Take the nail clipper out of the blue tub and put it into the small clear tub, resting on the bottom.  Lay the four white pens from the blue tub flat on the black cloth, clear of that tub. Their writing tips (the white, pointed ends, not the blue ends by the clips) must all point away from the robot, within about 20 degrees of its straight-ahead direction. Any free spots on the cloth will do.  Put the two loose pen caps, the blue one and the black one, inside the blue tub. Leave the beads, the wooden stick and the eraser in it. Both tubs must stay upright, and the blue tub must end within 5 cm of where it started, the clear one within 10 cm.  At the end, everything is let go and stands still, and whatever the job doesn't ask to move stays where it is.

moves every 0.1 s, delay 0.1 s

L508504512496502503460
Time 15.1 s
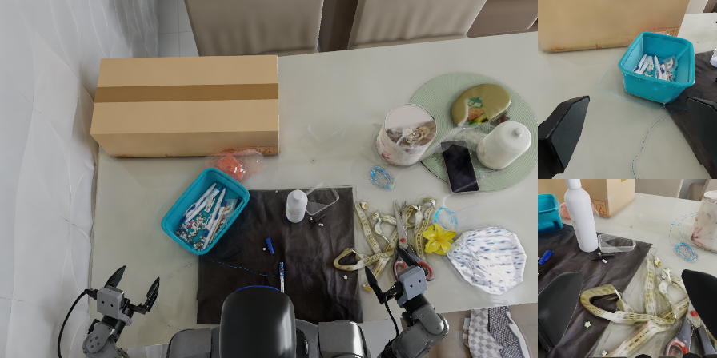C569 R557746298456526586589501546082e548754233 L422747291533527590594493468082e436747221

L517508524493503506460
L523511531490504509460
L525513532489504509469
L524513532488505509481
L524514531488505508493
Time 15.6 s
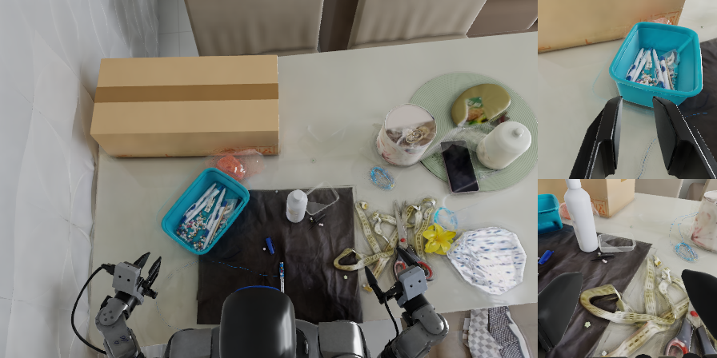C569 R557746298456526586589501546082e548754233 L429750303535539585593498463022e430747229

L523516530487505508500
L523517530487505508500
L522517529487505509500
L521519528485505509500
L521520528484505510500
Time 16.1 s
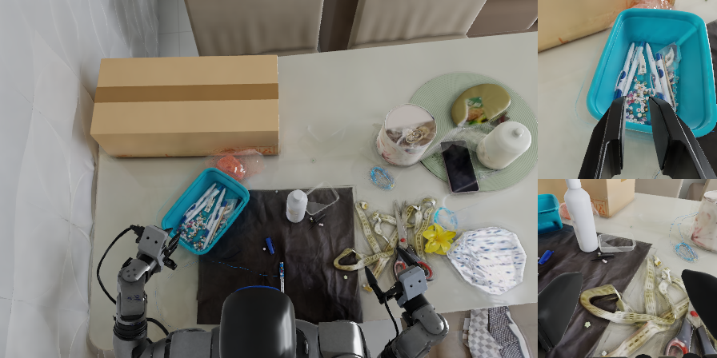C569 R557746298456526586589501546082e548754233 L440754318537555574589502454019e422745249

L516519524486504508500
L516521523484504509500
L516522525483505511500
L516521525481506512500e509471549
L512523520480505512500e512471542
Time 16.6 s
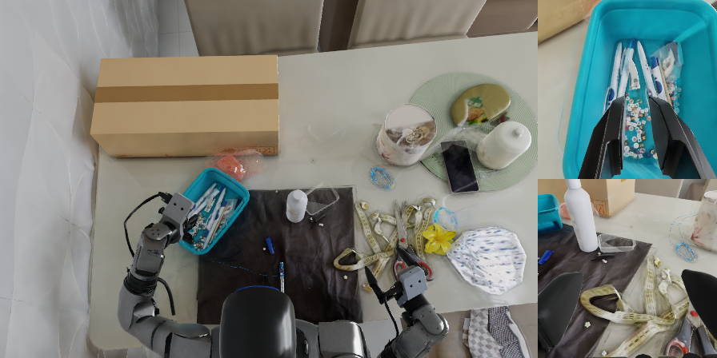C569 R557746298456526586589501546082e548754233 L449760331536574557583502445019e422739270

L507518511485503508500
L507514509486502508500
L507509509487502508500
L505504511489501508500
L501505507487499510500
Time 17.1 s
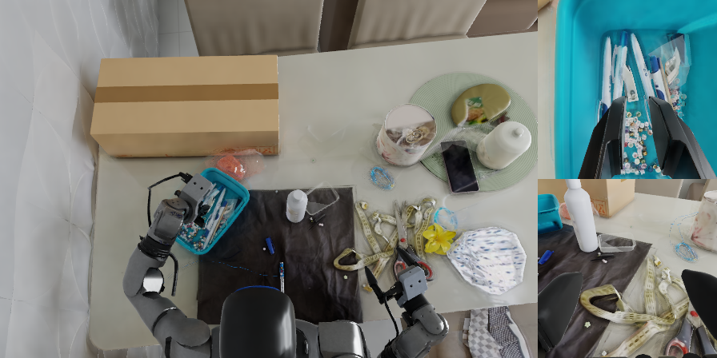C569 R557746298456526586589501546082e548754233 L454766336530588536579498439019e428729284

L502502506485498512500
L501497504484497514500
L497497500483495515500
L494499498488495512500
L494502499493495510500
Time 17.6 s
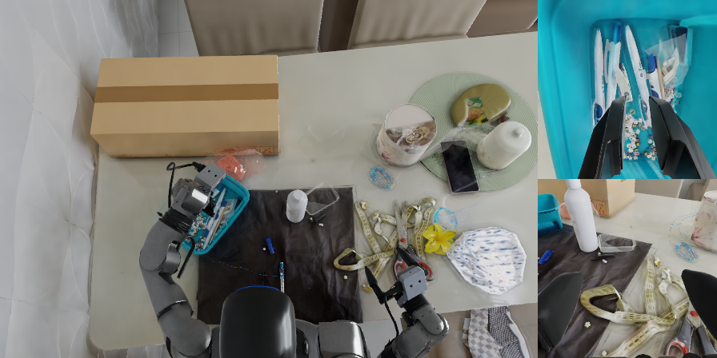C569 R557746298456526586589501546082e548754233 L456767336514598512580496441019e439720294

L495502501496496507500
L499499504498497506500
L498496505500498504500
L498494506502499502500
L499491506503500501500
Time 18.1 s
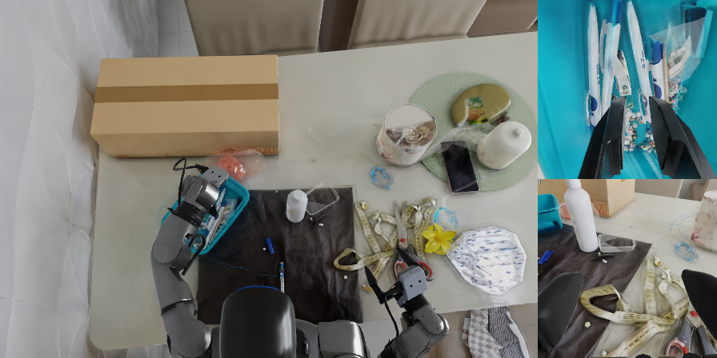C569 R557746298456526586589501546082e548754233 L455770335507600504583497444019e444719297

L499491507503500501500
L499491507503500501500
L499491507504500501500
L500493505
L501496502e500494500
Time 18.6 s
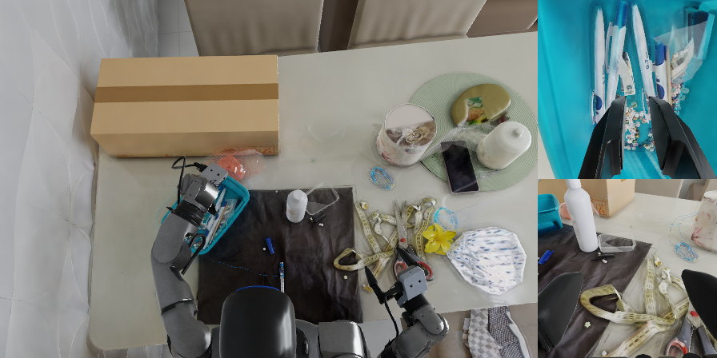C569 R557746298456526586589501546082e548754233 L455769336507600506583498444019e444718297

L500498501
hold
hold
hold
hold
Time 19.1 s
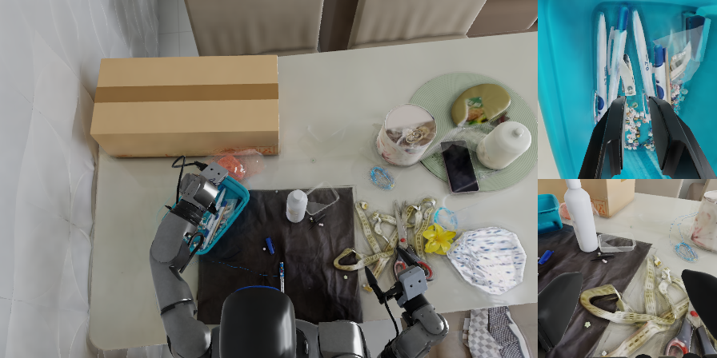C569 R557746298456526586589501546082e548754233 L455768336506600507583499444019e443718296

L496507499503501501500
L494513498505502501500
L495515497506503500500
L500507500505502499500
L502505501503501499500
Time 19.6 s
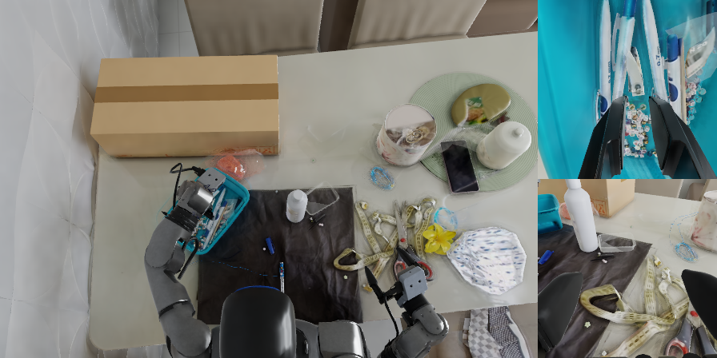C569 R557746298456526586589501546082e548754233 L452773335504599512582503443019e440721295

L502506501502501500500
L501509500
L502507501
L503506501
L501507501
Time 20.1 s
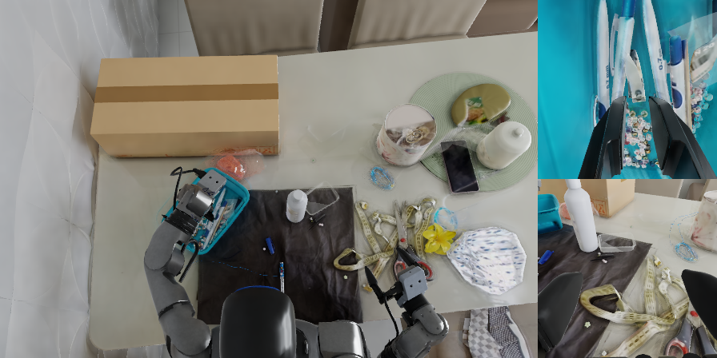C569 R557746298456526586589501546082e548754233 L453775336505599514582504442019e440724294

L500509501
L500507502
L501505501e500497501
L500503500e499496500
L502501498500500499481
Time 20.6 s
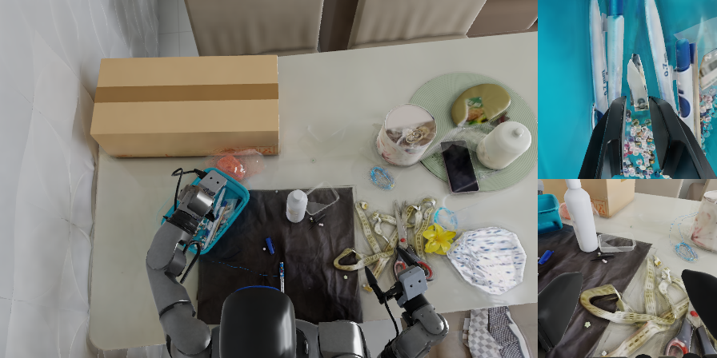C569 R557746298456526586589501546082e548754233 L452778336504599514582505442019e440725294

L501500500500500499481
L501499500500500499489
L501501499500500500490
L501500500500500500490
hold
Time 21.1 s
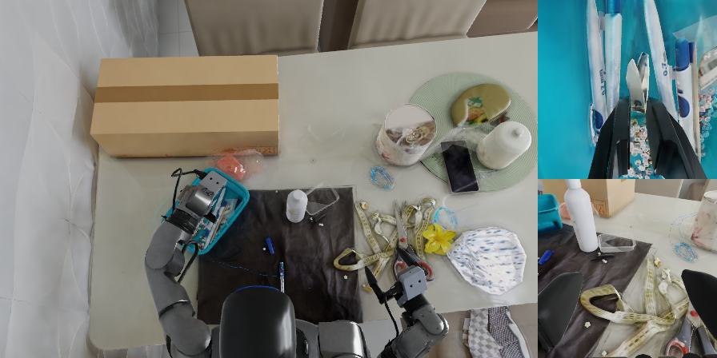C569 R557746298456526586589501546082e548754233 L453778336504599515582505443011e440723294

hold
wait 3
L502488500501502500490
L503477499501505499490
L509470496502512498490
L514470493503517498490
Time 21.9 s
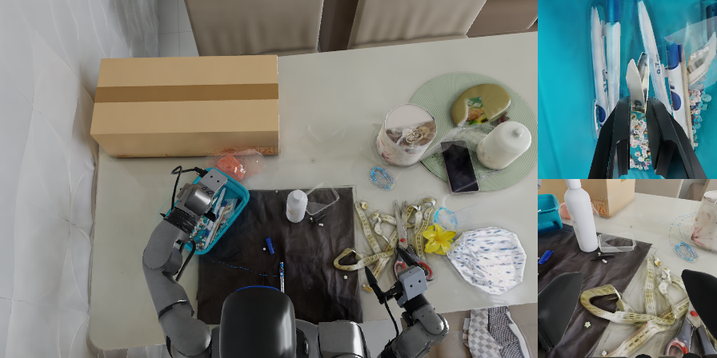C569 R557746298456526586589501546082e548754233 L453773336506599516580505440011e439721294

L519473491503521497490
L520476490503523497490
L521479489504523497490
L522482487504523497490
L525484485504523497490
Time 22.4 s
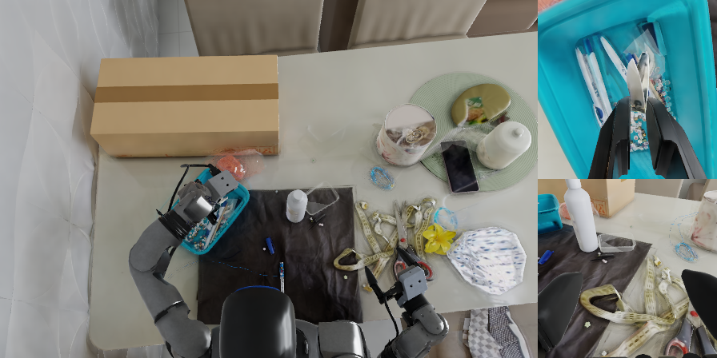C569 R557746298456526586589501546082e548754233 L461761333515597518558506419011e435714293

L526485483504523497490
L529490478504523498490
L531493475504522498490
L533499473503521498490
L534503473502519499490e509501505
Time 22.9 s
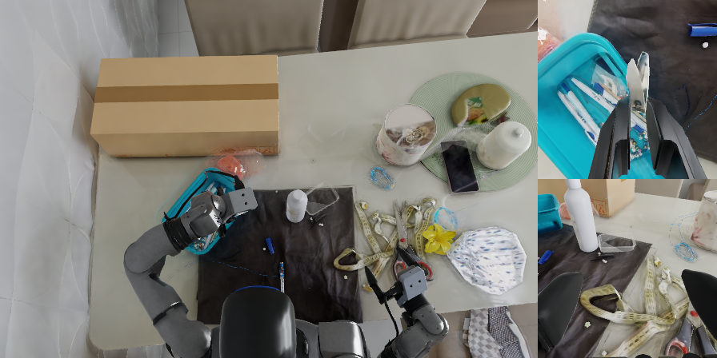C569 R557746298456526586589501546082e548754233 L473757325523596516528510404011e434712292

L529506476501515499490e510502505
L528510477501514500490
L529513478501514501490
L531515477501514502490
L530517480502513502490
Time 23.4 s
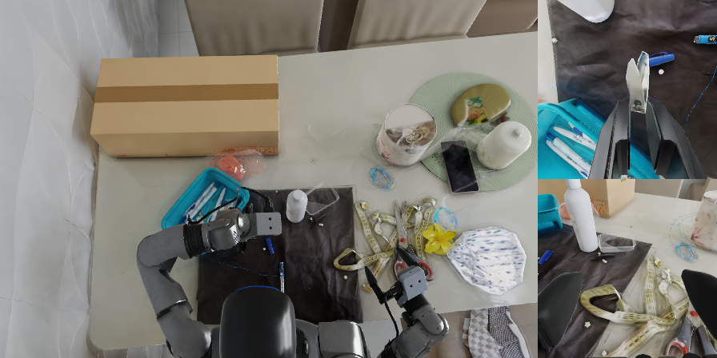C569 R557746298456526586589501546082e548754233 L488760315527596512503512401011e440714295

L530518482503513503490
L530519485503513503490
L529519489504512503490
L526518494504509502490
L523516496504508502490e524501501
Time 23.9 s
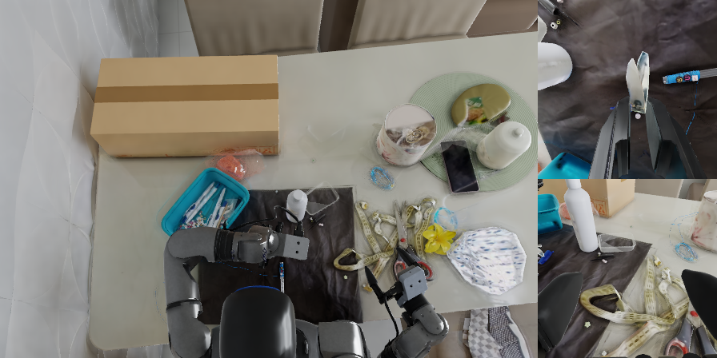C569 R557746298456526586589501546082e548754233 L502768307525597509480514403011e453718298

L518513498504506502490e519498500
L513510497502505501490
L509510497500503500490
L506509499
L506509500501501500490
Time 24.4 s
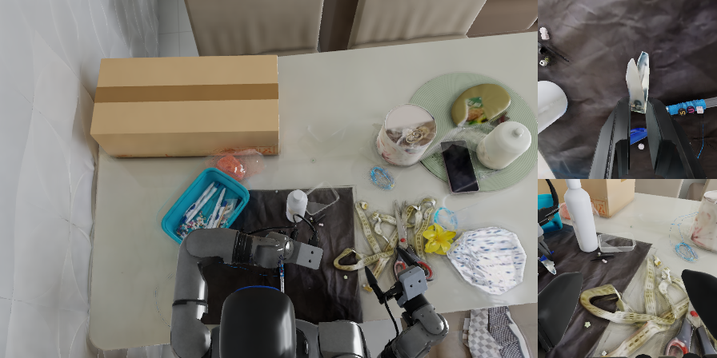C569 R557746298456526586589501546082e548754233 L508773305523597510471517406011e460719299

L505508500
L505508500501501500490
L504508500
L504508500500501499490
L504506500
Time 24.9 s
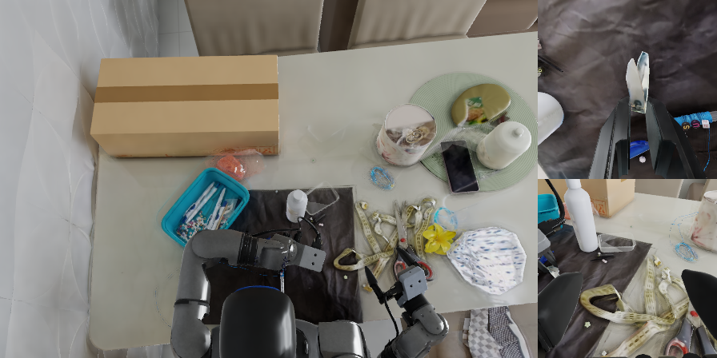C569 R557746298456526586589501546082e548754233 L510777305522597511469517407011e462720298

L503504500
L502502499
L501502500
hold
hold
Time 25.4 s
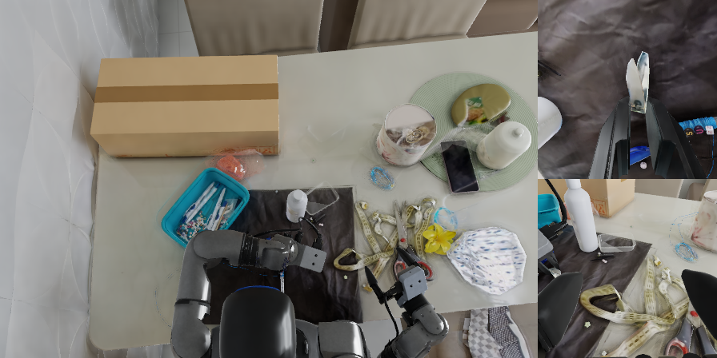C569 R557746298456526586589501546082e548754233 L510778305522597511469518407011e463721298

hold
hold
hold
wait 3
L501500499500501500514
L500500499500501500511
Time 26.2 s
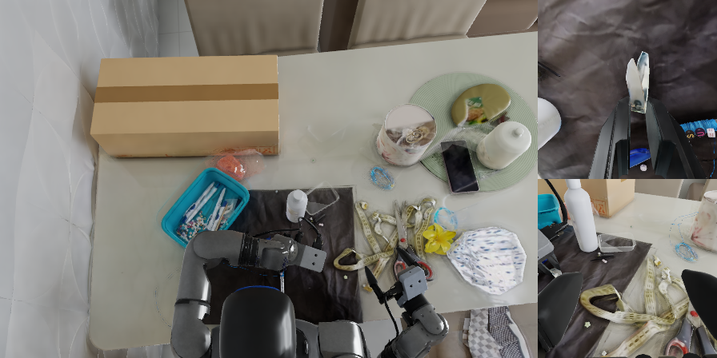C569 R557746298456526586589501546082e548754233 L510778305523597511469517407012e463721298

L500500500500501500508
hold
hold
hold
L498493501501499500500
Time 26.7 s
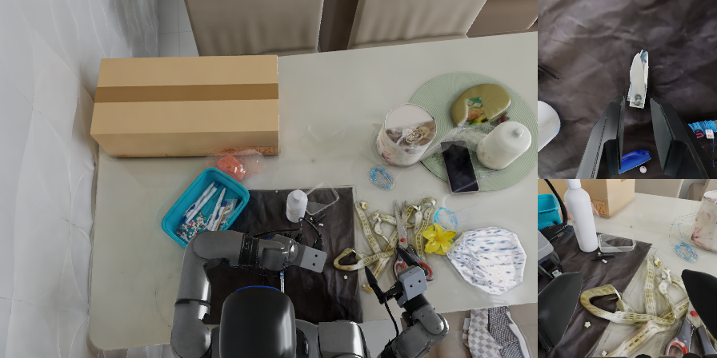C569 R557746298456526586589501546082e548754233 L511778305523597510468517407021e463721298

L497487502
L497483501500498500500
Re503492489 L498483498
Re504490487 L494486499498497500493
R498499500 L489488502498496500493
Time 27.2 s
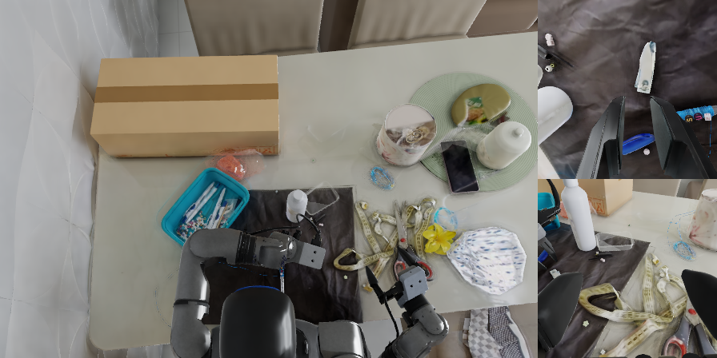C569 R557746298456527586589501545082e549753232 L509773307522597512471518406018e461718299

R499498501 L487490502498495500500
L488490502498495500500
L488489502498495499500
Re503491489 L488489503498495499500
Re503491489 L488489503498495499500
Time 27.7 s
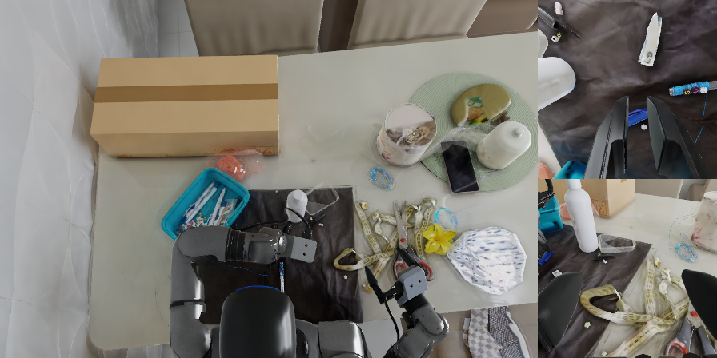C569 R557746298456526586589501545082e549751230 L502769309522597512480516403015e456716299

L492492500498497500500e493489500
L491493502498496500500e492488500
L490494502498496500500
L486495504498494500500
L487494504499494500500
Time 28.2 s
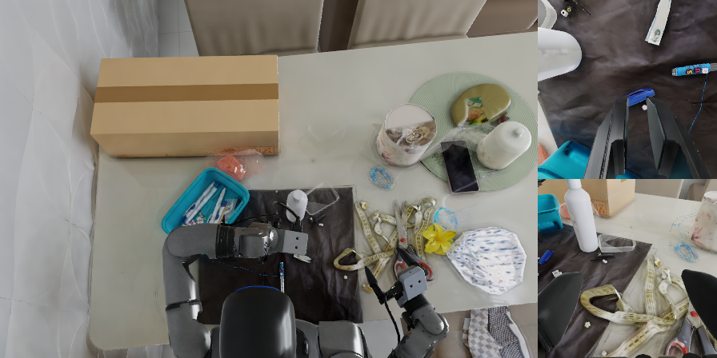C569 R557745298455525586589501546082e550750228 L498766310521597512486515402015e452713299

L487492504499495500500
Re502494494 L487492504498495499500
Re502494494 L486492505498494499500
L491494503499496499500e492488497
R496501503499498499460 L492494503499496500500e494487498
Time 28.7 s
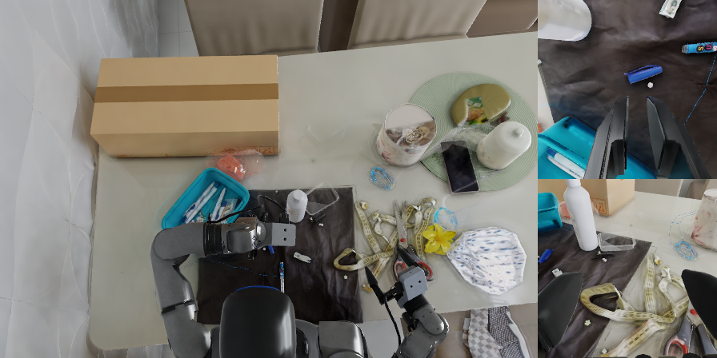C569 R557746298456526586589501546082e551748226 L491763313520597512495514401015e446711297

R493503504498497498460 L490495504498495500500
R491505504496496497462 L487496505498494500500
R491506504496496496481 L487494508499493500500
R491507504495496496492 L487494508499494500500
R491507504495496496500 L487494508499493501500
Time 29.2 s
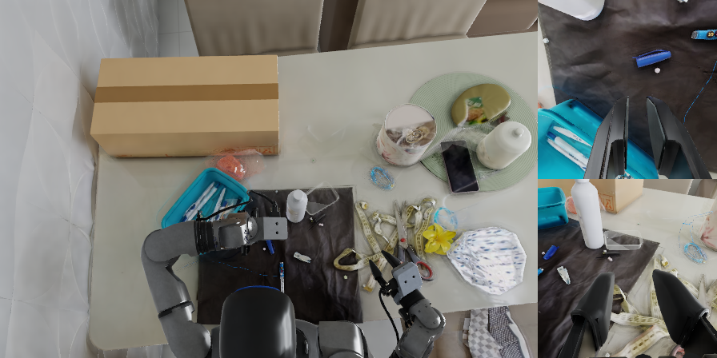C569 R553747299452530582586500551032e552748227 L486761315519597513502513401015e443707296

R491507504495496496500 L487494508499493501500
R494505503497498497500 L491496506500495500500
R493505503497497497500 L490496507500495500500
R492505504497496497500 L489496509500494500500
R490507505496495497500 L488496511500493501500
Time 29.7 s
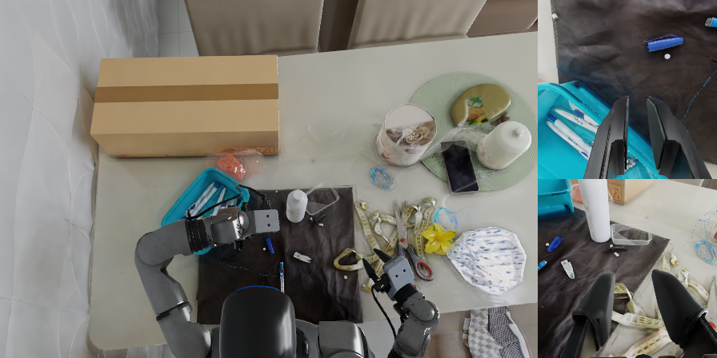C569 R550749301449536578583499555031e554747228 L481759317517598513511512401015e440705295

R490507504496495497500 L487495512500492501500
R490508504495495496500e510492501 L487495512500492501500
R490507504495495496500e511491502 L485495512500492501500
R492506503496496497500 L489496509501494500500e497492497
R490506503497496499500 L489497509501494500500
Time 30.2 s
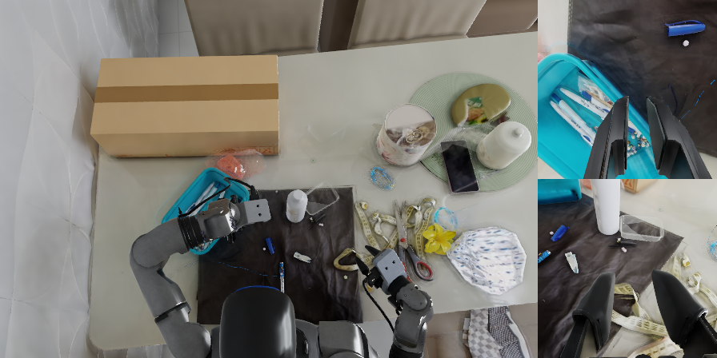C569 R546751302445543571578497562031e558745230 L476758322514598515521512403015e438704294

R489507504496495498500 L489499508499492500500
R488508505495494497500 L487500510499491501500
R488508505495494496500 L486499511499490500500
R488509505495494497500 L486498511499490500500
R491507504496495497500 L488498509500493500500
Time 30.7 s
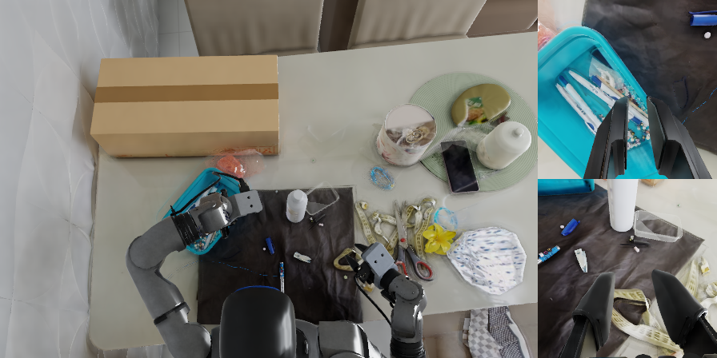C569 R540754304440549563572499569031e562743234 L471757325512598516532511406015e437702293

R491508503496495497500 L489500509500493501500
R490509504495495496500e510491509 L488501510500491501500
R488510505495494495500e512490512 L486502512500489501500
R486509504495493496500 L485504511499489501500
R488508504495494498500 L487504509499491501500
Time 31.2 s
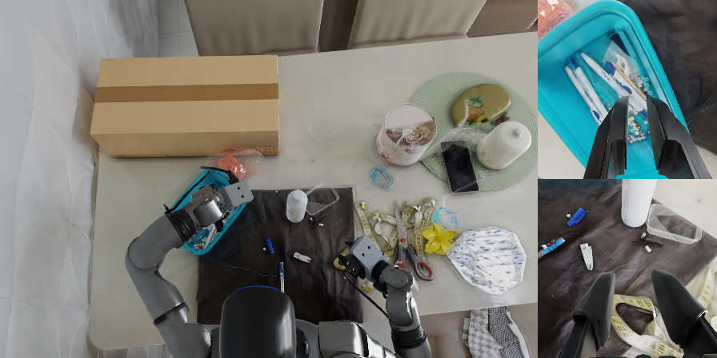C569 R535757305438557554565498576031e566740239 L465757329509598517543511410015e437703293

R489509503495494497500 L487505508499491501500
R489510502494494496500 L487506508499490501500
R487510502494494495500 L485508509499489501500
R487510502494494494500 L485508509499488501500
R490508501495495496500 L488506507500491501500
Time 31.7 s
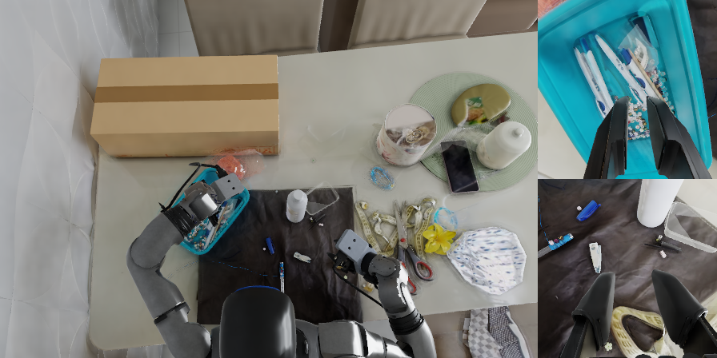C569 R530760307437564544557500582031e568738247 L460760332506599516555510417015e437704293

R490508499495495496500 L489506507499491501500
R490508499495494495500 L489507507499490501500
R490508500494494494500e506489520 L487509508499489501500
R489509499494494494500 L486510507499489501500
R492508498494495496500 L488507507499491501500
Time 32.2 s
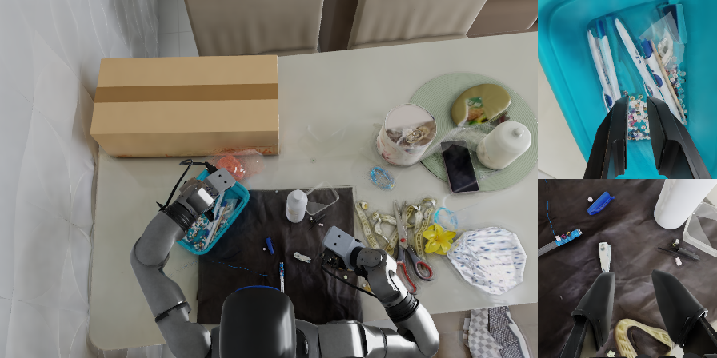C569 R525763307438571533548501588031e570736255 L455763335503599515566510425015e438707294

R492507497495496496500 L491508506500493501500
R494506497496496495500 L492509505500494501500
R494505497497495495500 L494510504500495501500
R495505496497495496500 L496508505500496500500
R495505497497496496500 L496508504500496500500
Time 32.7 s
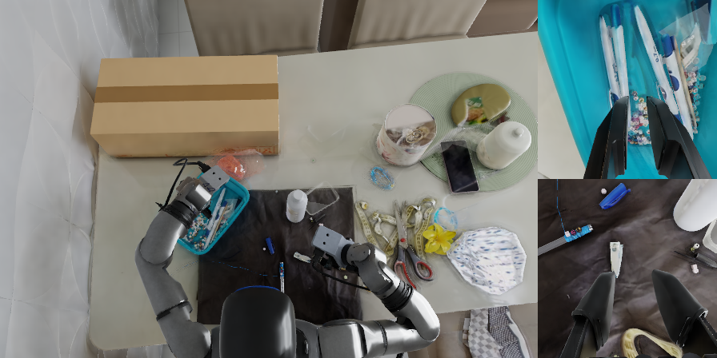C569 R521765305441577524541504591031e570734261 L452767337500599515572510432015e440709295

R495504498497496497500 L495507504500496501500
R496503498498496497500 L495507503500497501500
R499502499499498497500 L496504503
R499503500 L496502501
R498503501500499498500 L497501500
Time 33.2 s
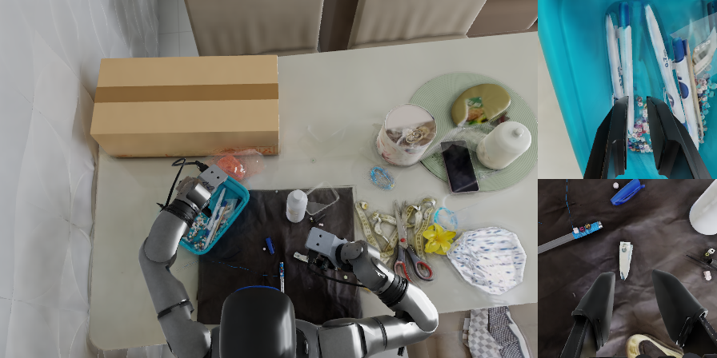C569 R519766304442580517536505593031e570733265 L451769338500599515575510434015e441711296

R497503501e501495505 L498501500
R498503501500499499500e501494505 L498501500
R497503501499499499500 L498501500
R496502502
R497503502500499499500
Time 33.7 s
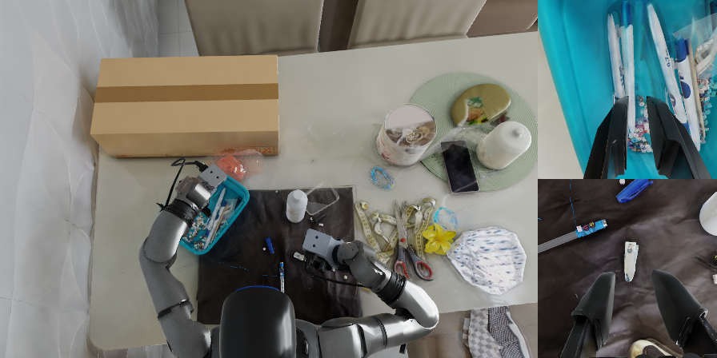C569 R518768303443581515533506594031e570732266 L451770338499599515575510435015e441711296

R498504501
R498503502501499498500
R497502503
R498503503501499498500
R498502502
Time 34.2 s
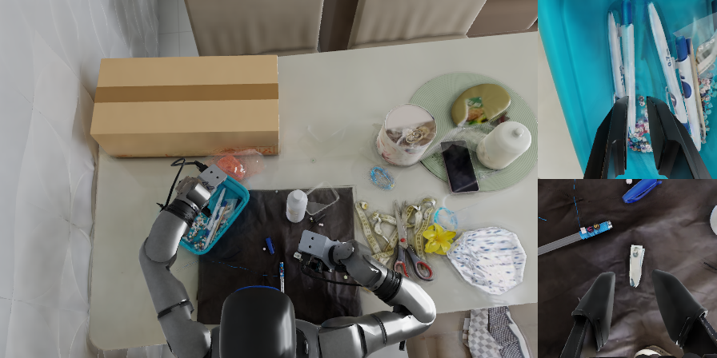C569 R516769302444582512531508595031e569732268 L451770338499599515575511435015e441711296

R500501503
R501500504
R501499505
R501499505
R501499505
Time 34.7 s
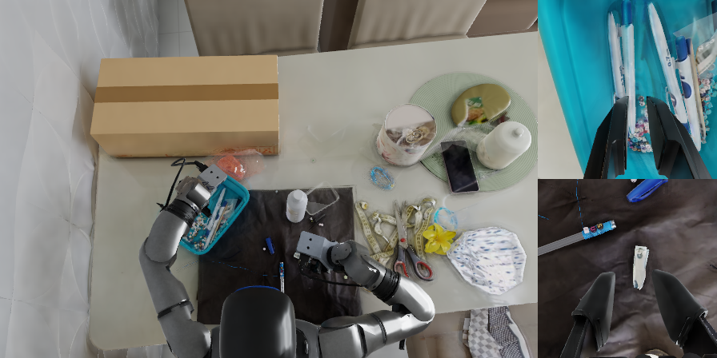C569 R515770302444582511530508595031e568733269 L451770338499599515575511435015e441711296

R502499504
R501499503
hold
hold
hold
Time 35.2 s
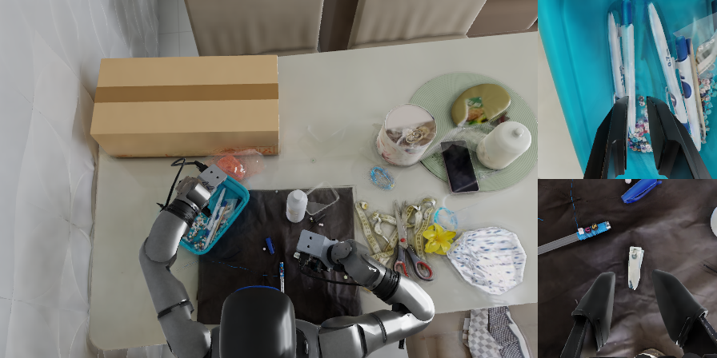C569 R516770303445582512531507595031e568733269 L451770338499599515575511435015e441711296

hold
R500503500501501499500
R501506500501502498500
R501508500501503497500
R501509498500503497500
R501509498500503497500
R501508498501502497500
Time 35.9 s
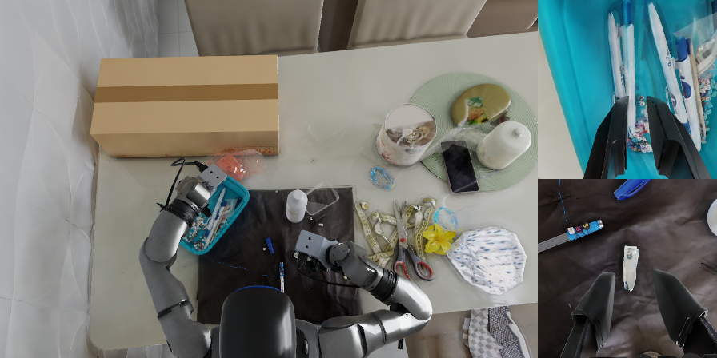C569 R516772304448584517535503594031e568734269 L451770338499599515575511435015e441711296

R501507498
R499506498e501496501
R498506498e501496502
R496505497
R495505497
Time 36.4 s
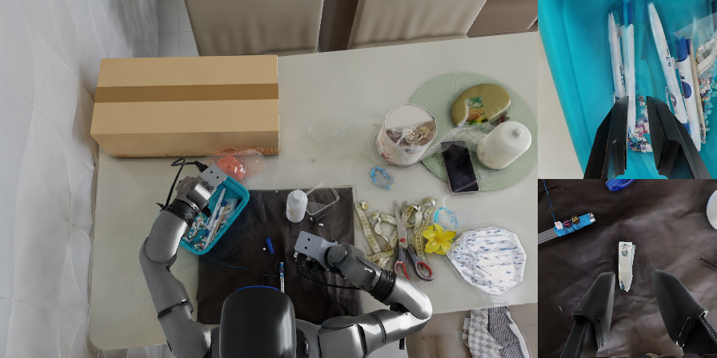C569 R516774304450585519536500593031e567734269 L451770338499599515575511435015e441711296

R496505498
R496505498
R496505499
R496505500
R497505500
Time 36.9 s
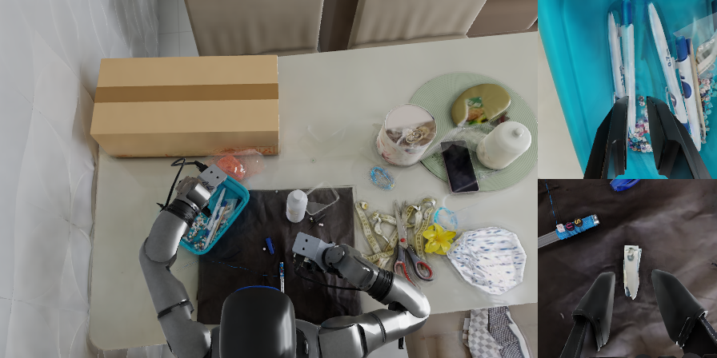C569 R515776304450585518536501593031e567735270 L451770338499599515575511435015e441711296

R498504500e500497504
R498502500e501496503
R498501498
R497501496498500501469
R498500497499500500469
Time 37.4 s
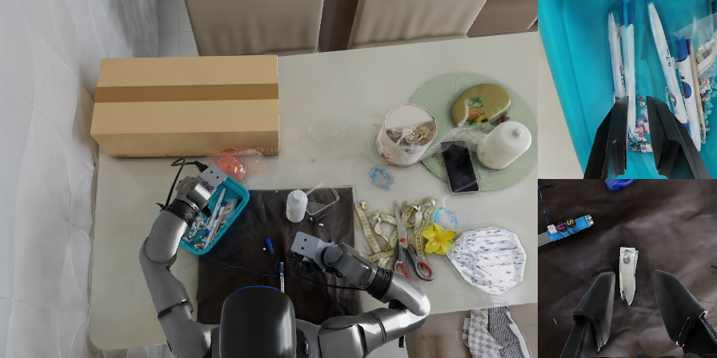C569 R515777305450585519536500593024e567735270 L451770338499599515575511435015e441711296

R498500498499500500483
R499500498499500500491
R499500498499500500491
R500500499500500500491
hold
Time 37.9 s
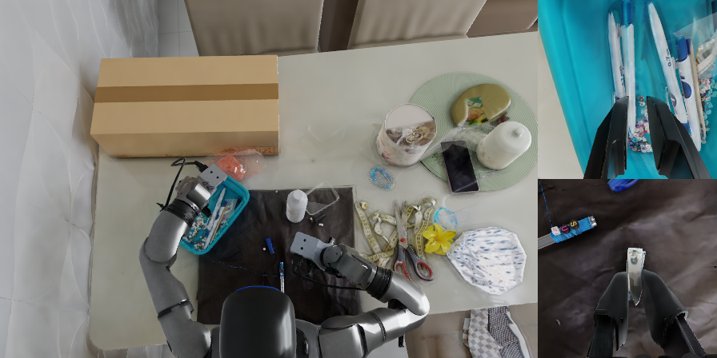C569 R514777304450585518536501593011e567735271 L451770338499599515575511435015e441711296

hold
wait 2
R502491501499500501491
R504481502499501502491
R507480504498501504491
R509484506498502506491
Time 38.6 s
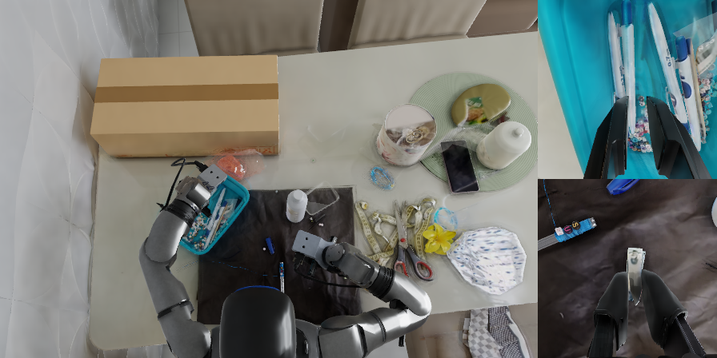C569 R516773305449584518537503593011e568732270 L451770338499599515575511435015e441711296

R511489508498502507491
R511490509498502508491
R512489511499502507491
R510490510499502506491
R511491512500502505491
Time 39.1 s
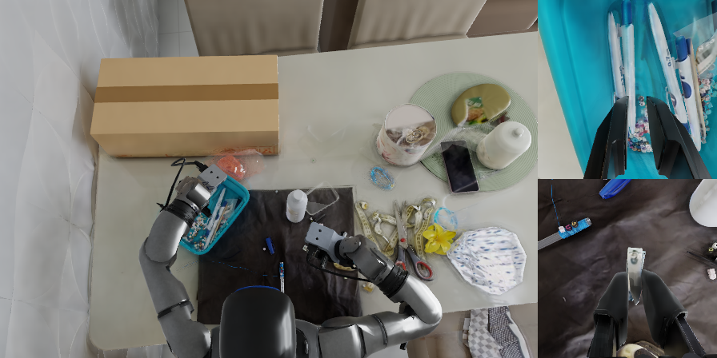C569 R520769307442580515539511591011e570728267 L451770338499599515575511435015e441711296

R512493512499503505491
R514494514499503505491
R514494514499503506491
R514493514500503506491
R514493514500503505491
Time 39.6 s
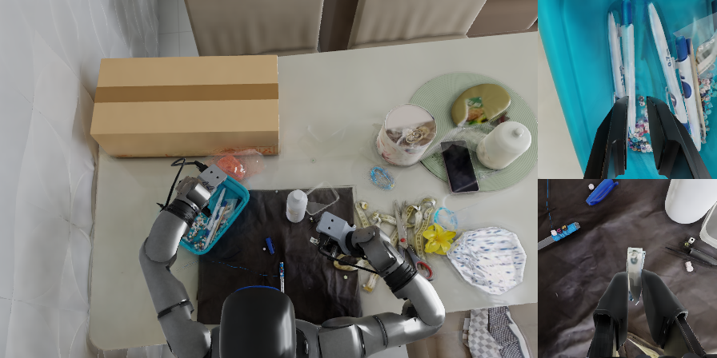C569 R524767311437576514541517590011e571726267 L451770338499599515575511435015e441711296

R512494513500503504491
R511495514500503503491
R509496515501502502491
R509497517501502502491
R509497518501503502491
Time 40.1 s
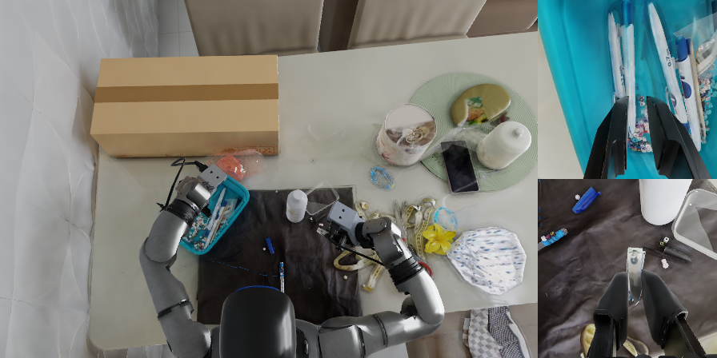C569 R528765317433572516543520588011e571726268 L451770338499599515575511435015e441711296

R509497517500503502491
R509497517501503502491
R509498517501503501491
R507499517
R504499518502502499491
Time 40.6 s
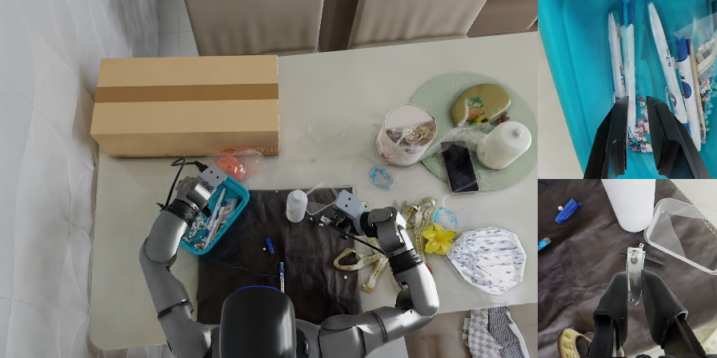C569 R531764325432570519545520587011e569727272 L451770338499599515575511435015e441711296

R503500518502502498491
R503500518503502498491
R503500518503502498491
R503500517503502498491
R502500516
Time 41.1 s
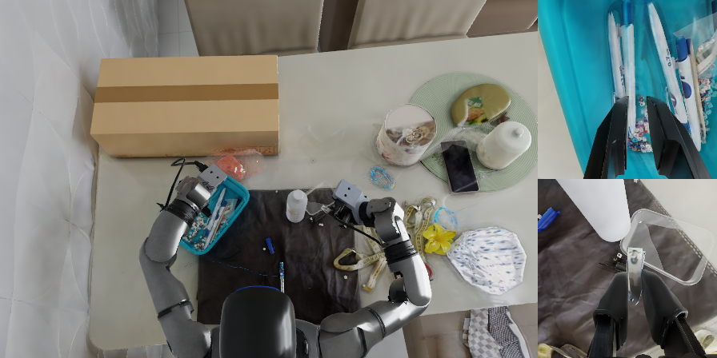C569 R531765331433571523548517586011e566728277 L451770338499599515575511435015e441711296

R502499514
R501501512502500498491
R500502510502500498491
R498502509502499498491
R498501510502499498491
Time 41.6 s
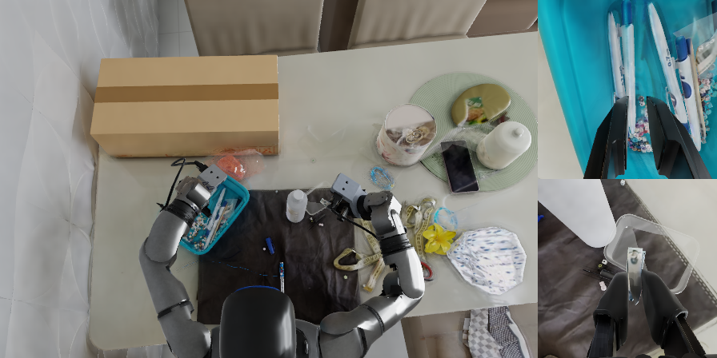C569 R531766335435572524548515586011e564729280 L451770338499599515575511435015e441711296

R499501509502499498491
R499501508502500498491
R498500508
R498499508502500498491
R499499508
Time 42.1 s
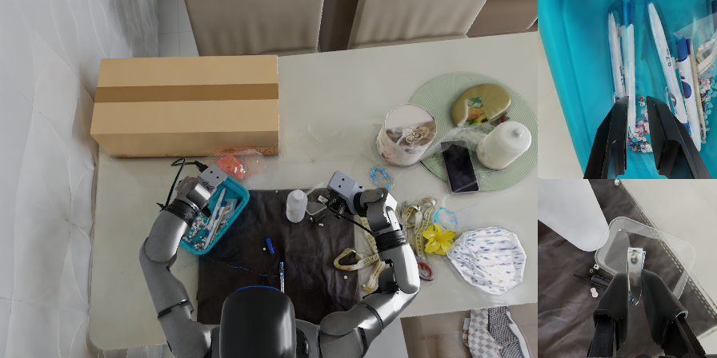C569 R530768338436573525548513587011e562730283 L451770338499599515575511435015e441711296

R499499507502499498491
R498499507
R498499507
R498499507502499498491
R498499507502499498491
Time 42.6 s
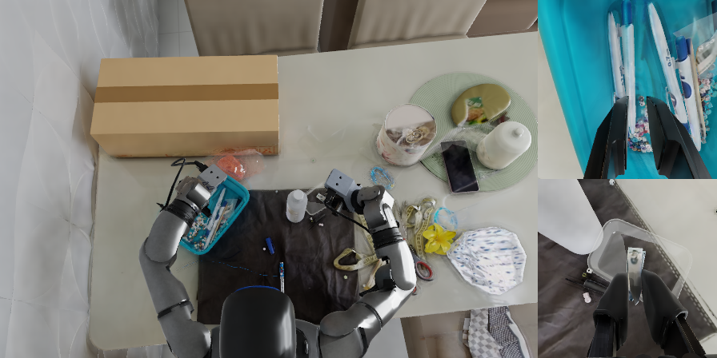C569 R529769340438574525548511587011e560730284 L451770338499599515575511435015e441711296

R498499507502499498491
R498499508
R499499508
R499498506
R499497504
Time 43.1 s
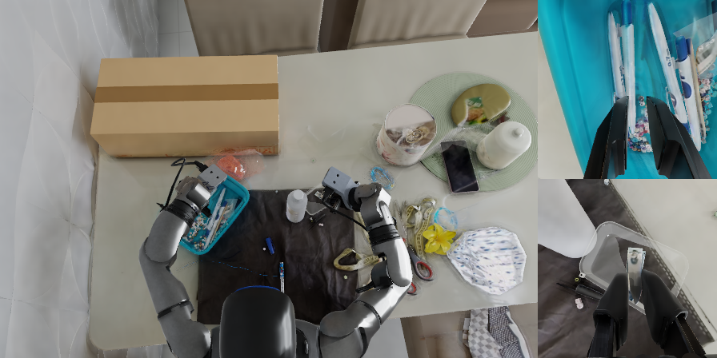C569 R529771342439575525548509587011e558731286 L451770338499599515575511435015e441711296

R499496503
R499496503
R499495503
R499495503
R499497502
hold
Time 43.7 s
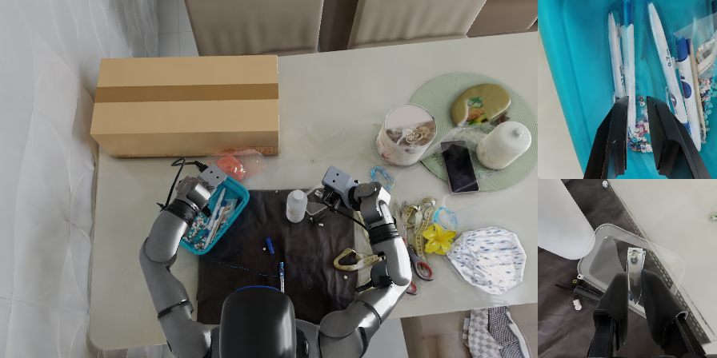C569 R528770342439575526547509588011e558731286 L451770338499599515575511435015e441711296

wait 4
R499505503501500499491
R499511505
R499512506
R501513504
R502513502
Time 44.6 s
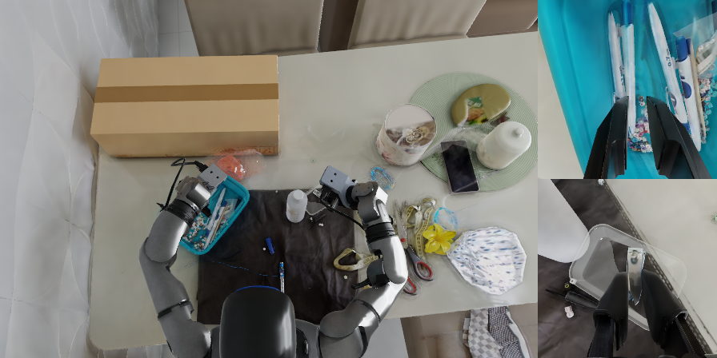C569 R527773344439575526547508588011e557732287 L451770338499599515575511435015e441711296

R501510501
R502506499
R501504498499500499514
R501503498499500499510
R501503498499500499507
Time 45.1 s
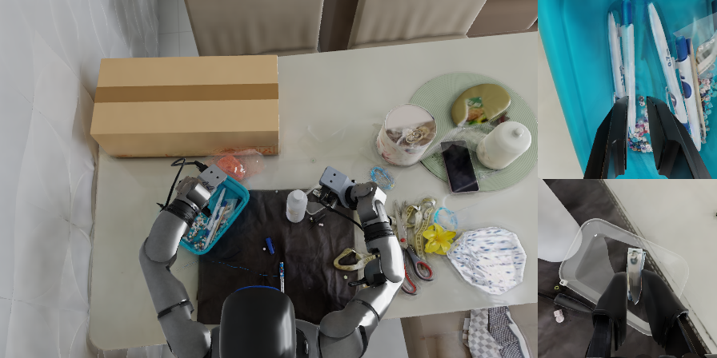C569 R528775345439575527547507588020e555732288 L451770338499599515575511435015e441711296

R501502499
R501502499
hold
R501489499
R501478499
R509464496502497497500
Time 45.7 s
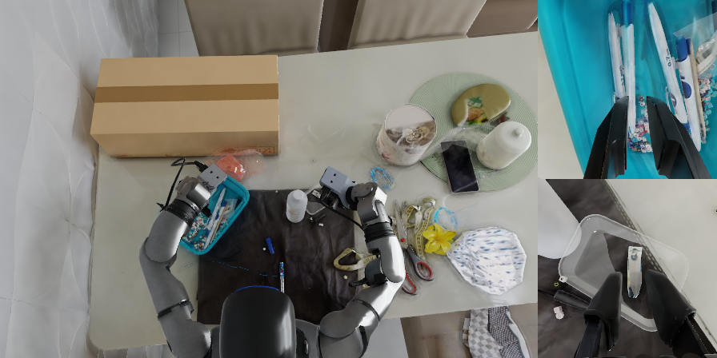C569 R529774344441576526547507588020e556731287 L451770338499599515575511435015e441711296

R517456493504493494500
R529455487505490489500
R534459483506488486500
R538461479507487484500
R537458478507487483500
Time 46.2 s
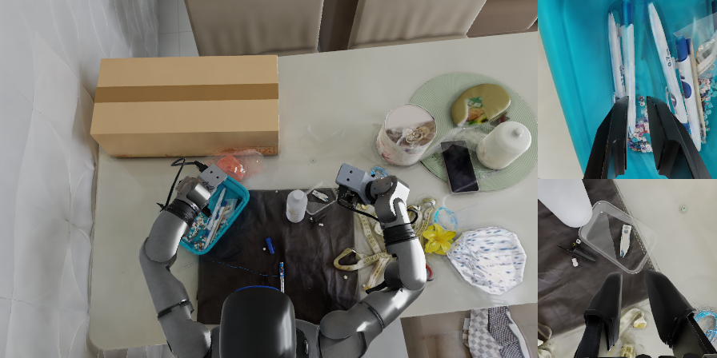C569 R543755339451584525536493593020e564721283 L451770338499599515575511435015e441711296

R521471486505491489500
R507485495503495496500
R499496501
R500497502
R501497502
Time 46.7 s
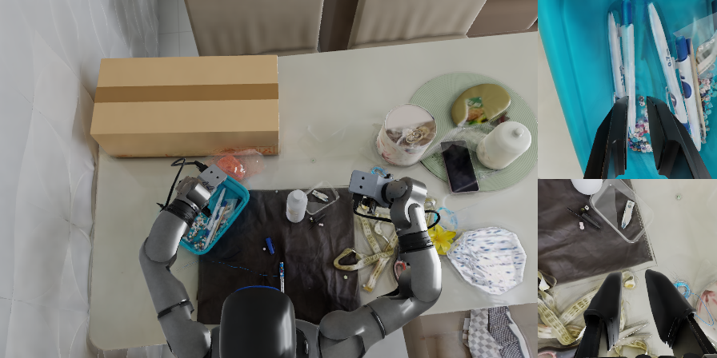C569 R548749335457587524527487595020e567716278 L451770338499599515575511435015e441711296

R501497501
R500497501
hold
hold
hold
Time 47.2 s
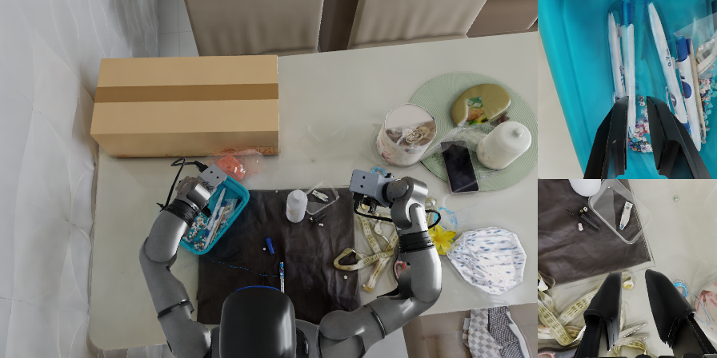C569 R548748336456586525527486595020e567716278 L451770338499599515575511435015e441712296

L498507500499497500500
L496513500499495500500
L495514500499495500500
L496511501500497499500
L499509502
L500509502
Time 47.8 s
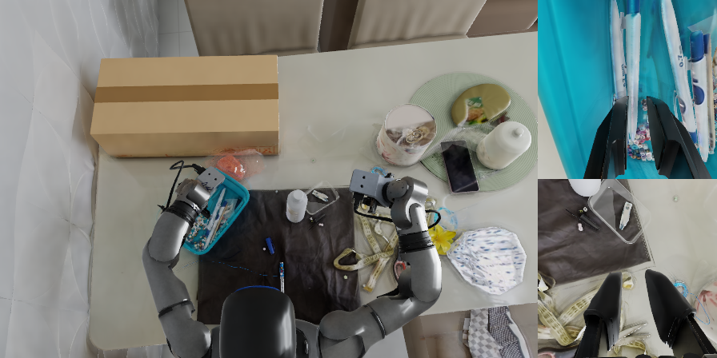C569 R548748336456586525528486595020e567716278 L449774338498599513578510438015e442714296

L500505501
L499505501
L499506501
L498508501
L499506500
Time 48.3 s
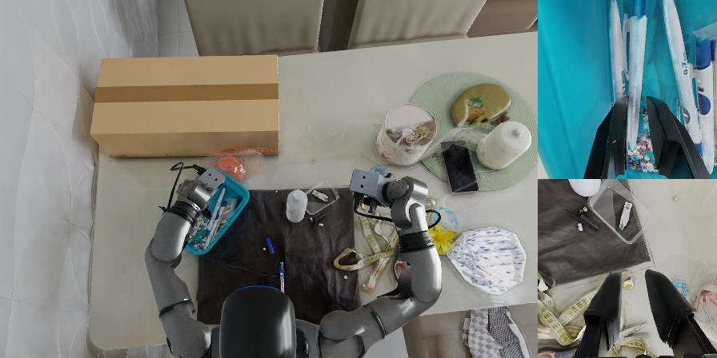C569 R548748336456586525528486595020e567716278 L449777339499599514578509438015e443716296

L498504501
L498502500
L498502500500499501485
L498502499500499501485
L498502499499499501491
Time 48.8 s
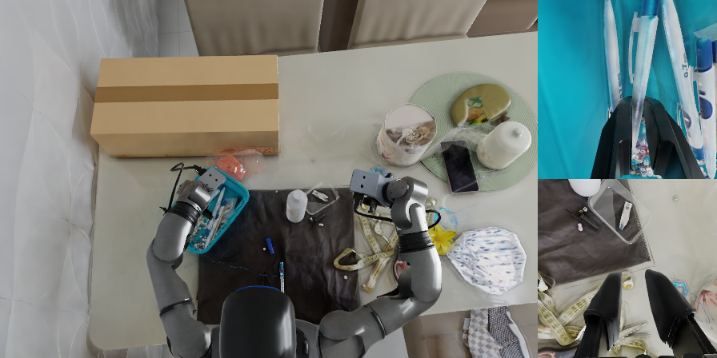C569 R548748336457586525528486595020e567715278 L449778339499599514578510439009e443717297

L499502498499500501492
L498502498499500501492
L499502498
L498502499
L498501499
L499502499
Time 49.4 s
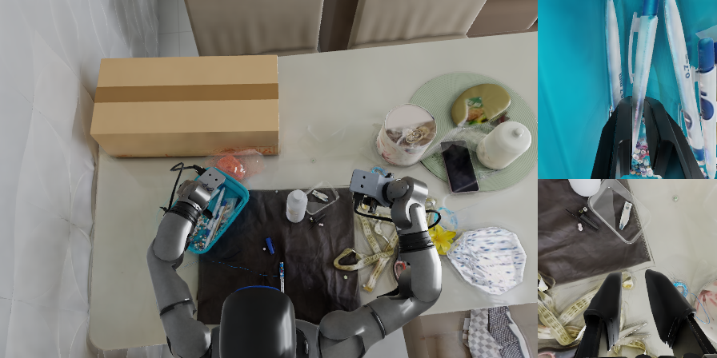C569 R548748336457586525528486595020e567715278 L449778339499599514579509439009e443717297

L499502498
L499502499
L499502498
L499502498
L500490496499503500492
L500478495498505499492
L506471491497513496492
L509471489497519495492
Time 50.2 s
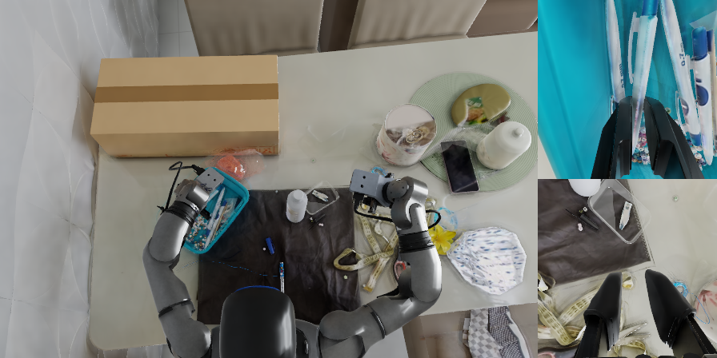C569 R548748336457586525528486595020e567715278 L449774338500599512576508436009e441714296

L511476485497523494492
L512478485498524494492
L514480485499524494492
L514481486499525494492
L515482486500525494492
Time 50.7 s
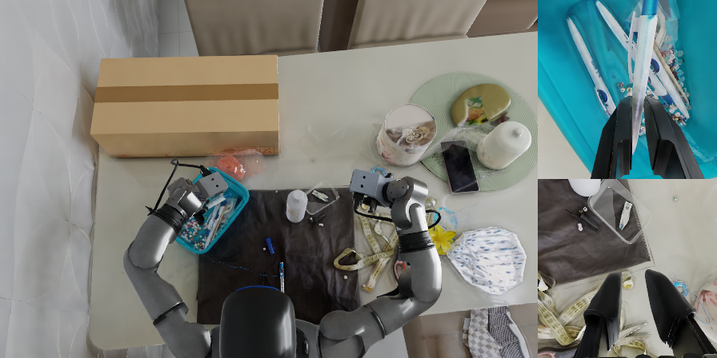C569 R548748336457586525528486595020e567715278 L454764331514599505550498414009e434705292

L515483486501525494492
L517484486501525495492
L518485486501525495492
L519486487502525496492
L518486487503525496492
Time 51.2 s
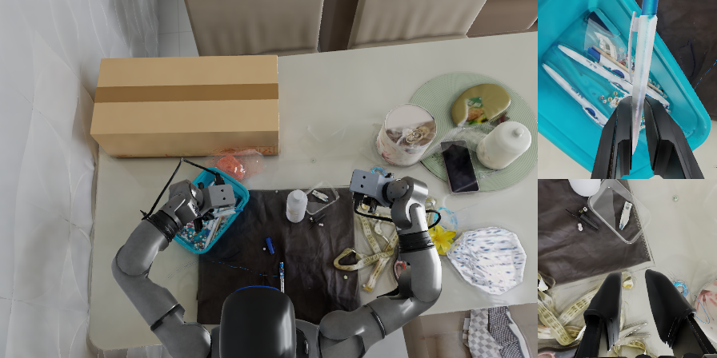C569 R548748336457586525528486595020e567715278 L459758325521598499520495402009e431702289

L520488487503525497492e497500498
L520489487503525498492e498501499
L523489489504525498492
L523490489505525498492
L524492489504525499492
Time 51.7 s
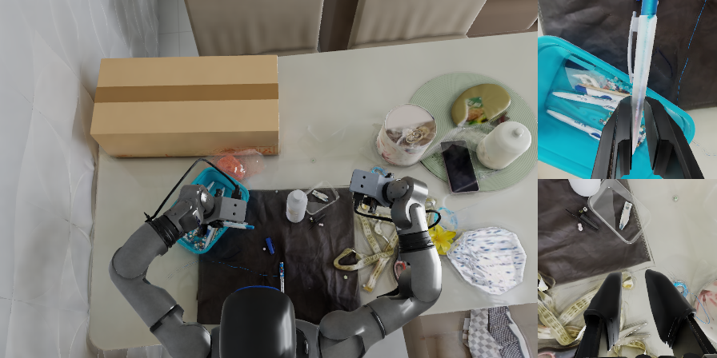C569 R548748336457586525528486595020e567715278 L467755319523597493481497402009e431701288

L524493489504525499492
L524495490504525500492
L523496490504525500492
L523497491504525501492
L523498492504525501492
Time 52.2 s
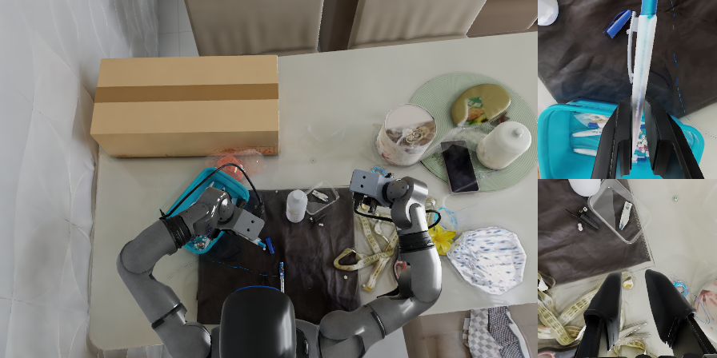C569 R548748336457586525528486595020e567715278 L476754315519598489451499413009e435701291

L522501494504525501492
L520502495504524501492
L517505498504524501492
L515508499504524501492
L511512501503524502492
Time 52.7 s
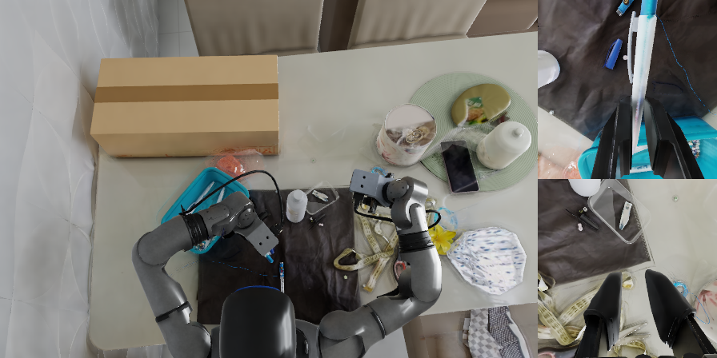C569 R548748336457586525528486595020e567715278 L484757312511599487423500437009e441702294

L509514503503523502492
L505518506503523502492
L503521508504523502492
L499523511504522502492
L497523511504519501492
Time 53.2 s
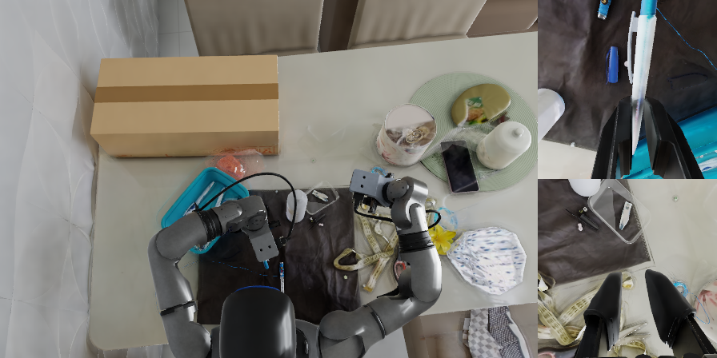C569 R548748336457586525528486595020e567715278 L486766314501599489405498470009e447708298

L496520511503515501492
L498512508502510501492
L500510505502506500492
L500509504501504499492
L500510503501503499492
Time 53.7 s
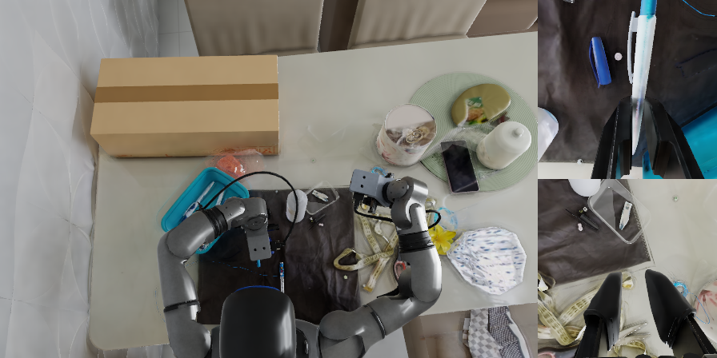C569 R548748336457586525528486595020e567715278 L484773317498600491401497484009e450712298

L501508502
L501506502501502500492
L502506502
L502506502500502499492
L501506502
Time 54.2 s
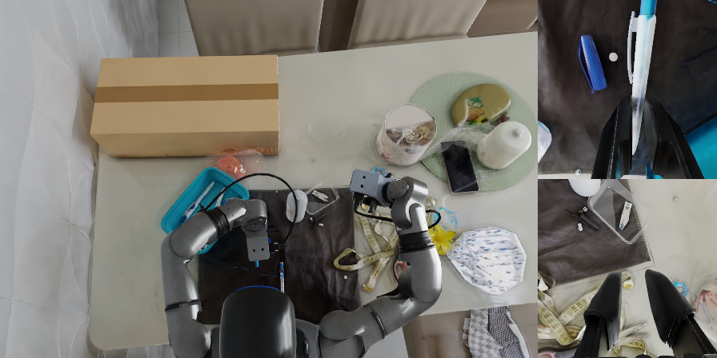C569 R548748336457586525528486595020e567715278 L484777317497600492401496488009e451714299

L501503501
L502501500
L502500500
L502500500
L502499500
L503499500
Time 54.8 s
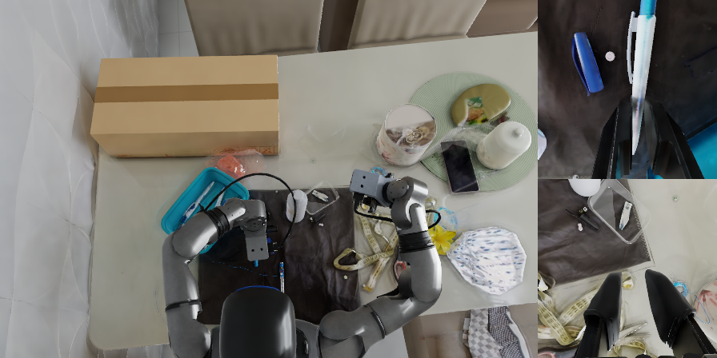C569 R548748336457586525528486595020e567715278 L484778318497600492401496488009e452715299

L502499500
L502499500
hold
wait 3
L500500500500501500514
L500500500500501500506
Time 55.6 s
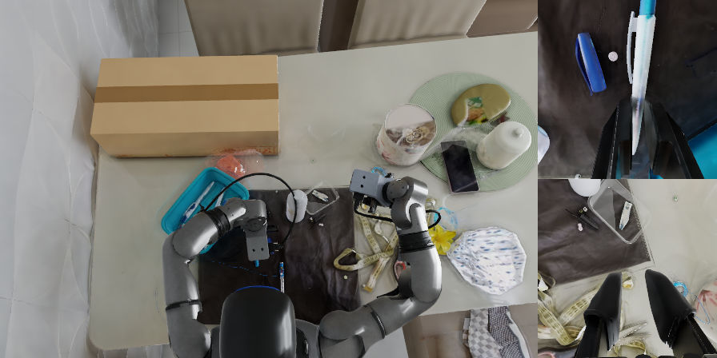C569 R548748336457586525528486595020e567715278 L484778318498600492401497489010e452715299

hold
hold
hold
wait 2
L500488501501500500500
L499476502502501500500
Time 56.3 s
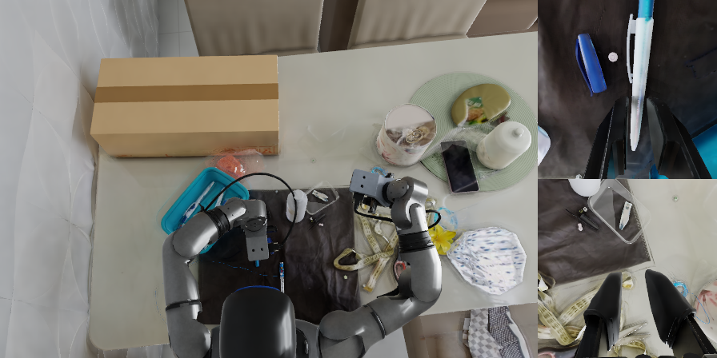C569 R548748336457586525528486595020e567715278 L484778318498600492401497489015e451714298

L497463507508505499500
L496459510513508498500
L492462515518510498500
L490467518520511498500
L484477524518510498500
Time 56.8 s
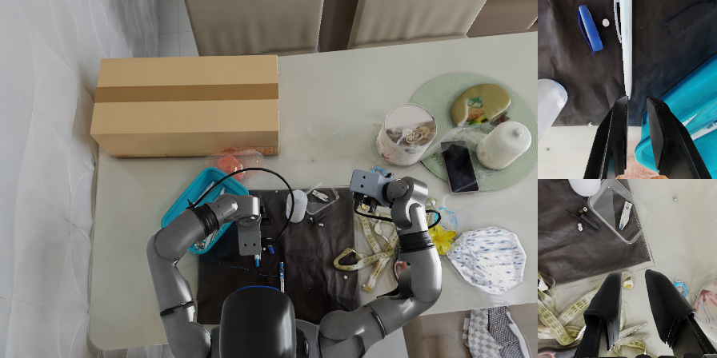C569 R548748336457586525528486595020e567715278 L481762323499600510400499497015e446705297

L480483529517509498500
L481489526514507498500e484503495
L476497526510507500500e487506496
L473504525506509502500
L468509526504510504500
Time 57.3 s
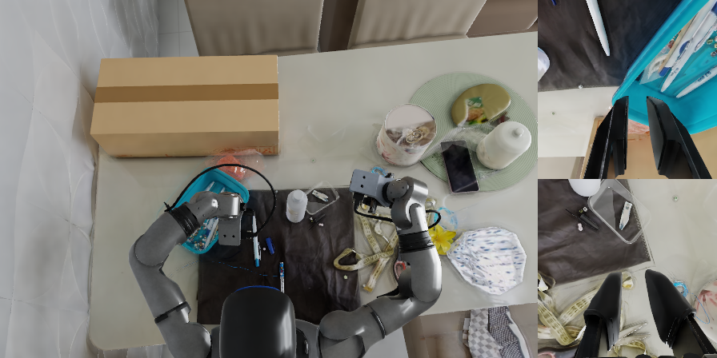C569 R548748336457586525528486595020e567715278 L472758333504595529400501509015e439704294

L465511521502512508500
L463513516499515511500
L465513510497518514500
L466513507496518516500
L476509503498511512500
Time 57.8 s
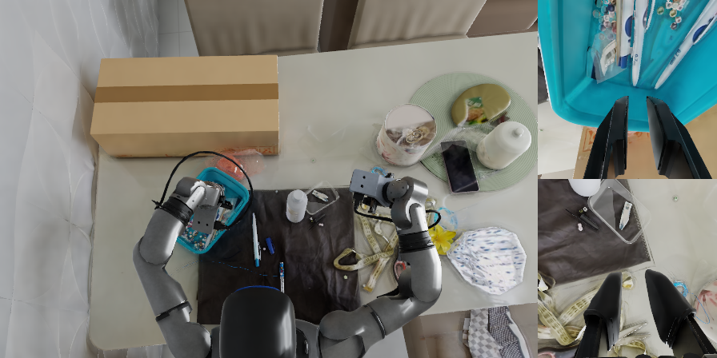C569 R548748336457586525528486595020e567715278 L459763341499596528407489534015e440705295

L478507503498510511500
L481506503498510509500
L480507503498511511500
L484506504499508508500
L488506504499506506500
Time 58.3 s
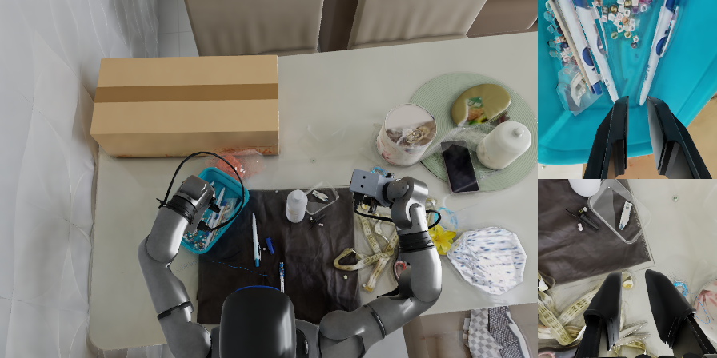C569 R548748336457586525528486595020e567715278 L452766341492597524415481549015e443706296

L490505505500504505500
L490505504500503505500
L491506503500503504500
L491507503500503504500
L491507502500503504500
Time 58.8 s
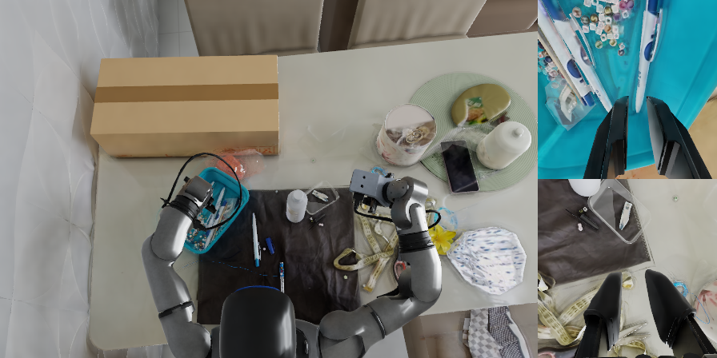C569 R548748336457586525528486595020e567715278 L450768342490597524418478553015e444707296

L493505502500502503500
L494502501
L495501501
L495501501
L495501501
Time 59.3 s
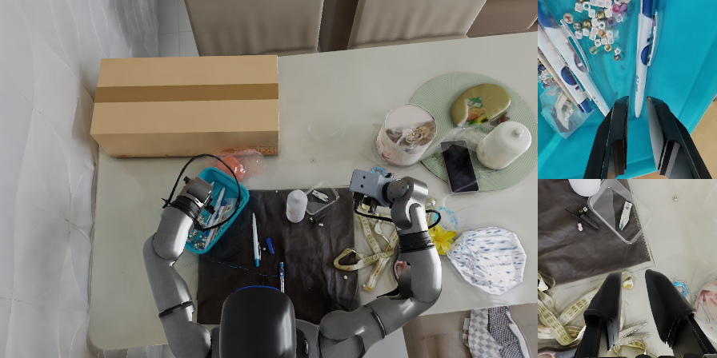C569 R548748336457586525528486595020e567715278 L449769342489597524420477555015e444707297

L495501501
L497501500
L498500500
hold
hold
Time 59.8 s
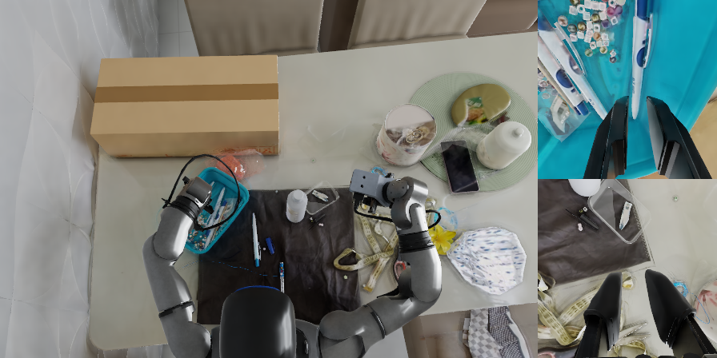C569 R548748336457586525528486595020e567715278 L448769342488596524420476555015e445708297

hold
L500507502498499500500
L500513504496499499500
L498514507496499499500
L496510507
L496507506
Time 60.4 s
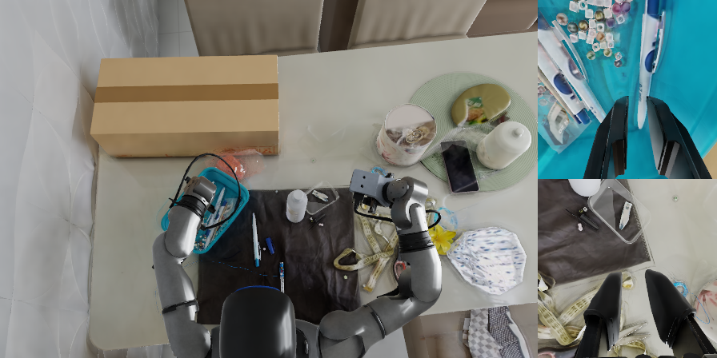C569 R548748336457586525528486595020e567715278 L449774343489598520420480556015e448711298

L496507504
L498504503
L498504502
L499504502
L499506502
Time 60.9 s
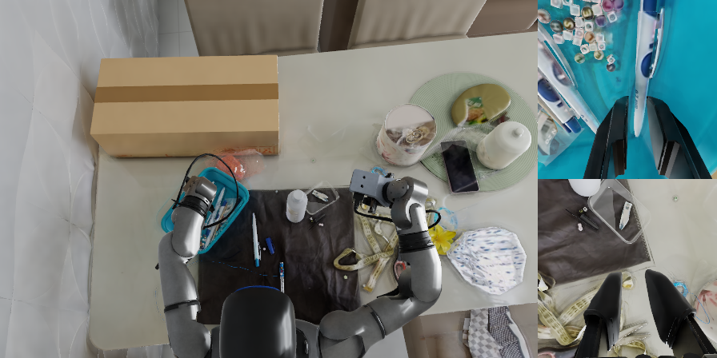C569 R548748336457586525528486595020e567715278 L448777344489597520419480555015e450714298

L498505502
L498502502
L498502500
L498502499500500501485
L499502499500500501485
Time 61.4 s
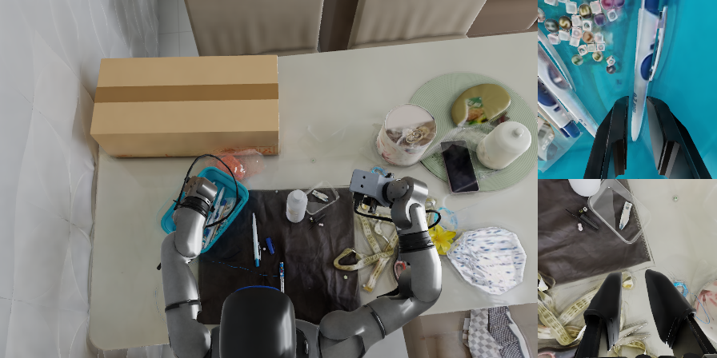C569 R548748336457586525528486595020e567715278 L448778345489597520419480555012e451715299

L499502499499500500491
L500502499499500500491
L500502499499500500491
hold
hold
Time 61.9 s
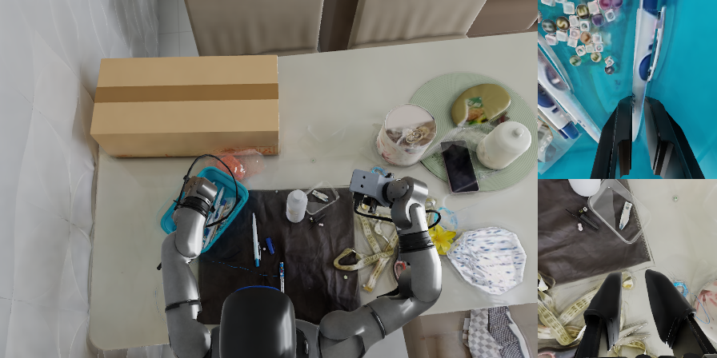C569 R548748336457586526528486595020e567715278 L448778345489597520419479555009e450715298

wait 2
L500489498
L501477498500500499491
L510460490501498494491
L520449486503496489491
L534451472501495483491
L547458463500496480491
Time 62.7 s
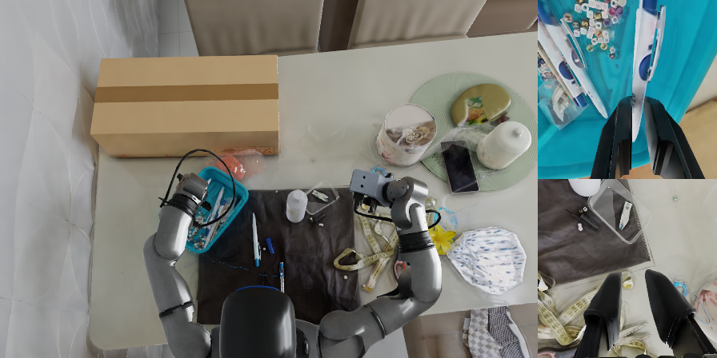C569 R548748336457586526528486595020e567715278 L448765342493597522416482551009e444706296

L549470462499496482491
L548477465499498485491
L545482469499498488491
L532485479500499491491
L531492479498499495491
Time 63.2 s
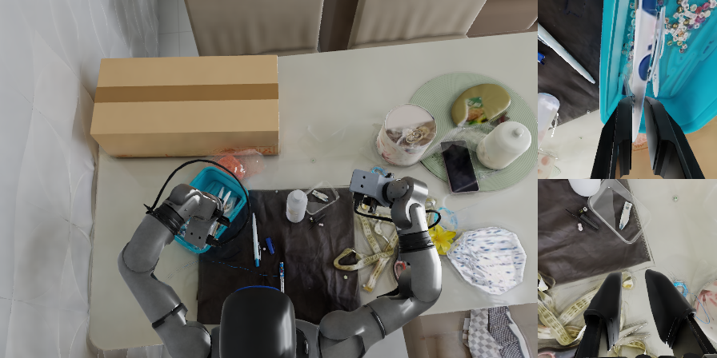C569 R548748336457586526528486595020e567715278 L464756328509597521411499545009e435699291

L531497477497499499491
L537498472496498500491
L528498479497499499491
L527501480496498500491
L529505480496497502491
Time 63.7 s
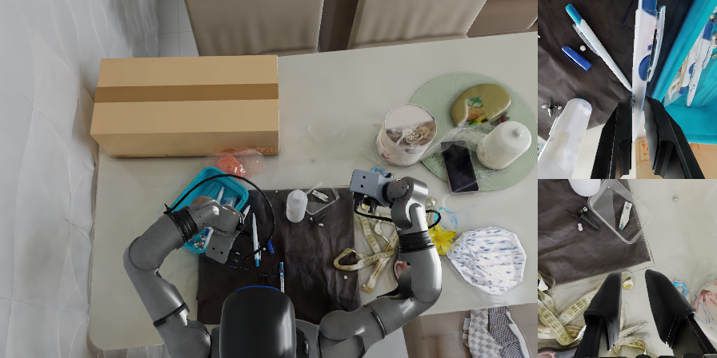C569 R548748336457586526528486595020e567715278 L475757319508598517410500543009e439698292

L536508475495497504491
L526504482497497503491
L526504485498495502491
L529506484498493502491e523509507
L537510480497492503491e532513508
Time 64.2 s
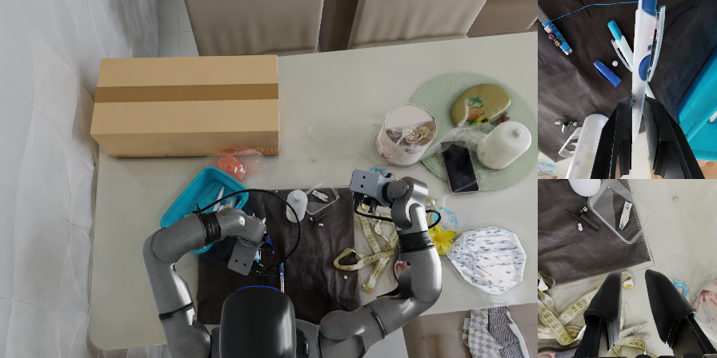C569 R548748336457586526528486595020e567715278 L486762311500599511408495540009e448699296

L527505486497493501491
L529504489499490499491
L531507489499487499491
L540511484499486499491
L528505491499488499491
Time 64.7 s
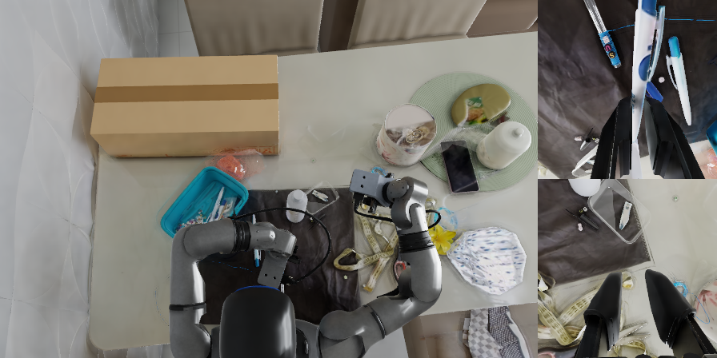C569 R548748336457586526528486595020e567715278 L499768304494599508405492530009e461704298

L526505493500487498491
L525506494500487498491
L528508491500487497491
L524505494500488497491
L518502496500491497491
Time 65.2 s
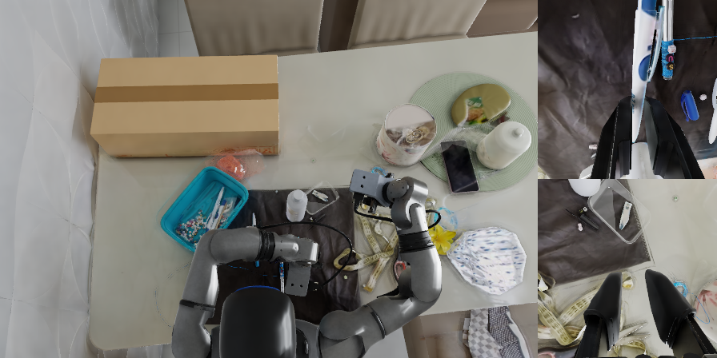C569 R548748336457586526528486595020e567715278 L511773301493599508401492512009e472710297

L514503497500494498491
L510504497500495498491
L509505497499496498491
L507504498499497498491
L508503498499497498491
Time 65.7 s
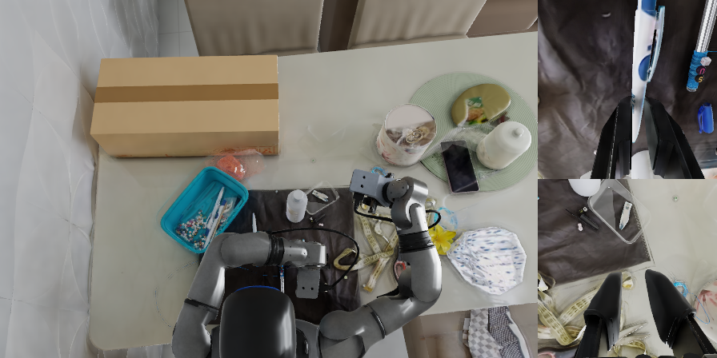C569 R548748336457586526528486595020e567715278 L514776300492599509401492506009e476713295

L507503498
L507503498500497498491
L507503498
L506501498
L504499499
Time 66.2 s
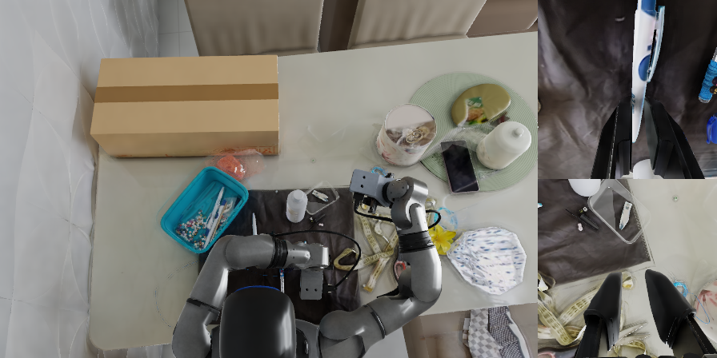C569 R548748336457586526528486595020e567715278 L516778300493599508400492503009e478715295

L503497500
L503497499
L503497499
L503497499
L503497499
L503498499
L502499499
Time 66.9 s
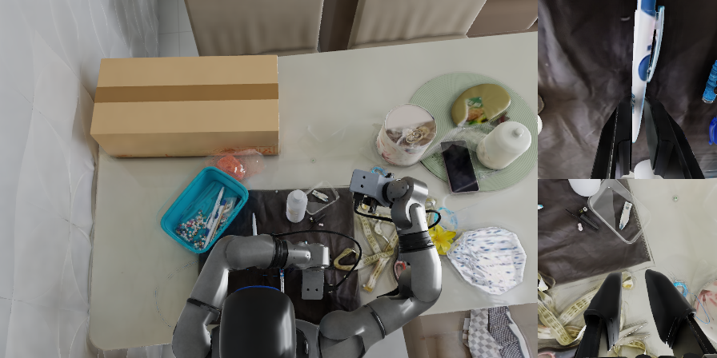C569 R548748336457586526528486595020e567715278 L516778300494599508400493502009e478715295

L501499500
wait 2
L500500500500500500514
L500500500500500500511
L500500500500500500508
hold
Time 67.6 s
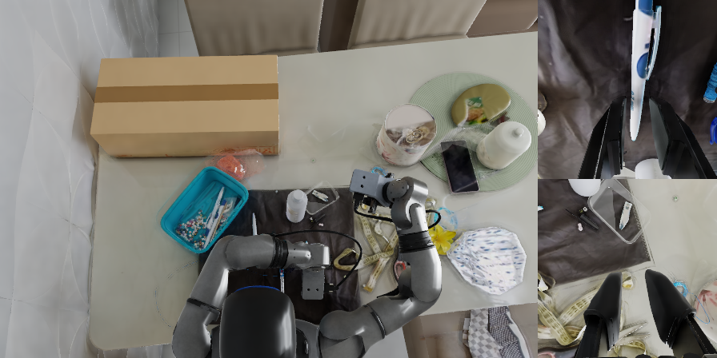C569 R548748336457586526528486595020e567715278 L517778300494599508400494502019e478715295

hold
hold
L498488501
L497477503
L486475509499496500500
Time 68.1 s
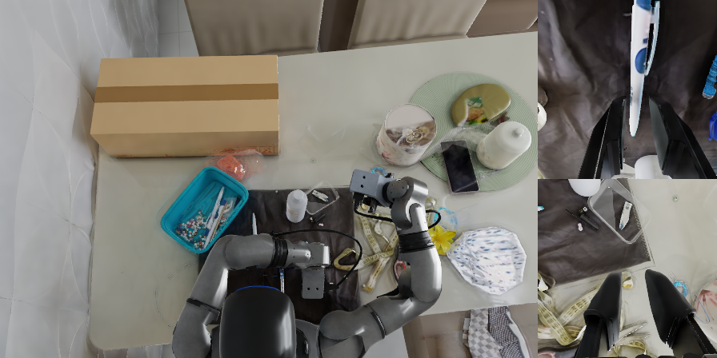C569 R548748336457586526528486595020e567715278 L516776301494599509400494502019e477714295

L476481514498493500500
L470485518497491499500
L470491517498491498500
L472495514498491498500
L476499512498492498500
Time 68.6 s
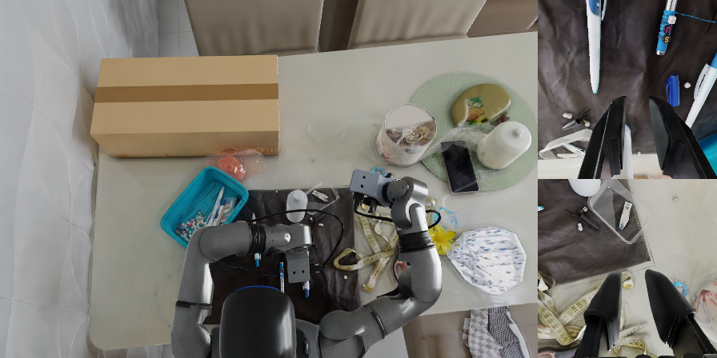C569 R548748336457586526528486595020e567715278 L504768309495600508401496488019e465708298

L479501509498493499500
L483502507498494499500
L489502503498497500500
L493505501498498500500
L494507500499498500500
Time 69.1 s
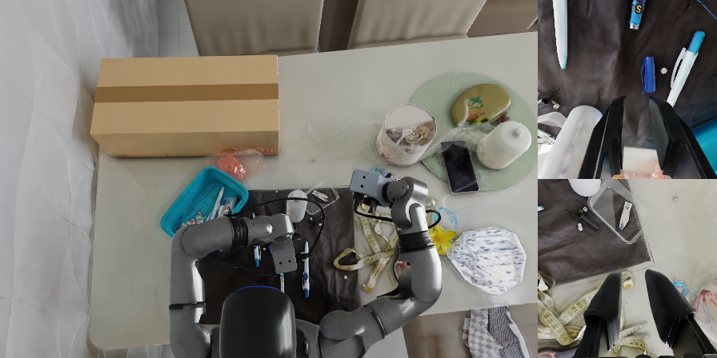C569 R548748336457586526528486595020e567715278 L498768312496600506402497481019e458707299

L493508501
L493507502499498499500
L494507503
L494506503500498499500
L494506503
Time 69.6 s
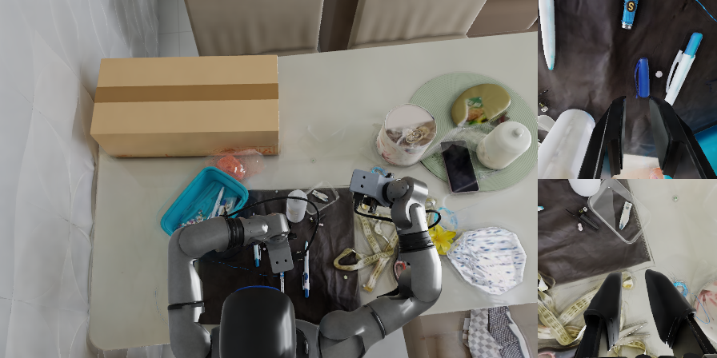C569 R548748336457586526528486595020e567715278 L496770313497600504402498478019e456708299

L495505503
L497504500
L498502500
L498502499
L498502499
L498501500
hold
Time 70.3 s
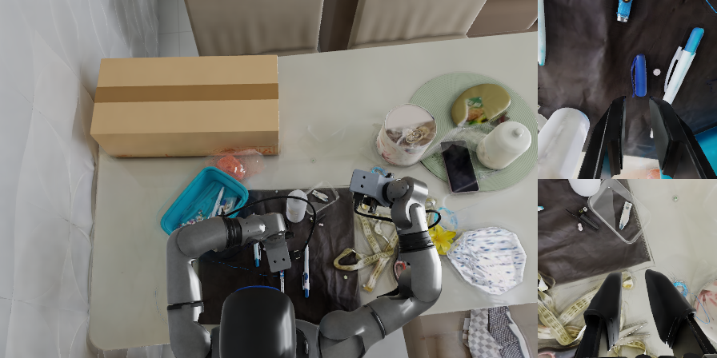C569 R548748336457586526528486595020e567715278 L494771314498600505403499476019e456709299

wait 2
L499507499500497500500
L499512499500495500500
L499513500500494500500
L501510500500497500500
L501508501
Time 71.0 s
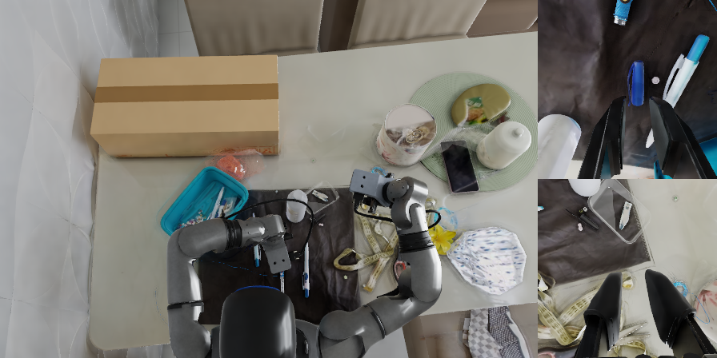C569 R548748336457586526528486595020e567715278 L494775313497600504404498472019e455711299

L501507501
L500507502
L500507501
L501507501
L501505501
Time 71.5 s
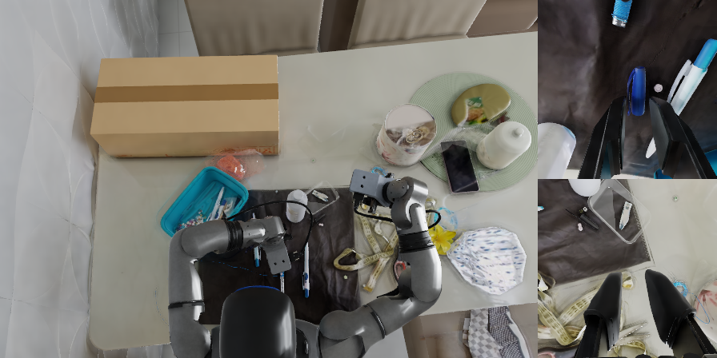C569 R548748336457586526528486595020e567715278 L493778313497600504404498471019e456713299

L501503500
L500501500500500500480
L500501500500500499481
L500501500500500499487
L500501500500500500487
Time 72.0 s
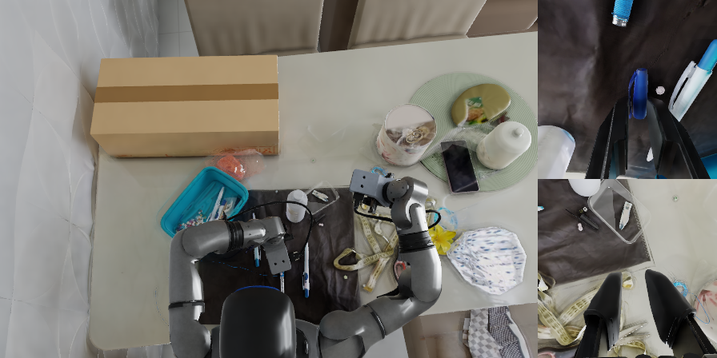C569 R548748336457586526528486595020e567715278 L494779313498600504404499471014e456713299

L500501500500500500487
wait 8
L498490499500501500490
L496480499500502500490
L483467502503508501490
L474460504504514501490
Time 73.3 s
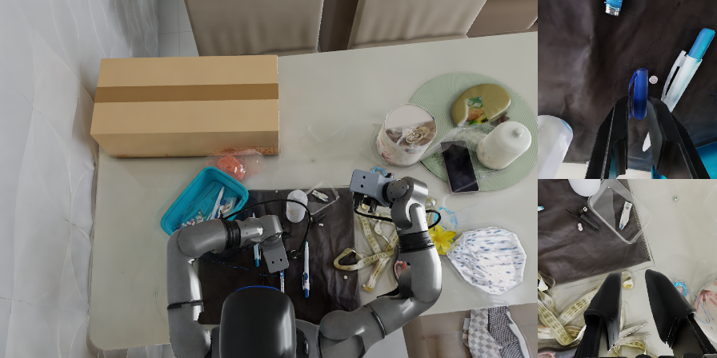C569 R548748336457586526528486595020e567715278 L491776314497600506404499472014e453711298

L463459510507519502490
L461462514509521502490
L465471520511518503490
L471477524511515503490
L477482527511512503490e485498493
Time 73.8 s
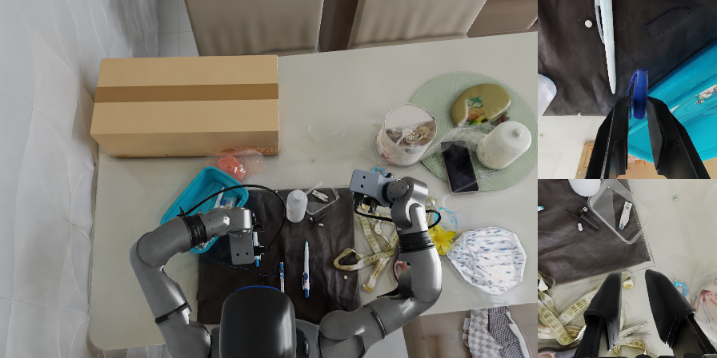C569 R548748336457586526528486595020e567715278 L475760321497598519400497497014e439700293

L476487533511509504490e490502496
L477492536511509505490
L477496537511509506490
L475506534507509508490
L474515530504509511490
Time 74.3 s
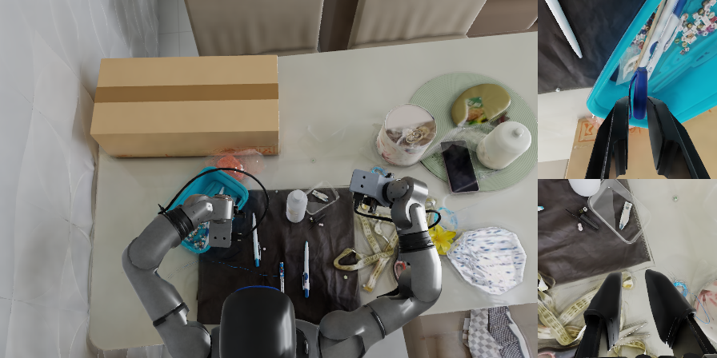C569 R548748336457586526528486595020e567715278 L465757333494594533401491508014e437701292

L473518527502509512490
L475521523501508511490
L479522518500506509490
L482521514499504508490
L485516512500503507490
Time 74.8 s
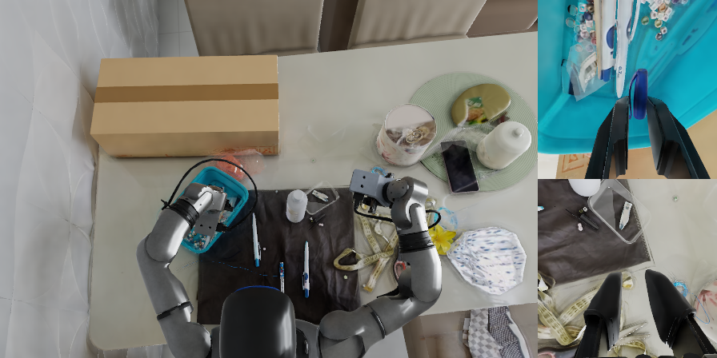C569 R548748336457586526528486595020e567715278 L457767342486593534405477522014e442706296

L488510509500502505490
L491509506501501503490
L494508504
L496508503
L497506504
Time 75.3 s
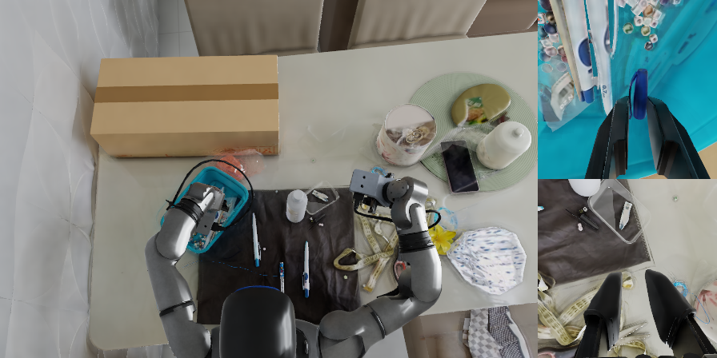C569 R548748336457586526528486595020e567715278 L453773344482593533407473525014e445710297

L497505504501500502490
L497505504
L496506503
L495506502
L496505501
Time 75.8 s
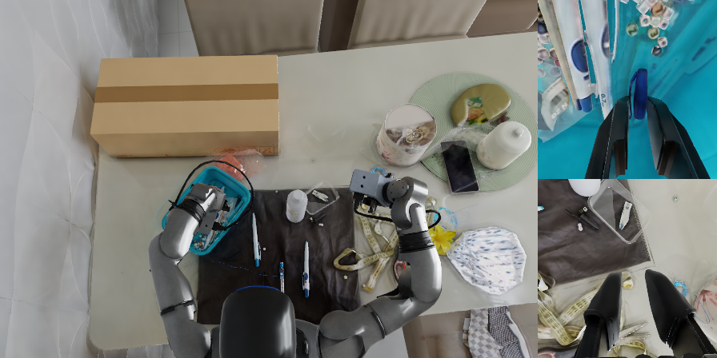C569 R548748336457586526528486595020e567715278 L454775345483592534407473525014e446712297

L496505500
L496505499
L496505499
L496505499
L496505499
L496505499
L496505499
L496505499500500502514
L496505499499500502511
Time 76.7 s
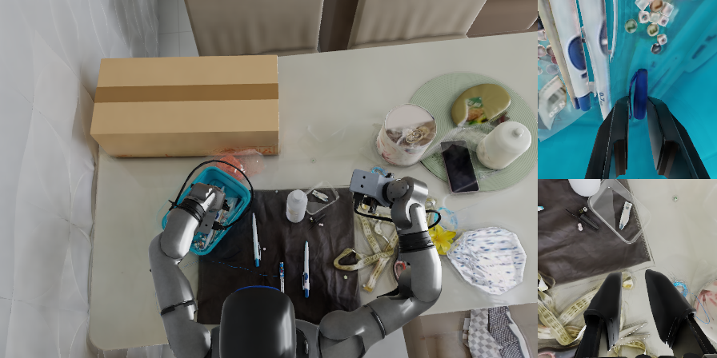C569 R548748336457586526528486595020e567715278 L454775345483592535407473525014e446712297

L496505498499500502508
L498501500
L497498502
L498498502
L499489501
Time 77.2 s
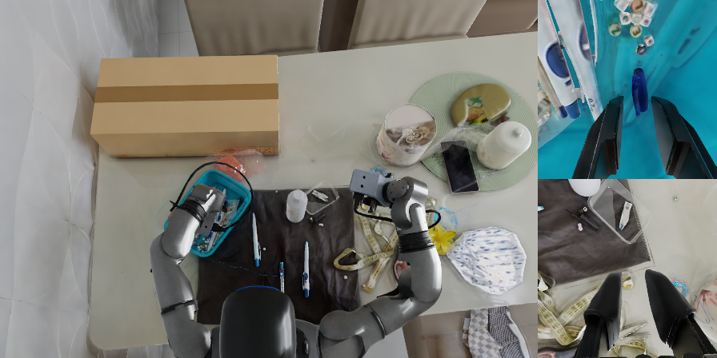C569 R548748336457586526528486595020e567715278 L453777344481592534407472525023e446712297

L500480500500500499500
L506481496497501492500
L514489492494502485500
L516493491493502484491
L515493492494502486491
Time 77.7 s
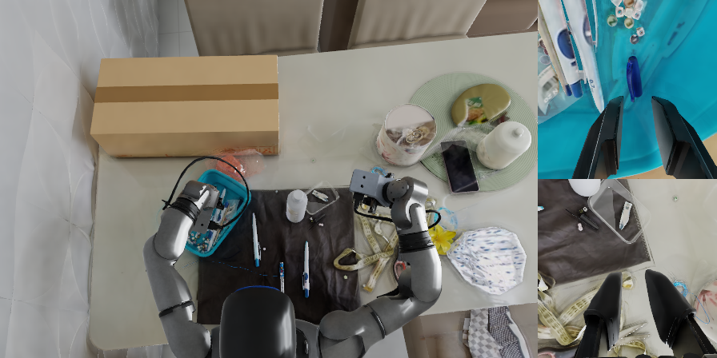C569 R548748336457586526528486595020e567715278 L453772343489594531405481526022e444709297

L512493494495502489494
L509493496497502491500
L509496498498501492500
L508499500498501493500
L509502500498501494500
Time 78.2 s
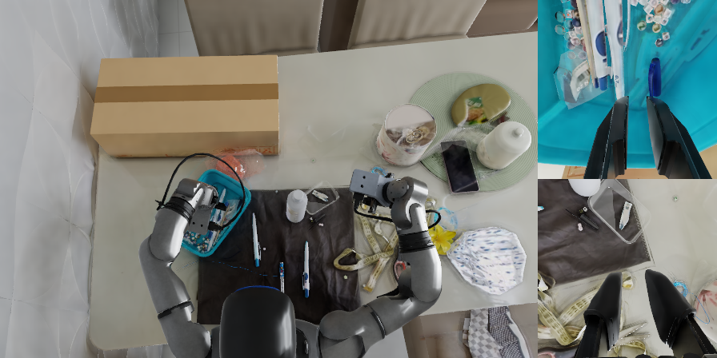C569 R548748336457586526528486595020e567715278 L458770341505597525404498529015e442708296

L506503500499501496500
L503502499
L503501500
L503500499
L502500499
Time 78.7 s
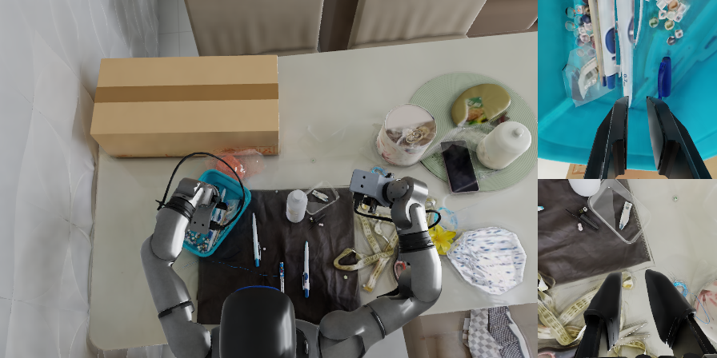C569 R548748336457586526528486595020e567715278 L459771341508597524404500529015e443709296

L502500499
hold
hold
L504506501499499500500
L506510502500498501500
L506511504500498502500
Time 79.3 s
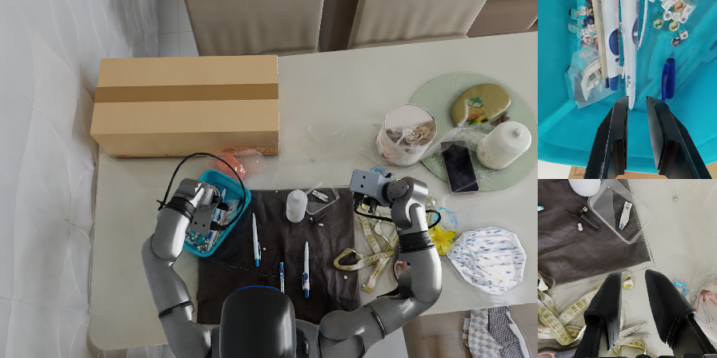C569 R548748336457586526528486595020e567715278 L460772341508597524404501530015e443709297

L504509504
L503508504
L498507503
L498507503
L498507503
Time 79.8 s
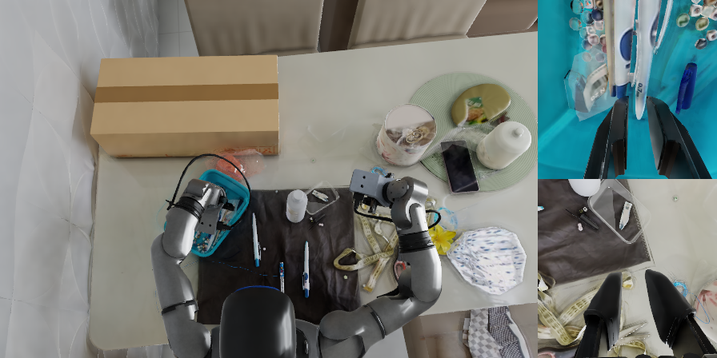C569 R548748336457586526528486595020e567715278 L462776342508597523404501528015e447712298

L499507503
L498504503
L498502502
L497503500
L497503499500499501485
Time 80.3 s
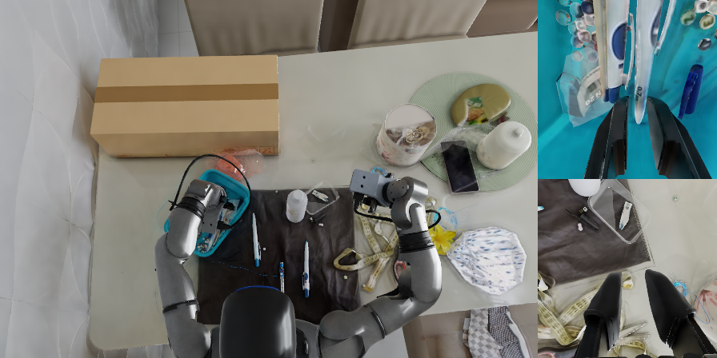C569 R548748336457586526528486595020e567715278 L462778343508597524404501528015e448714298

L497502499500500501485
L499502498499500501493
L498502498499500501493
L498502498499500501493
L499502499
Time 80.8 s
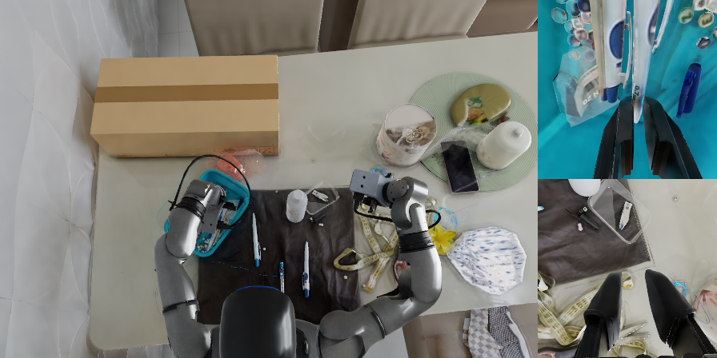C569 R548748336457586526528486595020e567715278 L462778344507597525404500528008e448714298

L499502498
L499502499
L499502499
L499502499
L499502499
L499502499
L499502499
L499489498
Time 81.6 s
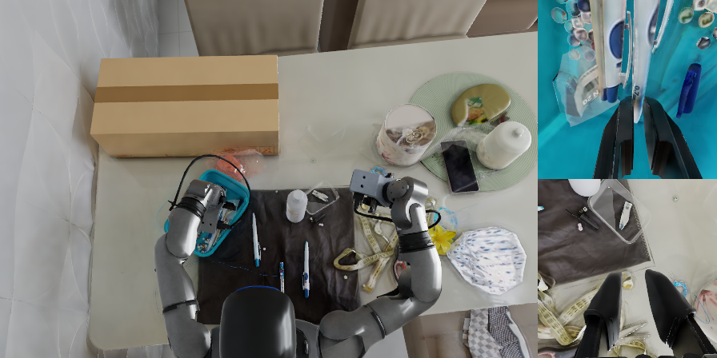C569 R548748336457586526528486595020e567715278 L462778344508597525404500528008e448713298

L500476498
L505456494501500500493
L512441493504500498493
L525444479504500497493
L539454467505501496493
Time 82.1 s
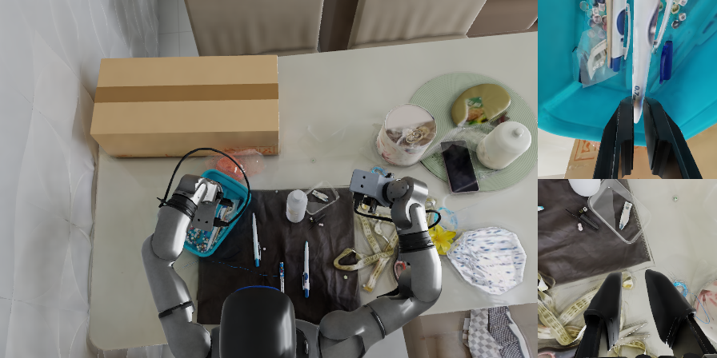C569 R548748336457586526528486595020e567715278 L462761341504596528403497525008e443705296

L545475463502500497493
L544491466499498499493
L540501470496496501493
L529500480498496500493e509504505
L527504481497495501493e512507506
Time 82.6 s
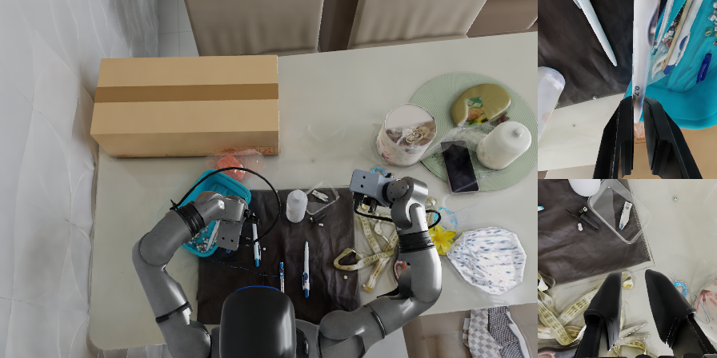C569 R548748336457586526528486595020e567715278 L477757328503596527403496524008e442700294

L529507481497494501493
L534511478496494502493
L525508483496495501493
L525510484497494500493
L527512482498494500493
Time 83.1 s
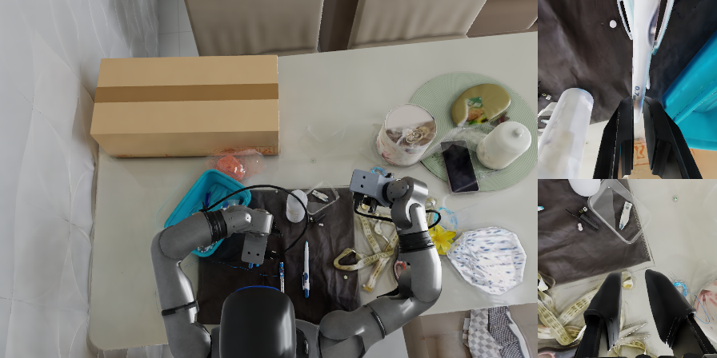C569 R548748336457586526528486595020e567715278 L488762320496598521402492517008e451704297

L532515478499494501493
L524510484500495500493
L524510485501494499493
L523511485501494499493
L525512483501495499493
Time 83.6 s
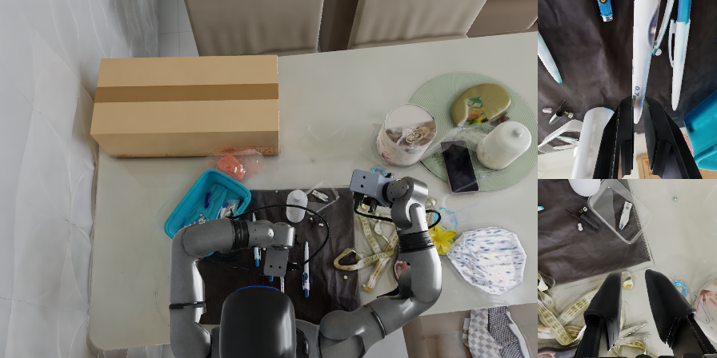C569 R548748336457586526528486595020e567715278 L499769313493598520401490512008e460708299

L520510488502495499493
L515507492502496499493
L511507495501497499493
L508507497
L507507498501498499493
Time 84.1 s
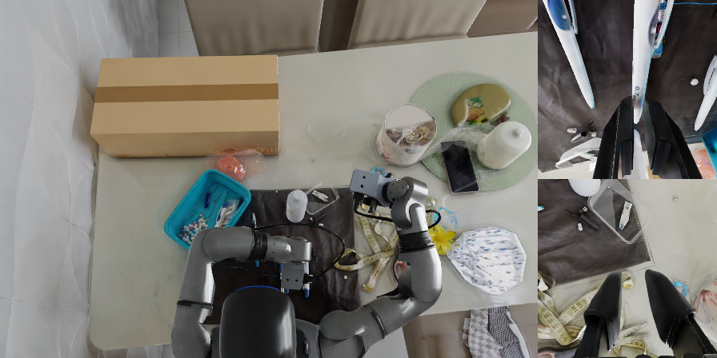C569 R548748336457586526528486595020e567715278 L506774307491598520401490507008e468712298

L506506499
L506505499
L506505499
L507505499
L506504499
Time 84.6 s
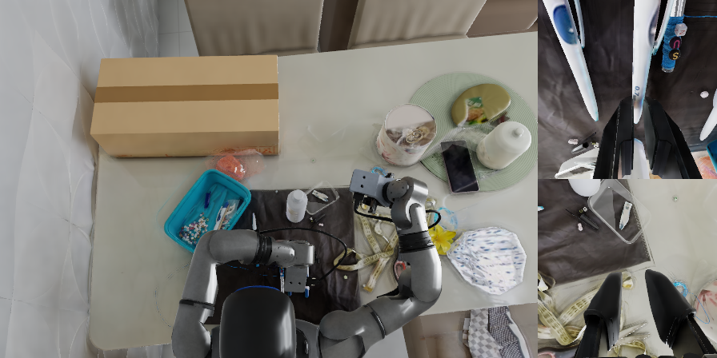C569 R548748336457586526528486595020e567715278 L507777307491597521401489506008e470714298

L505502499
L504500500
L504499500
L504499500
L503498500
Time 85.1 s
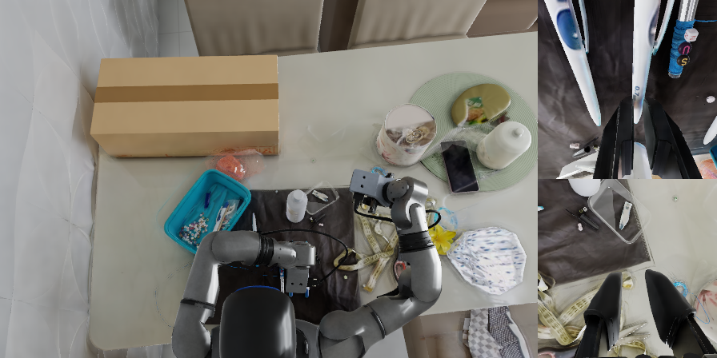C569 R548748336457586526528486595020e567715278 L508778306491597521401489506008e471715297

L503498500
L503498500
L502499500
hold
hold
hold
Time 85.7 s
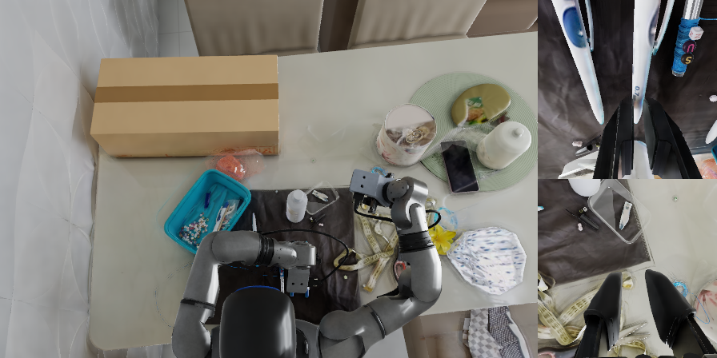C569 R548748336457586526528486595020e567715278 L508778307492597522401490506008e471715297

hold
L500500500500499500514
L500500500500499500508
L500500500500499500505
hold
hold
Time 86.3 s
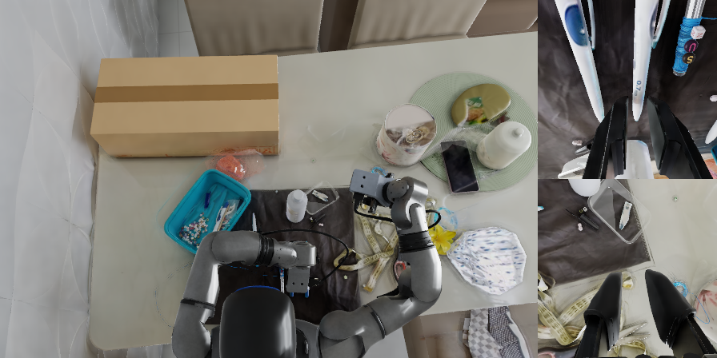C569 R548748336457586526528486595020e567715278 L509778307492597522401491505015e470715297

hold
L497489501499499500500
L493477502497499499500
L480471506490495496500
L470472507484492494500
L465477509482489493500
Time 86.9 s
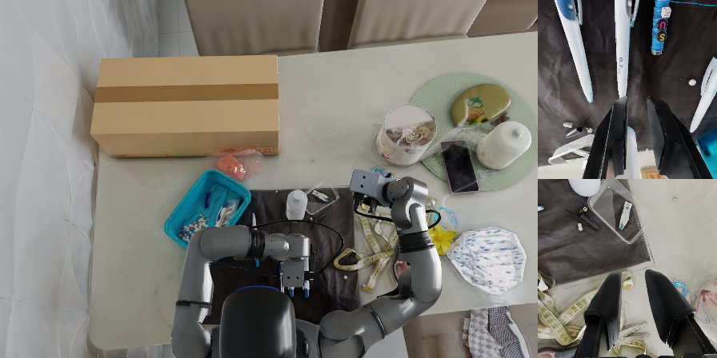C569 R548748336457586526528486595020e567715278 L501770310494599514400495497015e463711298

L467480506482489492500
L481488502488493494500
L482489503489490494500
L479489506489487494500
L473487509488481494500
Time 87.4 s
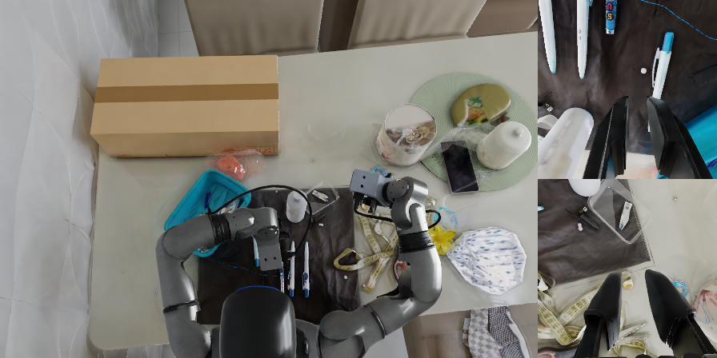C569 R548748336457586526528486595020e567715278 L489764312504600494402502480015e448709298

L476487508489480493500
L480489506491479494500
L482490507492478494500e482493492
L485491506493478494500e485492492
L485493506494477495500
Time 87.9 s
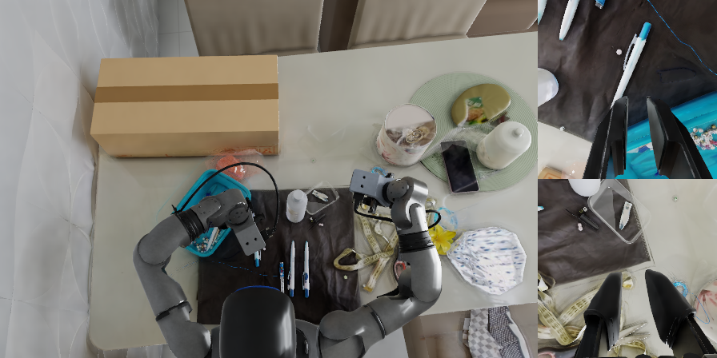C569 R548748336457586526528486595020e567715278 L480761315514598485412506453015e438708294

L487493505495477495500
L489493505495477496500
L490494504495477496500
L491495505494476496500
L491496504494476496500
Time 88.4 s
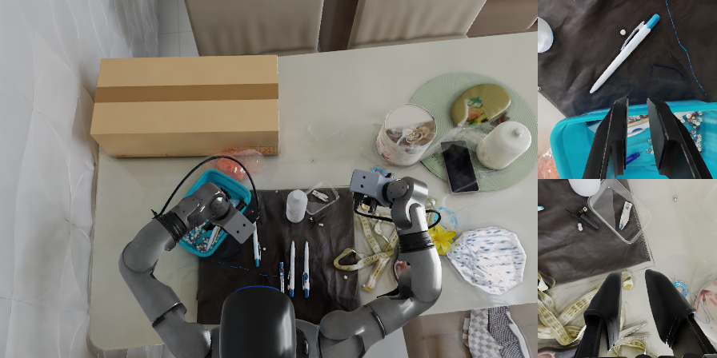C569 R548748336457586526528486595020e567715278 L473758317526595485434506425015e433706291

L492497504494476497500
L492497503494476497500
L493497503494477497500
L493498503493476498500
L493498504493476498500
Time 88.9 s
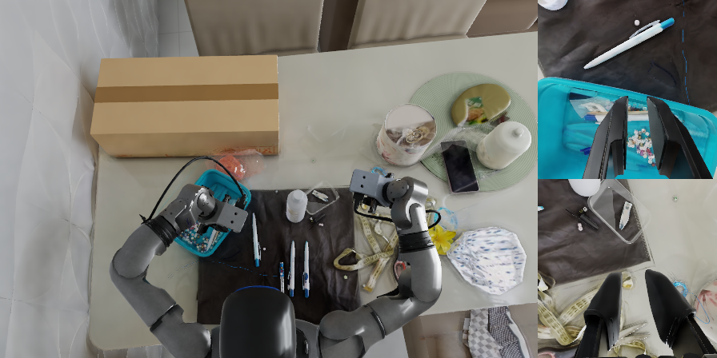C569 R548748336457586526528486595020e567715278 L469758319534593488464501407015e429705288

L493499504493476499500
L493499504493477499500
L494500504492477500500
L494500504492476500500
L493501505492476502500
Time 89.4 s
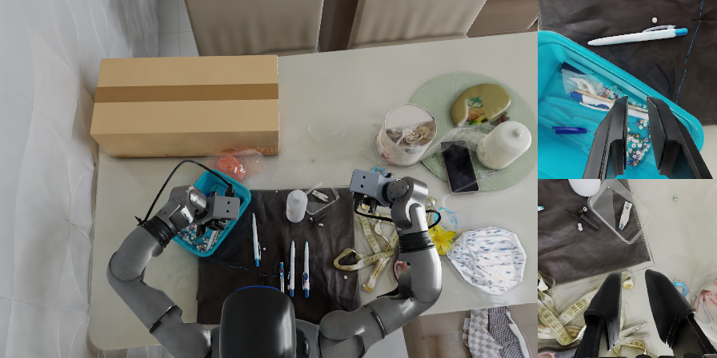C569 R548748336457586526528486595020e567715278 L466758320538592490497491400015e428705287

L494501505491477502500
L493502505491477504500e504505505
L494502506492477505500e506506505
L494502506492477506500
L494502506492478507500
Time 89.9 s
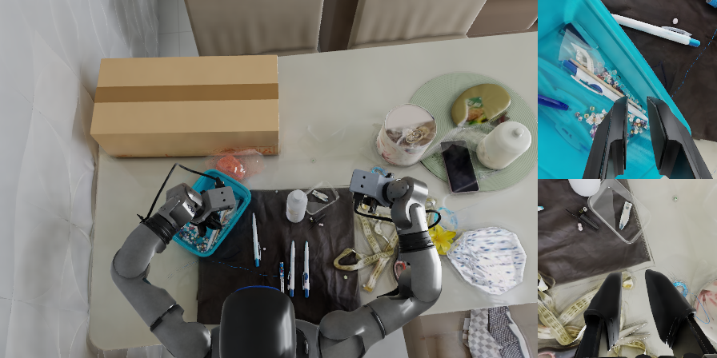C569 R548748336457586526528486595020e567715278 L463760321536593491531479407015e430707289

L493504505491478508500
L493504505492478509500
L493504506493478510500
L493504505493478511500
L494505506493479512500
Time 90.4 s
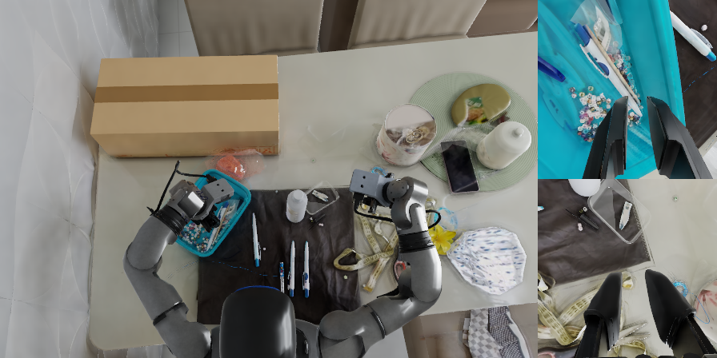C569 R548748336457586526528486595020e567715278 L461763323526596488561474425015e435708293

L493506506494479512500
L492507506495480514500
L491507505495480514500
L494505503496486510500
L492505502498490507500
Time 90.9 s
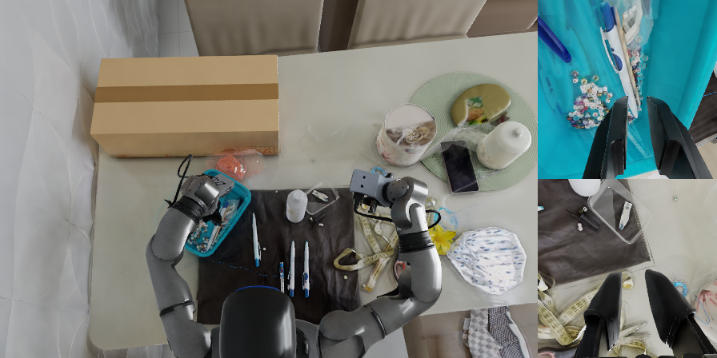C569 R548748336457586526528486595020e567715278 L460767324513598483582480446015e445711297

L492505502500493506500
L494506502500495506500
L496506502500495505500
L496506502500495505500
L494507502500495505500e510500501
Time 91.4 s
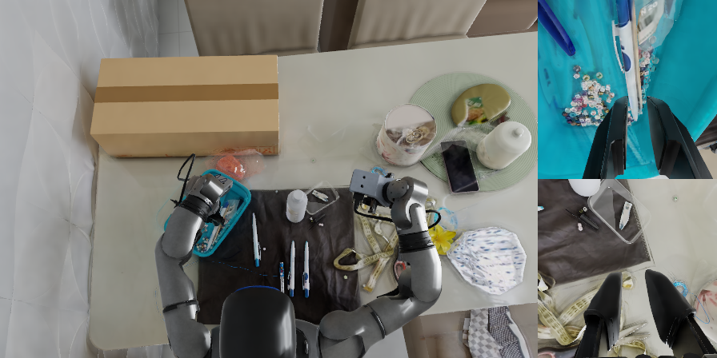C569 R548748336457586526528486595020e567715278 L459769324509598482588484455015e449713298

L495503502500497504500e508497501
L496501501
L497498503
L498497503
L497497503
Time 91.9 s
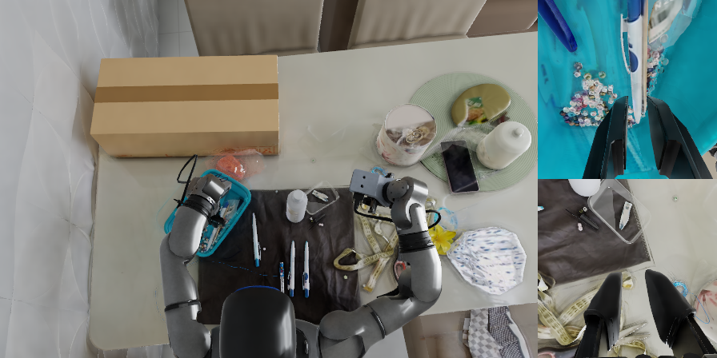C569 R548748336457586526528486595020e567715278 L458772324506598480590486458015e451713299

L497496503
L498497503
L499499502
hold
hold
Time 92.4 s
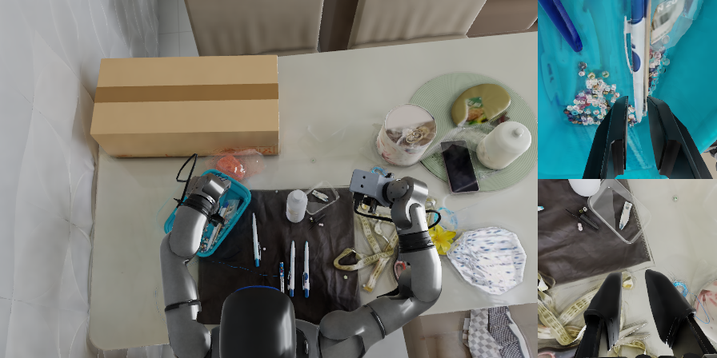C569 R548748336457586526528486595020e567715278 L458771324506598481590487458015e451713299

hold
hold
L499506498500497502500
L499511496500495504500
L501514494499494504500
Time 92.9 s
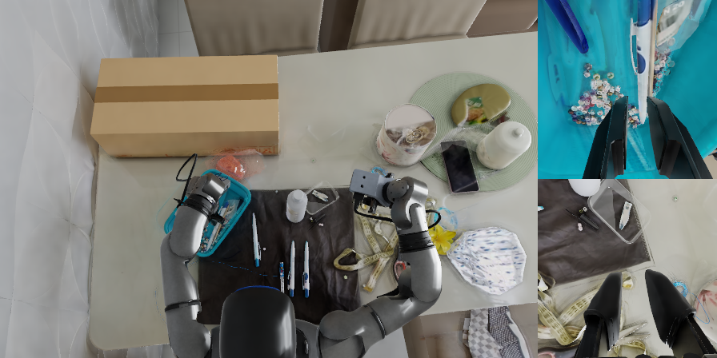C569 R548748336457586526528486595020e567715278 L457772325503598483591490459015e451713299

L502511495499495503500
L502509496499497501500
L501508496
L502509496
L502509496
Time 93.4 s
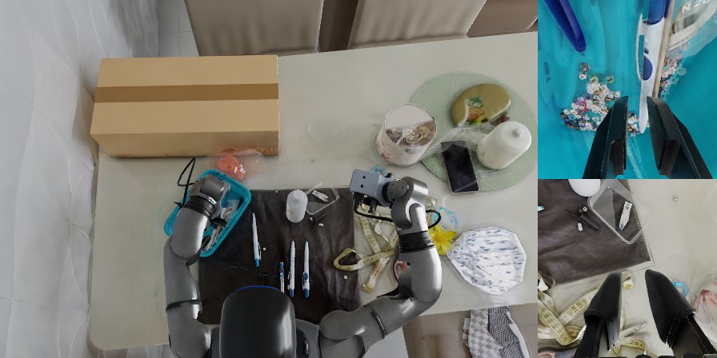C569 R548748336457586526528486595020e567715278 L457776324500599483593494464015e452716299

L500508497499498499500
L499508497499496500500
L499509497499497500500
L499509497
L499509497e501500500
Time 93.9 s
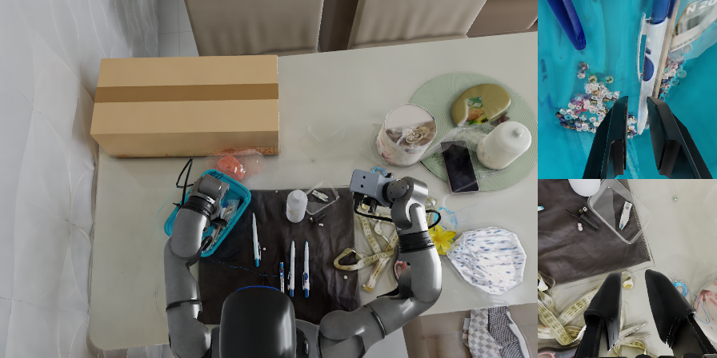C569 R548748336457586526528486595020e567715278 L457776324501599483594494467015e452717299

L499509497e501500500
L499509497499500499484
L499509496499500500484
L497509498499501501495
L496509497
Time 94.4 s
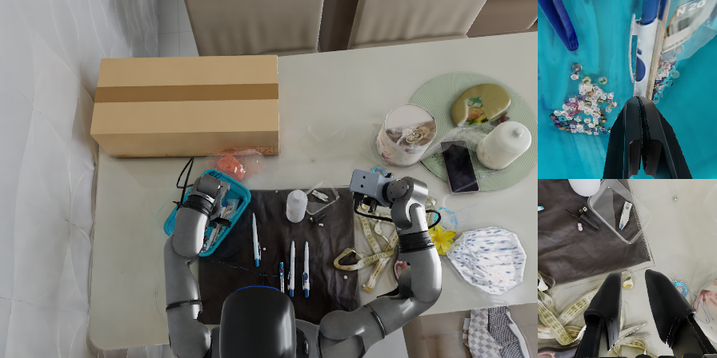C569 R548748336457586526528486595020e567715278 L458776324503599483594492468000e452716299

L496509497
L496509496
L496509496
L496509496
L497509496
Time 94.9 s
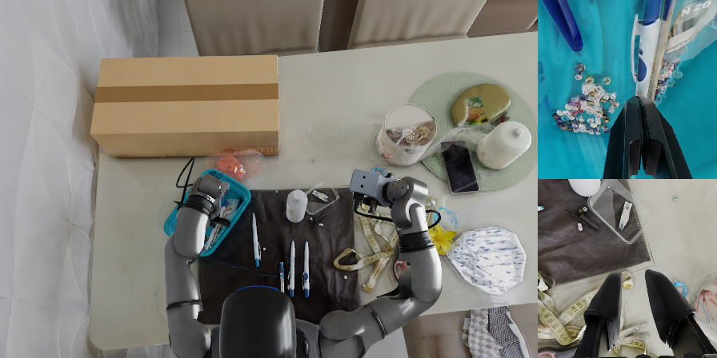C569 R548748336457586526528486595020e567715278 L457776324502599483594493468000e453716299

L498508495
L498508495
L499508495
L498508495
L499508495
L499505495498501501514
L498502495498501501514
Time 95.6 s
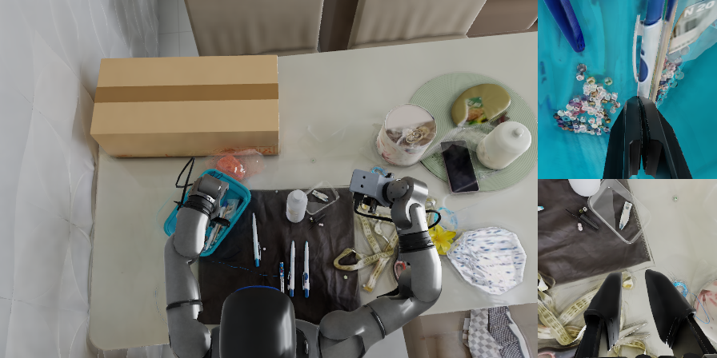C569 R548748336457586526528486595020e567715278 L457776324501599484594493468003e452716299

L498502492497502500511
L500502489496503499500
L501502490497503499500
L502503493497502499500
L502503495
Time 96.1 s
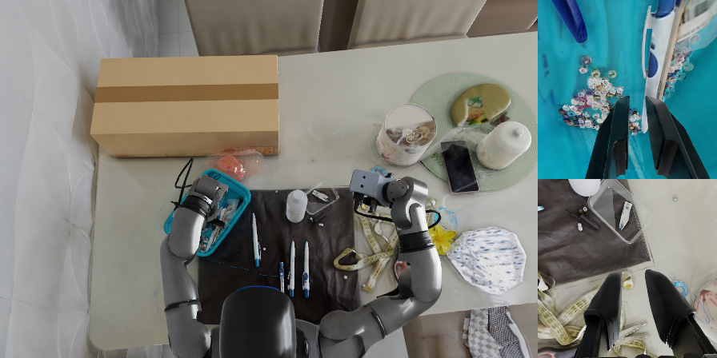C569 R548748336457586526528486595020e567715278 L456776322500598482593494464013e451715298

L501503496
L500503497
L500503497
L500502497
L500502497
L500502498
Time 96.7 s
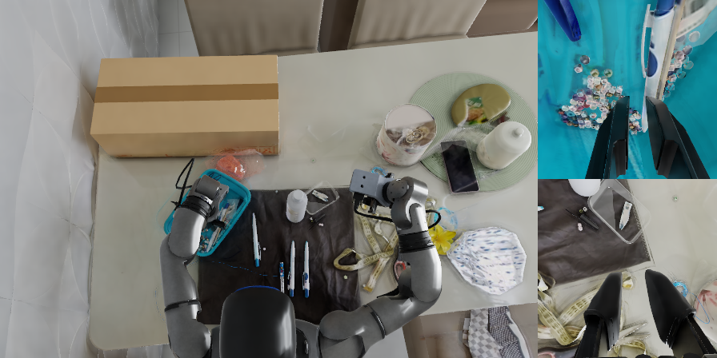C569 R548748336457586526528486595020e567715278 L456776322500598481593493464013e450715298

L501502499
L500502499
L501502498
L501501498
L501497498
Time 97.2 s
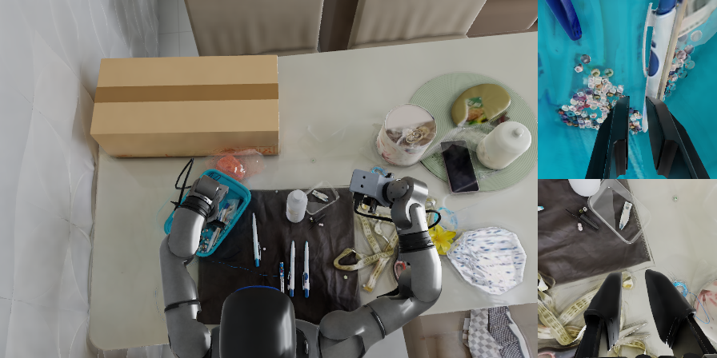C569 R548748336457586526528486595020e567715278 L456776322500598481593493465013e450715298

L500493498
L503493500
L506493504501500499500
L507494507
L505494509504499500500
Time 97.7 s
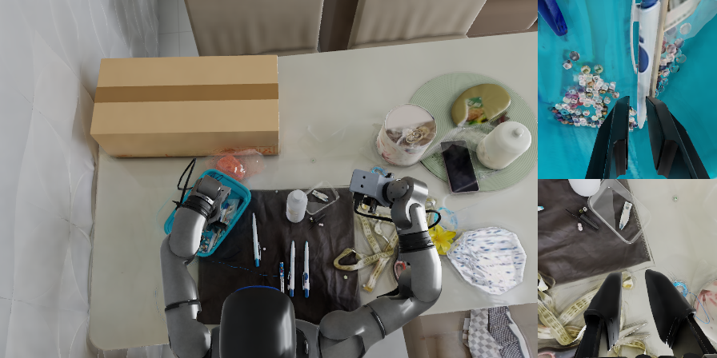C569 R548748336457586526528486595020e567715278 L458775321501598479593491464013e451715299

L504494508504499500500
L504494507503499500500
L504495504
L501495504
L498495505
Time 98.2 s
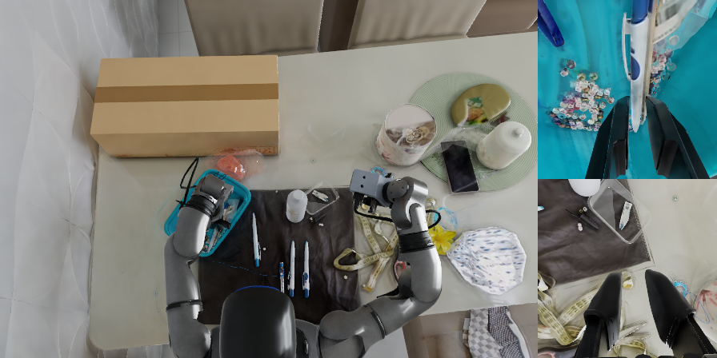C569 R548748336457586526528486595020e567715278 L459775322501598480593491464013e453715299

L499495504
L498496504
L500498502
hold
hold
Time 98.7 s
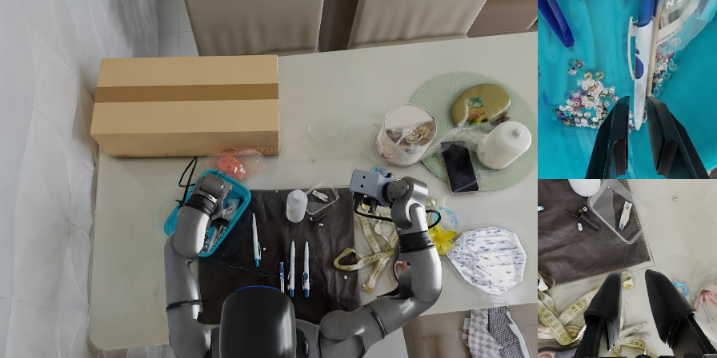C569 R548748336457586526528486595020e567715278 L459774323501598482593492465013e453714299

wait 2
L501501498
L501503497500499500500
L504505495
L503508494
L502509495
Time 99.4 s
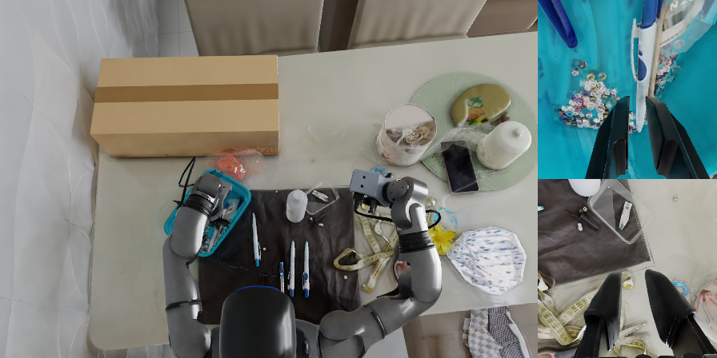C569 R548748336457586526528486595020e567715278 L458775323499599483594495465013e452715299

L502509496
L502508497
L502506497
L501505497
L501504497
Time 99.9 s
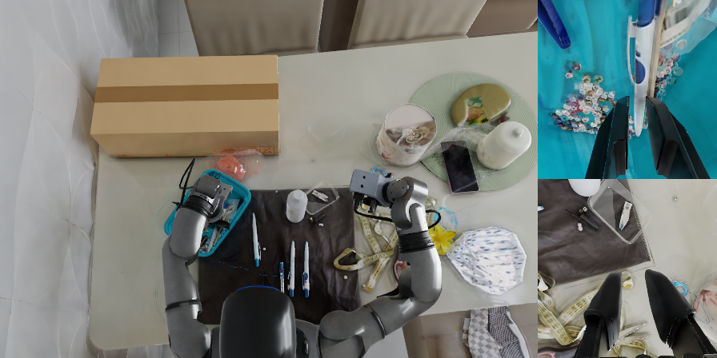C569 R548748336457586526528486595020e567715278 L459776322500599483594494465013e451716299

L501505496
L501505496
L501504497
L501504497
L501504497
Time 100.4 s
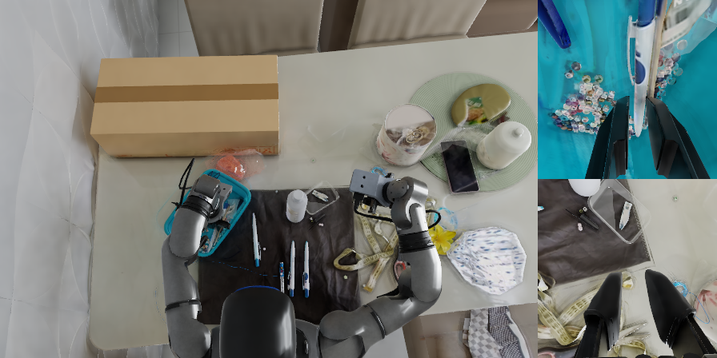C569 R548748336457586526528486595020e567715278 L459776322500599483594494466013e451716299

L501504497
L501502498
L501501500
hold
hold
L499501500
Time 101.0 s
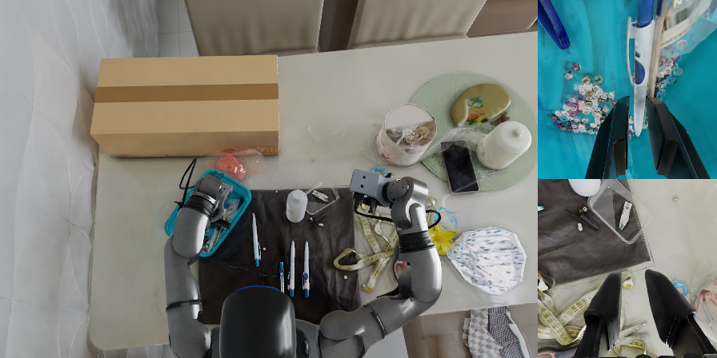C569 R548748336457586526528486595020e567715278 L459776322501598482594493466013e453716299

L497501501
L496502502
L495502502
L495503502
L496502500
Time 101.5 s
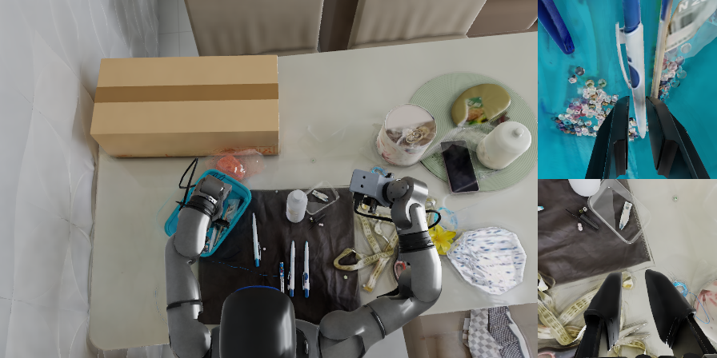C569 R548748336457586526528486595020e567715278 L458777323501598482593492465013e453716299

L497503500
L498504499
L499504499
L499503499
hold
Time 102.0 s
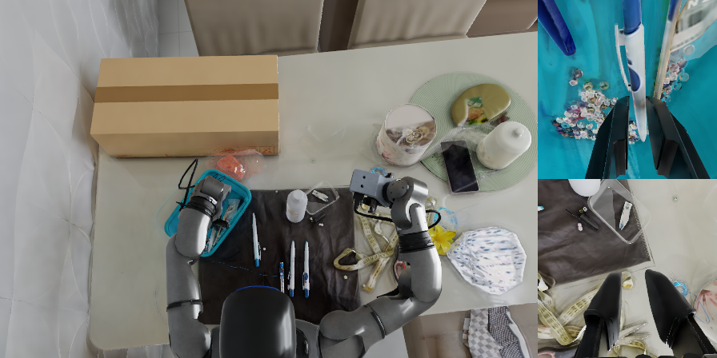C569 R548748336457586526528486595020e567715278 L458778323501598482594493465013e453717299

hold
hold
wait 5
L500501499500500500486
L500501499500500500486
L501501499499500499491
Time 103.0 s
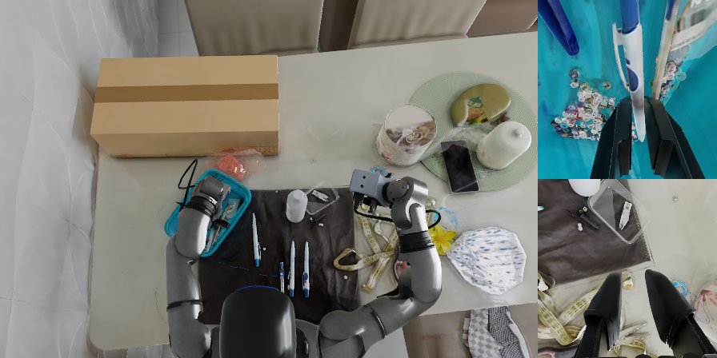C569 R548748336457586526528486595020e567715278 L457778323500598482594494466009e453717299

L501501499499500499491
L500501499499500500491
hold
hold
L501501499
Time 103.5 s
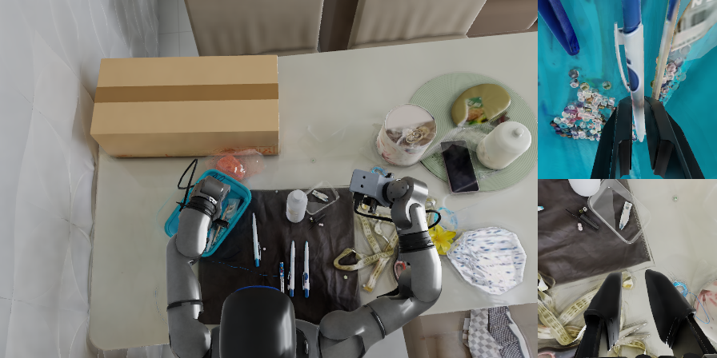C569 R548748336457586526528486595020e567715278 L457778323501598482594493466009e453717299

L501501499
L501501499
hold
hold
hold
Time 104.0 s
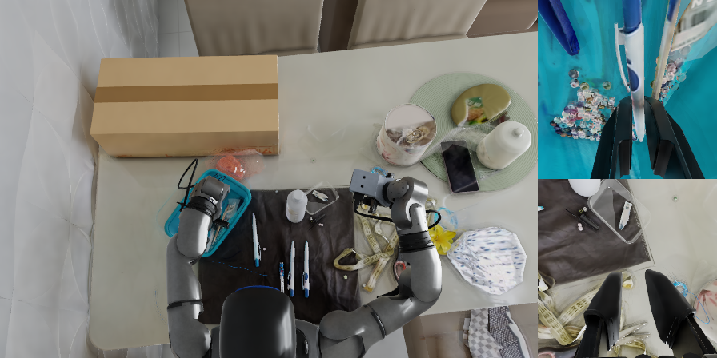C569 R548748336457586526528486595020e567715278 L457778323501598482594493466009e453716299

L501491500501504499491
L502480501501507498491
L506476503502514495491
L508477506503519494491
L504483507504522495491
L505485507504523495491
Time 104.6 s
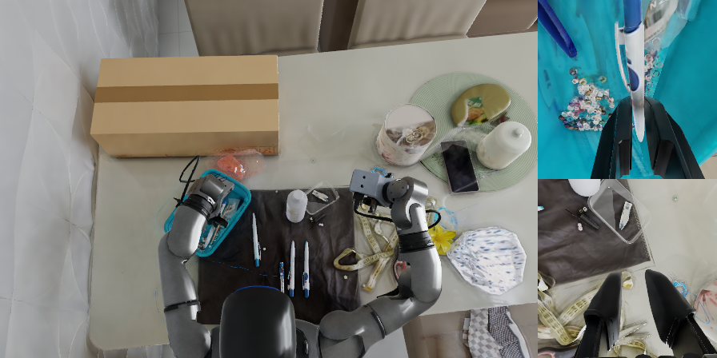C569 R548748336457586526528486595020e567715278 L459772324504599484587489451009e450711298

L506486507505523495491
L506486508505523495491
L507486507505523495491
L508486507506523495491
L509485506506523496491
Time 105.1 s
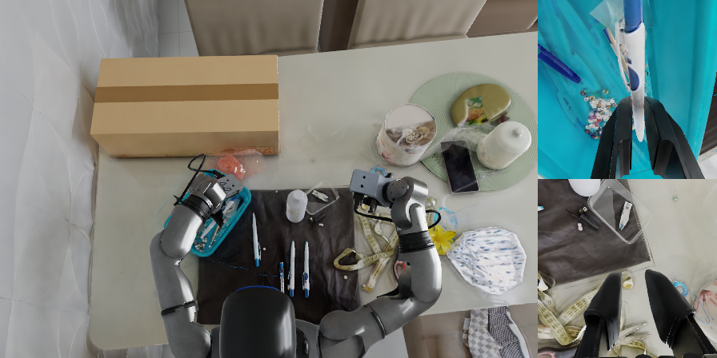C569 R548748336457586526528486595020e567715278 L462766327508599488562486423009e447706297

L510485505506523496491
L511485504506523496491
L510485504506523496491
L513485502507523497491
L514484501507523498491
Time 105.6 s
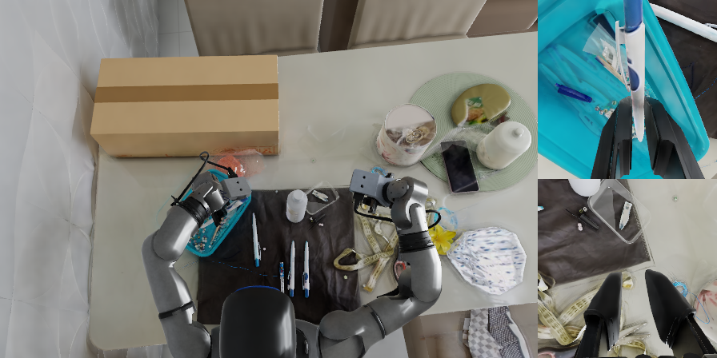C569 R548748336457586526528486595020e567715278 L465762328510599493535489407009e445702296

L516484498507523499491
L516484497507523499492
L517484495507523499492
L518485493506523500491
L520486492506524501492
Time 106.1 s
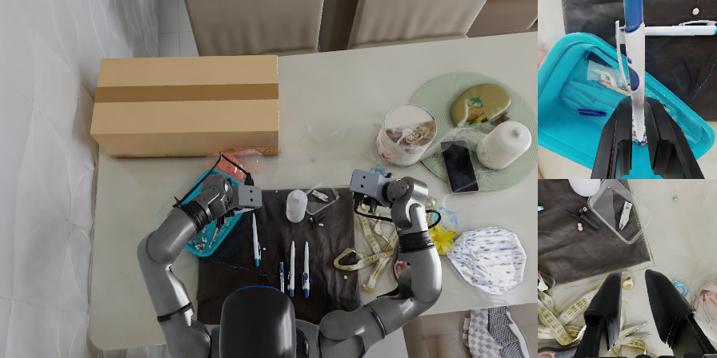C569 R548748336457586526528486595020e567715278 L472757327509600498499498400009e445697294

L520487491506524501492
L520488491506524501492
L519489491506524501492
L519491491507524501492e501498499
L518492491506524501492e501499500
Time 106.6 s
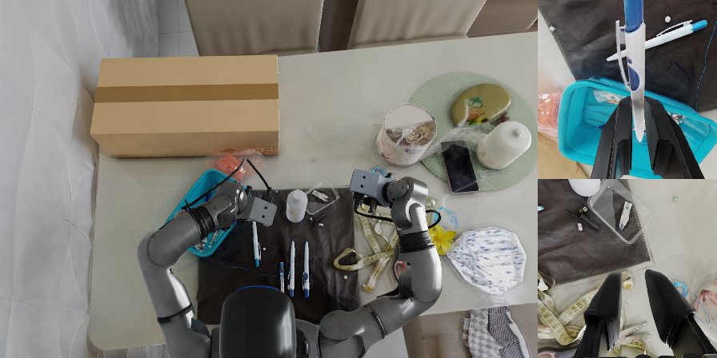C569 R548748336457586526528486595020e567715278 L478754323506600501468503405009e446694293

L518493493506524501492
L516495494506523501492
L515496494506524501492
L514496495506524501492
L514498496506524501492
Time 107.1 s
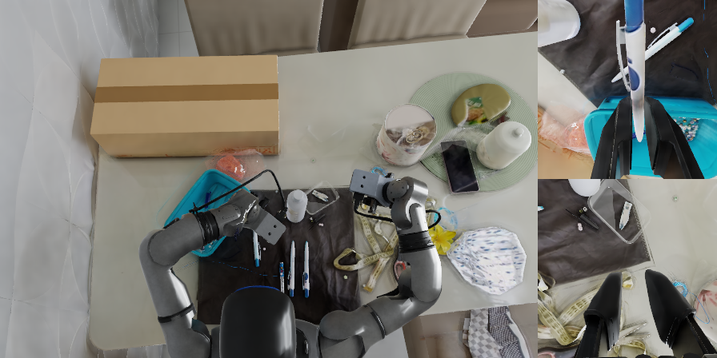C569 R548748336457586526528486595020e567715278 L484753319505600506435508424009e447694294

L513499496506524501492
L512500496506524501492
L511502497506524501492
L511504497506524501492
L511506497506524502492
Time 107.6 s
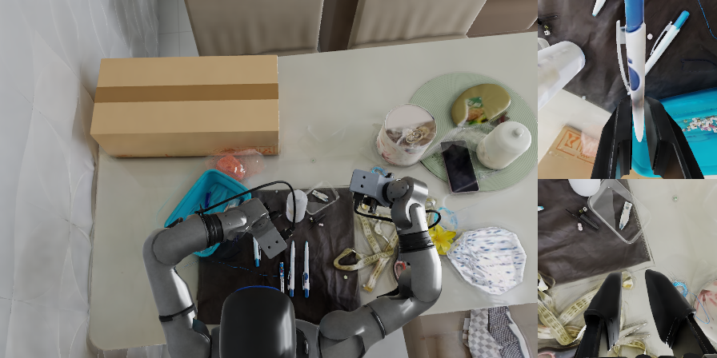C569 R548748336457586526528486595020e567715278 L489755318505599511413510452009e449694294

L510509496505524502492e503510505
L510511497505523502492e503512505
L511513498505523501492
L512515499506524501492
L509522500505520501492
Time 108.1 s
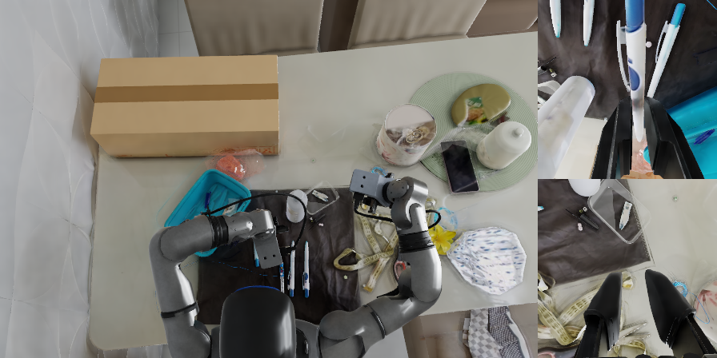C569 R548748336457586526528486595020e567715278 L492761316505599514402508482009e450698296

L506525501505515501492
L505523502504510501492
L504519503503508500492
L504510503502505500492
L503508503502502499492
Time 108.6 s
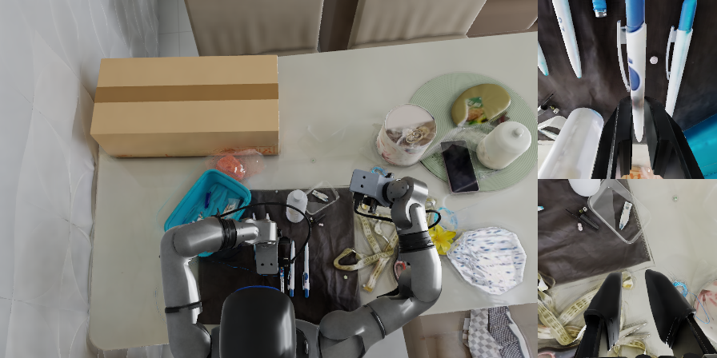C569 R548748336457586526528486595020e567715278 L494772315506599516400505502009e454704298

L503507502
L503508502
L503506502502500499492
L503505502
L502505502e498508501
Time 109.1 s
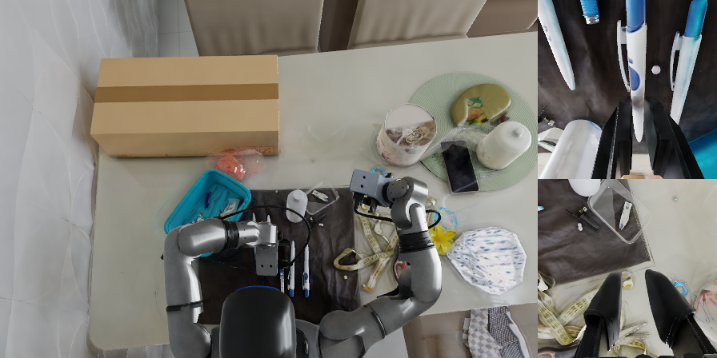C569 R548748336457586526528486595020e567715278 L494776315506598517400505504009e455707299

L503505502e499509501
L504503503501501498492
L504499504
L504498502
L504497502
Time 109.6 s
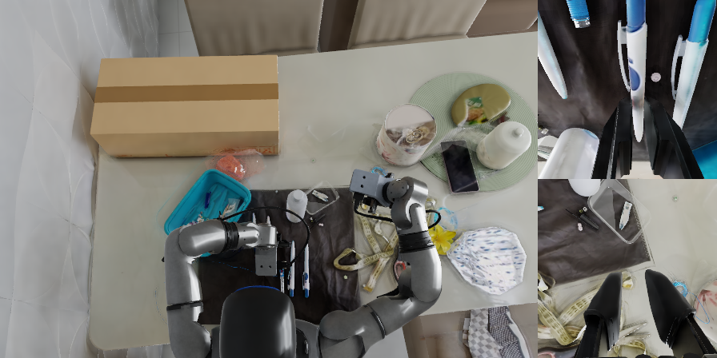C569 R548748336457586526528486595020e567715278 L493779315506598517400505505009e455709299

L504497502
L504497501
L504497501
L503498500
L502498500
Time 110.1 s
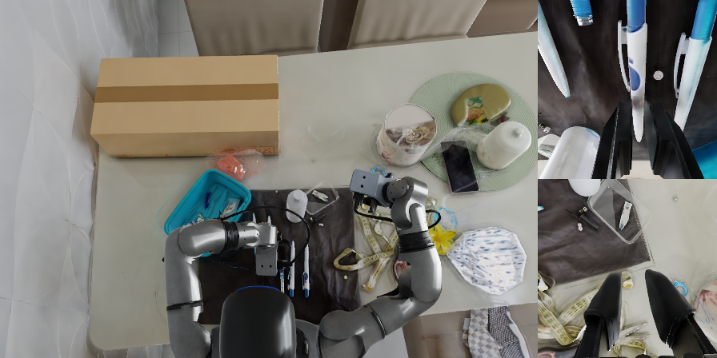C569 R548748336457586526528486595020e567715278 L494779316507598517400506505009e455709299

hold
hold
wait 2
L500500501500499501514
L500500501500500501510
L500500500500500500507
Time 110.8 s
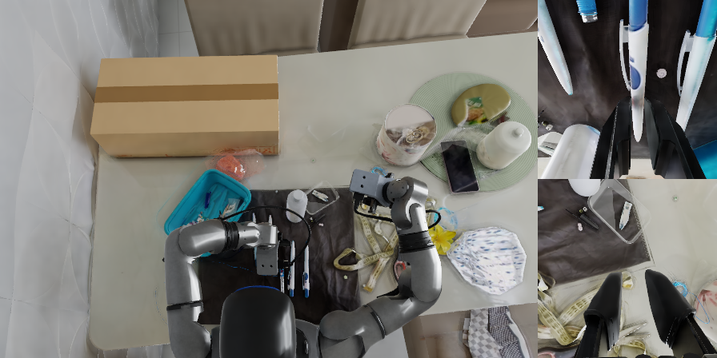C569 R548748336457586526528486595020e567715278 L494778316507598518400506505014e455709299

hold
hold
hold
L499494500
L498488500
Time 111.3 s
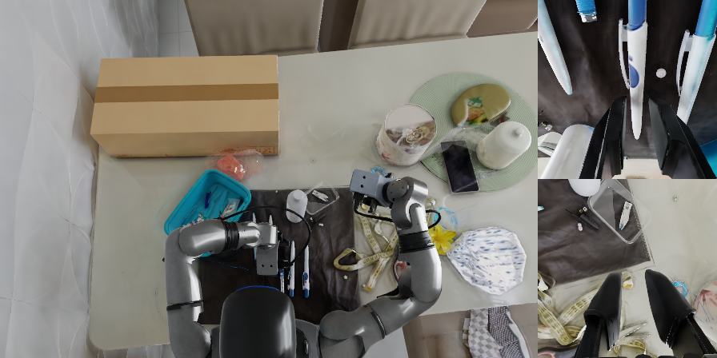C569 R548748336457586526528486595020e567715278 L494778316507598518400506505018e454709299

L497484500
L498486498
L495488498
L491488498
Re501492498 L488488499498500500500
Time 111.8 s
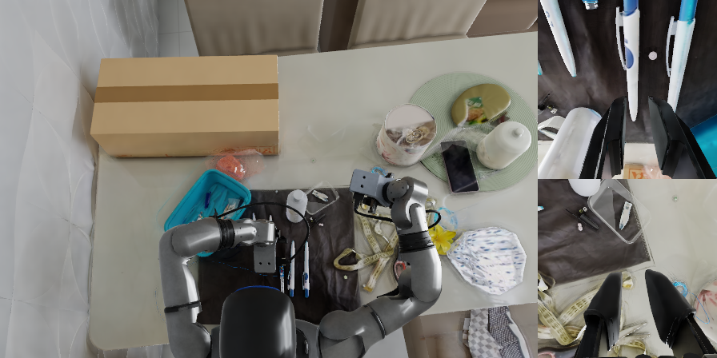C569 R548748336457586526528486595020e567715278 L492772317507598518400506505018e451705298

Re501492498 L489488498
R500502499 L489489498
R500504499 L489489498498501500500
L489490498
L489490499
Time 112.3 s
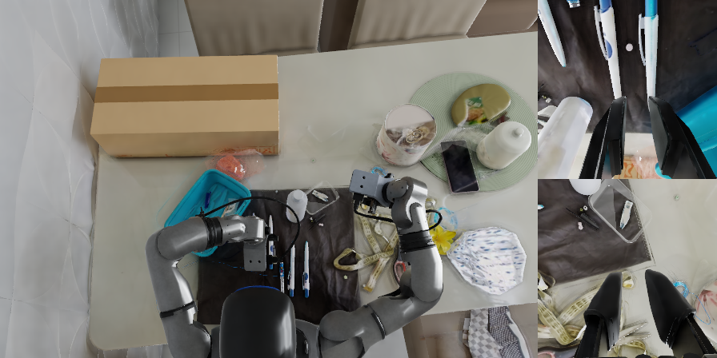C569 R548749336457587525527486595020e567714278 L487767317507598517400507505018e447701296

L487491499498500500500
L486491499
L486492498498500499500
L486492498e485500494
Re500493499 L486492498498501500500
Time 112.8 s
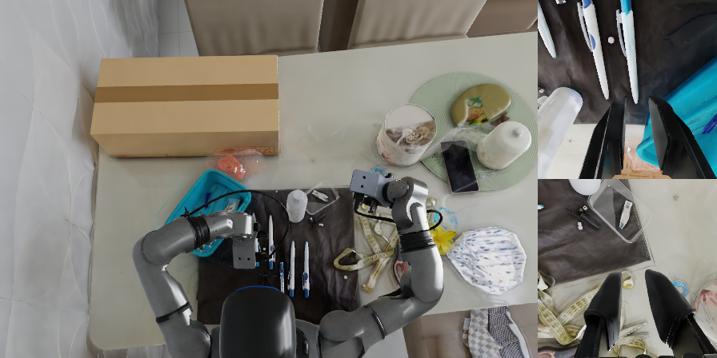C569 R548748336457587525527486595020e567713278 L481762317508598516400508503018e441698293

Re500493499 L487491499
R500502499 L489494499
R499504498 L488494500499501500500
L487494500
L485493501
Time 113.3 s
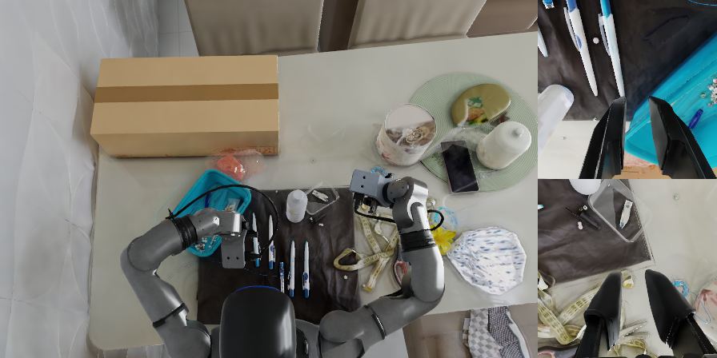C569 R549748336457587525528486595020e567712278 L476759316509599514400508504018e436698291

L484494501499499500500
L484495501
L483495500
L483494500
L486495500
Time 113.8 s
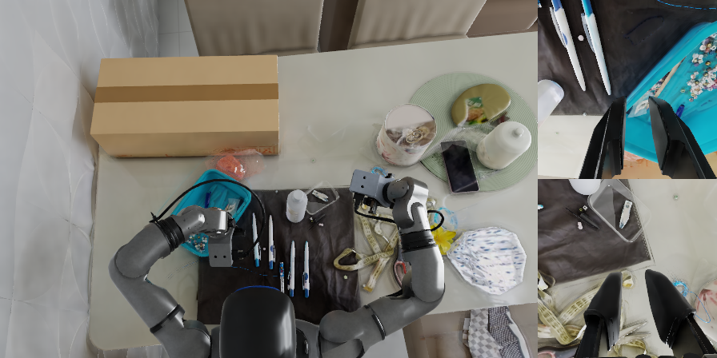C569 R549748336457587525528486595020e567712278 L468756316509599513400509503018e431697287

R498503501500498499495 L487497500499499500500
R496506502500496498495 L485497501
R495509502501495497500 L483497501500498500500
R495510502501494497500e498499503 L483496501
R495511502501494497500e498499504 L483497500500498500500
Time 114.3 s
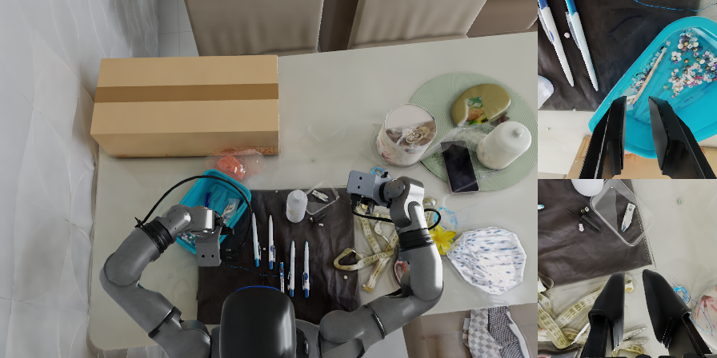C569 R547750336457587524524485596015e567712279 L463754316509599513400509501018e428696284

R494512501499494497500 L483497500e490505493
R495512501499494498500 L482497500
R496509502500495498500 L487497501500499501500
R498507501501495498500 L487497501500498501500
R498507500501495498500 L485499500
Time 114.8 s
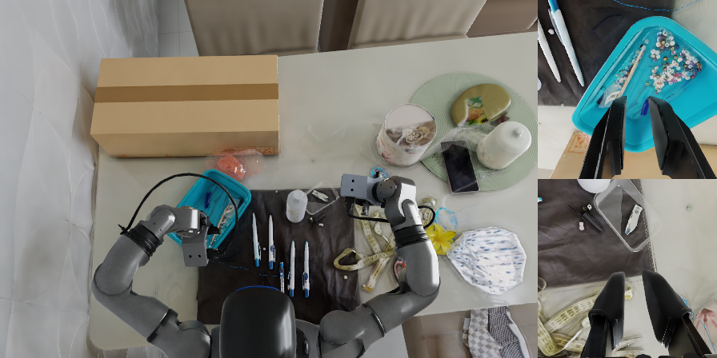C569 R544754336457588521515484598015e566713280 L456753316509599514400509499018e424697280

R497507499501494498500 L482499500500497500500
R497508499501494498500 L482499500500497501500
R498508498500494497500 L483499499500496500500
R497508498500494497500 L483499499500496501500
R497508498500494498500 L482499499500497501500
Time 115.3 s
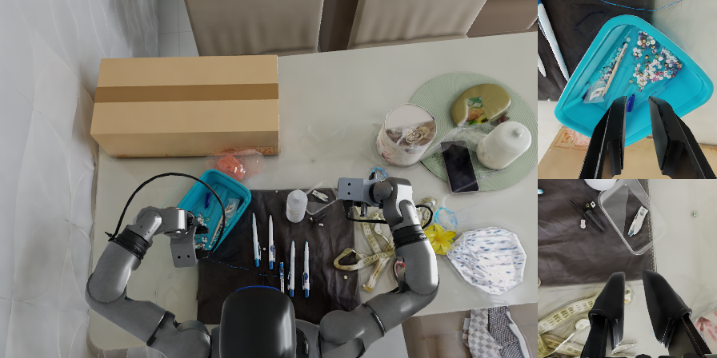C569 R543756336458589519506482598015e566714281 L448751316508599515401509494018e421698277

R498507499500494498500 L486499500499498501500
R498506499501494498500 L485500500499497501500
R499506498501494498500 L484500500499496501500
R498506497501494498500 L482500499500495501500
R498506497501494498500 L482500499500495501500
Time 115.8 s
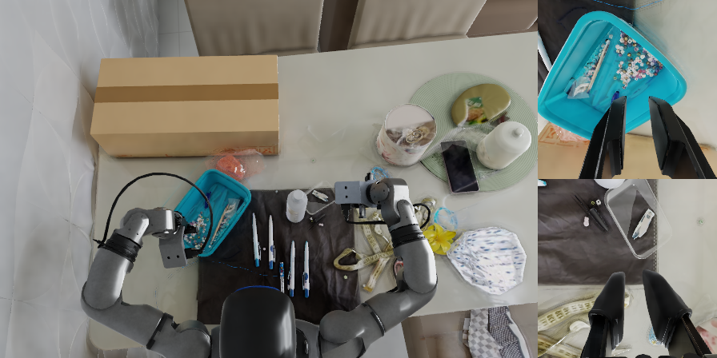C569 R542758336458589517499481598015e565715281 L443751316507599515401508490018e420698274

R498506497501494498500 L482500499500495501500
R498506497501493499500 L482500499500495501500
R498506497500493499500 L482500499500495501500
R498505498500494499500 L485500499499496501500
R498505497500495498500 L485500499499496501500
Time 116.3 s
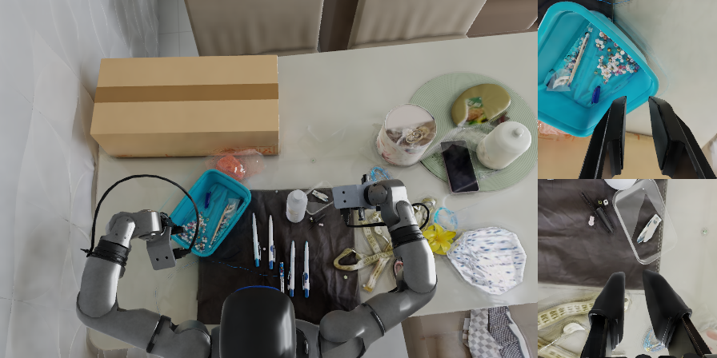C569 R541759335458589515489479597015e566715281 L434750315504598517402507482018e418698271

R498505497500495498500 L484500499500495501500
R498506496500494498500 L482500499500494501500
R498506497501493499500 L482500499500494502500
R497506496500493499500 L482501499500494502500
R497506497500493499500 L482501499500494502500
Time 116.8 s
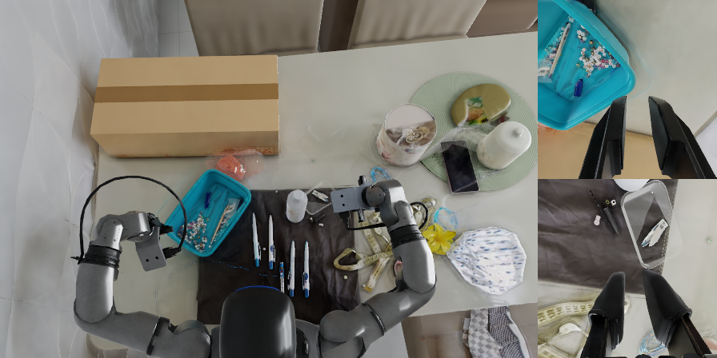C569 R540761334458590513481478596015e565716281 L428749315501598518404506474018e417699269

R497506497500494498500 L481501499500494501500
R498505497500495499500 L484501499499495501500
R498505497500495499500 L484501498499495501500
R496505497500494499500 L484502497499495501500
R496506497500493499500 L482502497499495501500
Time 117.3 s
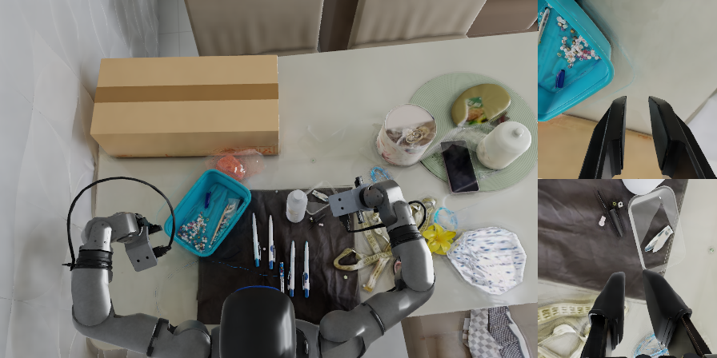C569 R539762333459590511474477594015e565716282 L421748315499598519406505468018e416699267

R497506496500493499500 L481502498499494501500
R497506496500493499500e498498503 L481502498499494501500
R497506496499494498500e498497503 L482502498500494501500
R496506497499495499500 L483502497500495502500
R496505497499495500500 L485502498499495501500
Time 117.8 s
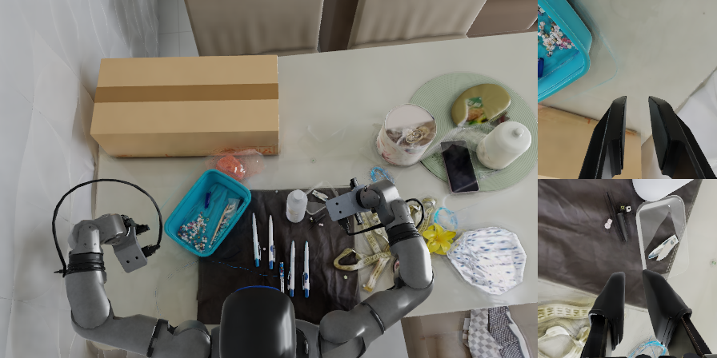C569 R538764332460591507464477591015e564716283 L413748314495598520409504459018e416700266

R497503498500496500500 L490502498499497501500
R496504498500494500500 L494503498e499505501
R494505497500492499500 L498503498
R493506497499491499500
R494506497499492499500
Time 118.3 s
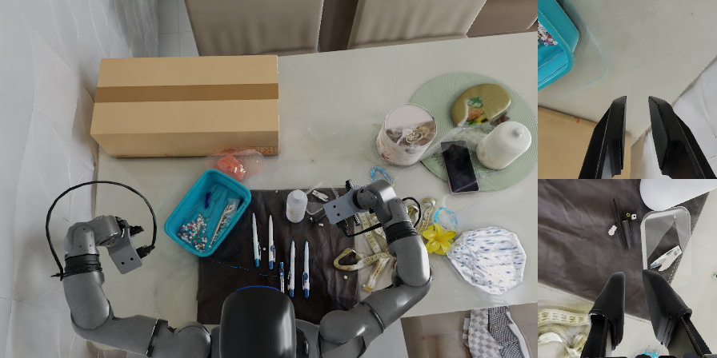C569 R536765331459591504457477588015e564717284 L411749313494598520410503457018e416701266

R494506497500492499500
R496504497500494499500 L500502498
R496505498500495499500 L500502499
R496505499500496500500
R496506499500497500500
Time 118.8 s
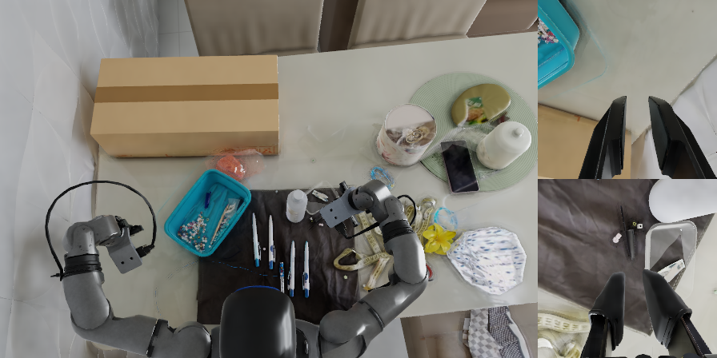C569 R533767330459591500450478583015e562718285 L411748313494598520410503457018e416701266

R497505499500498500500
R496506498499498499500
R496507498499497499500
R496507498499497499500
R497507498
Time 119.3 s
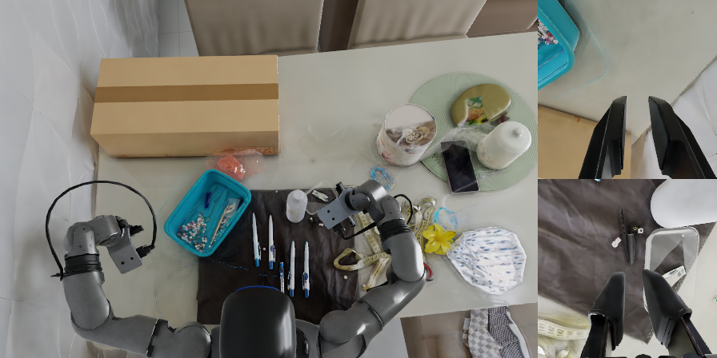C569 R532768330460592499447477582015e562719286 L411749313494598519410503457018e416701266

R498507498499498500500
R497507498499497500500
R496507498499497500500
R498506498
R499504498
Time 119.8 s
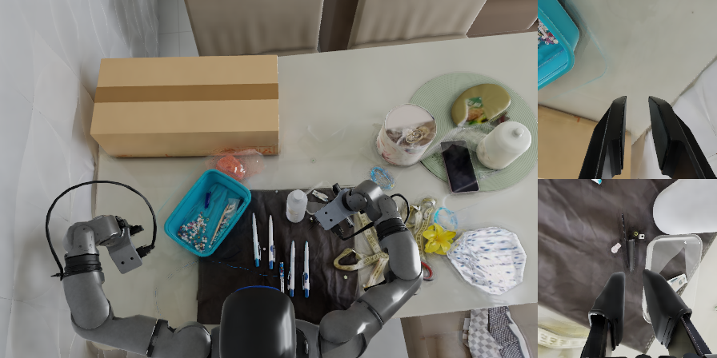C569 R531770330460591498445478580015e561720287 L411749313494598519410503457018e416701266

R499503498
R499503498
R500503499
R500503499
R500502499
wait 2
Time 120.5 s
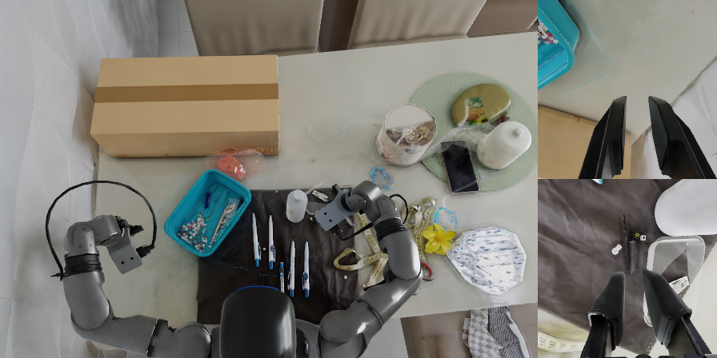C569 R530771330460592497444478580015e560721287 L411749313494598519410503457018e416701266

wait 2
R499503500499499500500
R498506501
R498507501498499500500
R499506501
R498506501498500500500
R498505501498500500500
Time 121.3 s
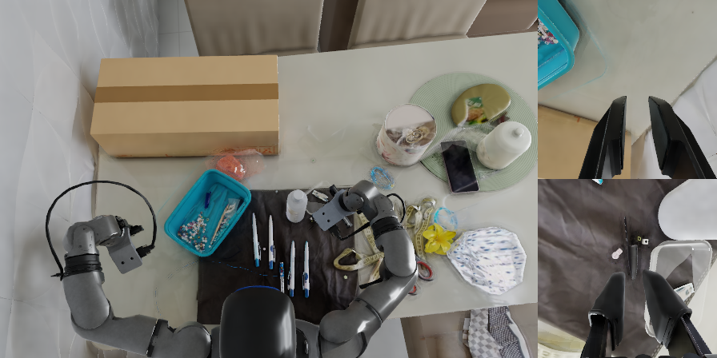C569 R529773330460591494443480580015e559722288 L411749313494598519410503457018e416701266

R498505501
R499504501
R499504501
R498504501
R499504500
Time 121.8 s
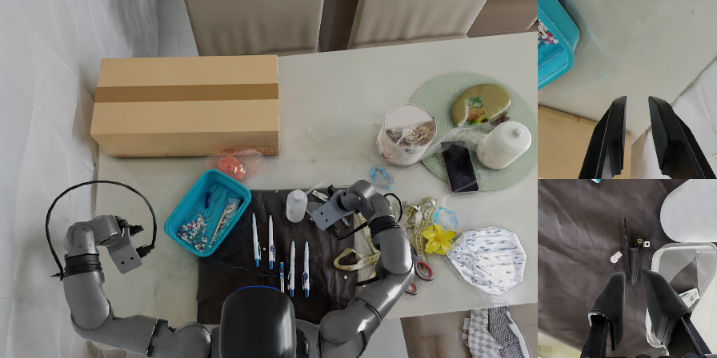C569 R528775330460591493443481580015e558723289 L411749313494598519410503457018e416701266

R498504500
R498504500
R498504500
R498505500
R499504501
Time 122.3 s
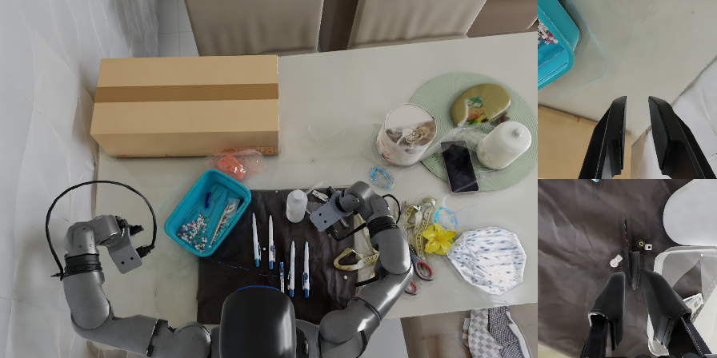C569 R528777329460591493443481580015e557724289 L411749313494598519410503457018e416701266

R499502501
R500501500
R500501500500500500485
R500500500500500500485
R500500501500500500495
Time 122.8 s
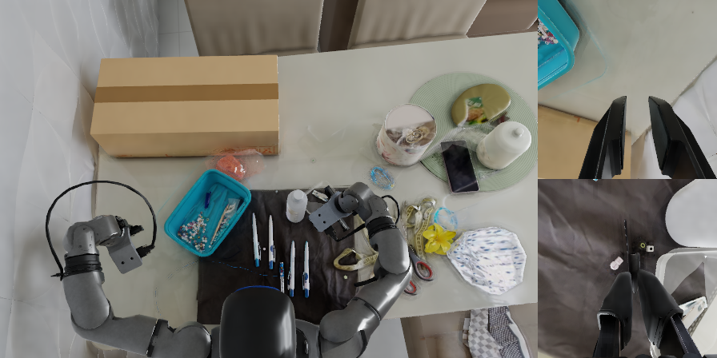C569 R528778329460591493443481580006e557725289 L411749313494598519410503457018e416701266

R500500500500500500495
R500500500500500500495
hold
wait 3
R500487500
R500475499
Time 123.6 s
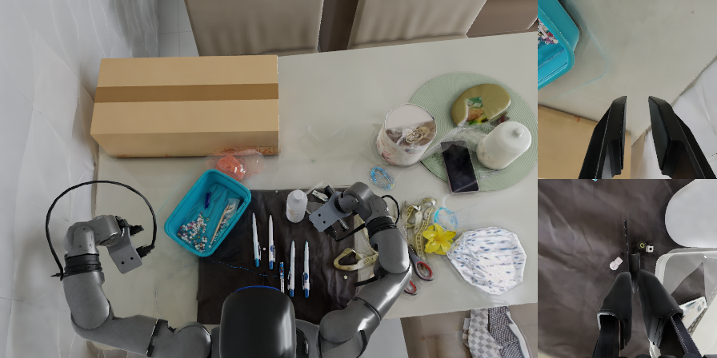C569 R528778329461592493443482580006e558723288 L411749313494598519410503457018e416701266

R498455492502496503495
R494443486504493506495
R487440475506487508495
R477443467507483510495
R475461473505484508495
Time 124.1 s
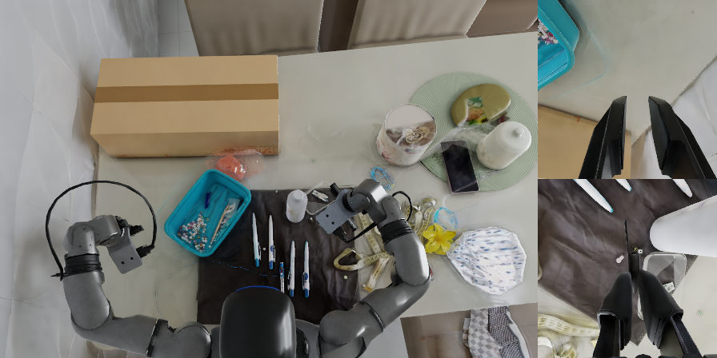C569 R528759324458590493438477575006e563715284 L411749313494598519410503457018e416701266

R476476484503488505495
R479488492502492503495
R482490494501494502495
R482491494501494502495
R482490495501494502495
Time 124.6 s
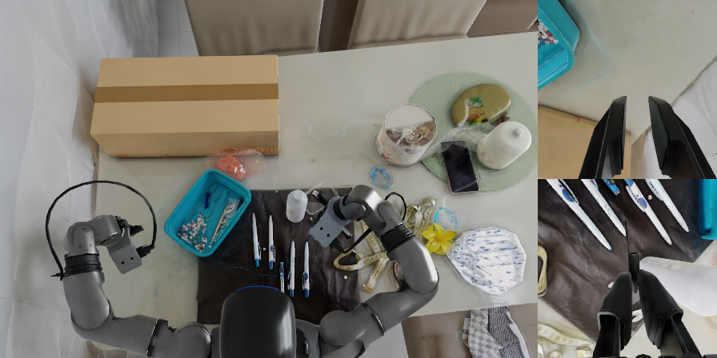C569 R520751317455588489428471563006e565711282 L411749313494598519410503457018e416701266

R483490494501494502495
R484491494501495502495e497492503
R483493496501495501495e495492505
R483497497500496501495
R482500497498496500495
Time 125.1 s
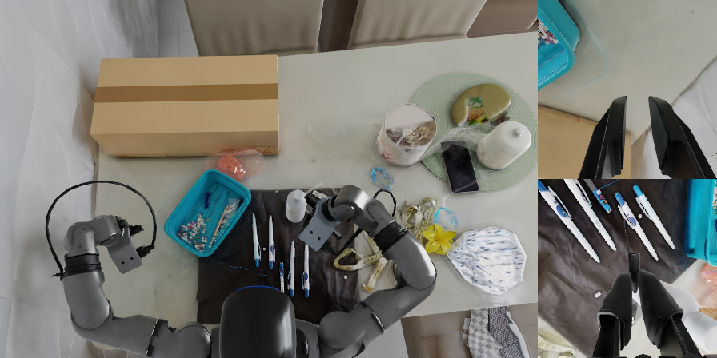C569 R513748314455588486424470557006e563709284 L411749313494598519410503457018e416701266

R482499498499496500495
R481498499500496500495
R482498499500497500495
R483497500500497500495
R483497500500497499495
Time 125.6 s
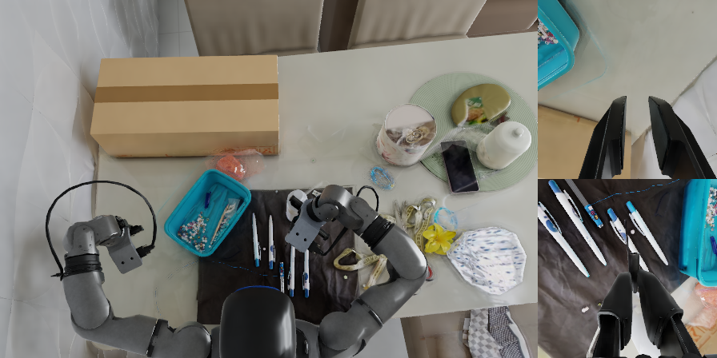C569 R506748313456588482420472554006e559709288 L411749313494598519410503457018e416701266

R488498500e493493506
R488499501501498499495e492492506
R487501501
R483501501500497500495
R482500503
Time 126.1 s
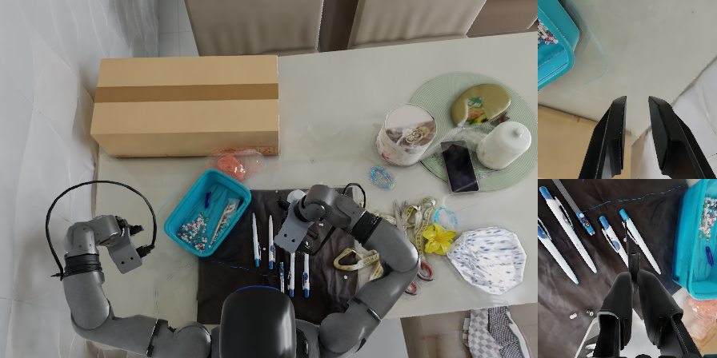C569 R500748312459589481418473550006e555708292 L411749313494598519410503457018e416701266

R482499504502498500495
R483499504502498499495
R482498504
R482499504501498499495
R488499504
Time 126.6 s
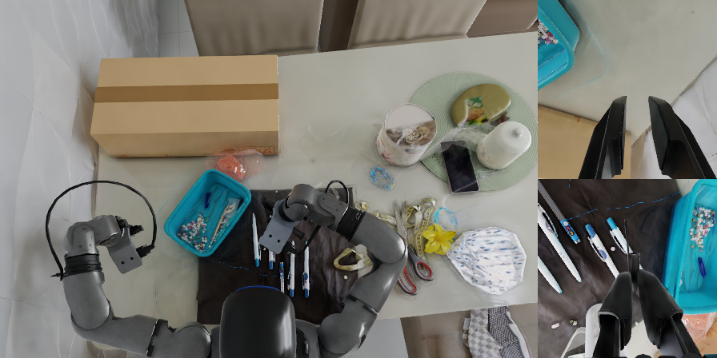C569 R493748312461590479416474547006e550708295 L411749313494598519410503457018e416701266

R489499505502499499495e490493505
R488499506503500499495e489492505
R483500505503499499495
R482501504502500500495
R482500505503500500495
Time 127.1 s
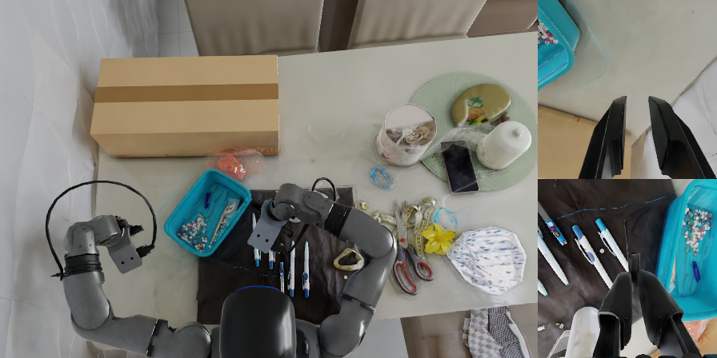C569 R487749313464591481414476545006e544706298 L411749313494598519410503457018e416701266

R482499507504500499495
R482499507504499499495
R482499507504499499495
R488499506503500500495
R488499506504501500495
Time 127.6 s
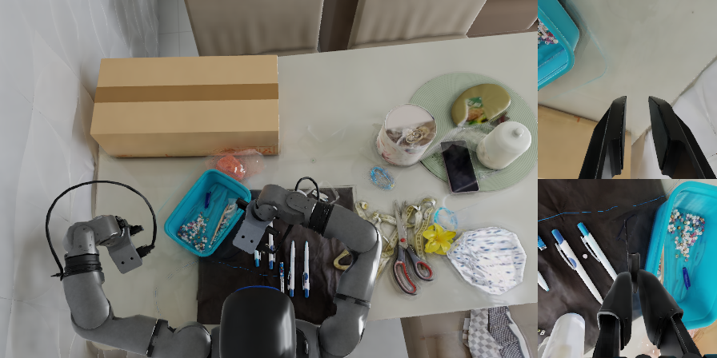C569 R480750314466592483413476543006e537706300 L411749313494598519410503457018e416701266

R487499507505501500495
R483500507506500499495
R482500509506500499495
R482500509506501499495
R483500509505501499495
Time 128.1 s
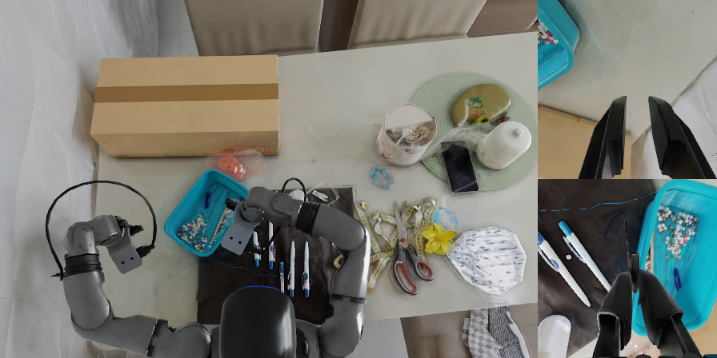C569 R474752316468594488412476542006e532706301 L411749313494598519410503457018e416701266

R483500509505501499495
R483500509506501499495
R488499508505501500495
R489500508505501499495
R487501508506501499495
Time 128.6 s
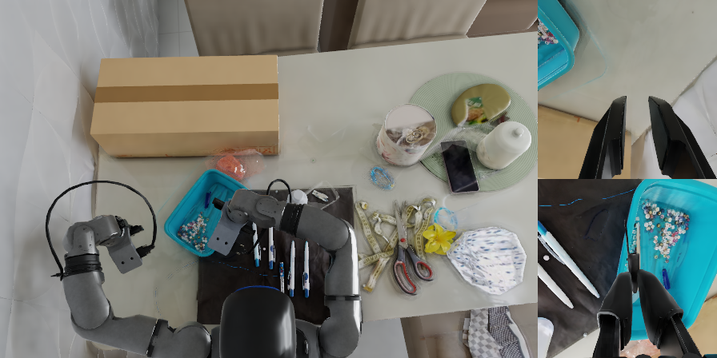C569 R468753318470595494412475541006e524706301 L411749313494598519410503457018e416701266

R484503508507501499495
R485503510507502499495
R485503510507502499495
R484502511507501499495
R485502511507501499495
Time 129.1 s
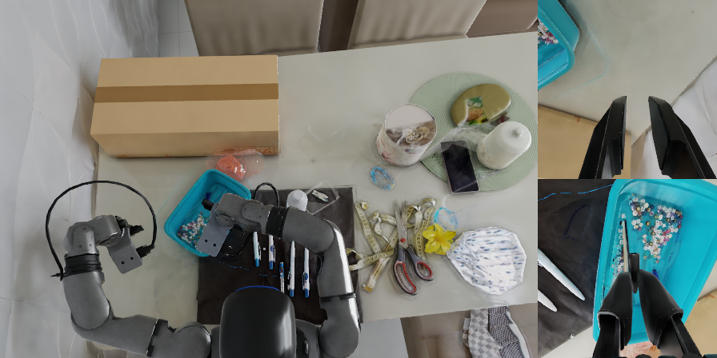C569 R462756319473596500412475540006e518707301 L411749313494598519410503457018e416701266

R485502510507501499495
R490501508505501500495
R492503507505501500495
R493504507504501500495
R493507506504501499495
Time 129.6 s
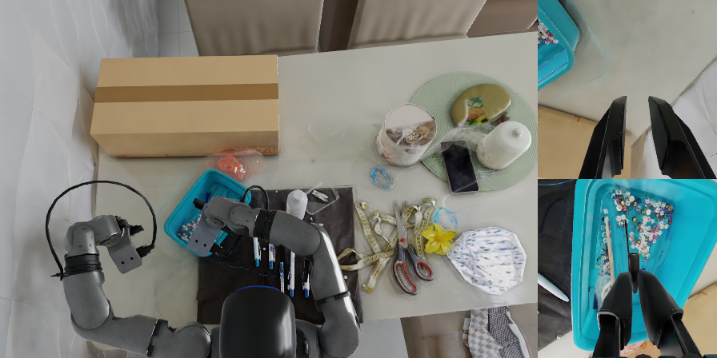C569 R457758322474596507412473539006e512709299 L411749313494598519410503457018e416701266

R494506506504501500495
R495506506504501500495
R495506505503501500495
R495506504
R496505504502501499495
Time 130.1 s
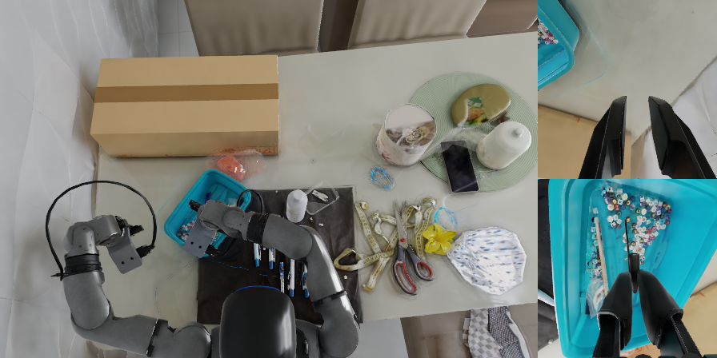C569 R454761323474596511412472539006e508710298 L411749313494598519410503457018e416701266

R496504504
R497504504503500500495
R498504504
R497504503
R497504503502500499495
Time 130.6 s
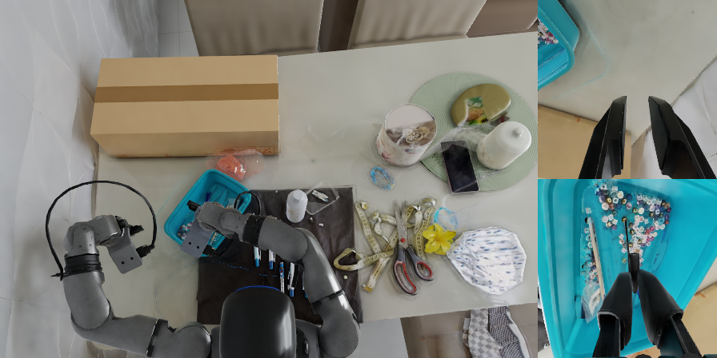C569 R453763324475596513412471539006e506712297 L411749313494598519410503457018e416701266

R497504503
R497504504503500499495
R497504504
R497504503
R498504503502500500495
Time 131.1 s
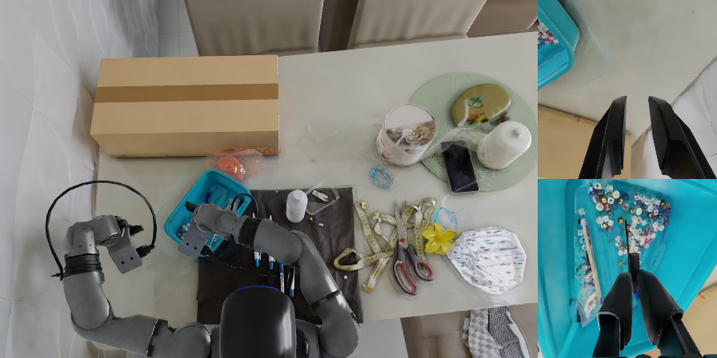C569 R451765324475596515412471539006e504713296 L411749313494598519410503457018e416701266

R498503503
R498502503
R499501502
hold
hold
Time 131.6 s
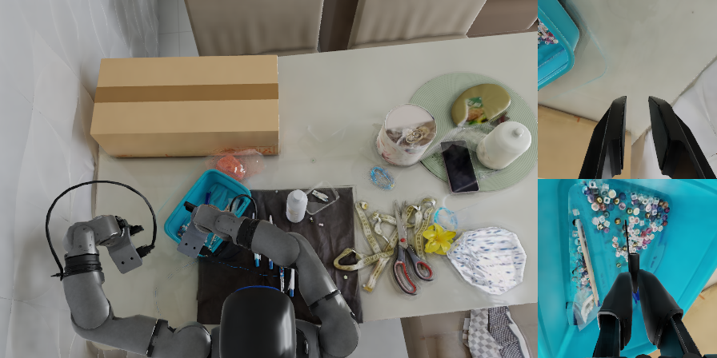C569 R451765325475596516413471539006e503714295 L411749313494598519410503457018e416701266

hold
R499506501501500499495
R498512502
R498513502502501500495
R500512503
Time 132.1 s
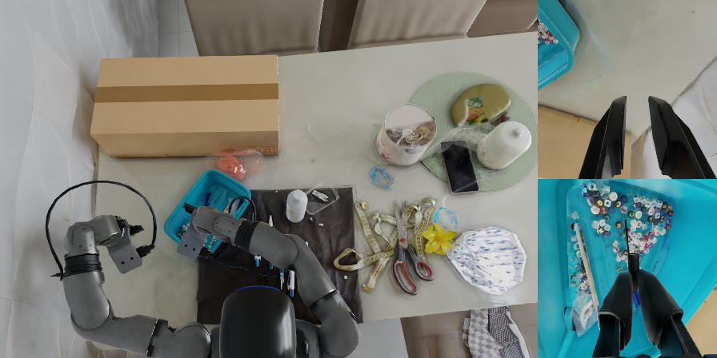C569 R450769325476596517412471538006e502716295 L411749313494598519410503457018e416701266

R501513502
R500509501
R500504501
R500500501500500499514
R500500500500500499510
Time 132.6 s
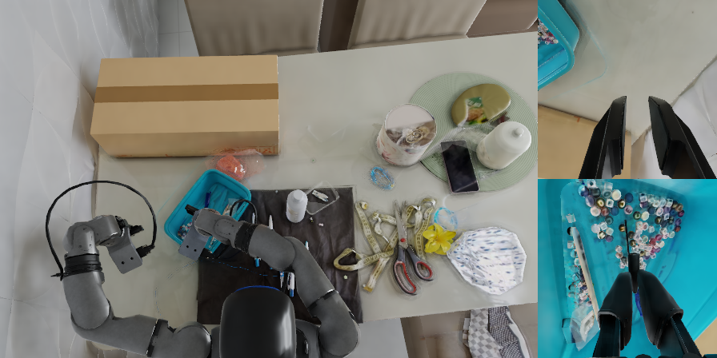C569 R450772325475595518413470539007e501718294 L411749313494598519410503457018e416701266

R500500501500500499507
hold
hold
hold
R500489499
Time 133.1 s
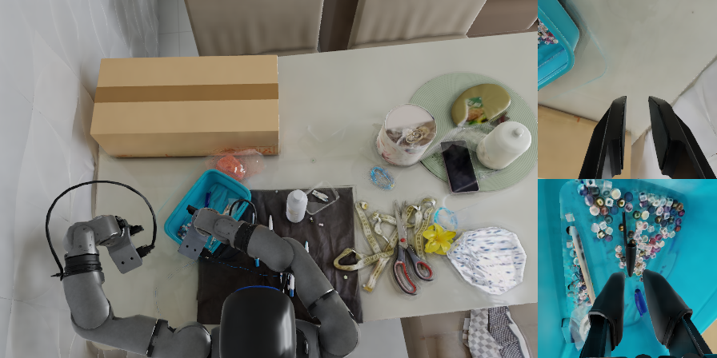C569 R450772325476595518413471539016e501718294 L411749313494598519410503457018e416701266

R500478500
R500468498
R500466495
R506463492
R510462488
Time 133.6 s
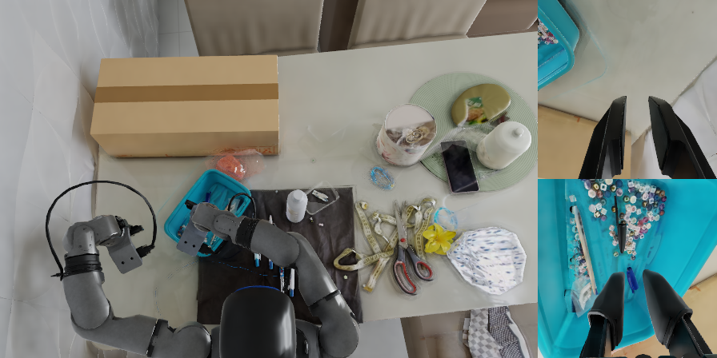C569 R452761326477595520412471538016e504711296 L411749313494598519410503457018e416701266

R515460485
R516459481
R510473485
R502488489e508498502
R497497494e501505502
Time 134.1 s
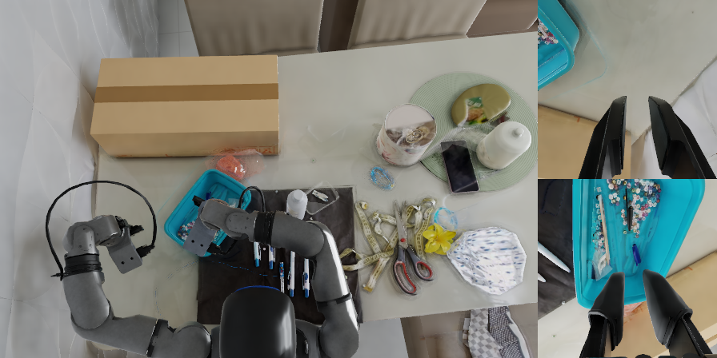C569 R459747322478596519412472539016e513701298 L411749313494598519410503457018e416701266

R497496499
R497496500
R497498499
R498498499
hold
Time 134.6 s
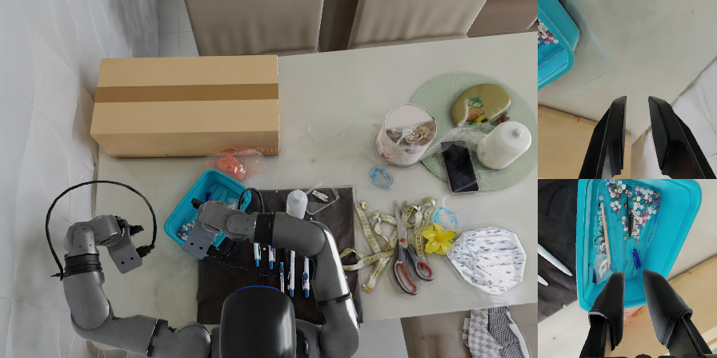C569 R458746321477596518412472538016e513702299 L411749313494598519410503457018e416701266

hold
hold
hold
hold
hold
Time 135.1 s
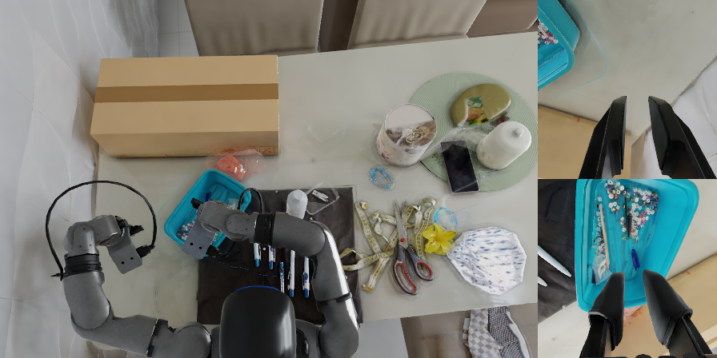C569 R458746321476596518412471539016e513702299 L411749313494598519410503457018e416701266

hold
hold
hold
hold
hold
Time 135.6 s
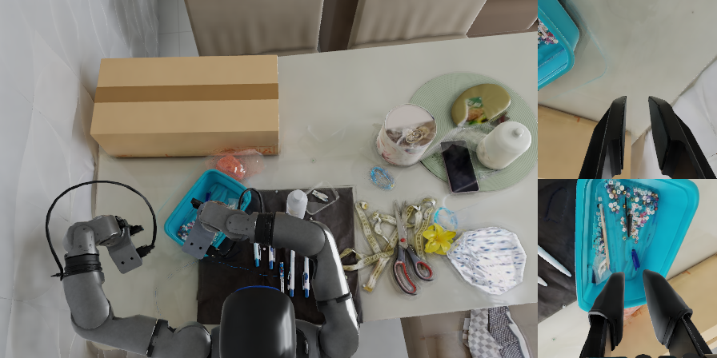C569 R458746321476596518412471539016e513702299 L411749313494598519410503457018e416701266

hold
hold
hold
hold
hold
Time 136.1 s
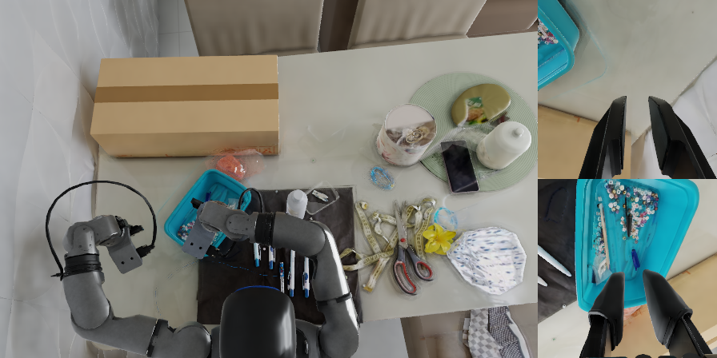C569 R458746321476596518412471539016e513702299 L411749313494598519410503457018e416701266

done
